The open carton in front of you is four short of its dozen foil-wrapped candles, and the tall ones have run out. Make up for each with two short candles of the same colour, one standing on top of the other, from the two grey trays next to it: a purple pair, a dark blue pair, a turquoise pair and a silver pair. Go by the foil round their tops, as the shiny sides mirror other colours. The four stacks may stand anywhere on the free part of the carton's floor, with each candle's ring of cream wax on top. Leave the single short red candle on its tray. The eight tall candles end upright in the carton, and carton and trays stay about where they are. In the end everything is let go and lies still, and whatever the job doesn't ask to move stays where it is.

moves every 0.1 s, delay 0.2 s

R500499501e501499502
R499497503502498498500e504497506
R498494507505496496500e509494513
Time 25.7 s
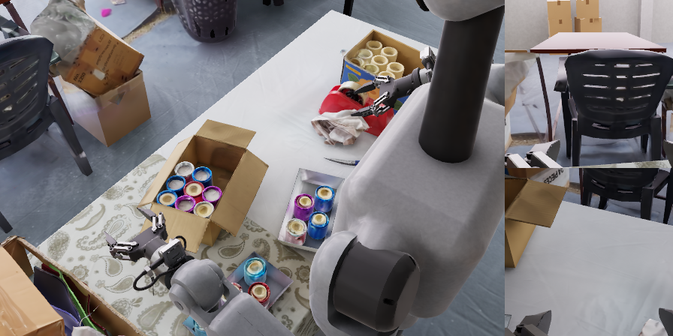C549 R562731508420557518521499598090e646713410 L422730411433525570572500570090e538726303

R496490510508493493500e514490520
R494486512511491491500e518486527
R491482514513489490500e521482534
R488480514515487489500e522477540
R483478514516484487500e522472546
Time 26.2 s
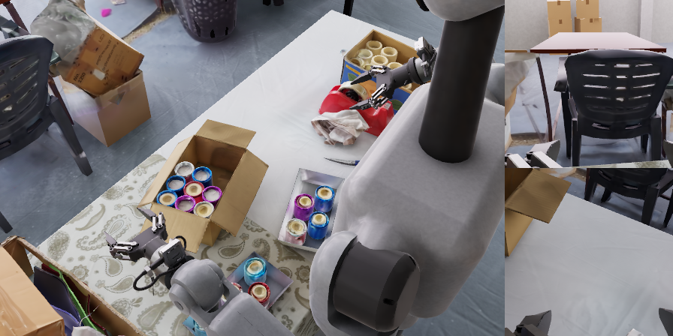C549 R560727512424562518511486598090e651709419 L422730411433525570572500570090e538726303

R478477511517482486500e521466552
R472475509519480486500e518461556
R468477504520477485500e513456558
R463478499520475485500e508451561
R458480493520474485500e501446563
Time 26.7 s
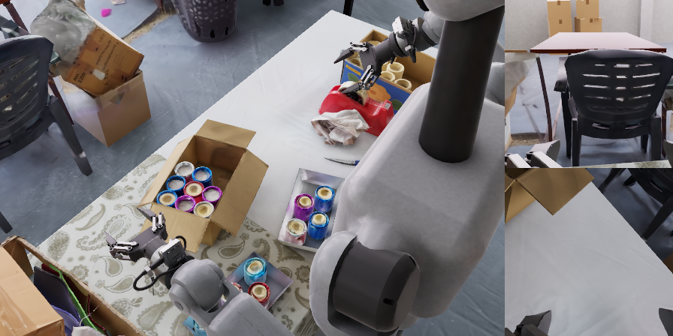C549 R550716517433572517477458588090e659693442 L422730411433525570572500570090e538726303

R455484485520472484500e493442563
R452489476519470484500e484440563
R451494469518468485500e475438561
R453501461518467485500e467438557
R456507454516466485500e458439552
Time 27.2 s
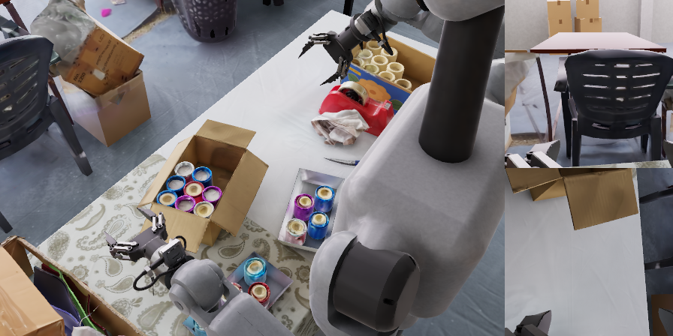C549 R529708510444581514432445548090e655668472 L422730411433525570572500570090e538726303

R460513446514465485500e449441548
R466518442513465485500e442445542
R473524436512465485500e436448535
R482526436511465486500e433452528
R490528435509466487500e431457520
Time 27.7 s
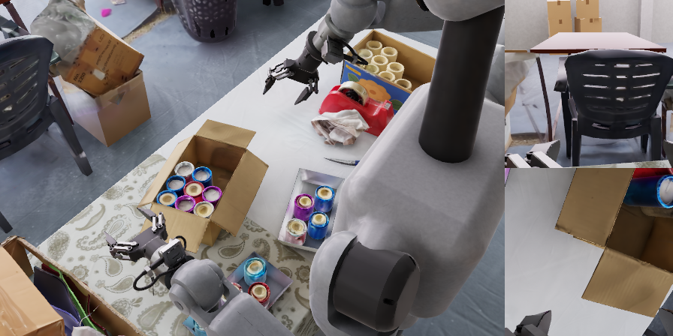C549 R511713486458590508410459487090e633640494 L422730411433525570572500570090e538726303

R499531437507467486500e429463514
R506531439506468486500e429469508
R511530443505470487500e431474503
R517529447504473488500e435479498
R521527453503475489500e440483494
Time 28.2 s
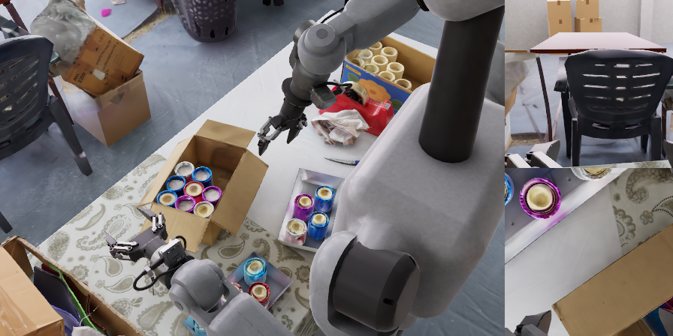C549 R509726456476597501426483435090e601622501 L422730411433525570572500570090e538726303

R523524459502477490500e446487492
R522520466502480491500e452491490
R521516472502483492500e459494490
R518513477501487493500e467496491
R514510484500491495500e476497493
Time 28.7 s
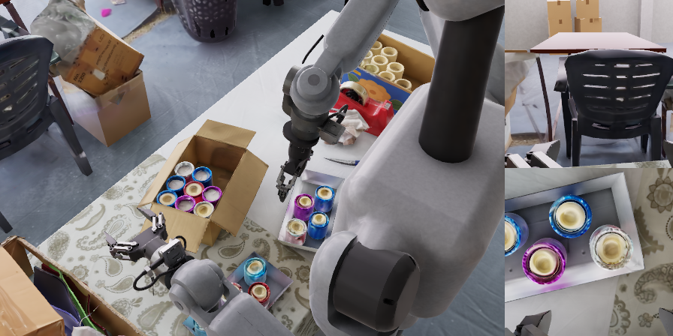C549 R519738436492600500455497411090e575614497 L422730411433525570572500570090e538726303

R509506490500494497500e486498495
R504502496500497499500e494500498
R501501498
hold
hold
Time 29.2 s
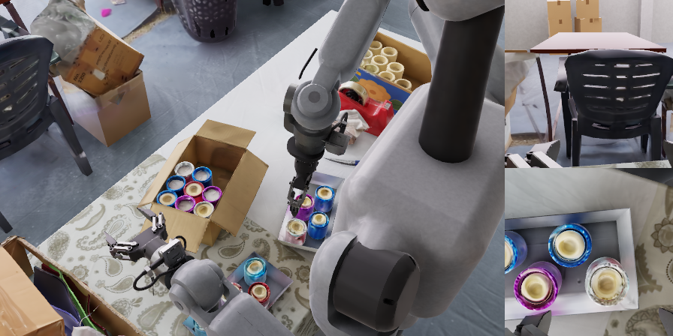C549 R524741431498600500465500406090e566613494 L422730411433525570572500570090e538726303

hold
R500515498501500501475
R500530497501500503475
R504534495501500501481
R505533496501500501495
R502531496
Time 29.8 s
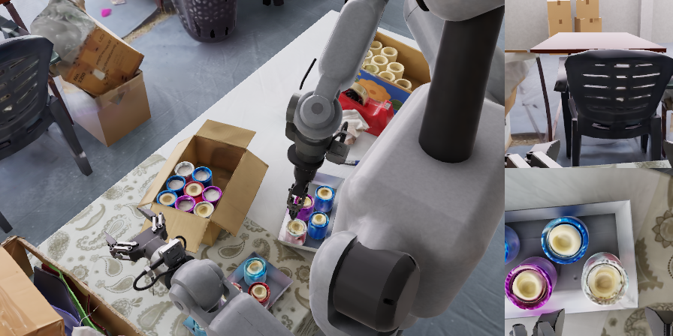C549 R523748430495600502465500406067e562617495 L422730411433525570572500570090e538726303

R504528497500500501500
R502522498
R503513498
R501511499
R499511501
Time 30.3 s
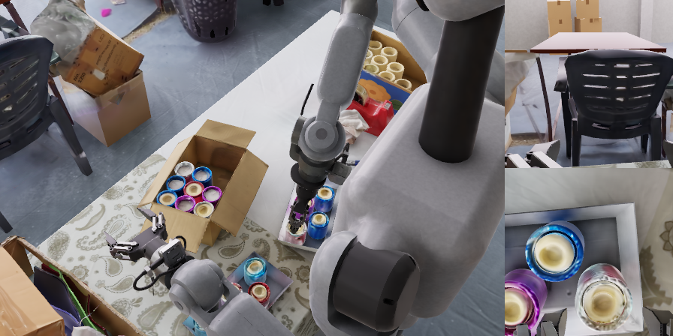C549 R524760429492600502465499406065e555627494 L422730411433525570572500570090e538726303

R500511501
R500509501
R500508500
R499507501
R499506501
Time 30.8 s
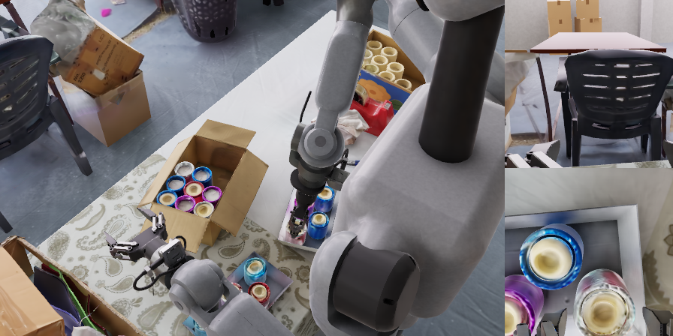C549 R524765429492600502466499406065e553630494 L422730411433525570572500570090e538726303

R499506501
R500505500
R500504501501500500473
R499503501501500500473
R499502501501500500480
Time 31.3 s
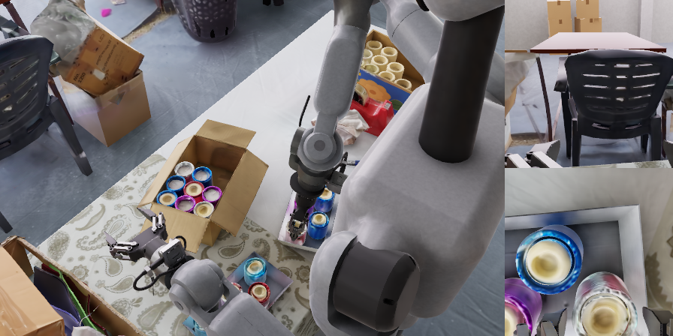C549 R524767429492600502465499406061e552632493 L422730411433525570572500570090e538726303

R499501501500500500489
R499501501500500500489
R499501501500500500489
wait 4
L503500500498504500500
L506500500495509501500
L508499498493513502494e470488468
L510498497492516503494e464483465
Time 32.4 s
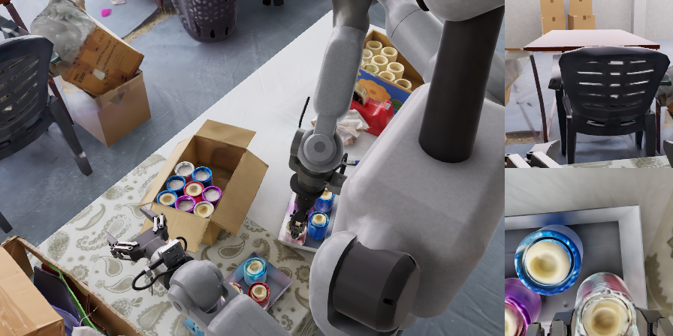C549 R524767428492600503466500406049e551632493 L423730411434526571574500568090e537726302

L512499498491517504492
L511499499491517504495
L511500498491517505493
L511501498491516505495
L512502498492516505493
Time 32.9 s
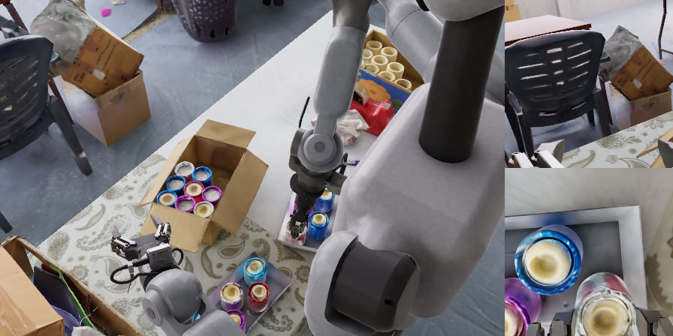C549 R524767428492600503466500406049e551632493 L428730411455535582589513544081e521718286

L511501498492517506495e465474481
L511503497492517506493e465473483
L512502498492517507495
L513503498493517507493
L512502498493517507495
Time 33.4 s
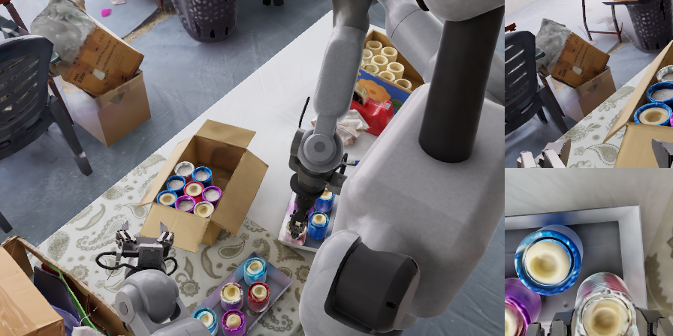C549 R524767428492600503466500406049e551632493 L436730410480545587596527509071e503705275

L511502497493516507500
L511501498493516508500
L512502498494517508500
L512502498495517508500
L512503497494516509500
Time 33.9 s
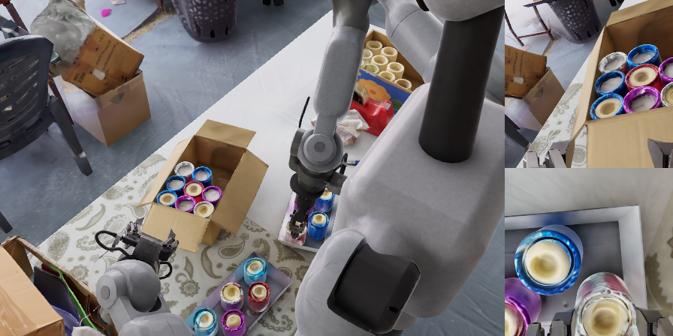C549 R524767428492600503466500406049e551632493 L442731409498554584590537479065e492697273

L513502497495516509500
L514501498496517509500
L513502498495517509500
L513502498495517509500
L513502498496517510500
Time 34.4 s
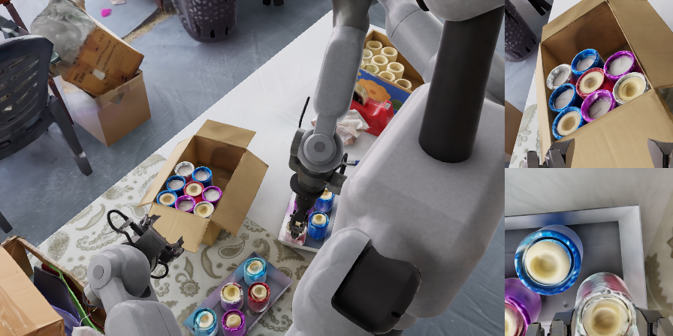C549 R524767428492600503466500406049e551632493 L451732408515564576570547447065e484691275

L514503497497516510500
L515502498497516509500
L516501498497517509500
L516501499498518510500
R499494501 L517502498498518510500
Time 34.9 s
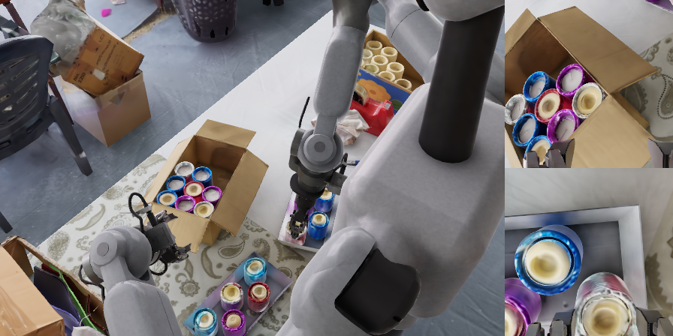C549 R524767428492600503466500406049e551632493 L458734407525572564542552426065e478690279

R499487501 L517502499498517509500
R498479501 L517501499498517509500e488492507
R498475501 L517502498498517510500e487489506
R497471502 L515503497499517510500
R497468502 L517503497499518509500
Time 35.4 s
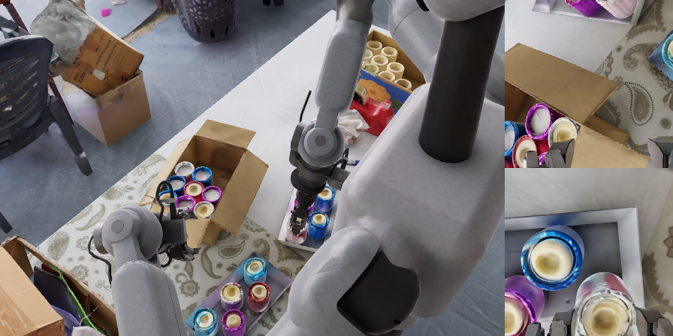C549 R525762428493600502466500406049e554628494 L466735406530580552508552415065e474689283

R495464503 L516503498499518510500
R493462504500500502490 L516502499500517510500e488489506
R487463508 L517502499500517509500e487485505
R484465511 L515503496499518510500
R479468515500501502490 L516503497500518510500
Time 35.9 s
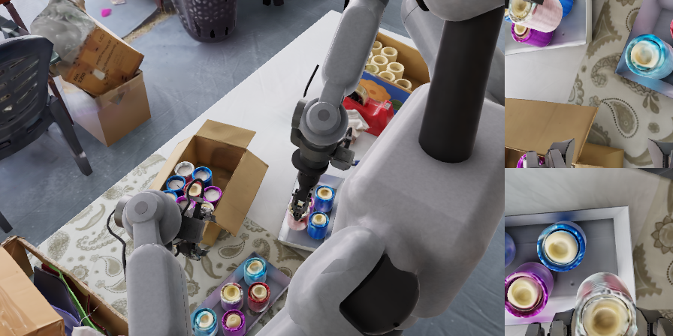C549 R524746429493600502466499406049e562617494 L474737405530586541473549417065e469686286

R475471518 L516503498501518509500
R471477522 L516503498501518509500e489486505
R469483524500501502490 L515503498501517509500e487482505
R468489526 L514503496501518510500
R467492525 L516503497502518509500
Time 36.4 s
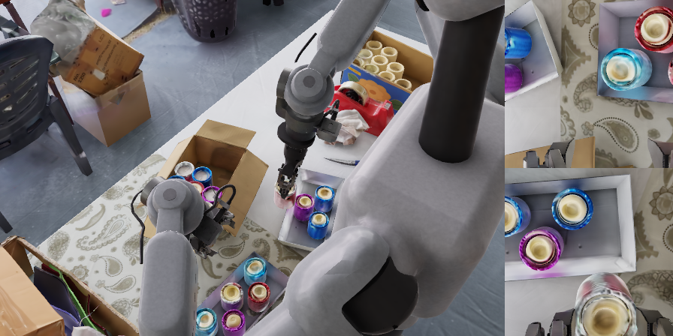C549 R514733436492600501467498406049e571610494 L481739404526591533441542431065e465682289

R467495525 L517503499503518509500
R468497524499501501490 L514504497502518509500
R480499515 L508502495500511505500
R480499516 L507502495501510506500
R475500519 L511503497503515508500
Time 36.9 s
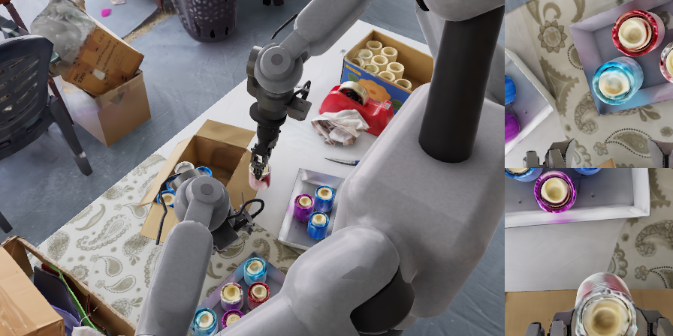C549 R500731447491600500466497406049e570610494 L488740403521593529418533453065e458670291

R479499516 L511502497502511504500e489472508
R480500515 L508502496502511504500
R475500518 L509504497503515507500
R479500516 L510503496502510505500
R482500513499501501490 L509502497502509504500
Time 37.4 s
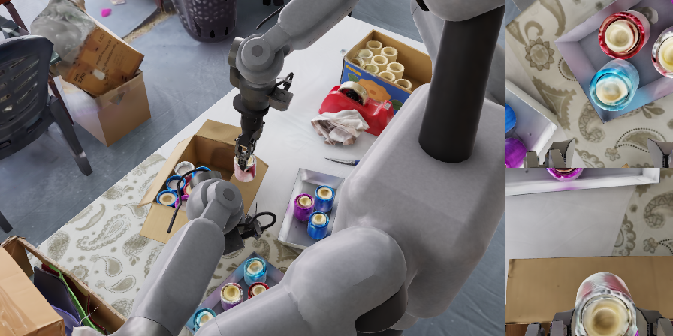C549 R490731454491600500466497406049e567611494 L491742403517594529407525473065e453658294

R482500513 L508502498503511504500e497487504
R480499517e488496494 L509502497503511504500e496486505
R487499509e490492493 L505501498501506503500
R490499509 L506501499501505502500
R489499508 L505500500502506502500
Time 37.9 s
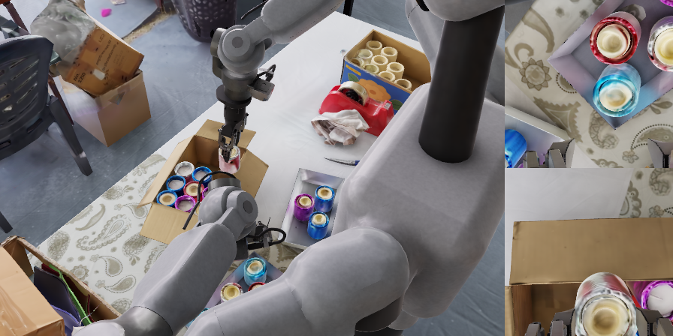C549 R482731460491600498465495406049e563612493 L495743402515594531402518491065e451652296

R489500509 L506501498502506501500e497484505
R491500507 L505502497501504501500e496480507
R493499505 L501501498501503502500
R493499504e494493495 L503500499501503501500
R494499503e494492494 L503500499501503501500e497485507
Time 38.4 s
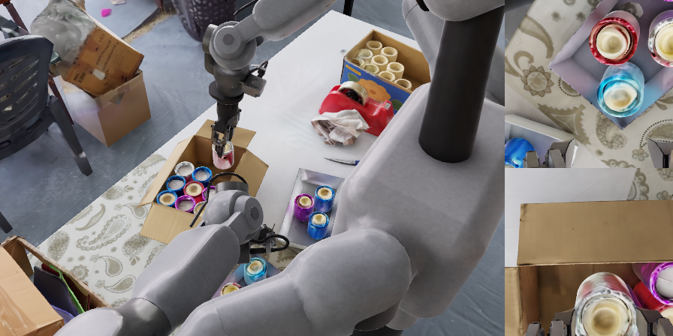C549 R478731464491600499465496406049e560611491 L497743402514594532401515500065e450647298

R495499506 L502500499501503501500e496480510
R494498505 L501501499500503501500
R495499504 L502501499
R497500502
R498500501e497495496 Le499491504
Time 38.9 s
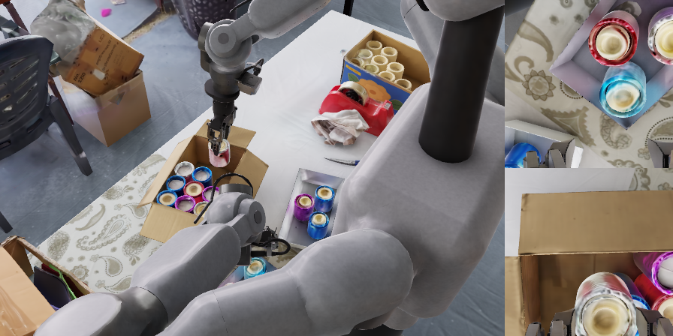C549 R476731465491600499465496406049e558610490 L498743401514593533401514504065e449642300

Re498494496 Le499491504
R499498502
R499499501
hold
hold
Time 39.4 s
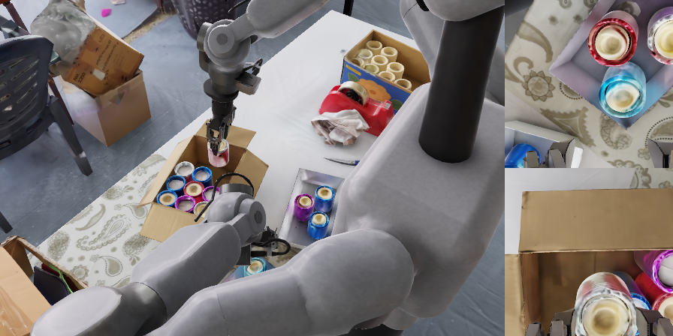C549 R475731466491600499465496406049e558609489 L498743401514593532401514505065e449640302

R505508505 L500505500503507501500
R511518509 L500511501505514502500
R511517506 L497516499505515502500e499488507
R507511500 L497517499505515502500e497484512
R501508498e494496496 L494516499505515503500
R501511498e492496495 L495516499505515502500
R502513501 L496516500505515501500
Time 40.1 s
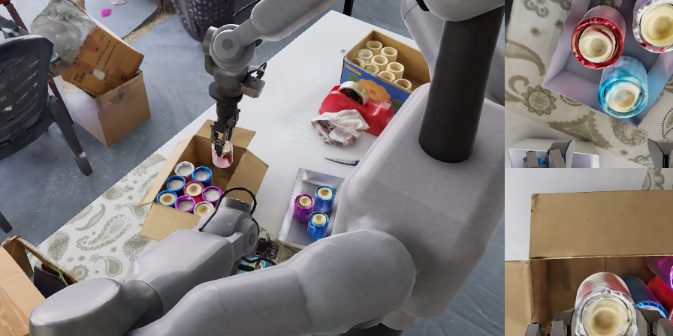C549 R477736468490599499465495406049e559611491 L500749402521591537405509531065e448637303

R501514501 L495516500505515501500
R501524494 L495514500504513501500
R501532487e481510495 L495513499503511501500
R503537482e478512493 L497511500503511500500
R504524489 L497508499502506500500
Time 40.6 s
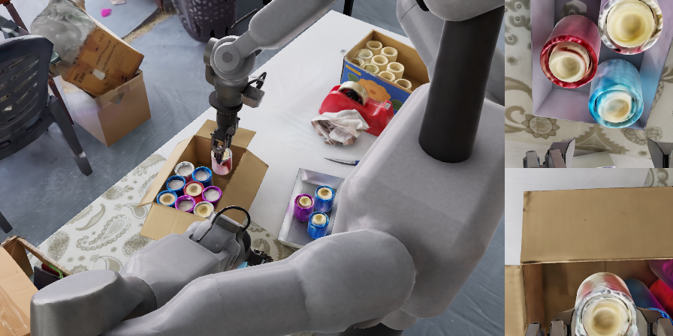C549 R476744467489599499465495407049e555613490 L499755402529587539417503556065e447636307

R504523495 L496509499503507500500
R501524499 L498510499503510500500
R504526498 L496512499502509500500
R503516498 L497507500502505500500
R502512499e492502496 L497510499
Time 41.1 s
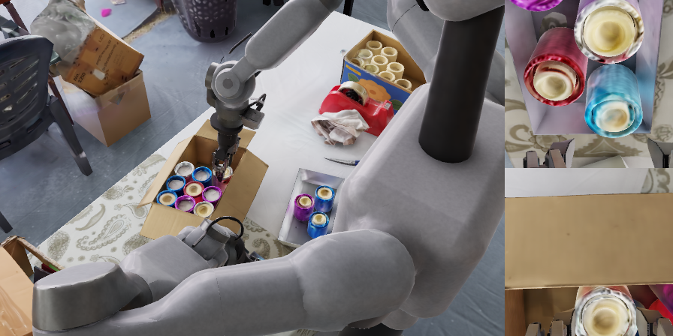C549 R477756464490599499465496406049e548618488 L499759402536585538427500569065e446637310

R501512499e492501495 L498511499
R502513500 L498512499
R502512499 L498510500
R502510499 L498508500
R502508499 L498507500
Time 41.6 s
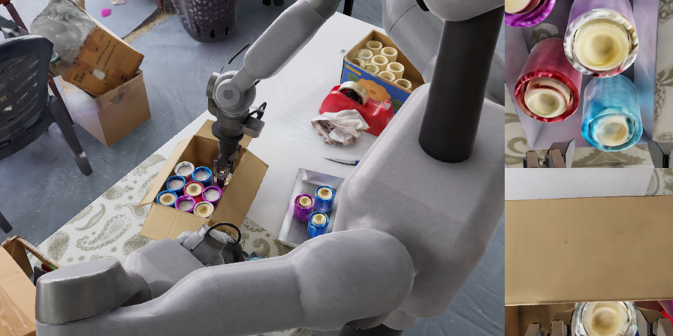C549 R477762463490600499465496406049e546621487 L499763402538584538429499571065e446639312

R501507500 L498506500
R501507499 L499506499
R501507499 L498506500
R501505499 L499505500
R501503500e496497497 L498503500500500501472
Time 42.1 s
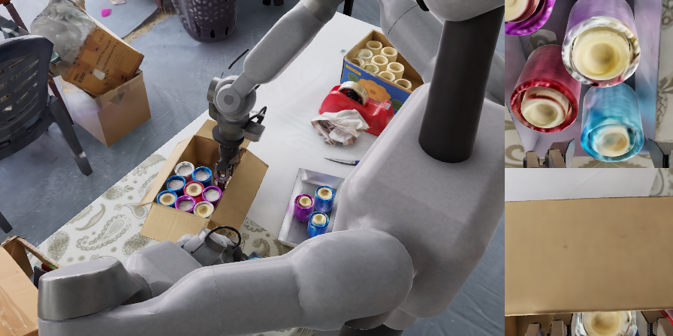C549 R478765463490600499465496406049e544623487 L499766402538584538429499571065e446640314

Re496496496 L499502500500500501472
L499502499500500500481
L499502499500500500488
L499502499499500500488
L499502499499500500488
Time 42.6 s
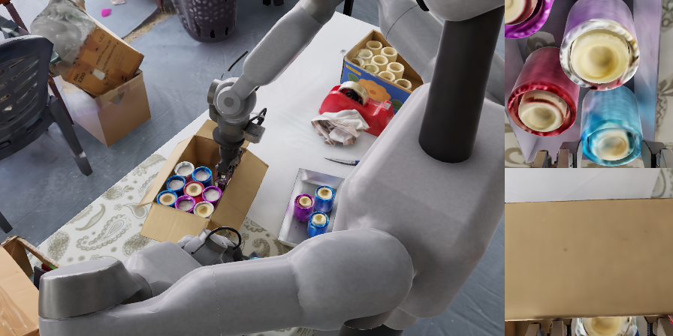C549 R478767463490600499465496406049e543623486 L499767402537584539429499571050e445641314

L499502499
L499502499
L499502499
L499502498
R500500500500500500514 L499495498
R500500500500500500505 L499489499
L499482500
L500479501
R500493500 L500475501
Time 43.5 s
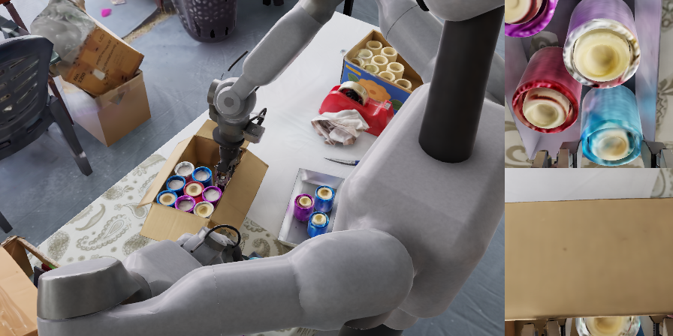C549 R478767463490600499465496406056e543623486 L498764401537585537429500571050e446639313

R500486500 L501472501500499499490
R501474500 L500469504
R501466499 L499467506500498499490
R500455500 L498465509
R500449500 L498465509500498500490
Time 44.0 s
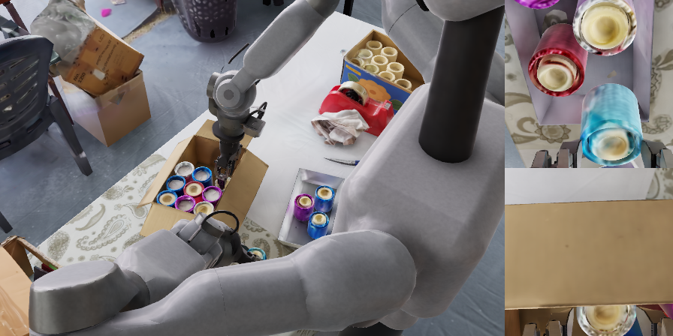C549 R478760463491600499465496406054e546618486 L498752402538585537428502569050e448632308

R518454498500500499506e524462495 L493465524500498499490
R536462496499501497506e530464496 L489464538500498499490
R545481496499501496509 L483476543500497500490e496495524
R540493497500501497506 L484486539e495501524
R540500495500501497500 L486493535500498499490
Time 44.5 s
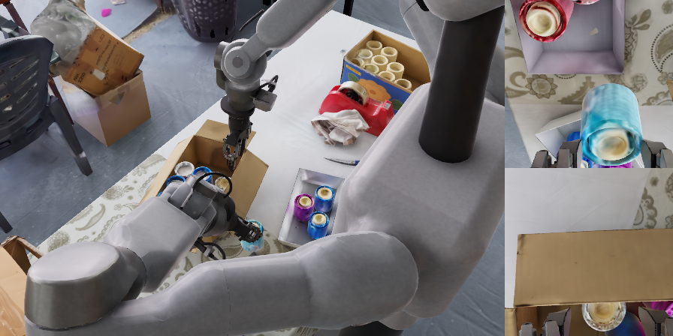C549 R487740462493600498464496407060e556603485 L496736412538585537425505566050e448625309

R527500496 L490495524
R527501496500501498500 L489498524500498500490
R533502496500501498500 L490499529499498499490
R540503494499501497500 L487498537499498499490
R528502497e513494500 L489499525
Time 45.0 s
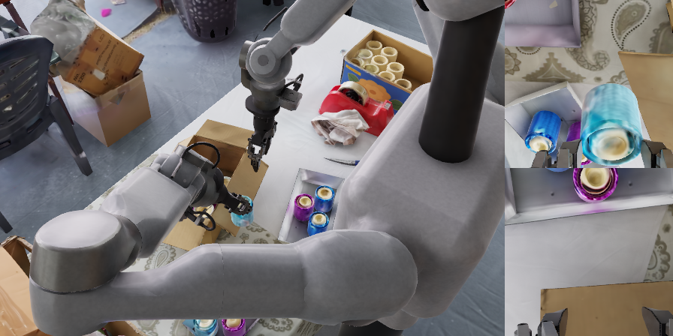C549 R503740461497600498462497407064e565599487 L490733426538584537424506564050e446626320

R526502497500501498500e512494500 L489499525500498500490
R532502496500501498500 L489499530500497499490
R539503494499501497500 L487498537
R527502496 L489499525
R526504496500500498500 L490499525500498500490
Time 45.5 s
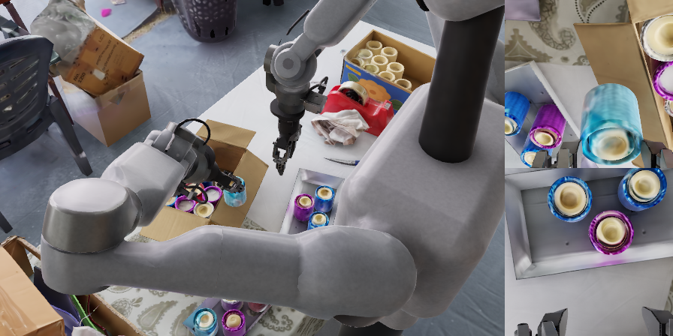C549 R519741459501600497460498408064e573597488 L485733440539584537422508562050e446627333

R532507496500500498500 L489499530499498499490
R537508494499501497500 L488498534499498499490
R527505495 L488499526
R519508497499501498500 L491499521500498499490e502508513
R515512498 L493499519e502508512
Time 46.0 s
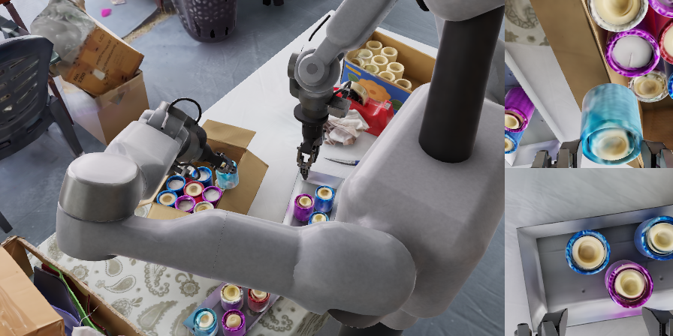C549 R533743458504600497459499409064e581598490 L480734453539585537421510560050e446629345

R515513497 L493498519
R513511495e496505502 L493498516501498500490
R511509496499500498500e495503501 L494498513
R510507497 L496499510
R507506498 L497498509
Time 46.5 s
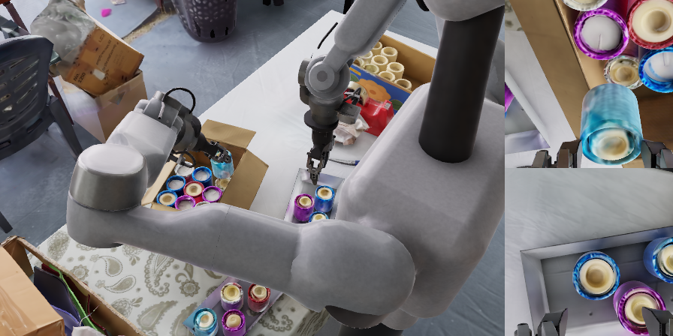C549 R539748457506600496458499409064e582600492 L477734461538584538419511558050e447632351

R506505499 L498498508
R507504498 L498498508
R506504498 L498498507
R506505498500501499500 L498498507500499499490
R505504498 L499497506
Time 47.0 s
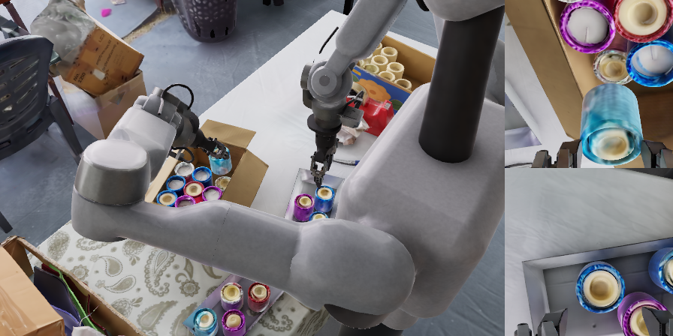C549 R542750457507600496458499409064e581601492 L476734464538584538419511558050e448633354

R505502498 L499498504
R503501499 L499498503
R502501499 L500498502
R502500499 L500498502
L500498502
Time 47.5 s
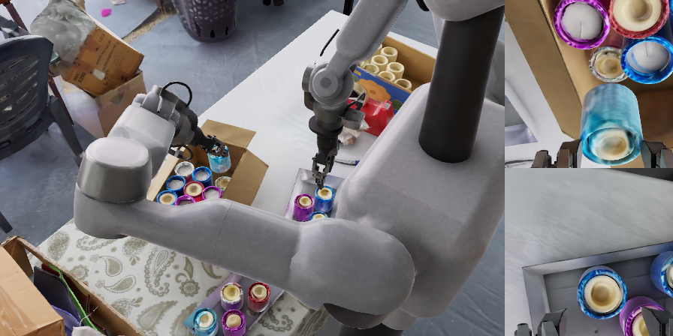C549 R543751457507600496457500410064e581602493 L475734465538584538419512557050e448633355

L500498501
L500498501
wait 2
R501504500 L502501510
R501508500 L505503520
R502510499 L508507525
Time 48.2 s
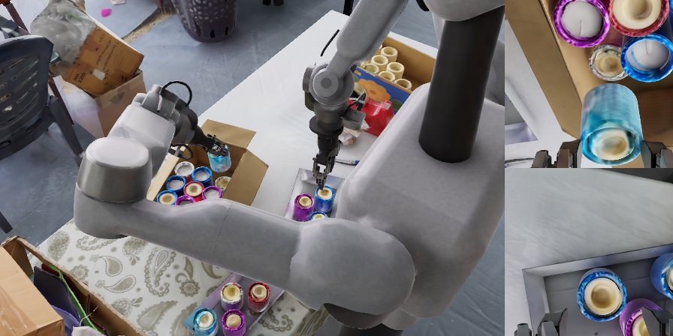C549 R543752457507600496457500410064e581602493 L475734466539584538419512557050e449634356

R501510499 L507511525
R500510499 L505519519
R500510499 L504525514e505526513
R500510499 L501533508e504531509
R500509499 L502536505
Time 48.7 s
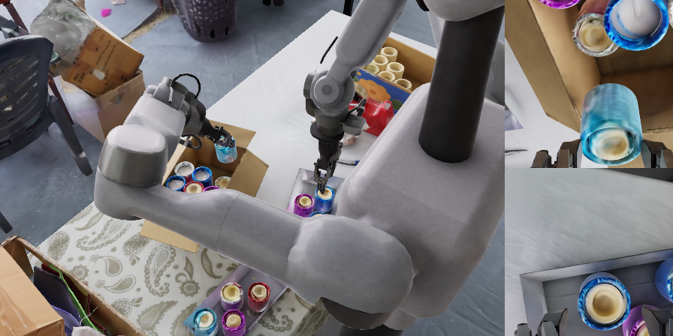C549 R544756456508600496457500410064e579606494 L479739477539584538419511557050e452639366

R499506500 L501525502
R499506500 L500523501
R499506500 L499524501
R500506499 L500527499e503524501
R499504500 L499518499e502520498
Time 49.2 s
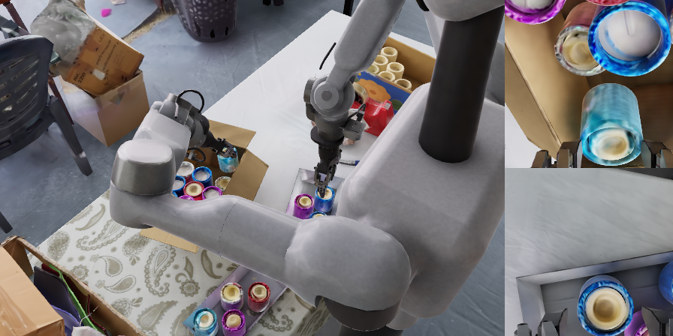C549 R545760456508600496457500410064e577608495 L480752480539584539419512557050e454650369

R498507500 L500511501
R498510500 L499511501
R499511499 L500512500
R499509499 L501511499
R498507500 L500509499e502512498
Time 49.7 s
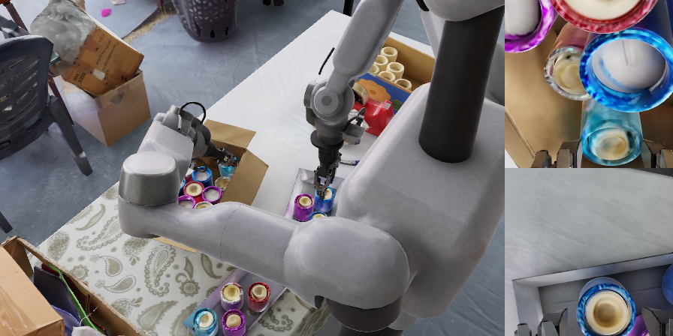C549 R545763456508600496457500410064e575611496 L480760480539584538419512557050e455657370

R498506500 L499508500e501513497
R498506500 L500506500
R498505500 L499506500
R498505500 L500506500
R498504500 L500504500
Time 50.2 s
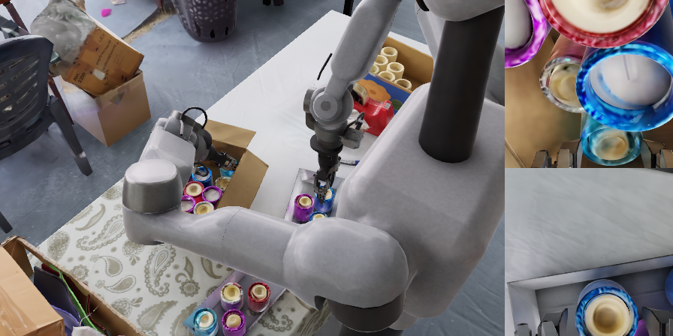C549 R545766456508600496457500410064e573613496 L480764480539584538419512557050e456662370

R498502500499500500473 L500502500
R498502500500500500473
R498501501500500500481 Le500507497
R498501500500500500490 Le500507497
R498501500500500501490
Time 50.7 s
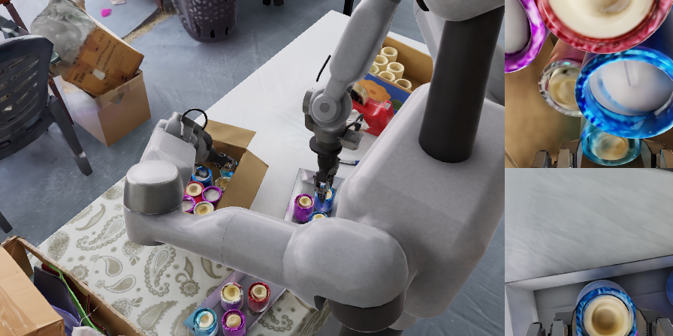C549 R545767456508600496457500410048e572614497 L480765480539584538419512557050e456662370

R498501500500500501490
hold
hold
hold
hold
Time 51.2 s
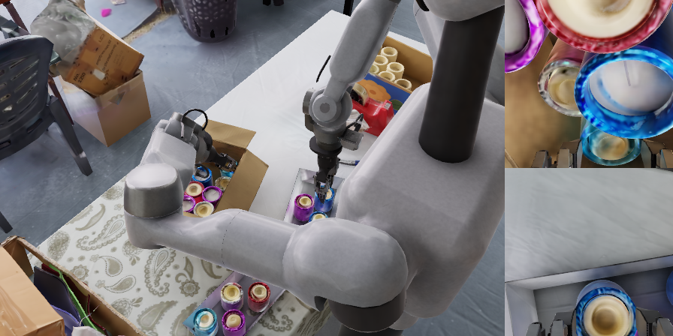C549 R545767456508600496458500409048e572614497 L480765480539584538419512557050e456664369

hold
R499496500 L499501500500500500514
R499492500 L500501500500500500506
R498489500 L500500500
R499489500
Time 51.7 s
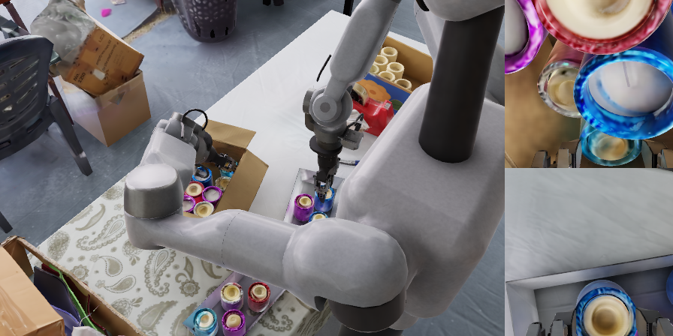C549 R545767456508600496458500409048e572614496 L480765480539584538419512557055e456664369

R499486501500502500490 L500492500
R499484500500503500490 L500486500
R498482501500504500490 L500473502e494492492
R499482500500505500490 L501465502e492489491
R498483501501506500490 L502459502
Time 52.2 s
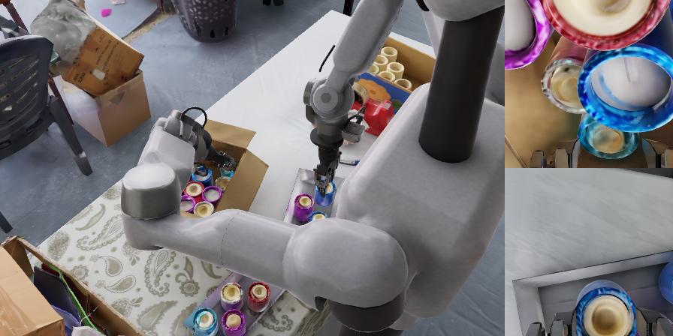C549 R545760456508600496455500411048e577609495 L480762479538584538419512557056e455662368

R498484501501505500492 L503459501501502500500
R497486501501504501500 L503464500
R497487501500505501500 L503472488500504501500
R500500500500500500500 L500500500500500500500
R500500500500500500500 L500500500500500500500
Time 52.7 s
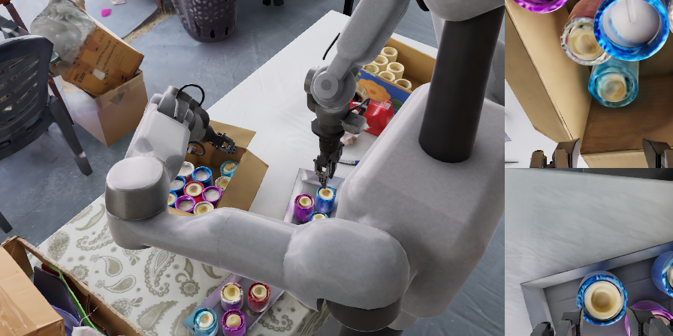C549 R544753456508600496447501415038e581604494 L480745479539584538419511558056e452655364

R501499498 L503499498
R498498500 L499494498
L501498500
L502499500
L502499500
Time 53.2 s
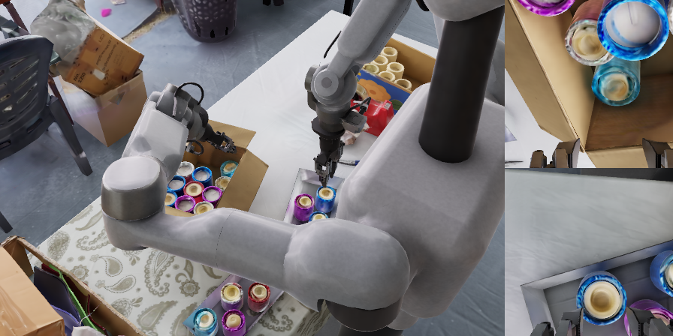C549 R545752456508600495446500416038e582604494 L480744478539584537420511559056e451653363

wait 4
R501509500500496500526
R501518500500493500526
R503522499499492500519
R503521499499492500505
R503514499500495500500
R502512499
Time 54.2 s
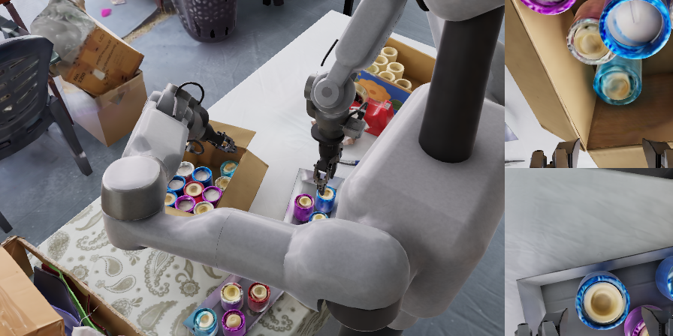C549 R544758456507600496455500411064e578607495 L480744478539584537420511559056e451653363

R501511499
R501511499
R500509499
R500508500
R500507500
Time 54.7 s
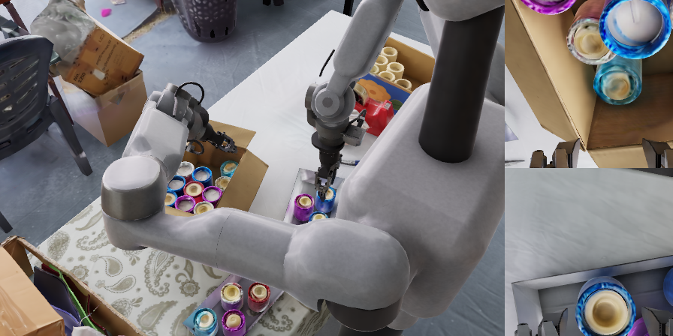C549 R545763456508600497457500410064e575611496 L480744478539584537420511559056e451653363

R500506500
R499505500
R499505500
R499504499499499500473
R499502499499499500473
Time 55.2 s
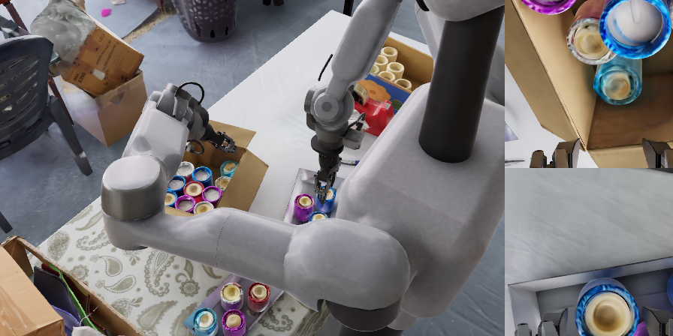C549 R545767456508600497457500410064e573614497 L480744478539584537420511559056e451653363

R499501500500500500481
R500501500500500500489
R500501500500500500489
R500501500500500500489
R500490500 L500494497500501500500
R500480500 L500488494500502500500
R499469500500505500490 L499487484500503501500
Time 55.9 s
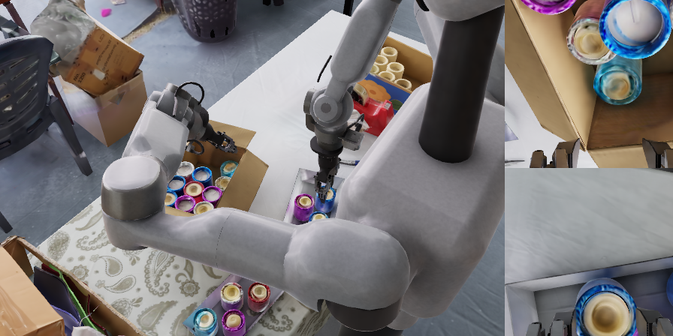C549 R545767456508600496457500409049e573614496 L480743478539584537420511559056e451653362

R499464501501510500490 L499489474500504502500
R498472501501508501490 L500494477500504501500
R496472501501508501490 L502498474500504501506
R496468502501512500490 L502501467500505502506
R492466503501512500490 L501501465500505502500
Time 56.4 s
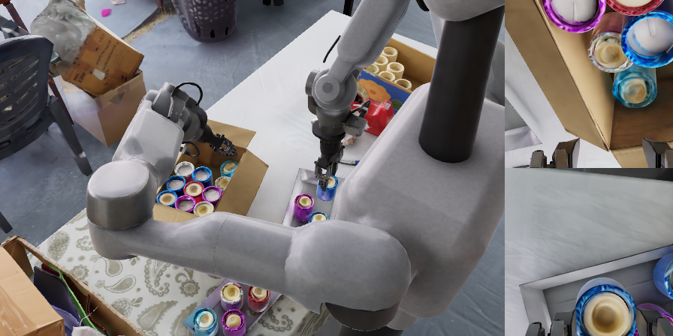C549 R545754456508600496448501415049e582604494 L480738469540585535423510563057e448648355

R485472505501511501490 L503501466500505501500
R479476506501510501490 L503502464500506501500
R475477509501511500490 L502503462500506501500e495489473
R482484508501507500490 L502502474500504501500
R479490508501507501490 L501502474500504501500
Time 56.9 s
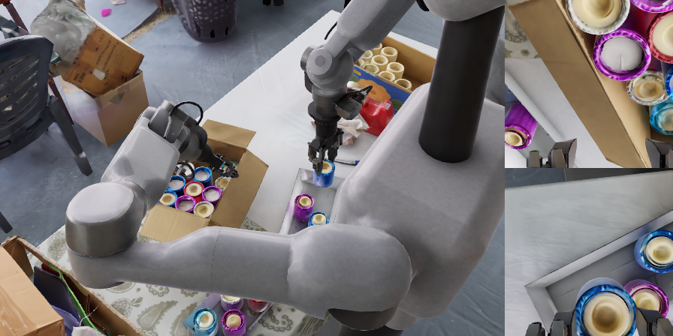C549 R540740457508599495430502428049e587596490 L482738452541586532429508570061e445645342

R475492507501510500490 L501502468501505501500
R468491511502511500490 L500504461500505501500
R478494508501506500490 L502503474500504501500
R478497508501507500490 L503502475500504501500
R475499507500510499490 L502501468500505501500
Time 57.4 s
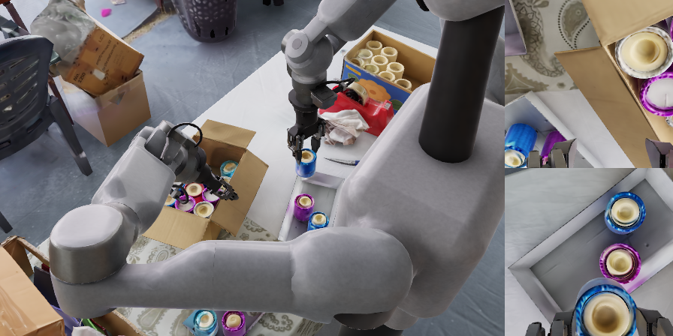C549 R528735460507600495420503440049e582593487 L482739437542586529434507575061e444642330

R468499510501511499490 L501503461500505501500
R478500507501507499490 L502502475500503501500
R478500507501507500490 L502502474500504501500
R474500508500510499490e483508501 L501501468501505501500
R468500510500511499490 L501503461500505501500
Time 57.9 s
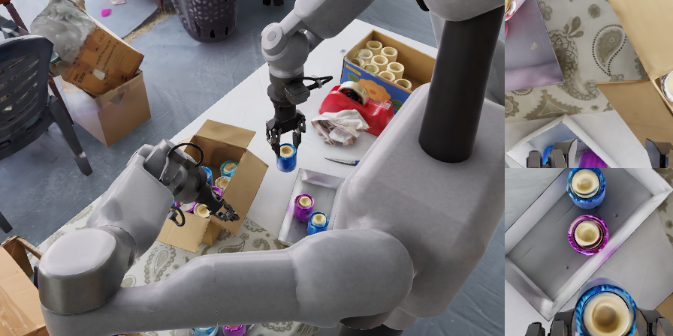C549 R517734463508600494412504452049e574594486 L483739424542587526439506579061e445640321

R478501506500507500490 L503502475500504501500
R479501506501507500490 L503501475500504500500
R474501507500510499490 L501502468501505501500
R467501510500511500490 L501503462500505501500
R478501507501507500490 L503502475500503500500
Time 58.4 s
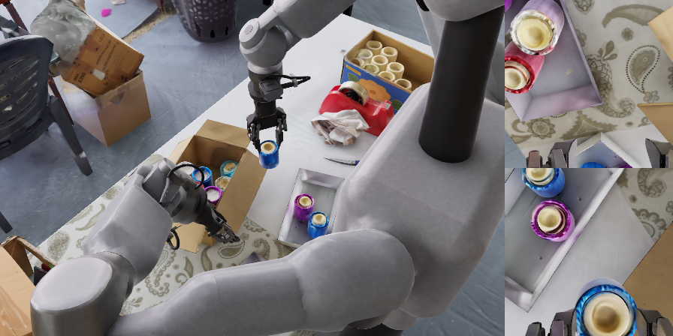C549 R506734465508599493406505468049e567597486 L485739410543587524446504584061e447638310

R479501506501507499490 L502502475500503501500
R474501507500510499490 L502503468501505501500
R467501510500511500490 L503503462501505500500
R478501506500507500490 L502502475500503500500
R478501506500507500490 L502503476500504501500
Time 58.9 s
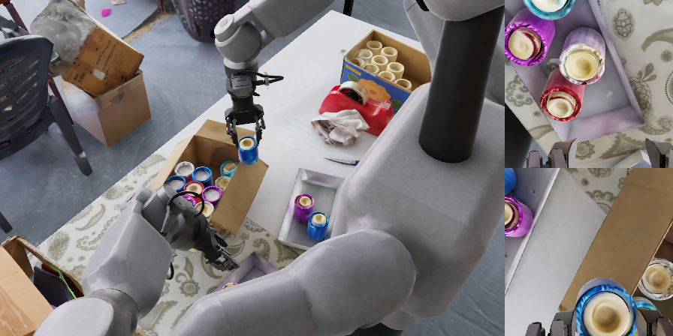C549 R491734469508599492401507486049e557601484 L485741392543588521453502588061e452637295

R474501507500510499490 L502506469501505501500
R470500509501511499490 L503508465500504500500
R477501506500507500490 L502505475500503500500
R481501505500506500490 L501508483500503501500
R484501505500506499490 L501512486500503501500e502495497
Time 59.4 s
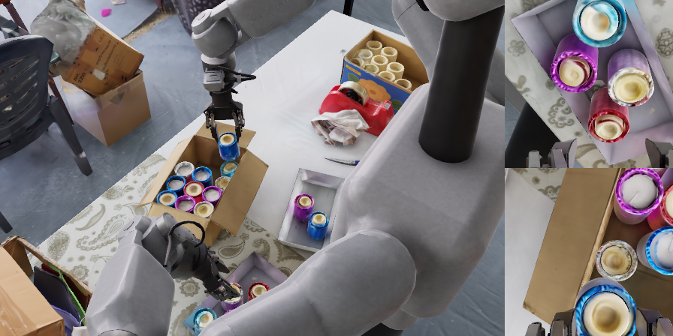C549 R479734472507599491400508503049e548605482 L486743378543588518459501591061e457638284

R483500504500505500490e492512501 L502512487500503500500e501494499
R486500503500505500490e495512503 L501510488
R489501502500504500490 L500509491500501500500
R492501502500503500490 L500507493
R493500501 L500507494500501500500e499493502
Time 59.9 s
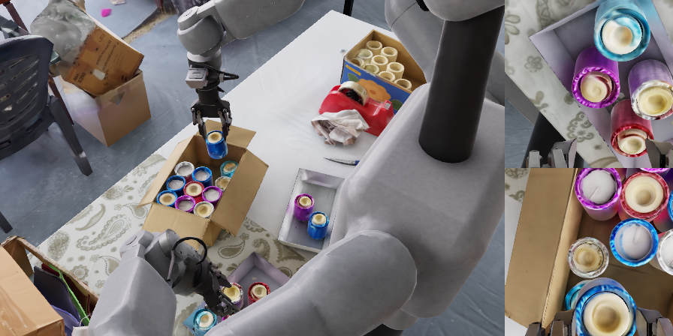C549 R472734474507599491401508512049e544610481 L487747372543589516464500593061e459637281

R494500501500502500490 L499506494e498491504
R494500501 L498505494
R495500501500502500490 L499505495500501500500
R494500501e500508503 L499505495
R496500501e500508504 L499504496
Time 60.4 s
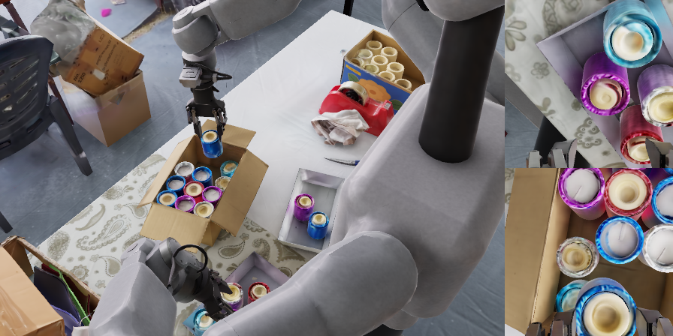C549 R469735475507599491402508516049e542612481 L487750369543589516465500594061e459635282

R497500500 L499503497e498492504
L499503498e498491505
L498502498
hold
hold
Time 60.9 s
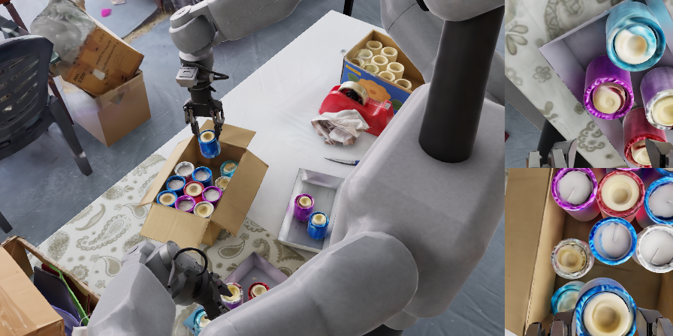C549 R468735475507599490402508517049e542614481 L487751369543589516466500594061e458634283

hold
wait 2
R500505500 L500505500500501500500
R499511499500499500490 L500509500
R497523498 L500512499500502500500
R495532497 L500513498e492493517
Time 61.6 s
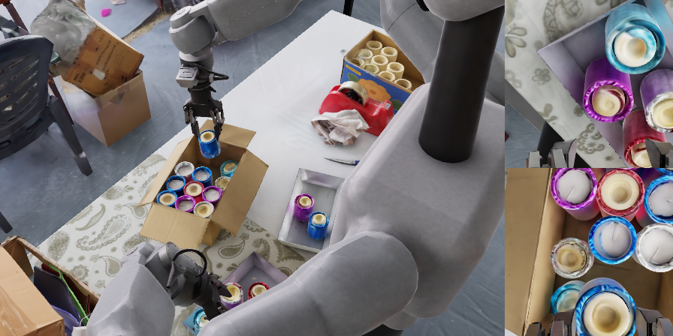C549 R468736475507599490402508517049e541615481 L487752369543589516466499594061e458634284

R496538496 L500513499500502500500e491490520
R497539496e490531502 L499512498
R499536496e494529504 L499511499499502501500
R500531494 L500510498e493494518
R502525496 L500508499e493491519
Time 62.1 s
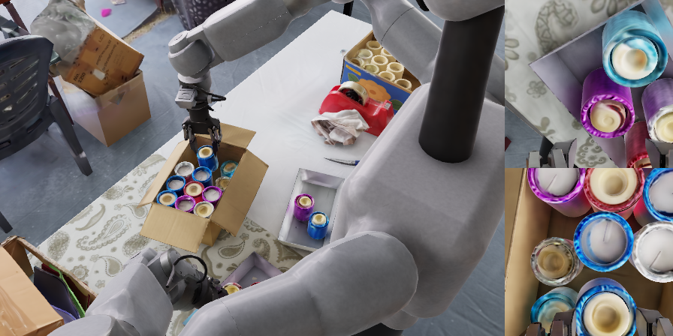C549 R466749475507599491402508516049e537624481 L487757369543589515469499595061e454632290

R501514498 L499504498
R501511499 L499507499
R500511500 L499509501e494495518
R501513499e501514503 L500510499e494493522
R501511498e502513504 L499508498
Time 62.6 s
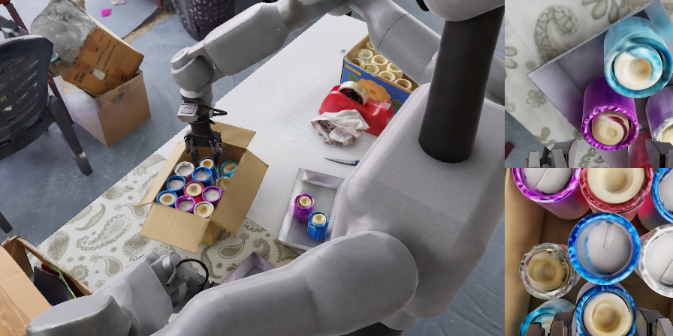C549 R466760473507599490402508516049e535631482 L487762368543589514470499595061e452630297

R501509497 L499507499
R501507499 L500506499
R500506500 L501505500e496492520
R499505500 L500505500e496489525
R500505499 L499504498
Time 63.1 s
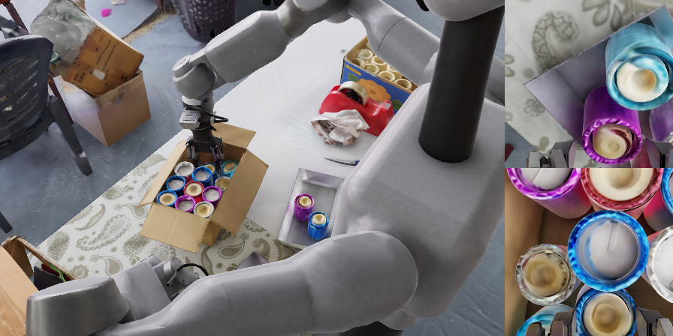C549 R467764473507599490402509516049e536636483 L487765368543589514470500595061e450629302

R499504499 L499503498
R500503499e503507503 L500502500500500500476
Re504507503 L500502500500501500476e498492519
L500501500500501500483e498491519
L498501498499500500490
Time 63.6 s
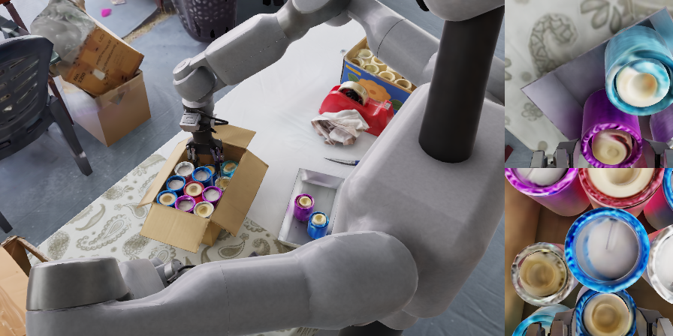C549 R466766473507599491402508516049e536638483 L487767368543589514470499596052e448626309

L499501498500499500490
L499501499500500500490
hold
hold
hold
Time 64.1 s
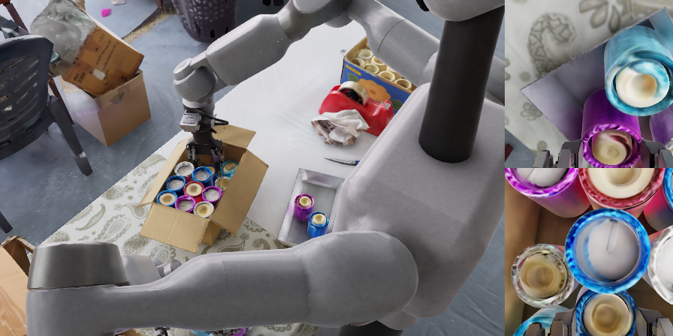C549 R466766473507599490402508516049e536638484 L487767368544589514471499596048e448625313

hold
R500500500500500500514 L499490499
R500500500500500500505 L499479499
L501467502501495500490
L503462503501491500490e514467482
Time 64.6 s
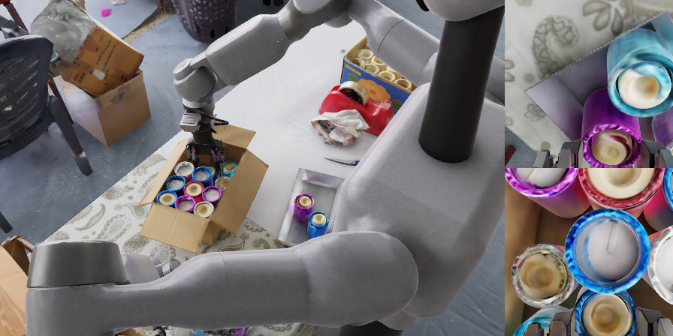C549 R466766473507599491402508516050e536638484 L486767367544589513471500596048e448624313

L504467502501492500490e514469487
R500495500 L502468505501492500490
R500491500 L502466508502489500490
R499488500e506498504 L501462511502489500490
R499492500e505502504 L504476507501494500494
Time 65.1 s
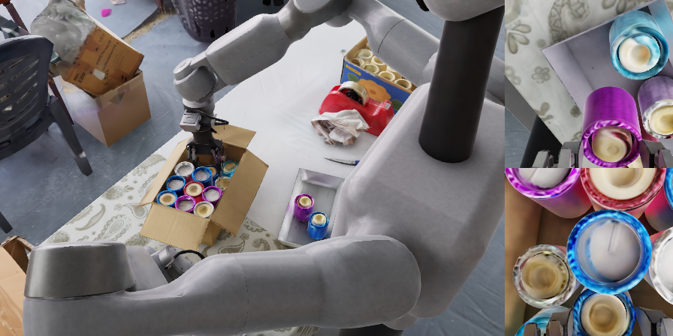C549 R467766472507599491402509516054e537638484 L486749369540589521457499590046e455610303

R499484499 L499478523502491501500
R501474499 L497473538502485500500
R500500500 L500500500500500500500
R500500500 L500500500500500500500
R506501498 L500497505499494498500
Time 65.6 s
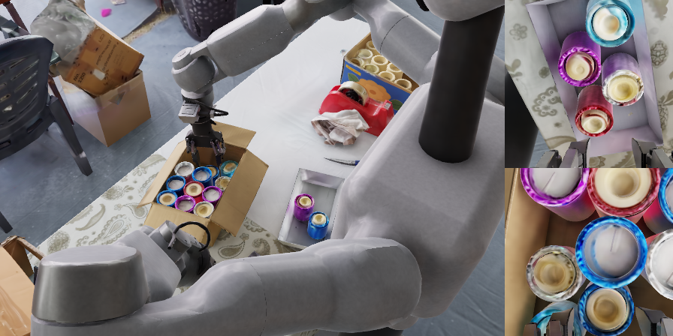C549 R466758472507599491402508516054e539635485 L484738377535589529442496581038e461604297

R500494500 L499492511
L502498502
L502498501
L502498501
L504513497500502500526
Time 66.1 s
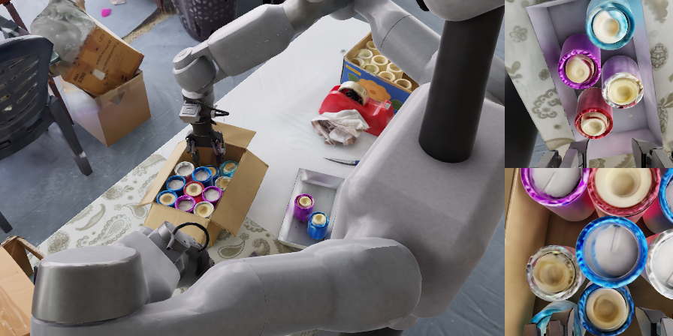C549 R467759472507599491402508516054e539635486 L483738378535589529440498580038e460604297

L506527491500504499526
L505523491499503499519
L502524492499503500505
L503530492500504500500
L503524492500503499500
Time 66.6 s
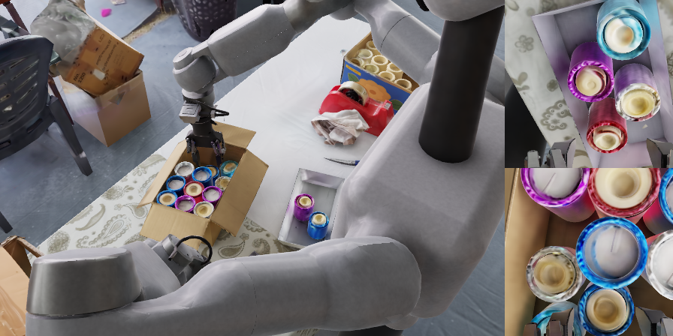C549 R467759472507599491402508516054e539635486 L486746375536589527443498582063e457609300

L502521493500503499500
L501521494500503500500
L502522492499502500500
L502515496
L501512499e495506514
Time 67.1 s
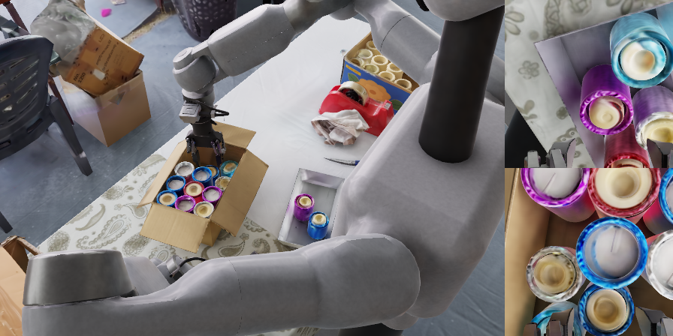C549 R467759472507599491402508516054e539635486 L487758371538589525448499585063e452616305

L500511501e495504515
L499511499
L500509499
L499508500
L499508501
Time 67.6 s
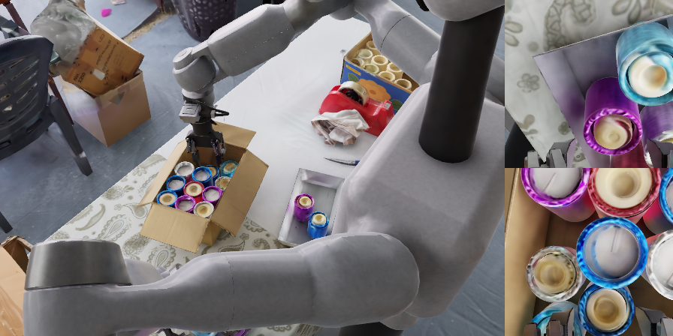C549 R467759472507599491402508516054e539635486 L488764370539589524448499585063e450619310

L499508501e497503512
L500505501e498500512
L500503499500501500474
L500502499500501500474
L499501500500500500481
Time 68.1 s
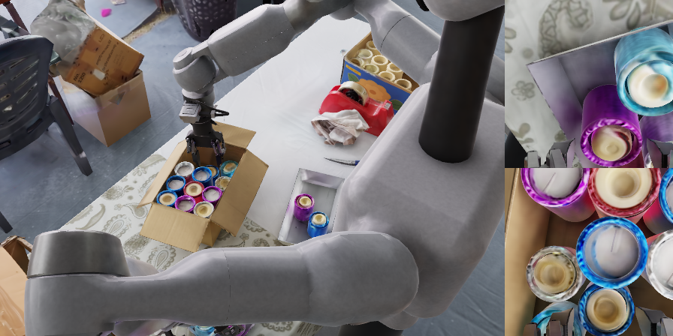C549 R467759472507599491402508516054e539635486 L488767370539589525448499586060e448621314

L499501500500500500489
L499501500500500500489
L499501500500500500489
R500493500 L499490500
R499487500 L499480500
R498475501 L500464502501495500490
R498467500 L502455501501491500490
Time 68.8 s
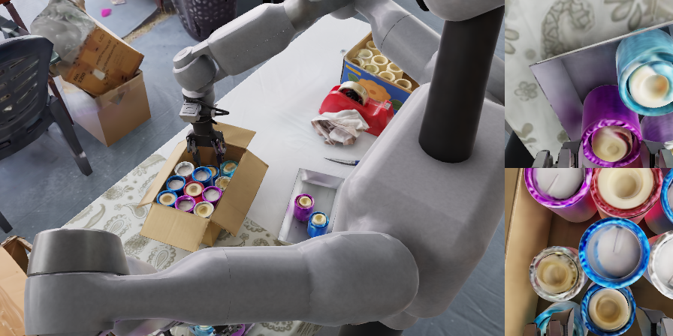C549 R467757472507599491402509516054e540633486 L487765370539589524449499586048e450619312

R505461497502498501500 L502449506501488501490
R514459494503497501500 L501446512502486501490
R525472490503496501509 L500457522502488501490
R530485489503496501509 L498471527502490501490e510493485
R535494487503496501506 L497476530501491501490e505499491
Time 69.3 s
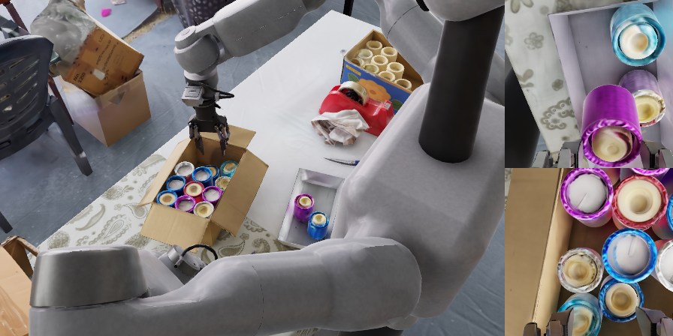C549 R472742470507600493401508514055e545623487 L486743373532589532433497574048e460604299

R520496492 L499484520501495500490
R521499492501498501500 L499491523502496500490
R526501490503498501500 L496494530501492500490
R535502486503497500500 L494493537501491501490
R521501491501497501500 L496495524501495501490
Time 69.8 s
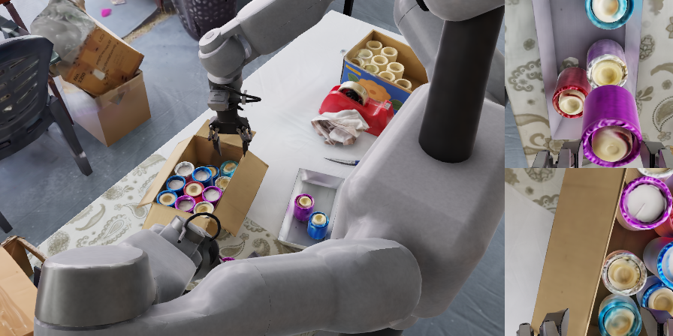C549 R483739466506600497401506510062e554617491 L485735384527589537424496565049e462602296

R521501492501497501500 L496498523501495501490
R526502490503497501500 L494500531500492501490
R534502485503497501500 L494499538501491501490
R521501490 L497499524501495501490
R517501493501498501500e506489498 L497500523501495501490
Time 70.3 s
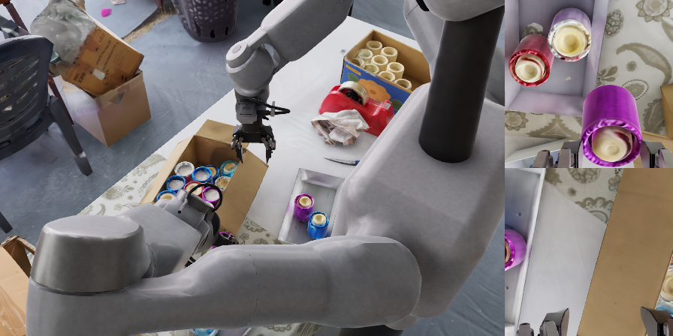C549 R499740461505600503400505506062e563614493 L481733401519589542414495551049e457604306

R517502494e505487496 L494500531501492501490
R524502491502497500500 L494499538501491501490
R514501494 L496499524500495501490
R513501494 L496499525500495501490
R515502494502499501500 L494500532501492501490
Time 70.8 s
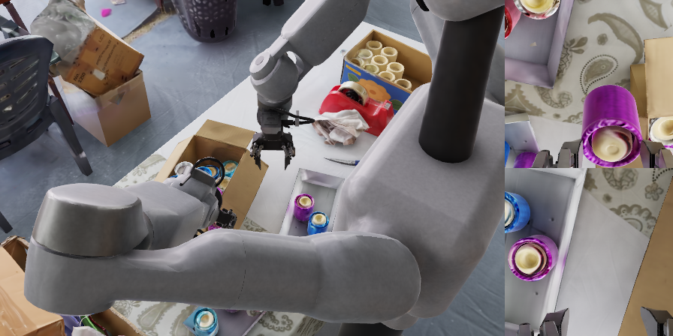C549 R509741457504600505400504503062e567609493 L478733415513589544409493540049e453606317

R520504491502498501500e502488495 L494499539502491501490
R513503494e498485492 L496499523501495501490
R513502496501498500500 L496499524500495501490
R514503495502498501500 L494500532500492501490
R519505492502498501500 L494498540501491501490
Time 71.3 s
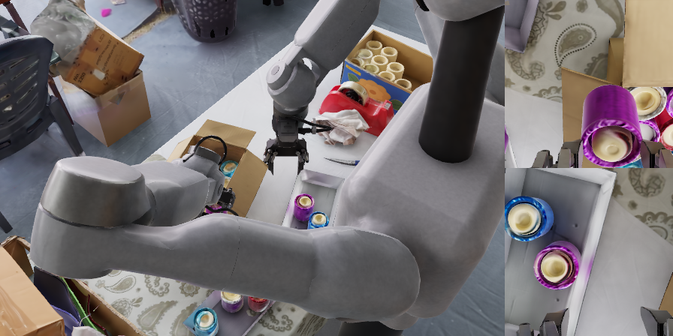C549 R517742454503600507400503501062e568606492 L475733428506589546404492528049e451609328

R512503494e495488492 L496499525501494501490e498510516
R509505495500498500500e490486490 L496499525501494501490e498510516
R508507498502497500500 L495500531500492501490
R513510495 L494498540501491501490
R509507496 L495498526501494501490
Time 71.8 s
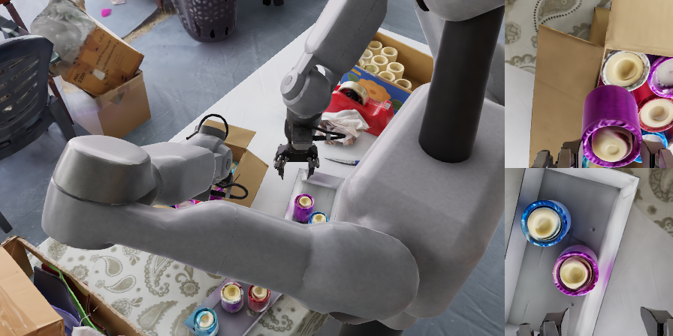C549 R523744452501600509400502499062e567603490 L472734442498589546402490514049e450613339

R507507497501499501500e485489489 L495498524501494501490
R506509497e480487485 L494499531500492501490
R511509498502497499500 L494498537501492501490
R507506498 L495498526501494501490e501513516
R504505498 L495499520500495501490e500514512
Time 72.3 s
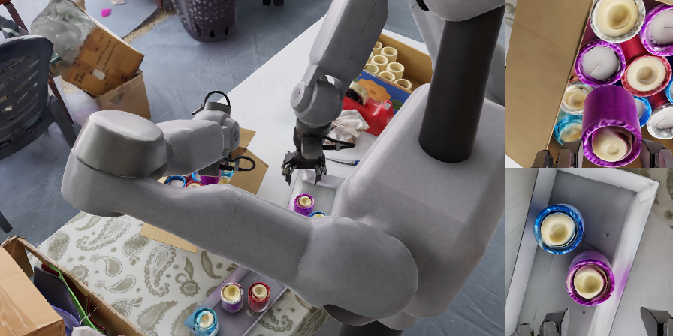C549 R528748450500599511400501497062e562601486 L469734457490589545401489501049e451616352

R502504498e484489486 L497499520500495500490
R502504498e480485481 L497498521501495500490
R502502502502498500500 L497498516501496500490
R501501501 L498499513
R501501499e488491486 L498499511500498501490e500510505
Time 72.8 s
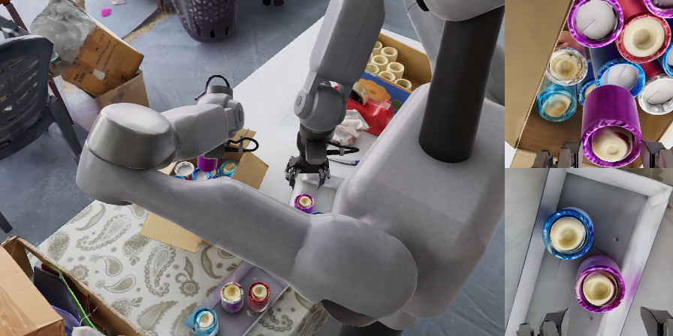C549 R529751449501599511400501496062e557598482 L467734466485588544401488492049e452621360

R500502499e486489484 L499499509e499511503
R501501502 L501499508501498499490
L499498507
R500501499e493495491 L499499507501498500490
Re491494489 L500498507
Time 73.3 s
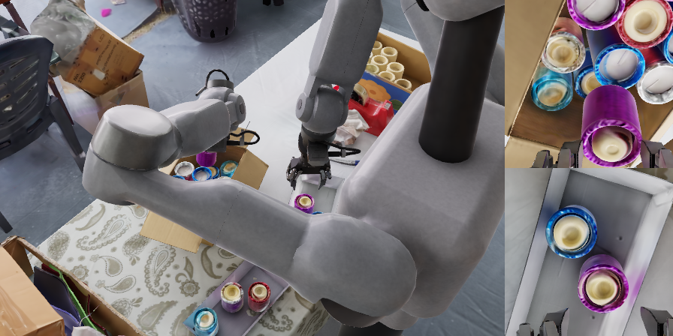C549 R530751449501599512400501496062e552595477 L466734471483588544402487488049e453625363

L500498506
L500498504
L501499502
L501499502
L501499502
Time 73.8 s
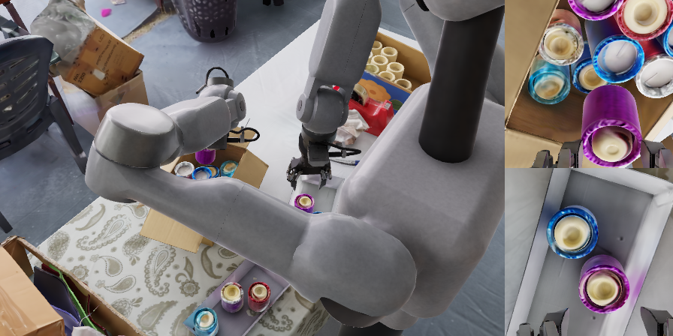C549 R530751449501599512400501495062e551593475 L465734473482588544402487487049e453625364

L501499502
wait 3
R500503500 L497502513500502500490
R500506500 L494503527500506500490
R501508501 L489507530501504501490
R500508502 L486511526
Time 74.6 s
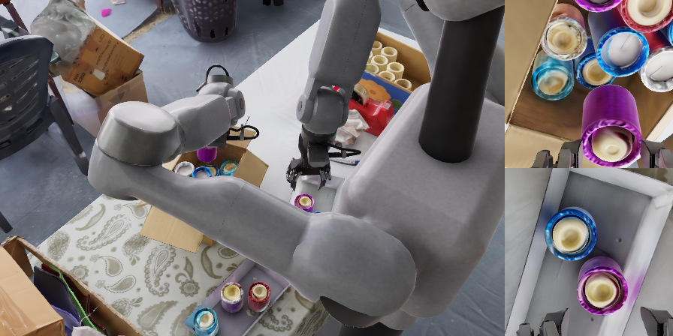C549 R530752448500599512400501495062e550594475 L466734476485588545401488490049e454626366

R500507502e491504497 L491520516
R500507501e490504496 L492524511e501526509
R500507502 L493527506e500528506
R500508501 L497526506
R500508501 L498521505
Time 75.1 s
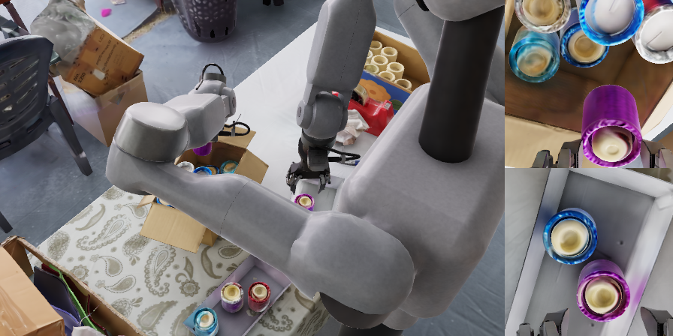C549 R530755449500599512400501495062e547596474 L462742486485588545401487492049e456634373

R500508501 L497518502
R500508502 L497517500
R500508502 L498517500e499520499
R500507502 L499520500e499524499
R500506502 L499522499
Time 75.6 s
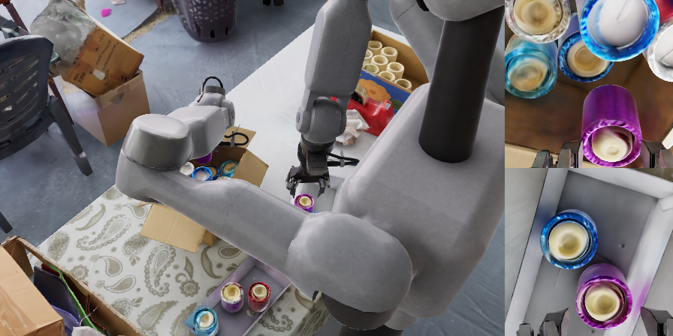C549 R530759448500599511400501495062e544600475 L461752488485588546401487492049e457642376

R499505502 L499517500
R499508502 L499513501
R499511502 L499511500
R501511501 L498511499e500515497
R501509501 L499509499e499515496
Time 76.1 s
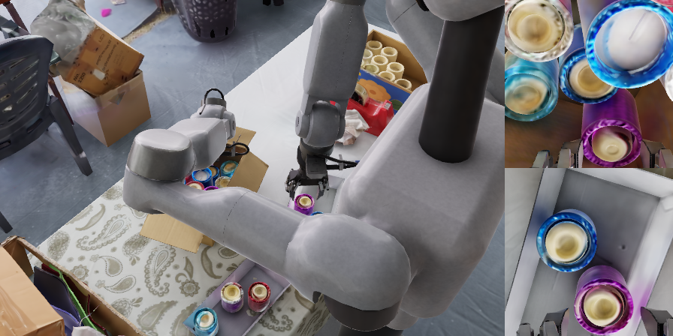C549 R530762449500599511400501495062e542603475 L462760488485588545401487492049e458650376

R500508502 L499507500
R499507502 L498504501
R500506502 L498504501
R500506501 L500505500
R500505502 L500505500
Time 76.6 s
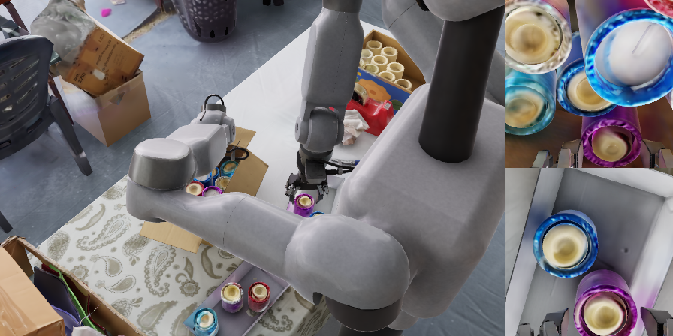C549 R530766448501599511400501495062e540607476 L461764488485588545401487492049e458655376

R499504502501500501476 L499503500e500508497
R499503502501500501476 Le499508496
R501502501500500500482
R501501500500500500489e497499497
R501501500500500500489e497499497
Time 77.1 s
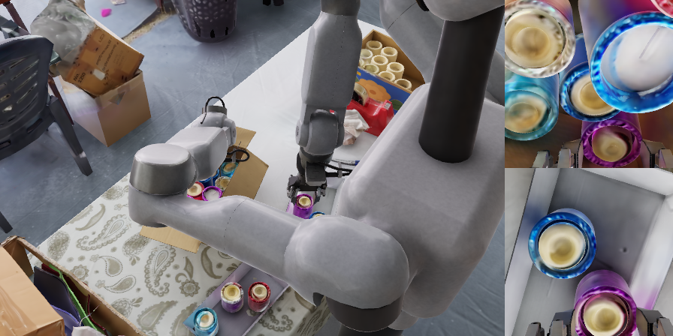C549 R530768449499599512400500495050e539608476 L462765488485588545401487492049e458657375

R501501500500500499489
hold
hold
hold
hold
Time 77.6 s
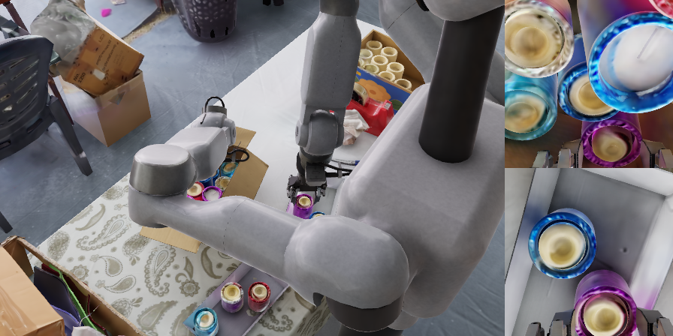C549 R530768449500599512400500495050e538608475 L462765488485588545401487492049e458657375

hold
R501498500 L500500500500500500514
R501494500 L500500500500500500505
R501491501
R500491501
R500491501 L501494500
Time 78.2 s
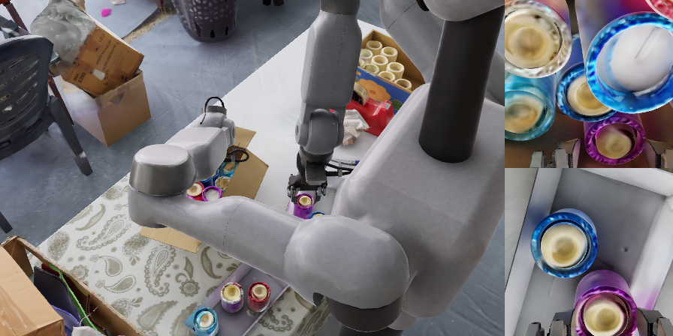C549 R530766449500599512400501495050e539607475 L461765488485588546401487492055e458657375

R500491500 L501487500
R500487500 L502475500
R499485500 L502468500
R499485500 L502463501
R499486500 L502462500
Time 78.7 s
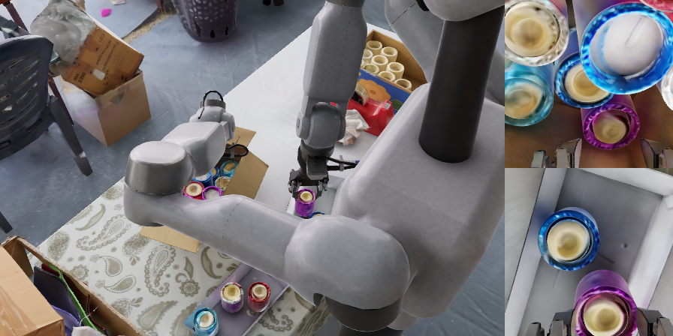C549 R531761449500599512400501495050e542602474 L461759487484588545401487491053e457654373

R499489500 L503468500500502500500
R499489501 L505473489500505499500
R500489500 L507476477499508498500
R500489500 L506477475499508499500e491467480
R498488500 L509487471499508500507e493468481
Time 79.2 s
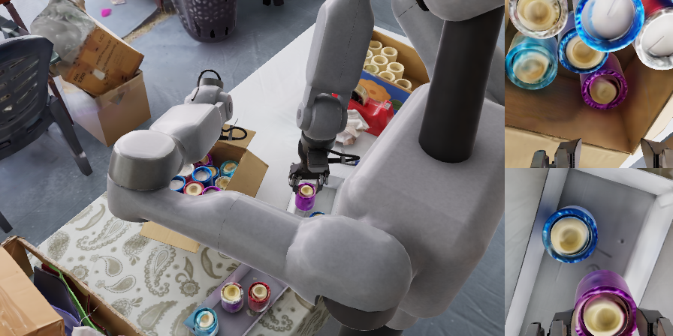C549 R530756449500599512400501495050e546596473 L462743485487588546401488496053e453644368

R497488501 L510496465499509500507
R496487502 L510501461499509499505
R497487502 L511501462499508498505
R496487502 L511502462499508499500e496478478
R496487502 L511503462499508499500e498476480
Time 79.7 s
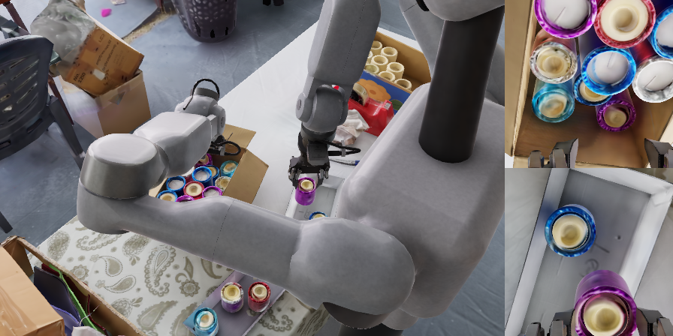C549 R530750449500599512400501495050e550590471 L465738469495588547401489510060e449632355

R496487502 L509503461498509499500
R497487502e514492501 L509503461498508499500
R497487502e515493502 L509503463499508499500
R487484507 L511503462499508499500
R477480513 L510503461498508499500e500486476
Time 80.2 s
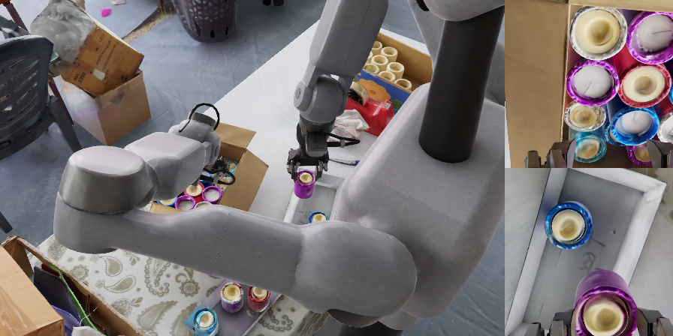C549 R529745450501599512400501495050e554586470 L469739453502589546403491522063e447625344

R469477519 L511502462499508498500e501486477
R466482520 L509502463499508499500
R464489521e504505508 L509503461498508499500
R465492522e501510513 L510502462498508499500
R466496520 L509502462499508499500
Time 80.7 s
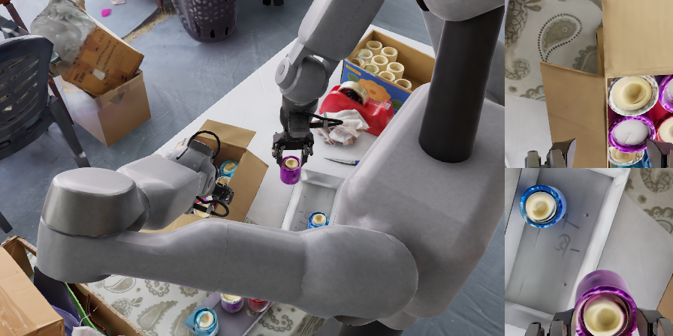C549 R518736456501599512400502495050e559582468 L474740433511590543408493538063e447619330

R465499520 L510502462499508499500
R465500520 L510503462498507498500
R466500520e490516510 L510503463498507498500
R466501521e491518513 L509503463499508499500e505499471
R466502519 L510503463499508499500e505500471
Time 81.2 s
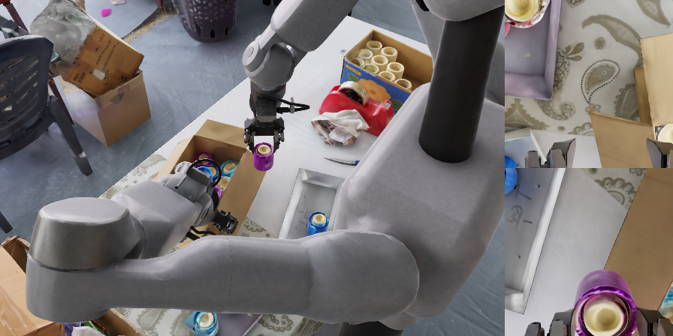C549 R501734465500599512400501495050e555586471 L479741415518590539414495551063e449616317

R466501520 L510505463498507499500
R466500521 L510506464498508499500
R469501519e490519509 L509507466499507499500
R479501513e496517511 L506505478499504499500
R483502509 L506508484499503499500
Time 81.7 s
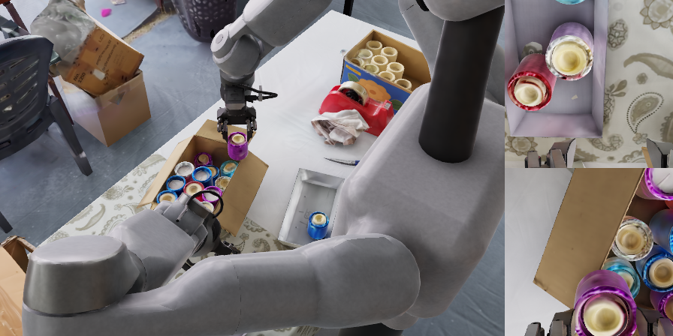C549 R485734474500599512400501495050e549594474 L483743397524591535422497563063e452616306

R484501510 L504510488500504499500
R484500510 L505512487499504499500
R487500508e497511506 L503511489499503500500
R489500506e500511508 L502508491
R491500505 L502507493499501499500
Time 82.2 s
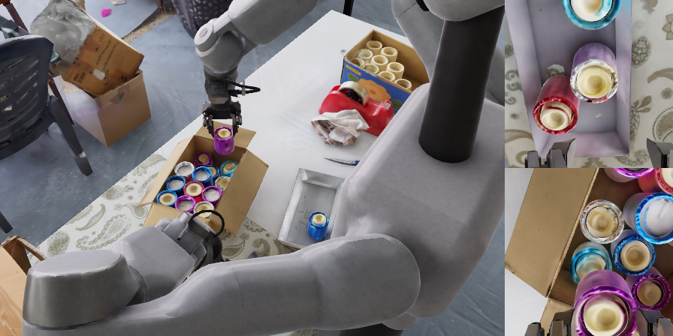C549 R477735479500599512400501495050e546599476 L485747390527591532427498568063e453617303

R493500505 L502506494
R495500504 L501505494499502500500
R495500503 L502505495
R495500503e501508506 L502505495
R495500504e502509507 L501505495499501499500
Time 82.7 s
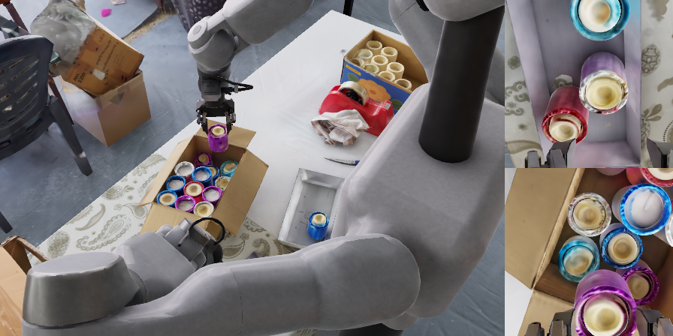C549 R473735481500599512400501495050e545603478 L485750388528591531428498570063e452617303

R496500503 L501503496
R498500502 L500502497
L501502498
L501501498
L501501498
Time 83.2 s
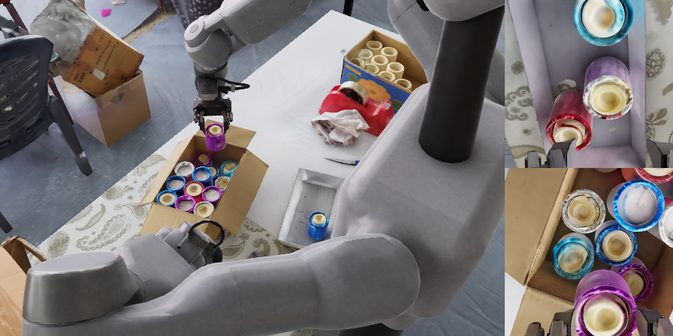C549 R471735482500599512400501495050e545605479 L486751386529591530429499570063e452618303

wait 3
R491502501500493500490 L500506500
R482504502500486501490 L500513500
R478512501500484501490 L499517500
R478518501500484500490 L499516501
R486525501500491499490e488526504 L499514501
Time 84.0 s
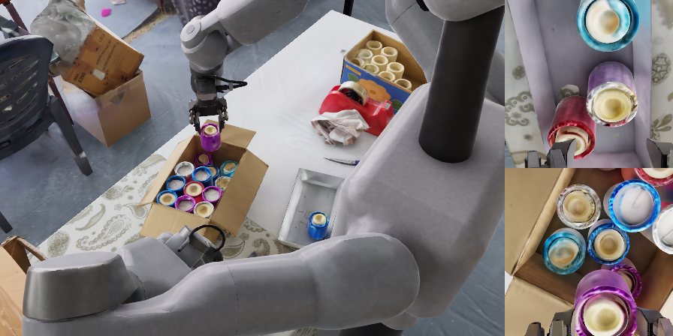C549 R468736482499599512401500485050e544606479 L486754386529591530429500571063e451619304

R493526503e494526508 L499512501
R498524501 L499510501
R499514501 L499505501
R498510502 L499507501
R498511502 L499510502
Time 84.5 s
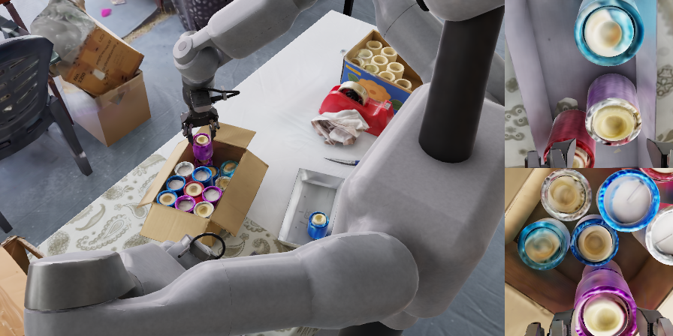C549 R462746483497599512404501471050e538617480 L486760385529591530429500571063e449623308

R499512502e502513506 L499511501
R500510501e503513507 L499508501
R500508500 L499506501
R500506501 L499505502
R499505501 L499505502
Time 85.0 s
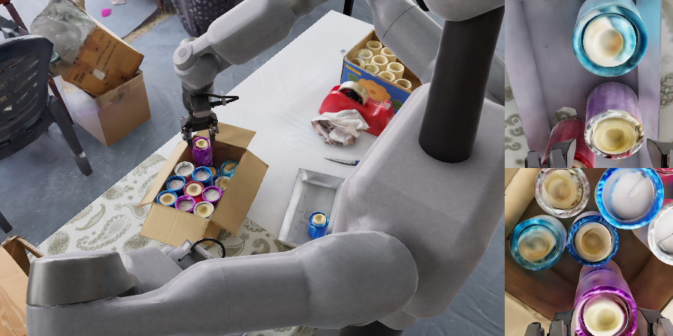C549 R461751484497599512404501471050e538622481 L486764385529591530429500571063e448626310

R499505501 L499505502
R499505500e503508504 L500505502
R499503500e504508505 L500503502501500500474
R500502499 L500502501501500500474
L499501501500500500481
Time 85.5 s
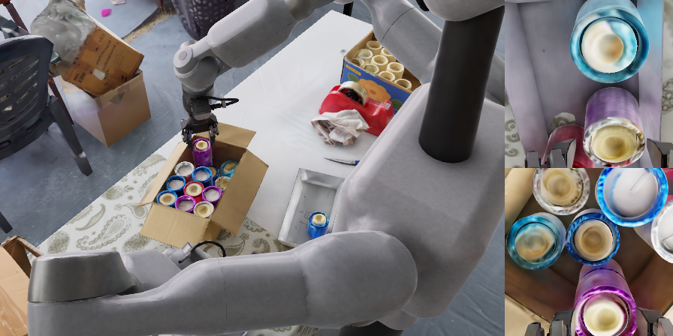C549 R461753485497599512404501471050e538624482 L486767385529591530429500571060e447628312

L499501500500500501489
L499501500500500501489
L499501500500500500489
hold
hold
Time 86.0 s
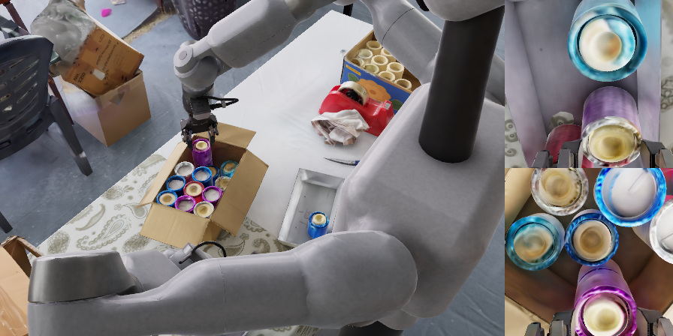C549 R461753485497599512404501471050e538625483 L486767386529591530430499571049e447628312

hold
hold
R500501499500500500514 L499494500
R500501499500500500505 L499488500
L500482501
L501480501
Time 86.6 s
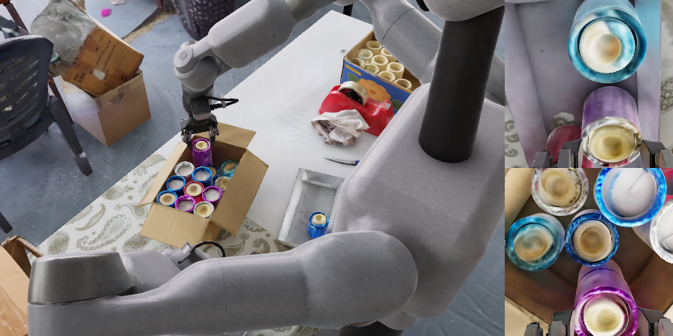C549 R461754485497599512404501472054e538625483 L485766386529591530430499571049e448627311

R499492500 L501475501500502500490
R500485500e508495504 L501472501
R502473499499500500500e513489507 L501469504501503500490
R503466497498500500500 L501468504500504500490
R513470491497499500505 L500470507501503500490
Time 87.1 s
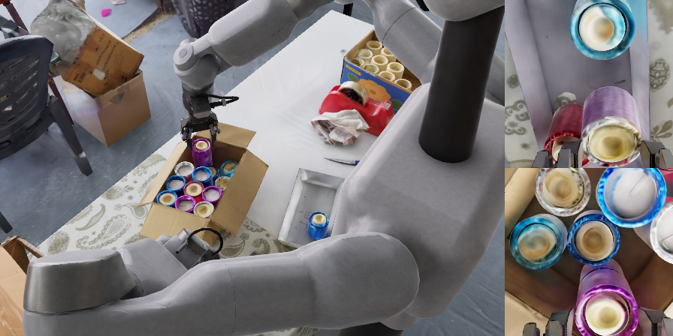C549 R462750485498599512404501471055e540624484 L485755386530591529431500573049e451620306

R522477485496499500505 L500473508501503501490
R526484484496500499500 L501477507
R526490484496500499505 L500478517501503500490
R529496481496500499500 L499479525500504500490
R532499480496500499500 L495478532501505501490
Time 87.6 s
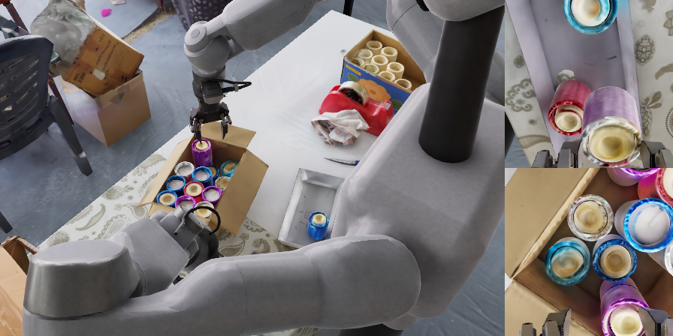C549 R469740480499600507405501470059e548617487 L485743388531591528434499575049e454613303

R521499487497500500500 L496485521501503501490
R521499487497500500500 L496490524501502501490
R526500483496500499500 L497493530500503500490
R532501479496499498500 L495493537501504500490
R521500487 L496495525
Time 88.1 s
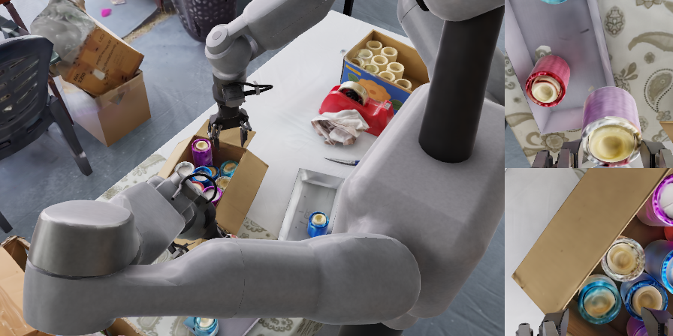C549 R482739472500600501405500470062e557614491 L485736398533591526439500579049e453608312

R521500487497500500500 L496497526501503501490
R526500484496500500500 L498499531500504500490
R533501480496499499500 L497498538501504500490
R521500487 L496499526
R521500487497500499500 L497499526500502500490
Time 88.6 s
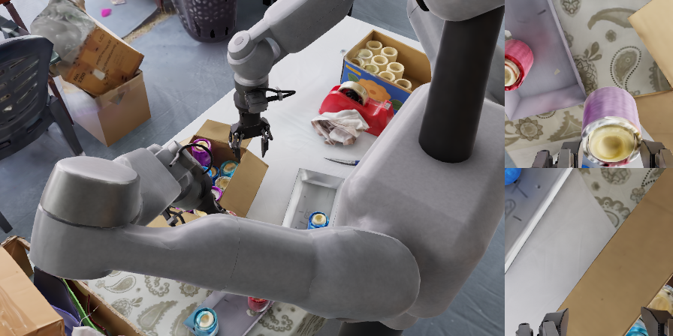C549 R497740463502600494405500469062e566614495 L482734415535591523445500583049e451609328

R525501484496500499500 L497499531500503500490
R532502480496500499500 L496498539501504500490e500510530
R521500487 L496499526e499509518
R521500486497500499500 L497499526501502500490
R525501483496500499500 L497499531501504500490
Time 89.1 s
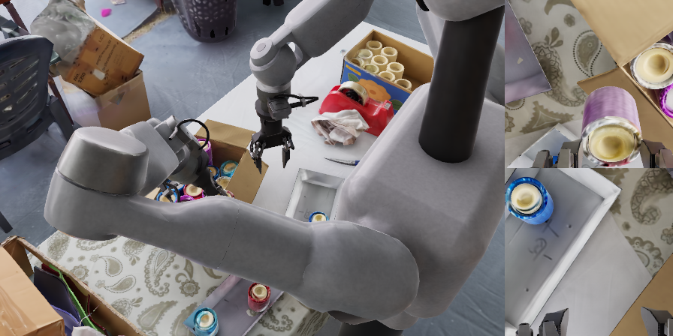C549 R509741455504599489405500468062e574614497 L480734429536591521449500586049e451612342

R532502480496499499500 L497498539501504500490
R521501487 L496498527
R521503487497500499500 L497498527501502500490
R525505484496500499500 L497499531500504500490
R530507481496500498500 L497499536501504500490e503519525
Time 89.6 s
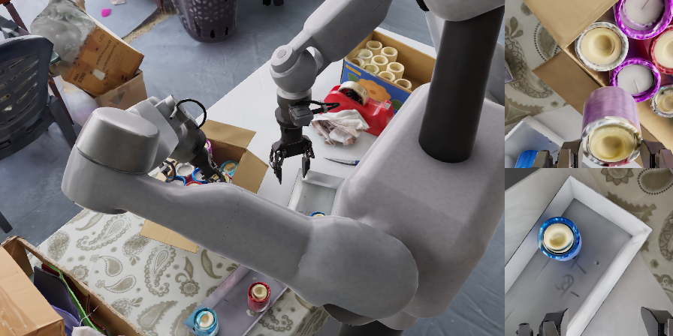C549 R521742448506599484406500467062e582615499 L479734442537591520453500588049e452616353

R521504486 L496498527e500518513
R515508490498500499500 L497499522501501500490
R512511493498500500500e506511504 L499499521
R512512493497500499500e505511504 L499498521501502500490
R510510493 L498498516e500515507
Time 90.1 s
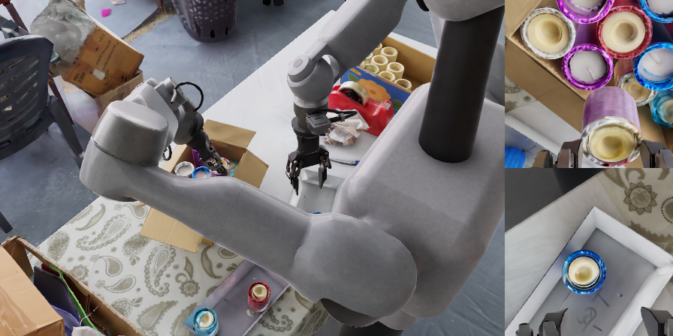C549 R531744442507598480406500467062e587617500 L477735453538591518458500591049e453622362

R508508495 L498498514e498516504
R506506496 L500499511
R505505497499500499500 L499498509500501500490
R504505497 L500498508
R504504498 L500498508e499511501
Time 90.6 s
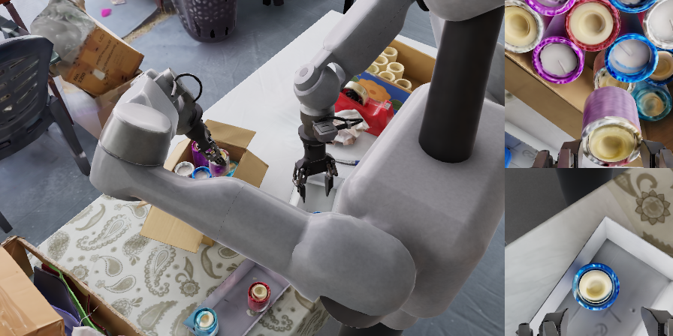C549 R535749439508597477406500466062e588621501 L476735461538591517460500591049e454628367

R503504499499500500500 L500499507e497513499
R504504498 L501499507
R503503498 L500498506501501500490
R502502499 L500498504
L501498502
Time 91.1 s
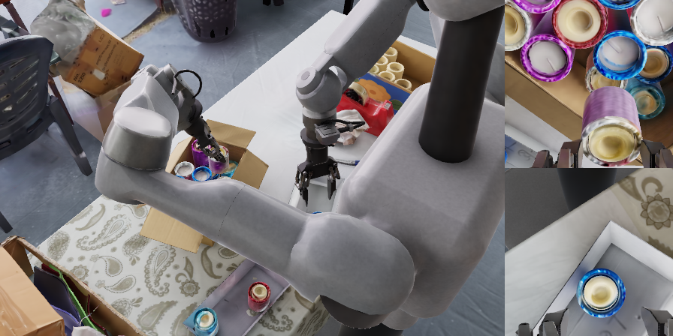C549 R537751438509597476406500466062e588622501 L476735463538591517460500592049e454632368

L501499501
L501499501
L501499501
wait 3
R501504498 L505503505500506500490
R501509496 L509507509500512500490
R503512494 L506511508500507500490
R503513494 L499513505e500518503
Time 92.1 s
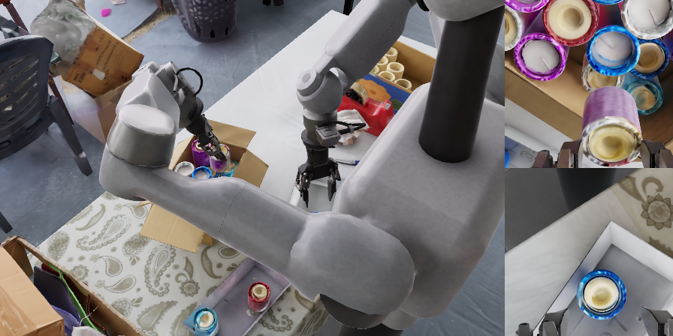C549 R537753438508597476406500467062e587623502 L478735465539591514468499595049e455633370

R503512495 L497515501e497519498
R502512495 L501515500
R502512496 L499518496
R502511496 L498520494
R502508497 L498518492e496517494
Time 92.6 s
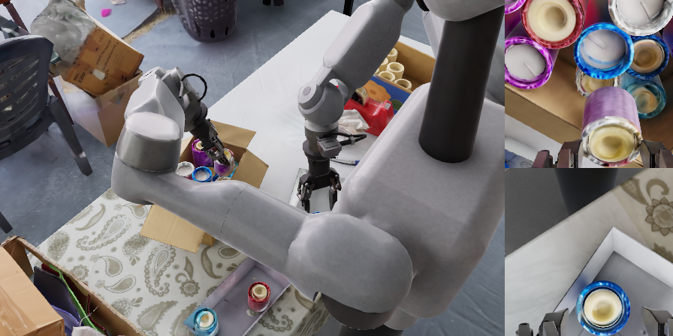C549 R538758435509597476406500467062e583626502 L479742467540591513471499596049e456641374

R501510499 L500514495e497517494
R500511501 L502509498
R500511501 L501508499
R500509501 L499507499
R500507501 L499506499
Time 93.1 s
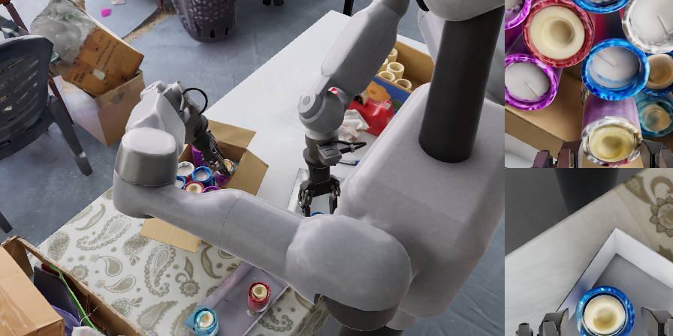C549 R539763434509597476406500466062e580629502 L479749464540591513471499596049e455647372

R500506501 L499506498e499511496
R499506501 L498506498e498513496
R499506501 L500505499
R499505501 L499503500
R500504501500499500475 L499502500
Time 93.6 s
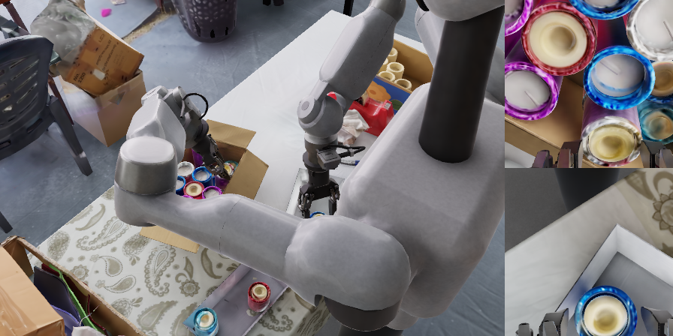C549 R539766434509597476406500466062e578630502 L479752464540591513471499596049e455650371

R499503502500500500475 L498501500
R499501501500500500482
R499501501500500500490 Le499506498
R499501501500500500490 Le499506498
R499501501500500500490
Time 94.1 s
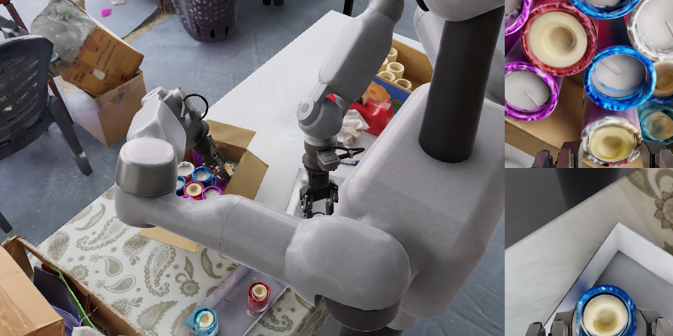C549 R539767434509597476406500466048e577631502 L479752464540591513471499596049e455651371

hold
hold
R500495501 L499501500500500500514
R500490501 L499501500500500500505
R499486500
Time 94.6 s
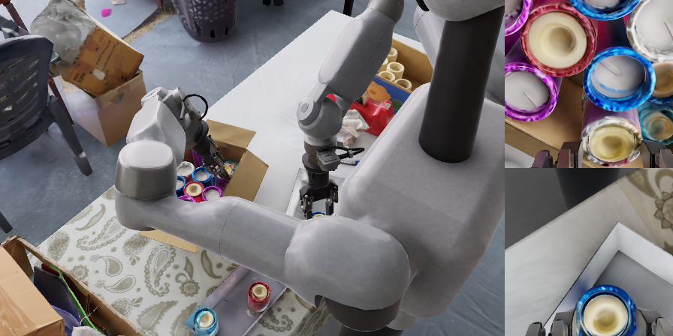C549 R539767434509597476406500466048e578631502 L479753464540591513471499596050e455652370

R499486500
R499481500 L501492500
R499476499 L501486500
R497474499 L501475498
R497474500 L501468496
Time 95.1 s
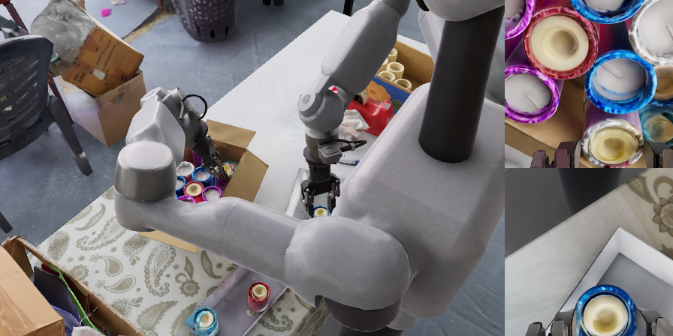C549 R539761434510597476406501466048e581627502 L478752463540591513470499596054e454651369

R496475501 L499471484500500500505
R494476502 L499478473500500500505
R493481502 L500486473e487492471
R494482503 L502493472e489495471
R495481502 L502497467
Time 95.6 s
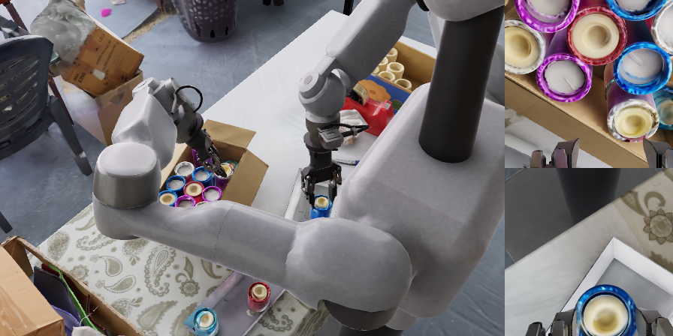C549 R538750435509597476406501466048e587622501 L477740456539591513469500595057e450644360

R494480502 L498499463
R485479508 L499500463500500500506
R476478513 L499501463500500500506
R469479518 L500501462
R467485519 L499501463
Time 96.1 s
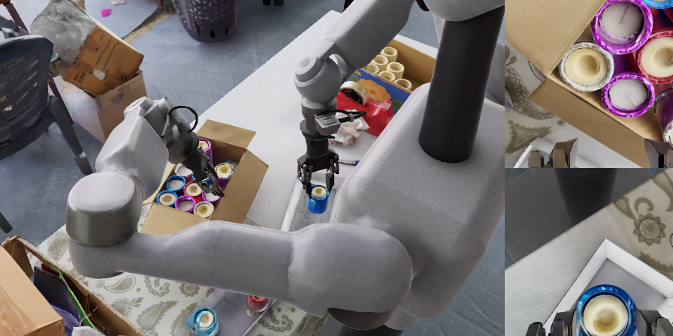C549 R535741436510596475406501466048e589618500 L476739439540591514469499595061e445642344

R466490520 L499501464
R466493521 L499501464500500500500e499489468
R479496512 L501500478e500489482
R479498512 L501500477
R474499514 L500500471
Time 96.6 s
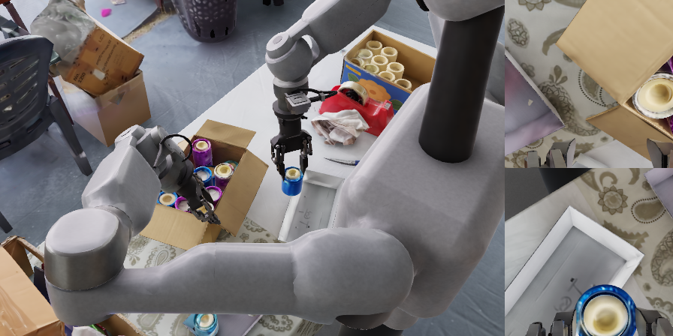C549 R519735445509597476406500466048e583615499 L475740422539591514468499595063e444639327

R466499520 L497502463
R479500512 L501500478
R479500512 L501500478500500500500
R474500514 L499500471e505489475
R466499519 L498502463e507489469
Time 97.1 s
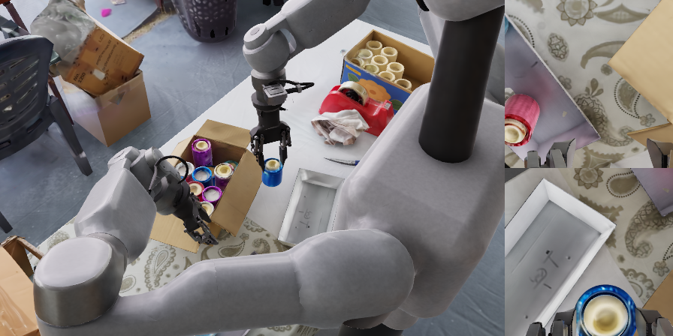C549 R508735451509597476406500466048e575615497 L474740408539591514468500595063e446637315

R479499511 L500500478
R479500512 L500501478500500499500
R474500515 L499501471
R466500519 L498503463500499500500
R478499511 L501501479e507491483
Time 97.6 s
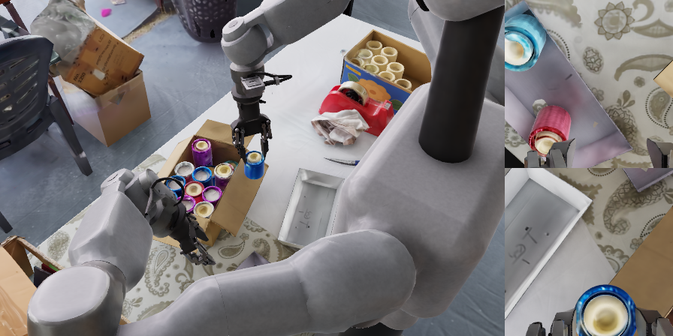C549 R496735458509597475406500466048e566617496 L473741395539591514467499595063e449635304

R478499511 L501503479e507491486
R473499514 L498505471
R468500517 L498507466
R478500510 L501504479
R483500508 L501507487
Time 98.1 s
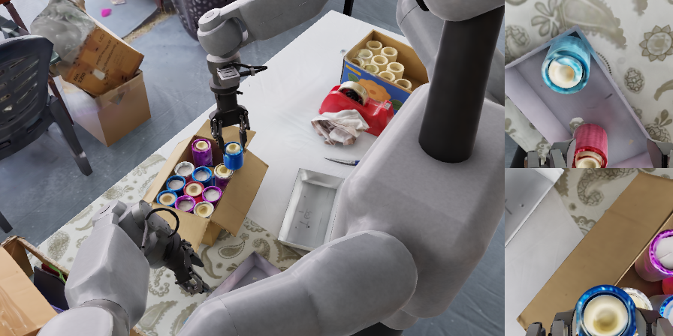C549 R482735466509597476406500466048e557619493 L471743380539591515467499594063e453633292

R483499508 L500510489e502495498
R483499508e483498491 L501511488e501493499
R486499505e485496491 L499509490500499500500
R489499506 L499507493
R490498505 L500506494
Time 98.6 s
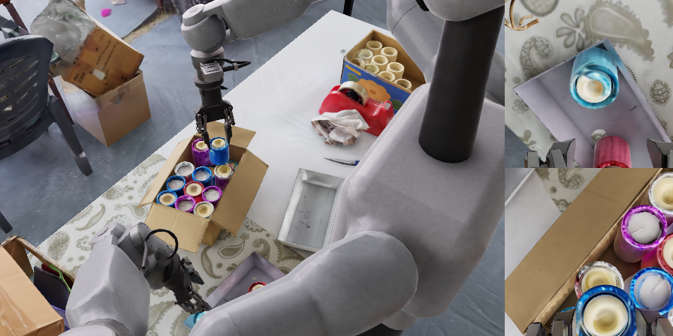C549 R474735470509596475406500466048e549622490 L472748373539591515467499594063e456633287

R494499504 L500505495e498492505
R494499502 L500504495e498489507
R494499502 L499503496
R494499501 L499503496
R495499501e493496494 L499503497
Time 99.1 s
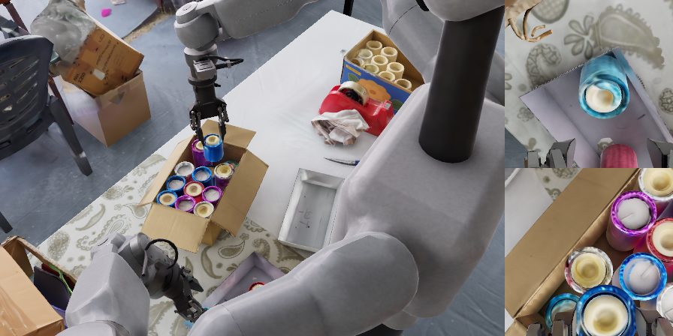C549 R471735472509597476406500466048e546622488 L472750371539591515466499594063e456631287

R495498501e493495494 L499503497e498492507
R497498502 L500502498e498492507
R498497501
R499498500
R499498500
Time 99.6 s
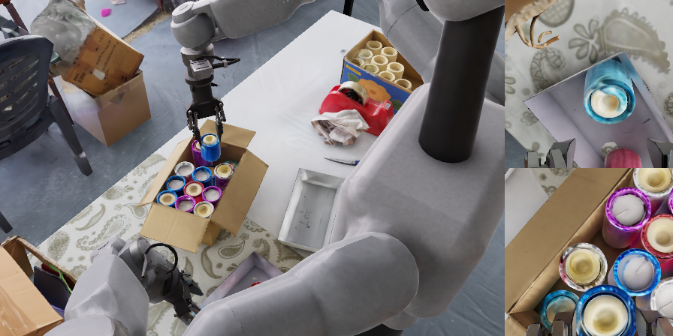C549 R469736473509597476406500466048e543622486 L471752369539591515466499594063e456629289

R499498500
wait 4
R499503500 L500505500
R499507500 L500509500
R500511499 L501513499
R501513500 L501513499e493494517
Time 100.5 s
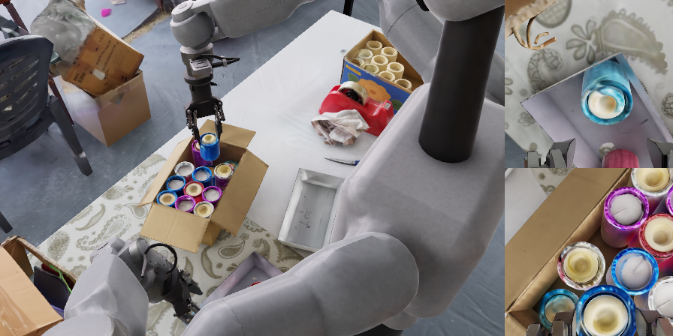C549 R468735473509597476406500466048e543622486 L471752370539591516466498594063e455629290

R501514500 L500513498e493492519
R501515500 L499512497
R500520499 L499512498
R499523499 L501511498
R500521499 L501508499e495494516
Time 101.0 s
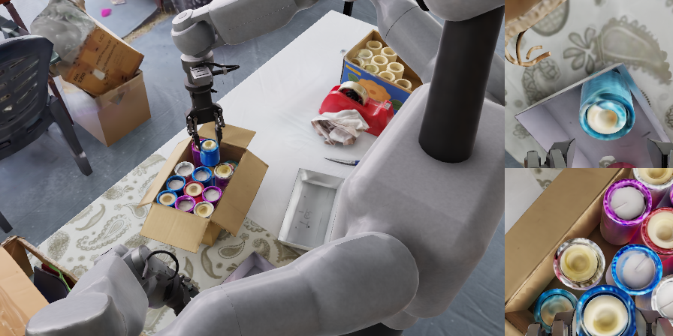C549 R468741473509597476406500466048e542625485 L471758370539591516466498594063e452628296

R500516499 L501510499e494493520
R500513500 L499511498
R500511500 L499511497
R501509500 L501509498
R500507499e502510503 L501508499e496495518
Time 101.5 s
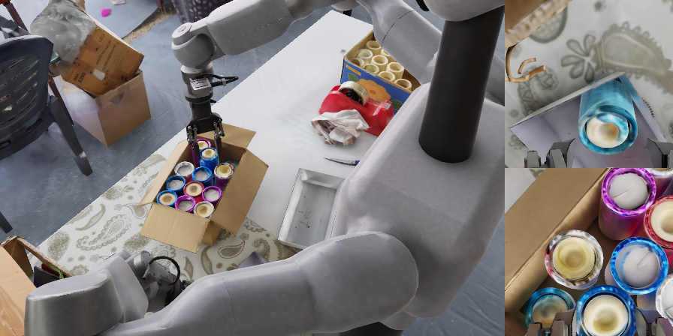C549 R467749472509597476406500466048e539630485 L471763370539591516466499594063e450627302

R500506499e503510504 L501507500e496492521
R500506499 L499506497
R501506501 L499506498
R501505501 L501505499
R500503500 L502504499499500500473e498494516
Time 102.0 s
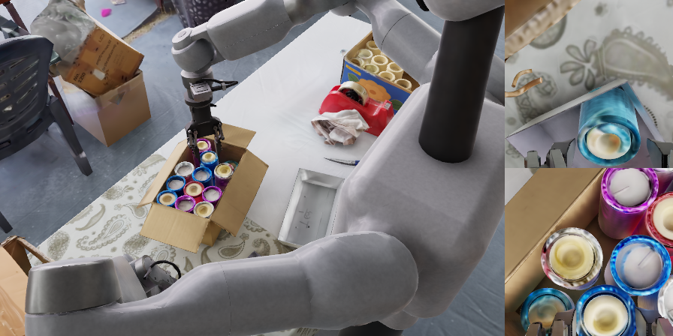C549 R467752472509597476406500466048e539633485 L471766369539591515466499594063e449625308

R500502500 L501502500500500500473e498491519
L499501498499501500481
L500501498499500500488
L500501499500500500488
L500501499500500500488
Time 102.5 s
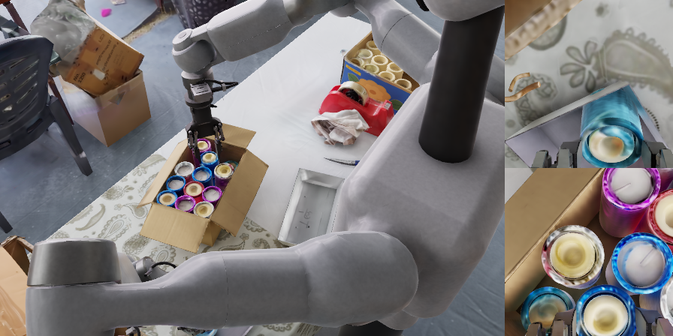C549 R467753472509597476406500466048e539633485 L471768369539591515466499594050e448624313

hold
hold
R500500500500500500514 L500489499
R500500500500500500505 L500479499
L501468502501498500490
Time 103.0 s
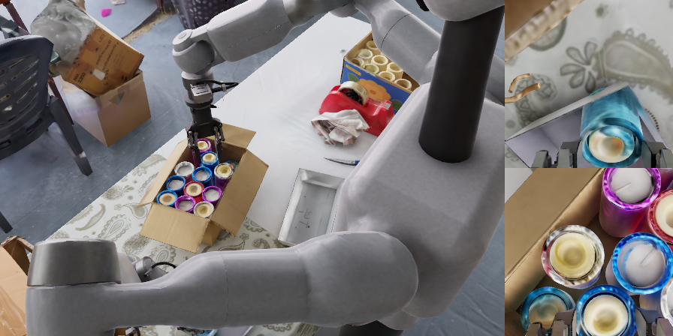C549 R467753472509597476406500466049e539633486 L471767369539591515466499594050e448623313

L502463502501497500490e512470490
L502467502500497499490e511472494
R500496500 L502468505500498500490
R500492500 L503466508500497500490
R500489500 L503463512501496500490
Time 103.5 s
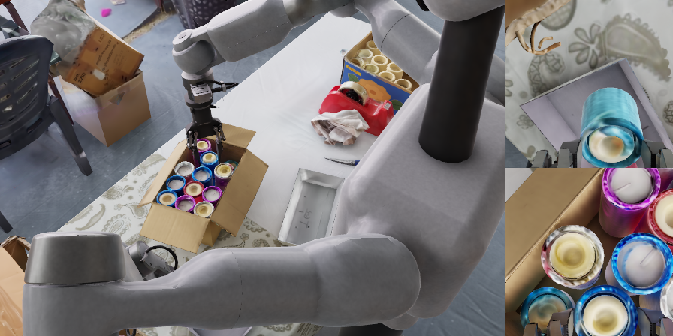C549 R467753472509597476406500466053e539633486 L471752369538591516462500593050e453612308

R500492500 L502477508
R502483501 L504479523501497500490
R505473502 L506474539500495499490
R511472506500500500508 L506477547501497500490
R518478509500500500508 L505488540501497501490
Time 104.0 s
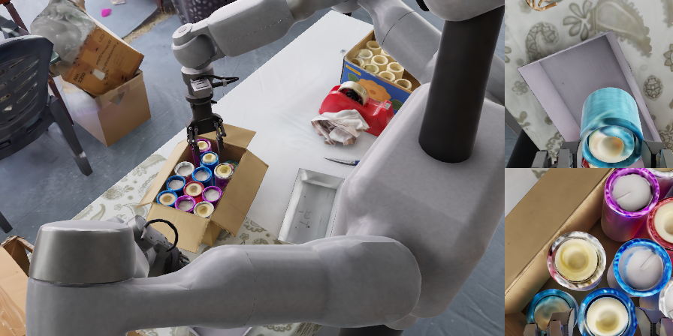C549 R468749472509597476406501466053e540631486 L472741374538591518456500590050e457605305

R524483511500501500506 L504495537500497500490
R517489509 L503496525
R520494510 L502498525501498500490
R527497511 L503500531501496500490
R533496515 L505499539501497500490
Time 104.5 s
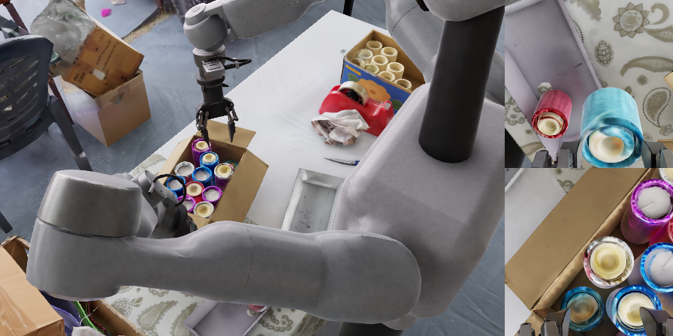C549 R475739476509597475406500466060e549623490 L473734394536591520452500588050e456602317

R522497510 L503499526
R518498508 L502499526500498500490
R519499508 L503500532500496500490
R522499510 L505499540501497500490
R515499507 L502499526
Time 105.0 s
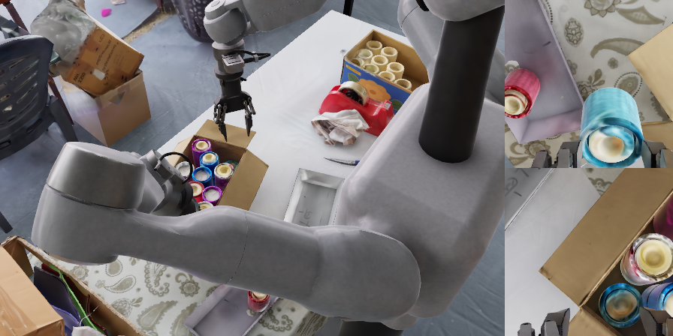C549 R487738481509597476406500466060e560621495 L475734409535591522446500584050e454603329

R514499506 L502499527501498500490
R517499507 L503500533500496500490
R521500509 L505499539501496500490
R514500506 L502499526
R513499505 L502499526501498500490
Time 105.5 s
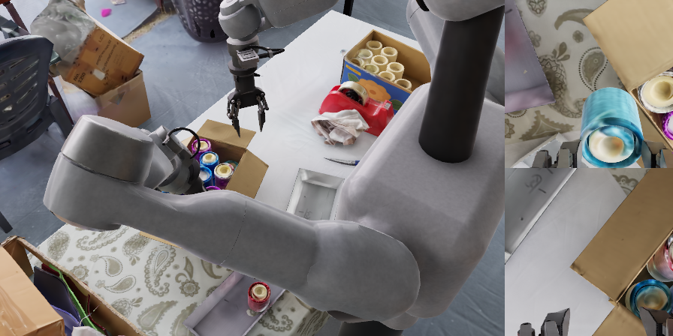C549 R495738485509597476406500466060e568620497 L476734425534591524442500581050e453606340

R516499506 L503499533500497500490
R519500508 L505498540501496500490
R513500505 L503499527e498511512
R512499505 L502499526501498500490e498513511
R514499505 L503499533500497500490
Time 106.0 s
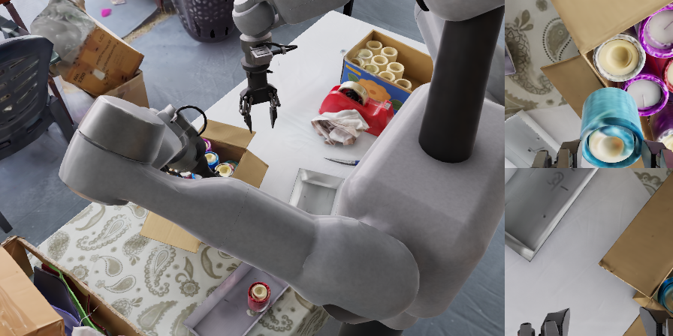C549 R502738488509597476406500466060e574619499 L477734438532591526438500578050e454608350

R516500507 L505498540501496500490
R511500504 L503498527
R510499504 L502499526500497500490e498517510
R512499504 L503499533500497500490e499521514
R513500505 L507497539502497499490
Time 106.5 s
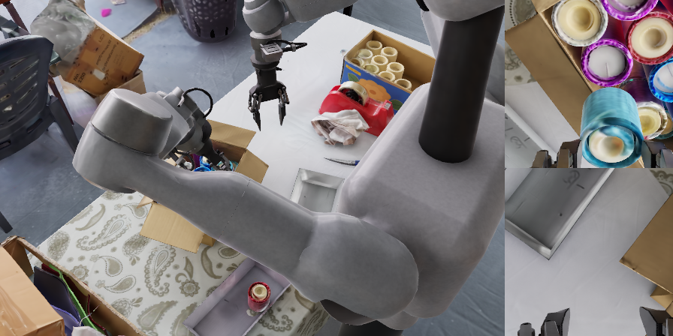C549 R508738491509597476406500466060e580619500 L479734452531591528435499576050e455613359

R510500504 L503498528
R507499503 L501498522501498499490
R506499502 L502499521500497499490e499517508
R505500502 L503498520e498519506
R505500501 L504498517
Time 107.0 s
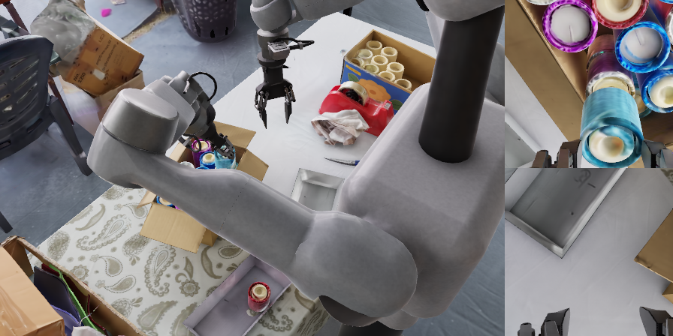C549 R512738493509597475406500467060e584620500 L479735466529591529431499572050e455621366

R504500501 L501498514501499500490
R504500501 L501498512
R503500501 L501498510500498500490e497513500
R503499501 L501498508e496515498
R503499501 L503498507
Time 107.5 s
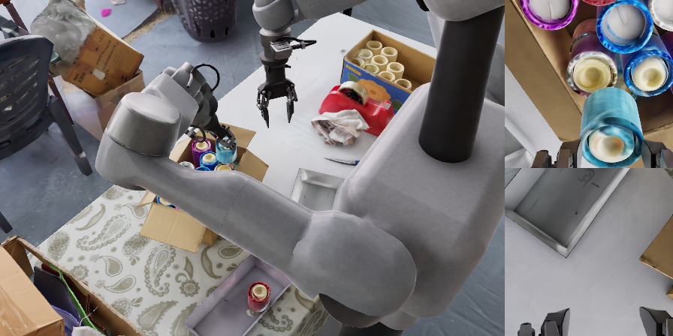C549 R513738493509597475406500467060e586620501 L480735473528591529429499571050e456626370

R503500501 L501498507
R503500500 L501499507
R503500500 L501499507e498511499
R502500501 L501498504e497510497
L502498503
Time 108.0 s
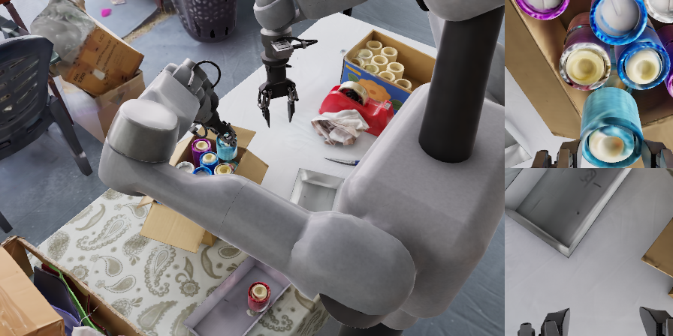C549 R514738493509597475406500466060e586620501 L480735476528591530429499570050e455630370

L501498502
L500498501
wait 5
L502503504501498500490
L504507508
L505510505
L503510502
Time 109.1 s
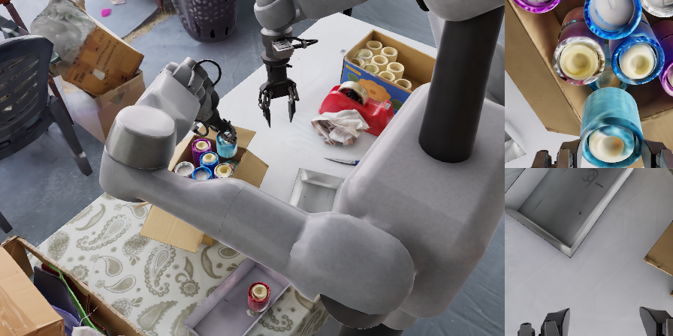C549 R514738494509597475406500466060e586620501 L480735478528591531427499569050e454633370

L500510501e498514499
L500511500e498516498
L501511500
L500512500
L500517500
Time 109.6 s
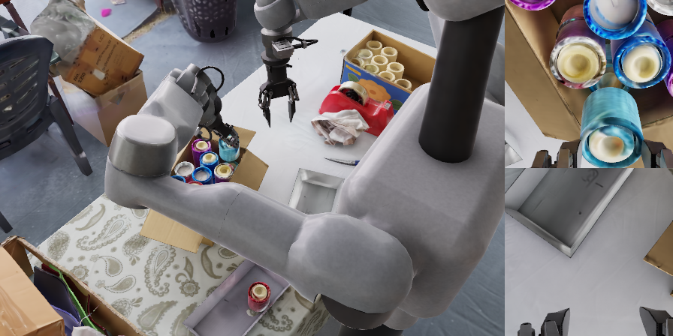C549 R514738494509597475406500466060e586620501 L481740478528591531427499569050e454639371

L500520500
L500520499
L499516500e500518500
L500513500e500518499
L501509501
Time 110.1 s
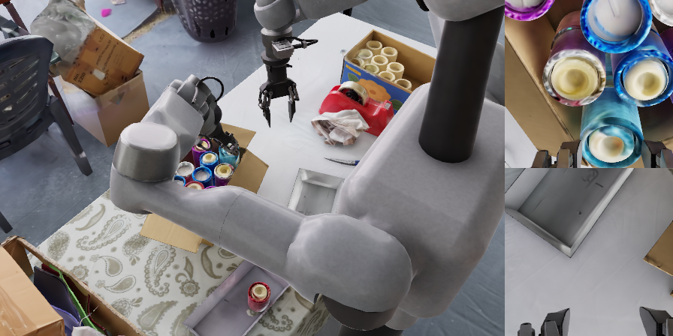C549 R514738494509597475406500466060e586620501 L481747479528591531427499569050e455644372

L500508501
L500508501
L502508500
L501508500
L500506499e500510498
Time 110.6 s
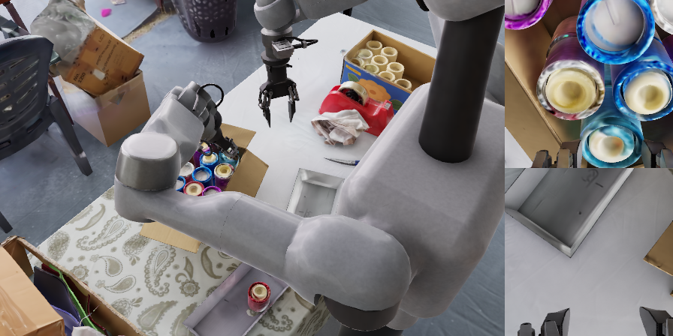C549 R514738494509597475406500466060e586620501 L481752479528591531427499568050e455649372

L500504499e500509498
hold
hold
hold
hold
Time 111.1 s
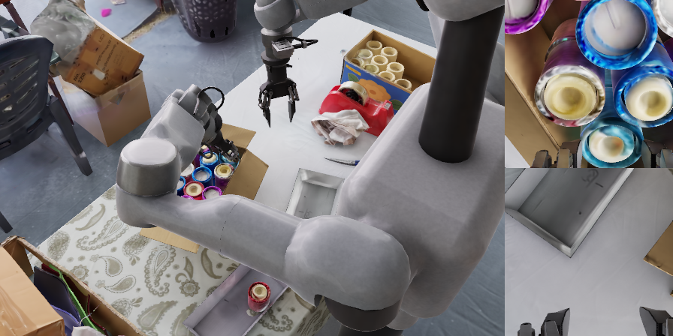C549 R514738494509597475406500466060e586620501 L481753479528591531427499569050e455651371

L500500500499499500514
L500500500499499500505
hold
hold
hold
hold
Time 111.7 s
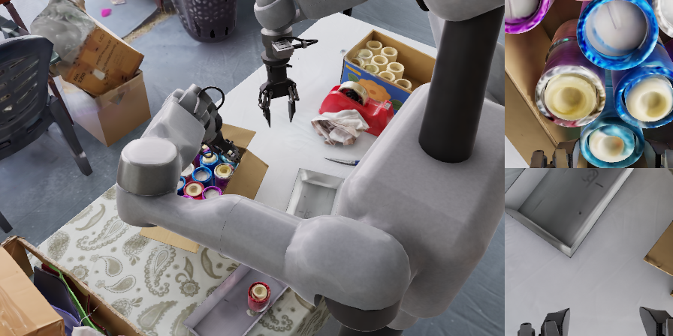C549 R514738494509597475406500466060e586620501 L481754479528591531427499568055e455651372

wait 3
L500494500
L500488500
L500475501
L500468500
L499459497501501500509
L499455493501501500509
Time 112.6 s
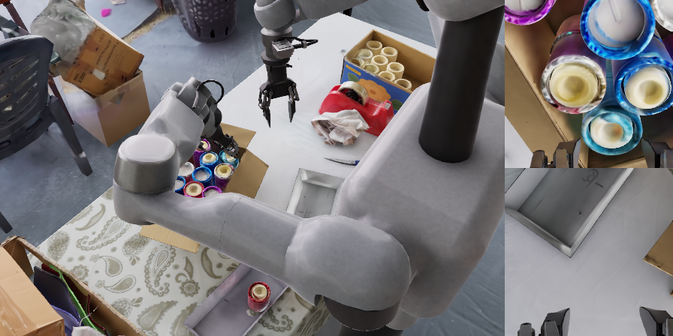C549 R514738494509597475406500466060e586620501 L481747479528591530426500568055e454648370

L496452484501500500507
L496453476
L497472483
L502490494
L504501498
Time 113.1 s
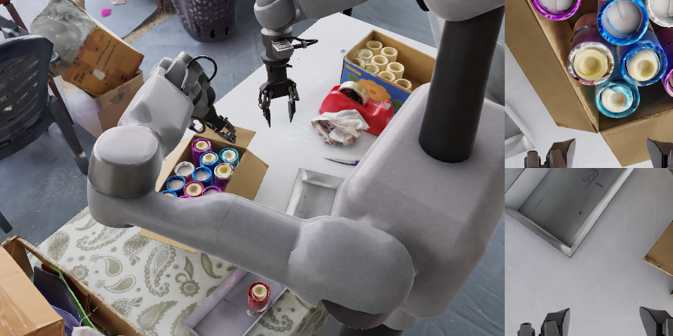C549 R514738494509597475406500466060e586620501 L478726472528591532426499567064e450636361

L502501498
L501501499
hold
hold
hold
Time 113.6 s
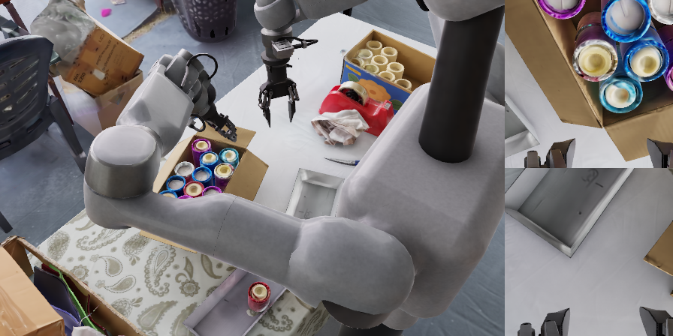C549 R514738494509597475406500466060e586620501 L479725472528591532427499568064e450634360

hold
hold
hold
hold
hold
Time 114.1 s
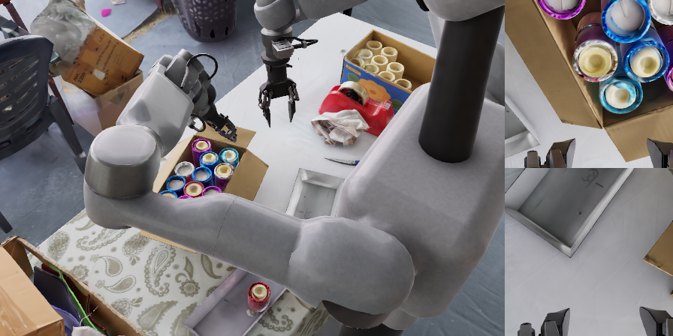C549 R514738494509597475406500466060e586620501 L479725471528591531427499568064e450634360

hold
hold
hold
hold
hold
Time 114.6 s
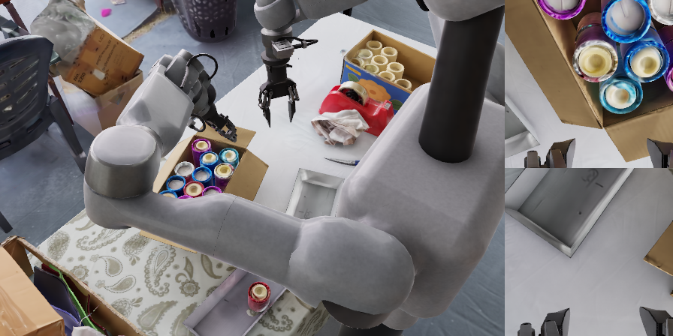C549 R514738494509597475406500466060e586620501 L479725471528591531427499568064e450634360

done
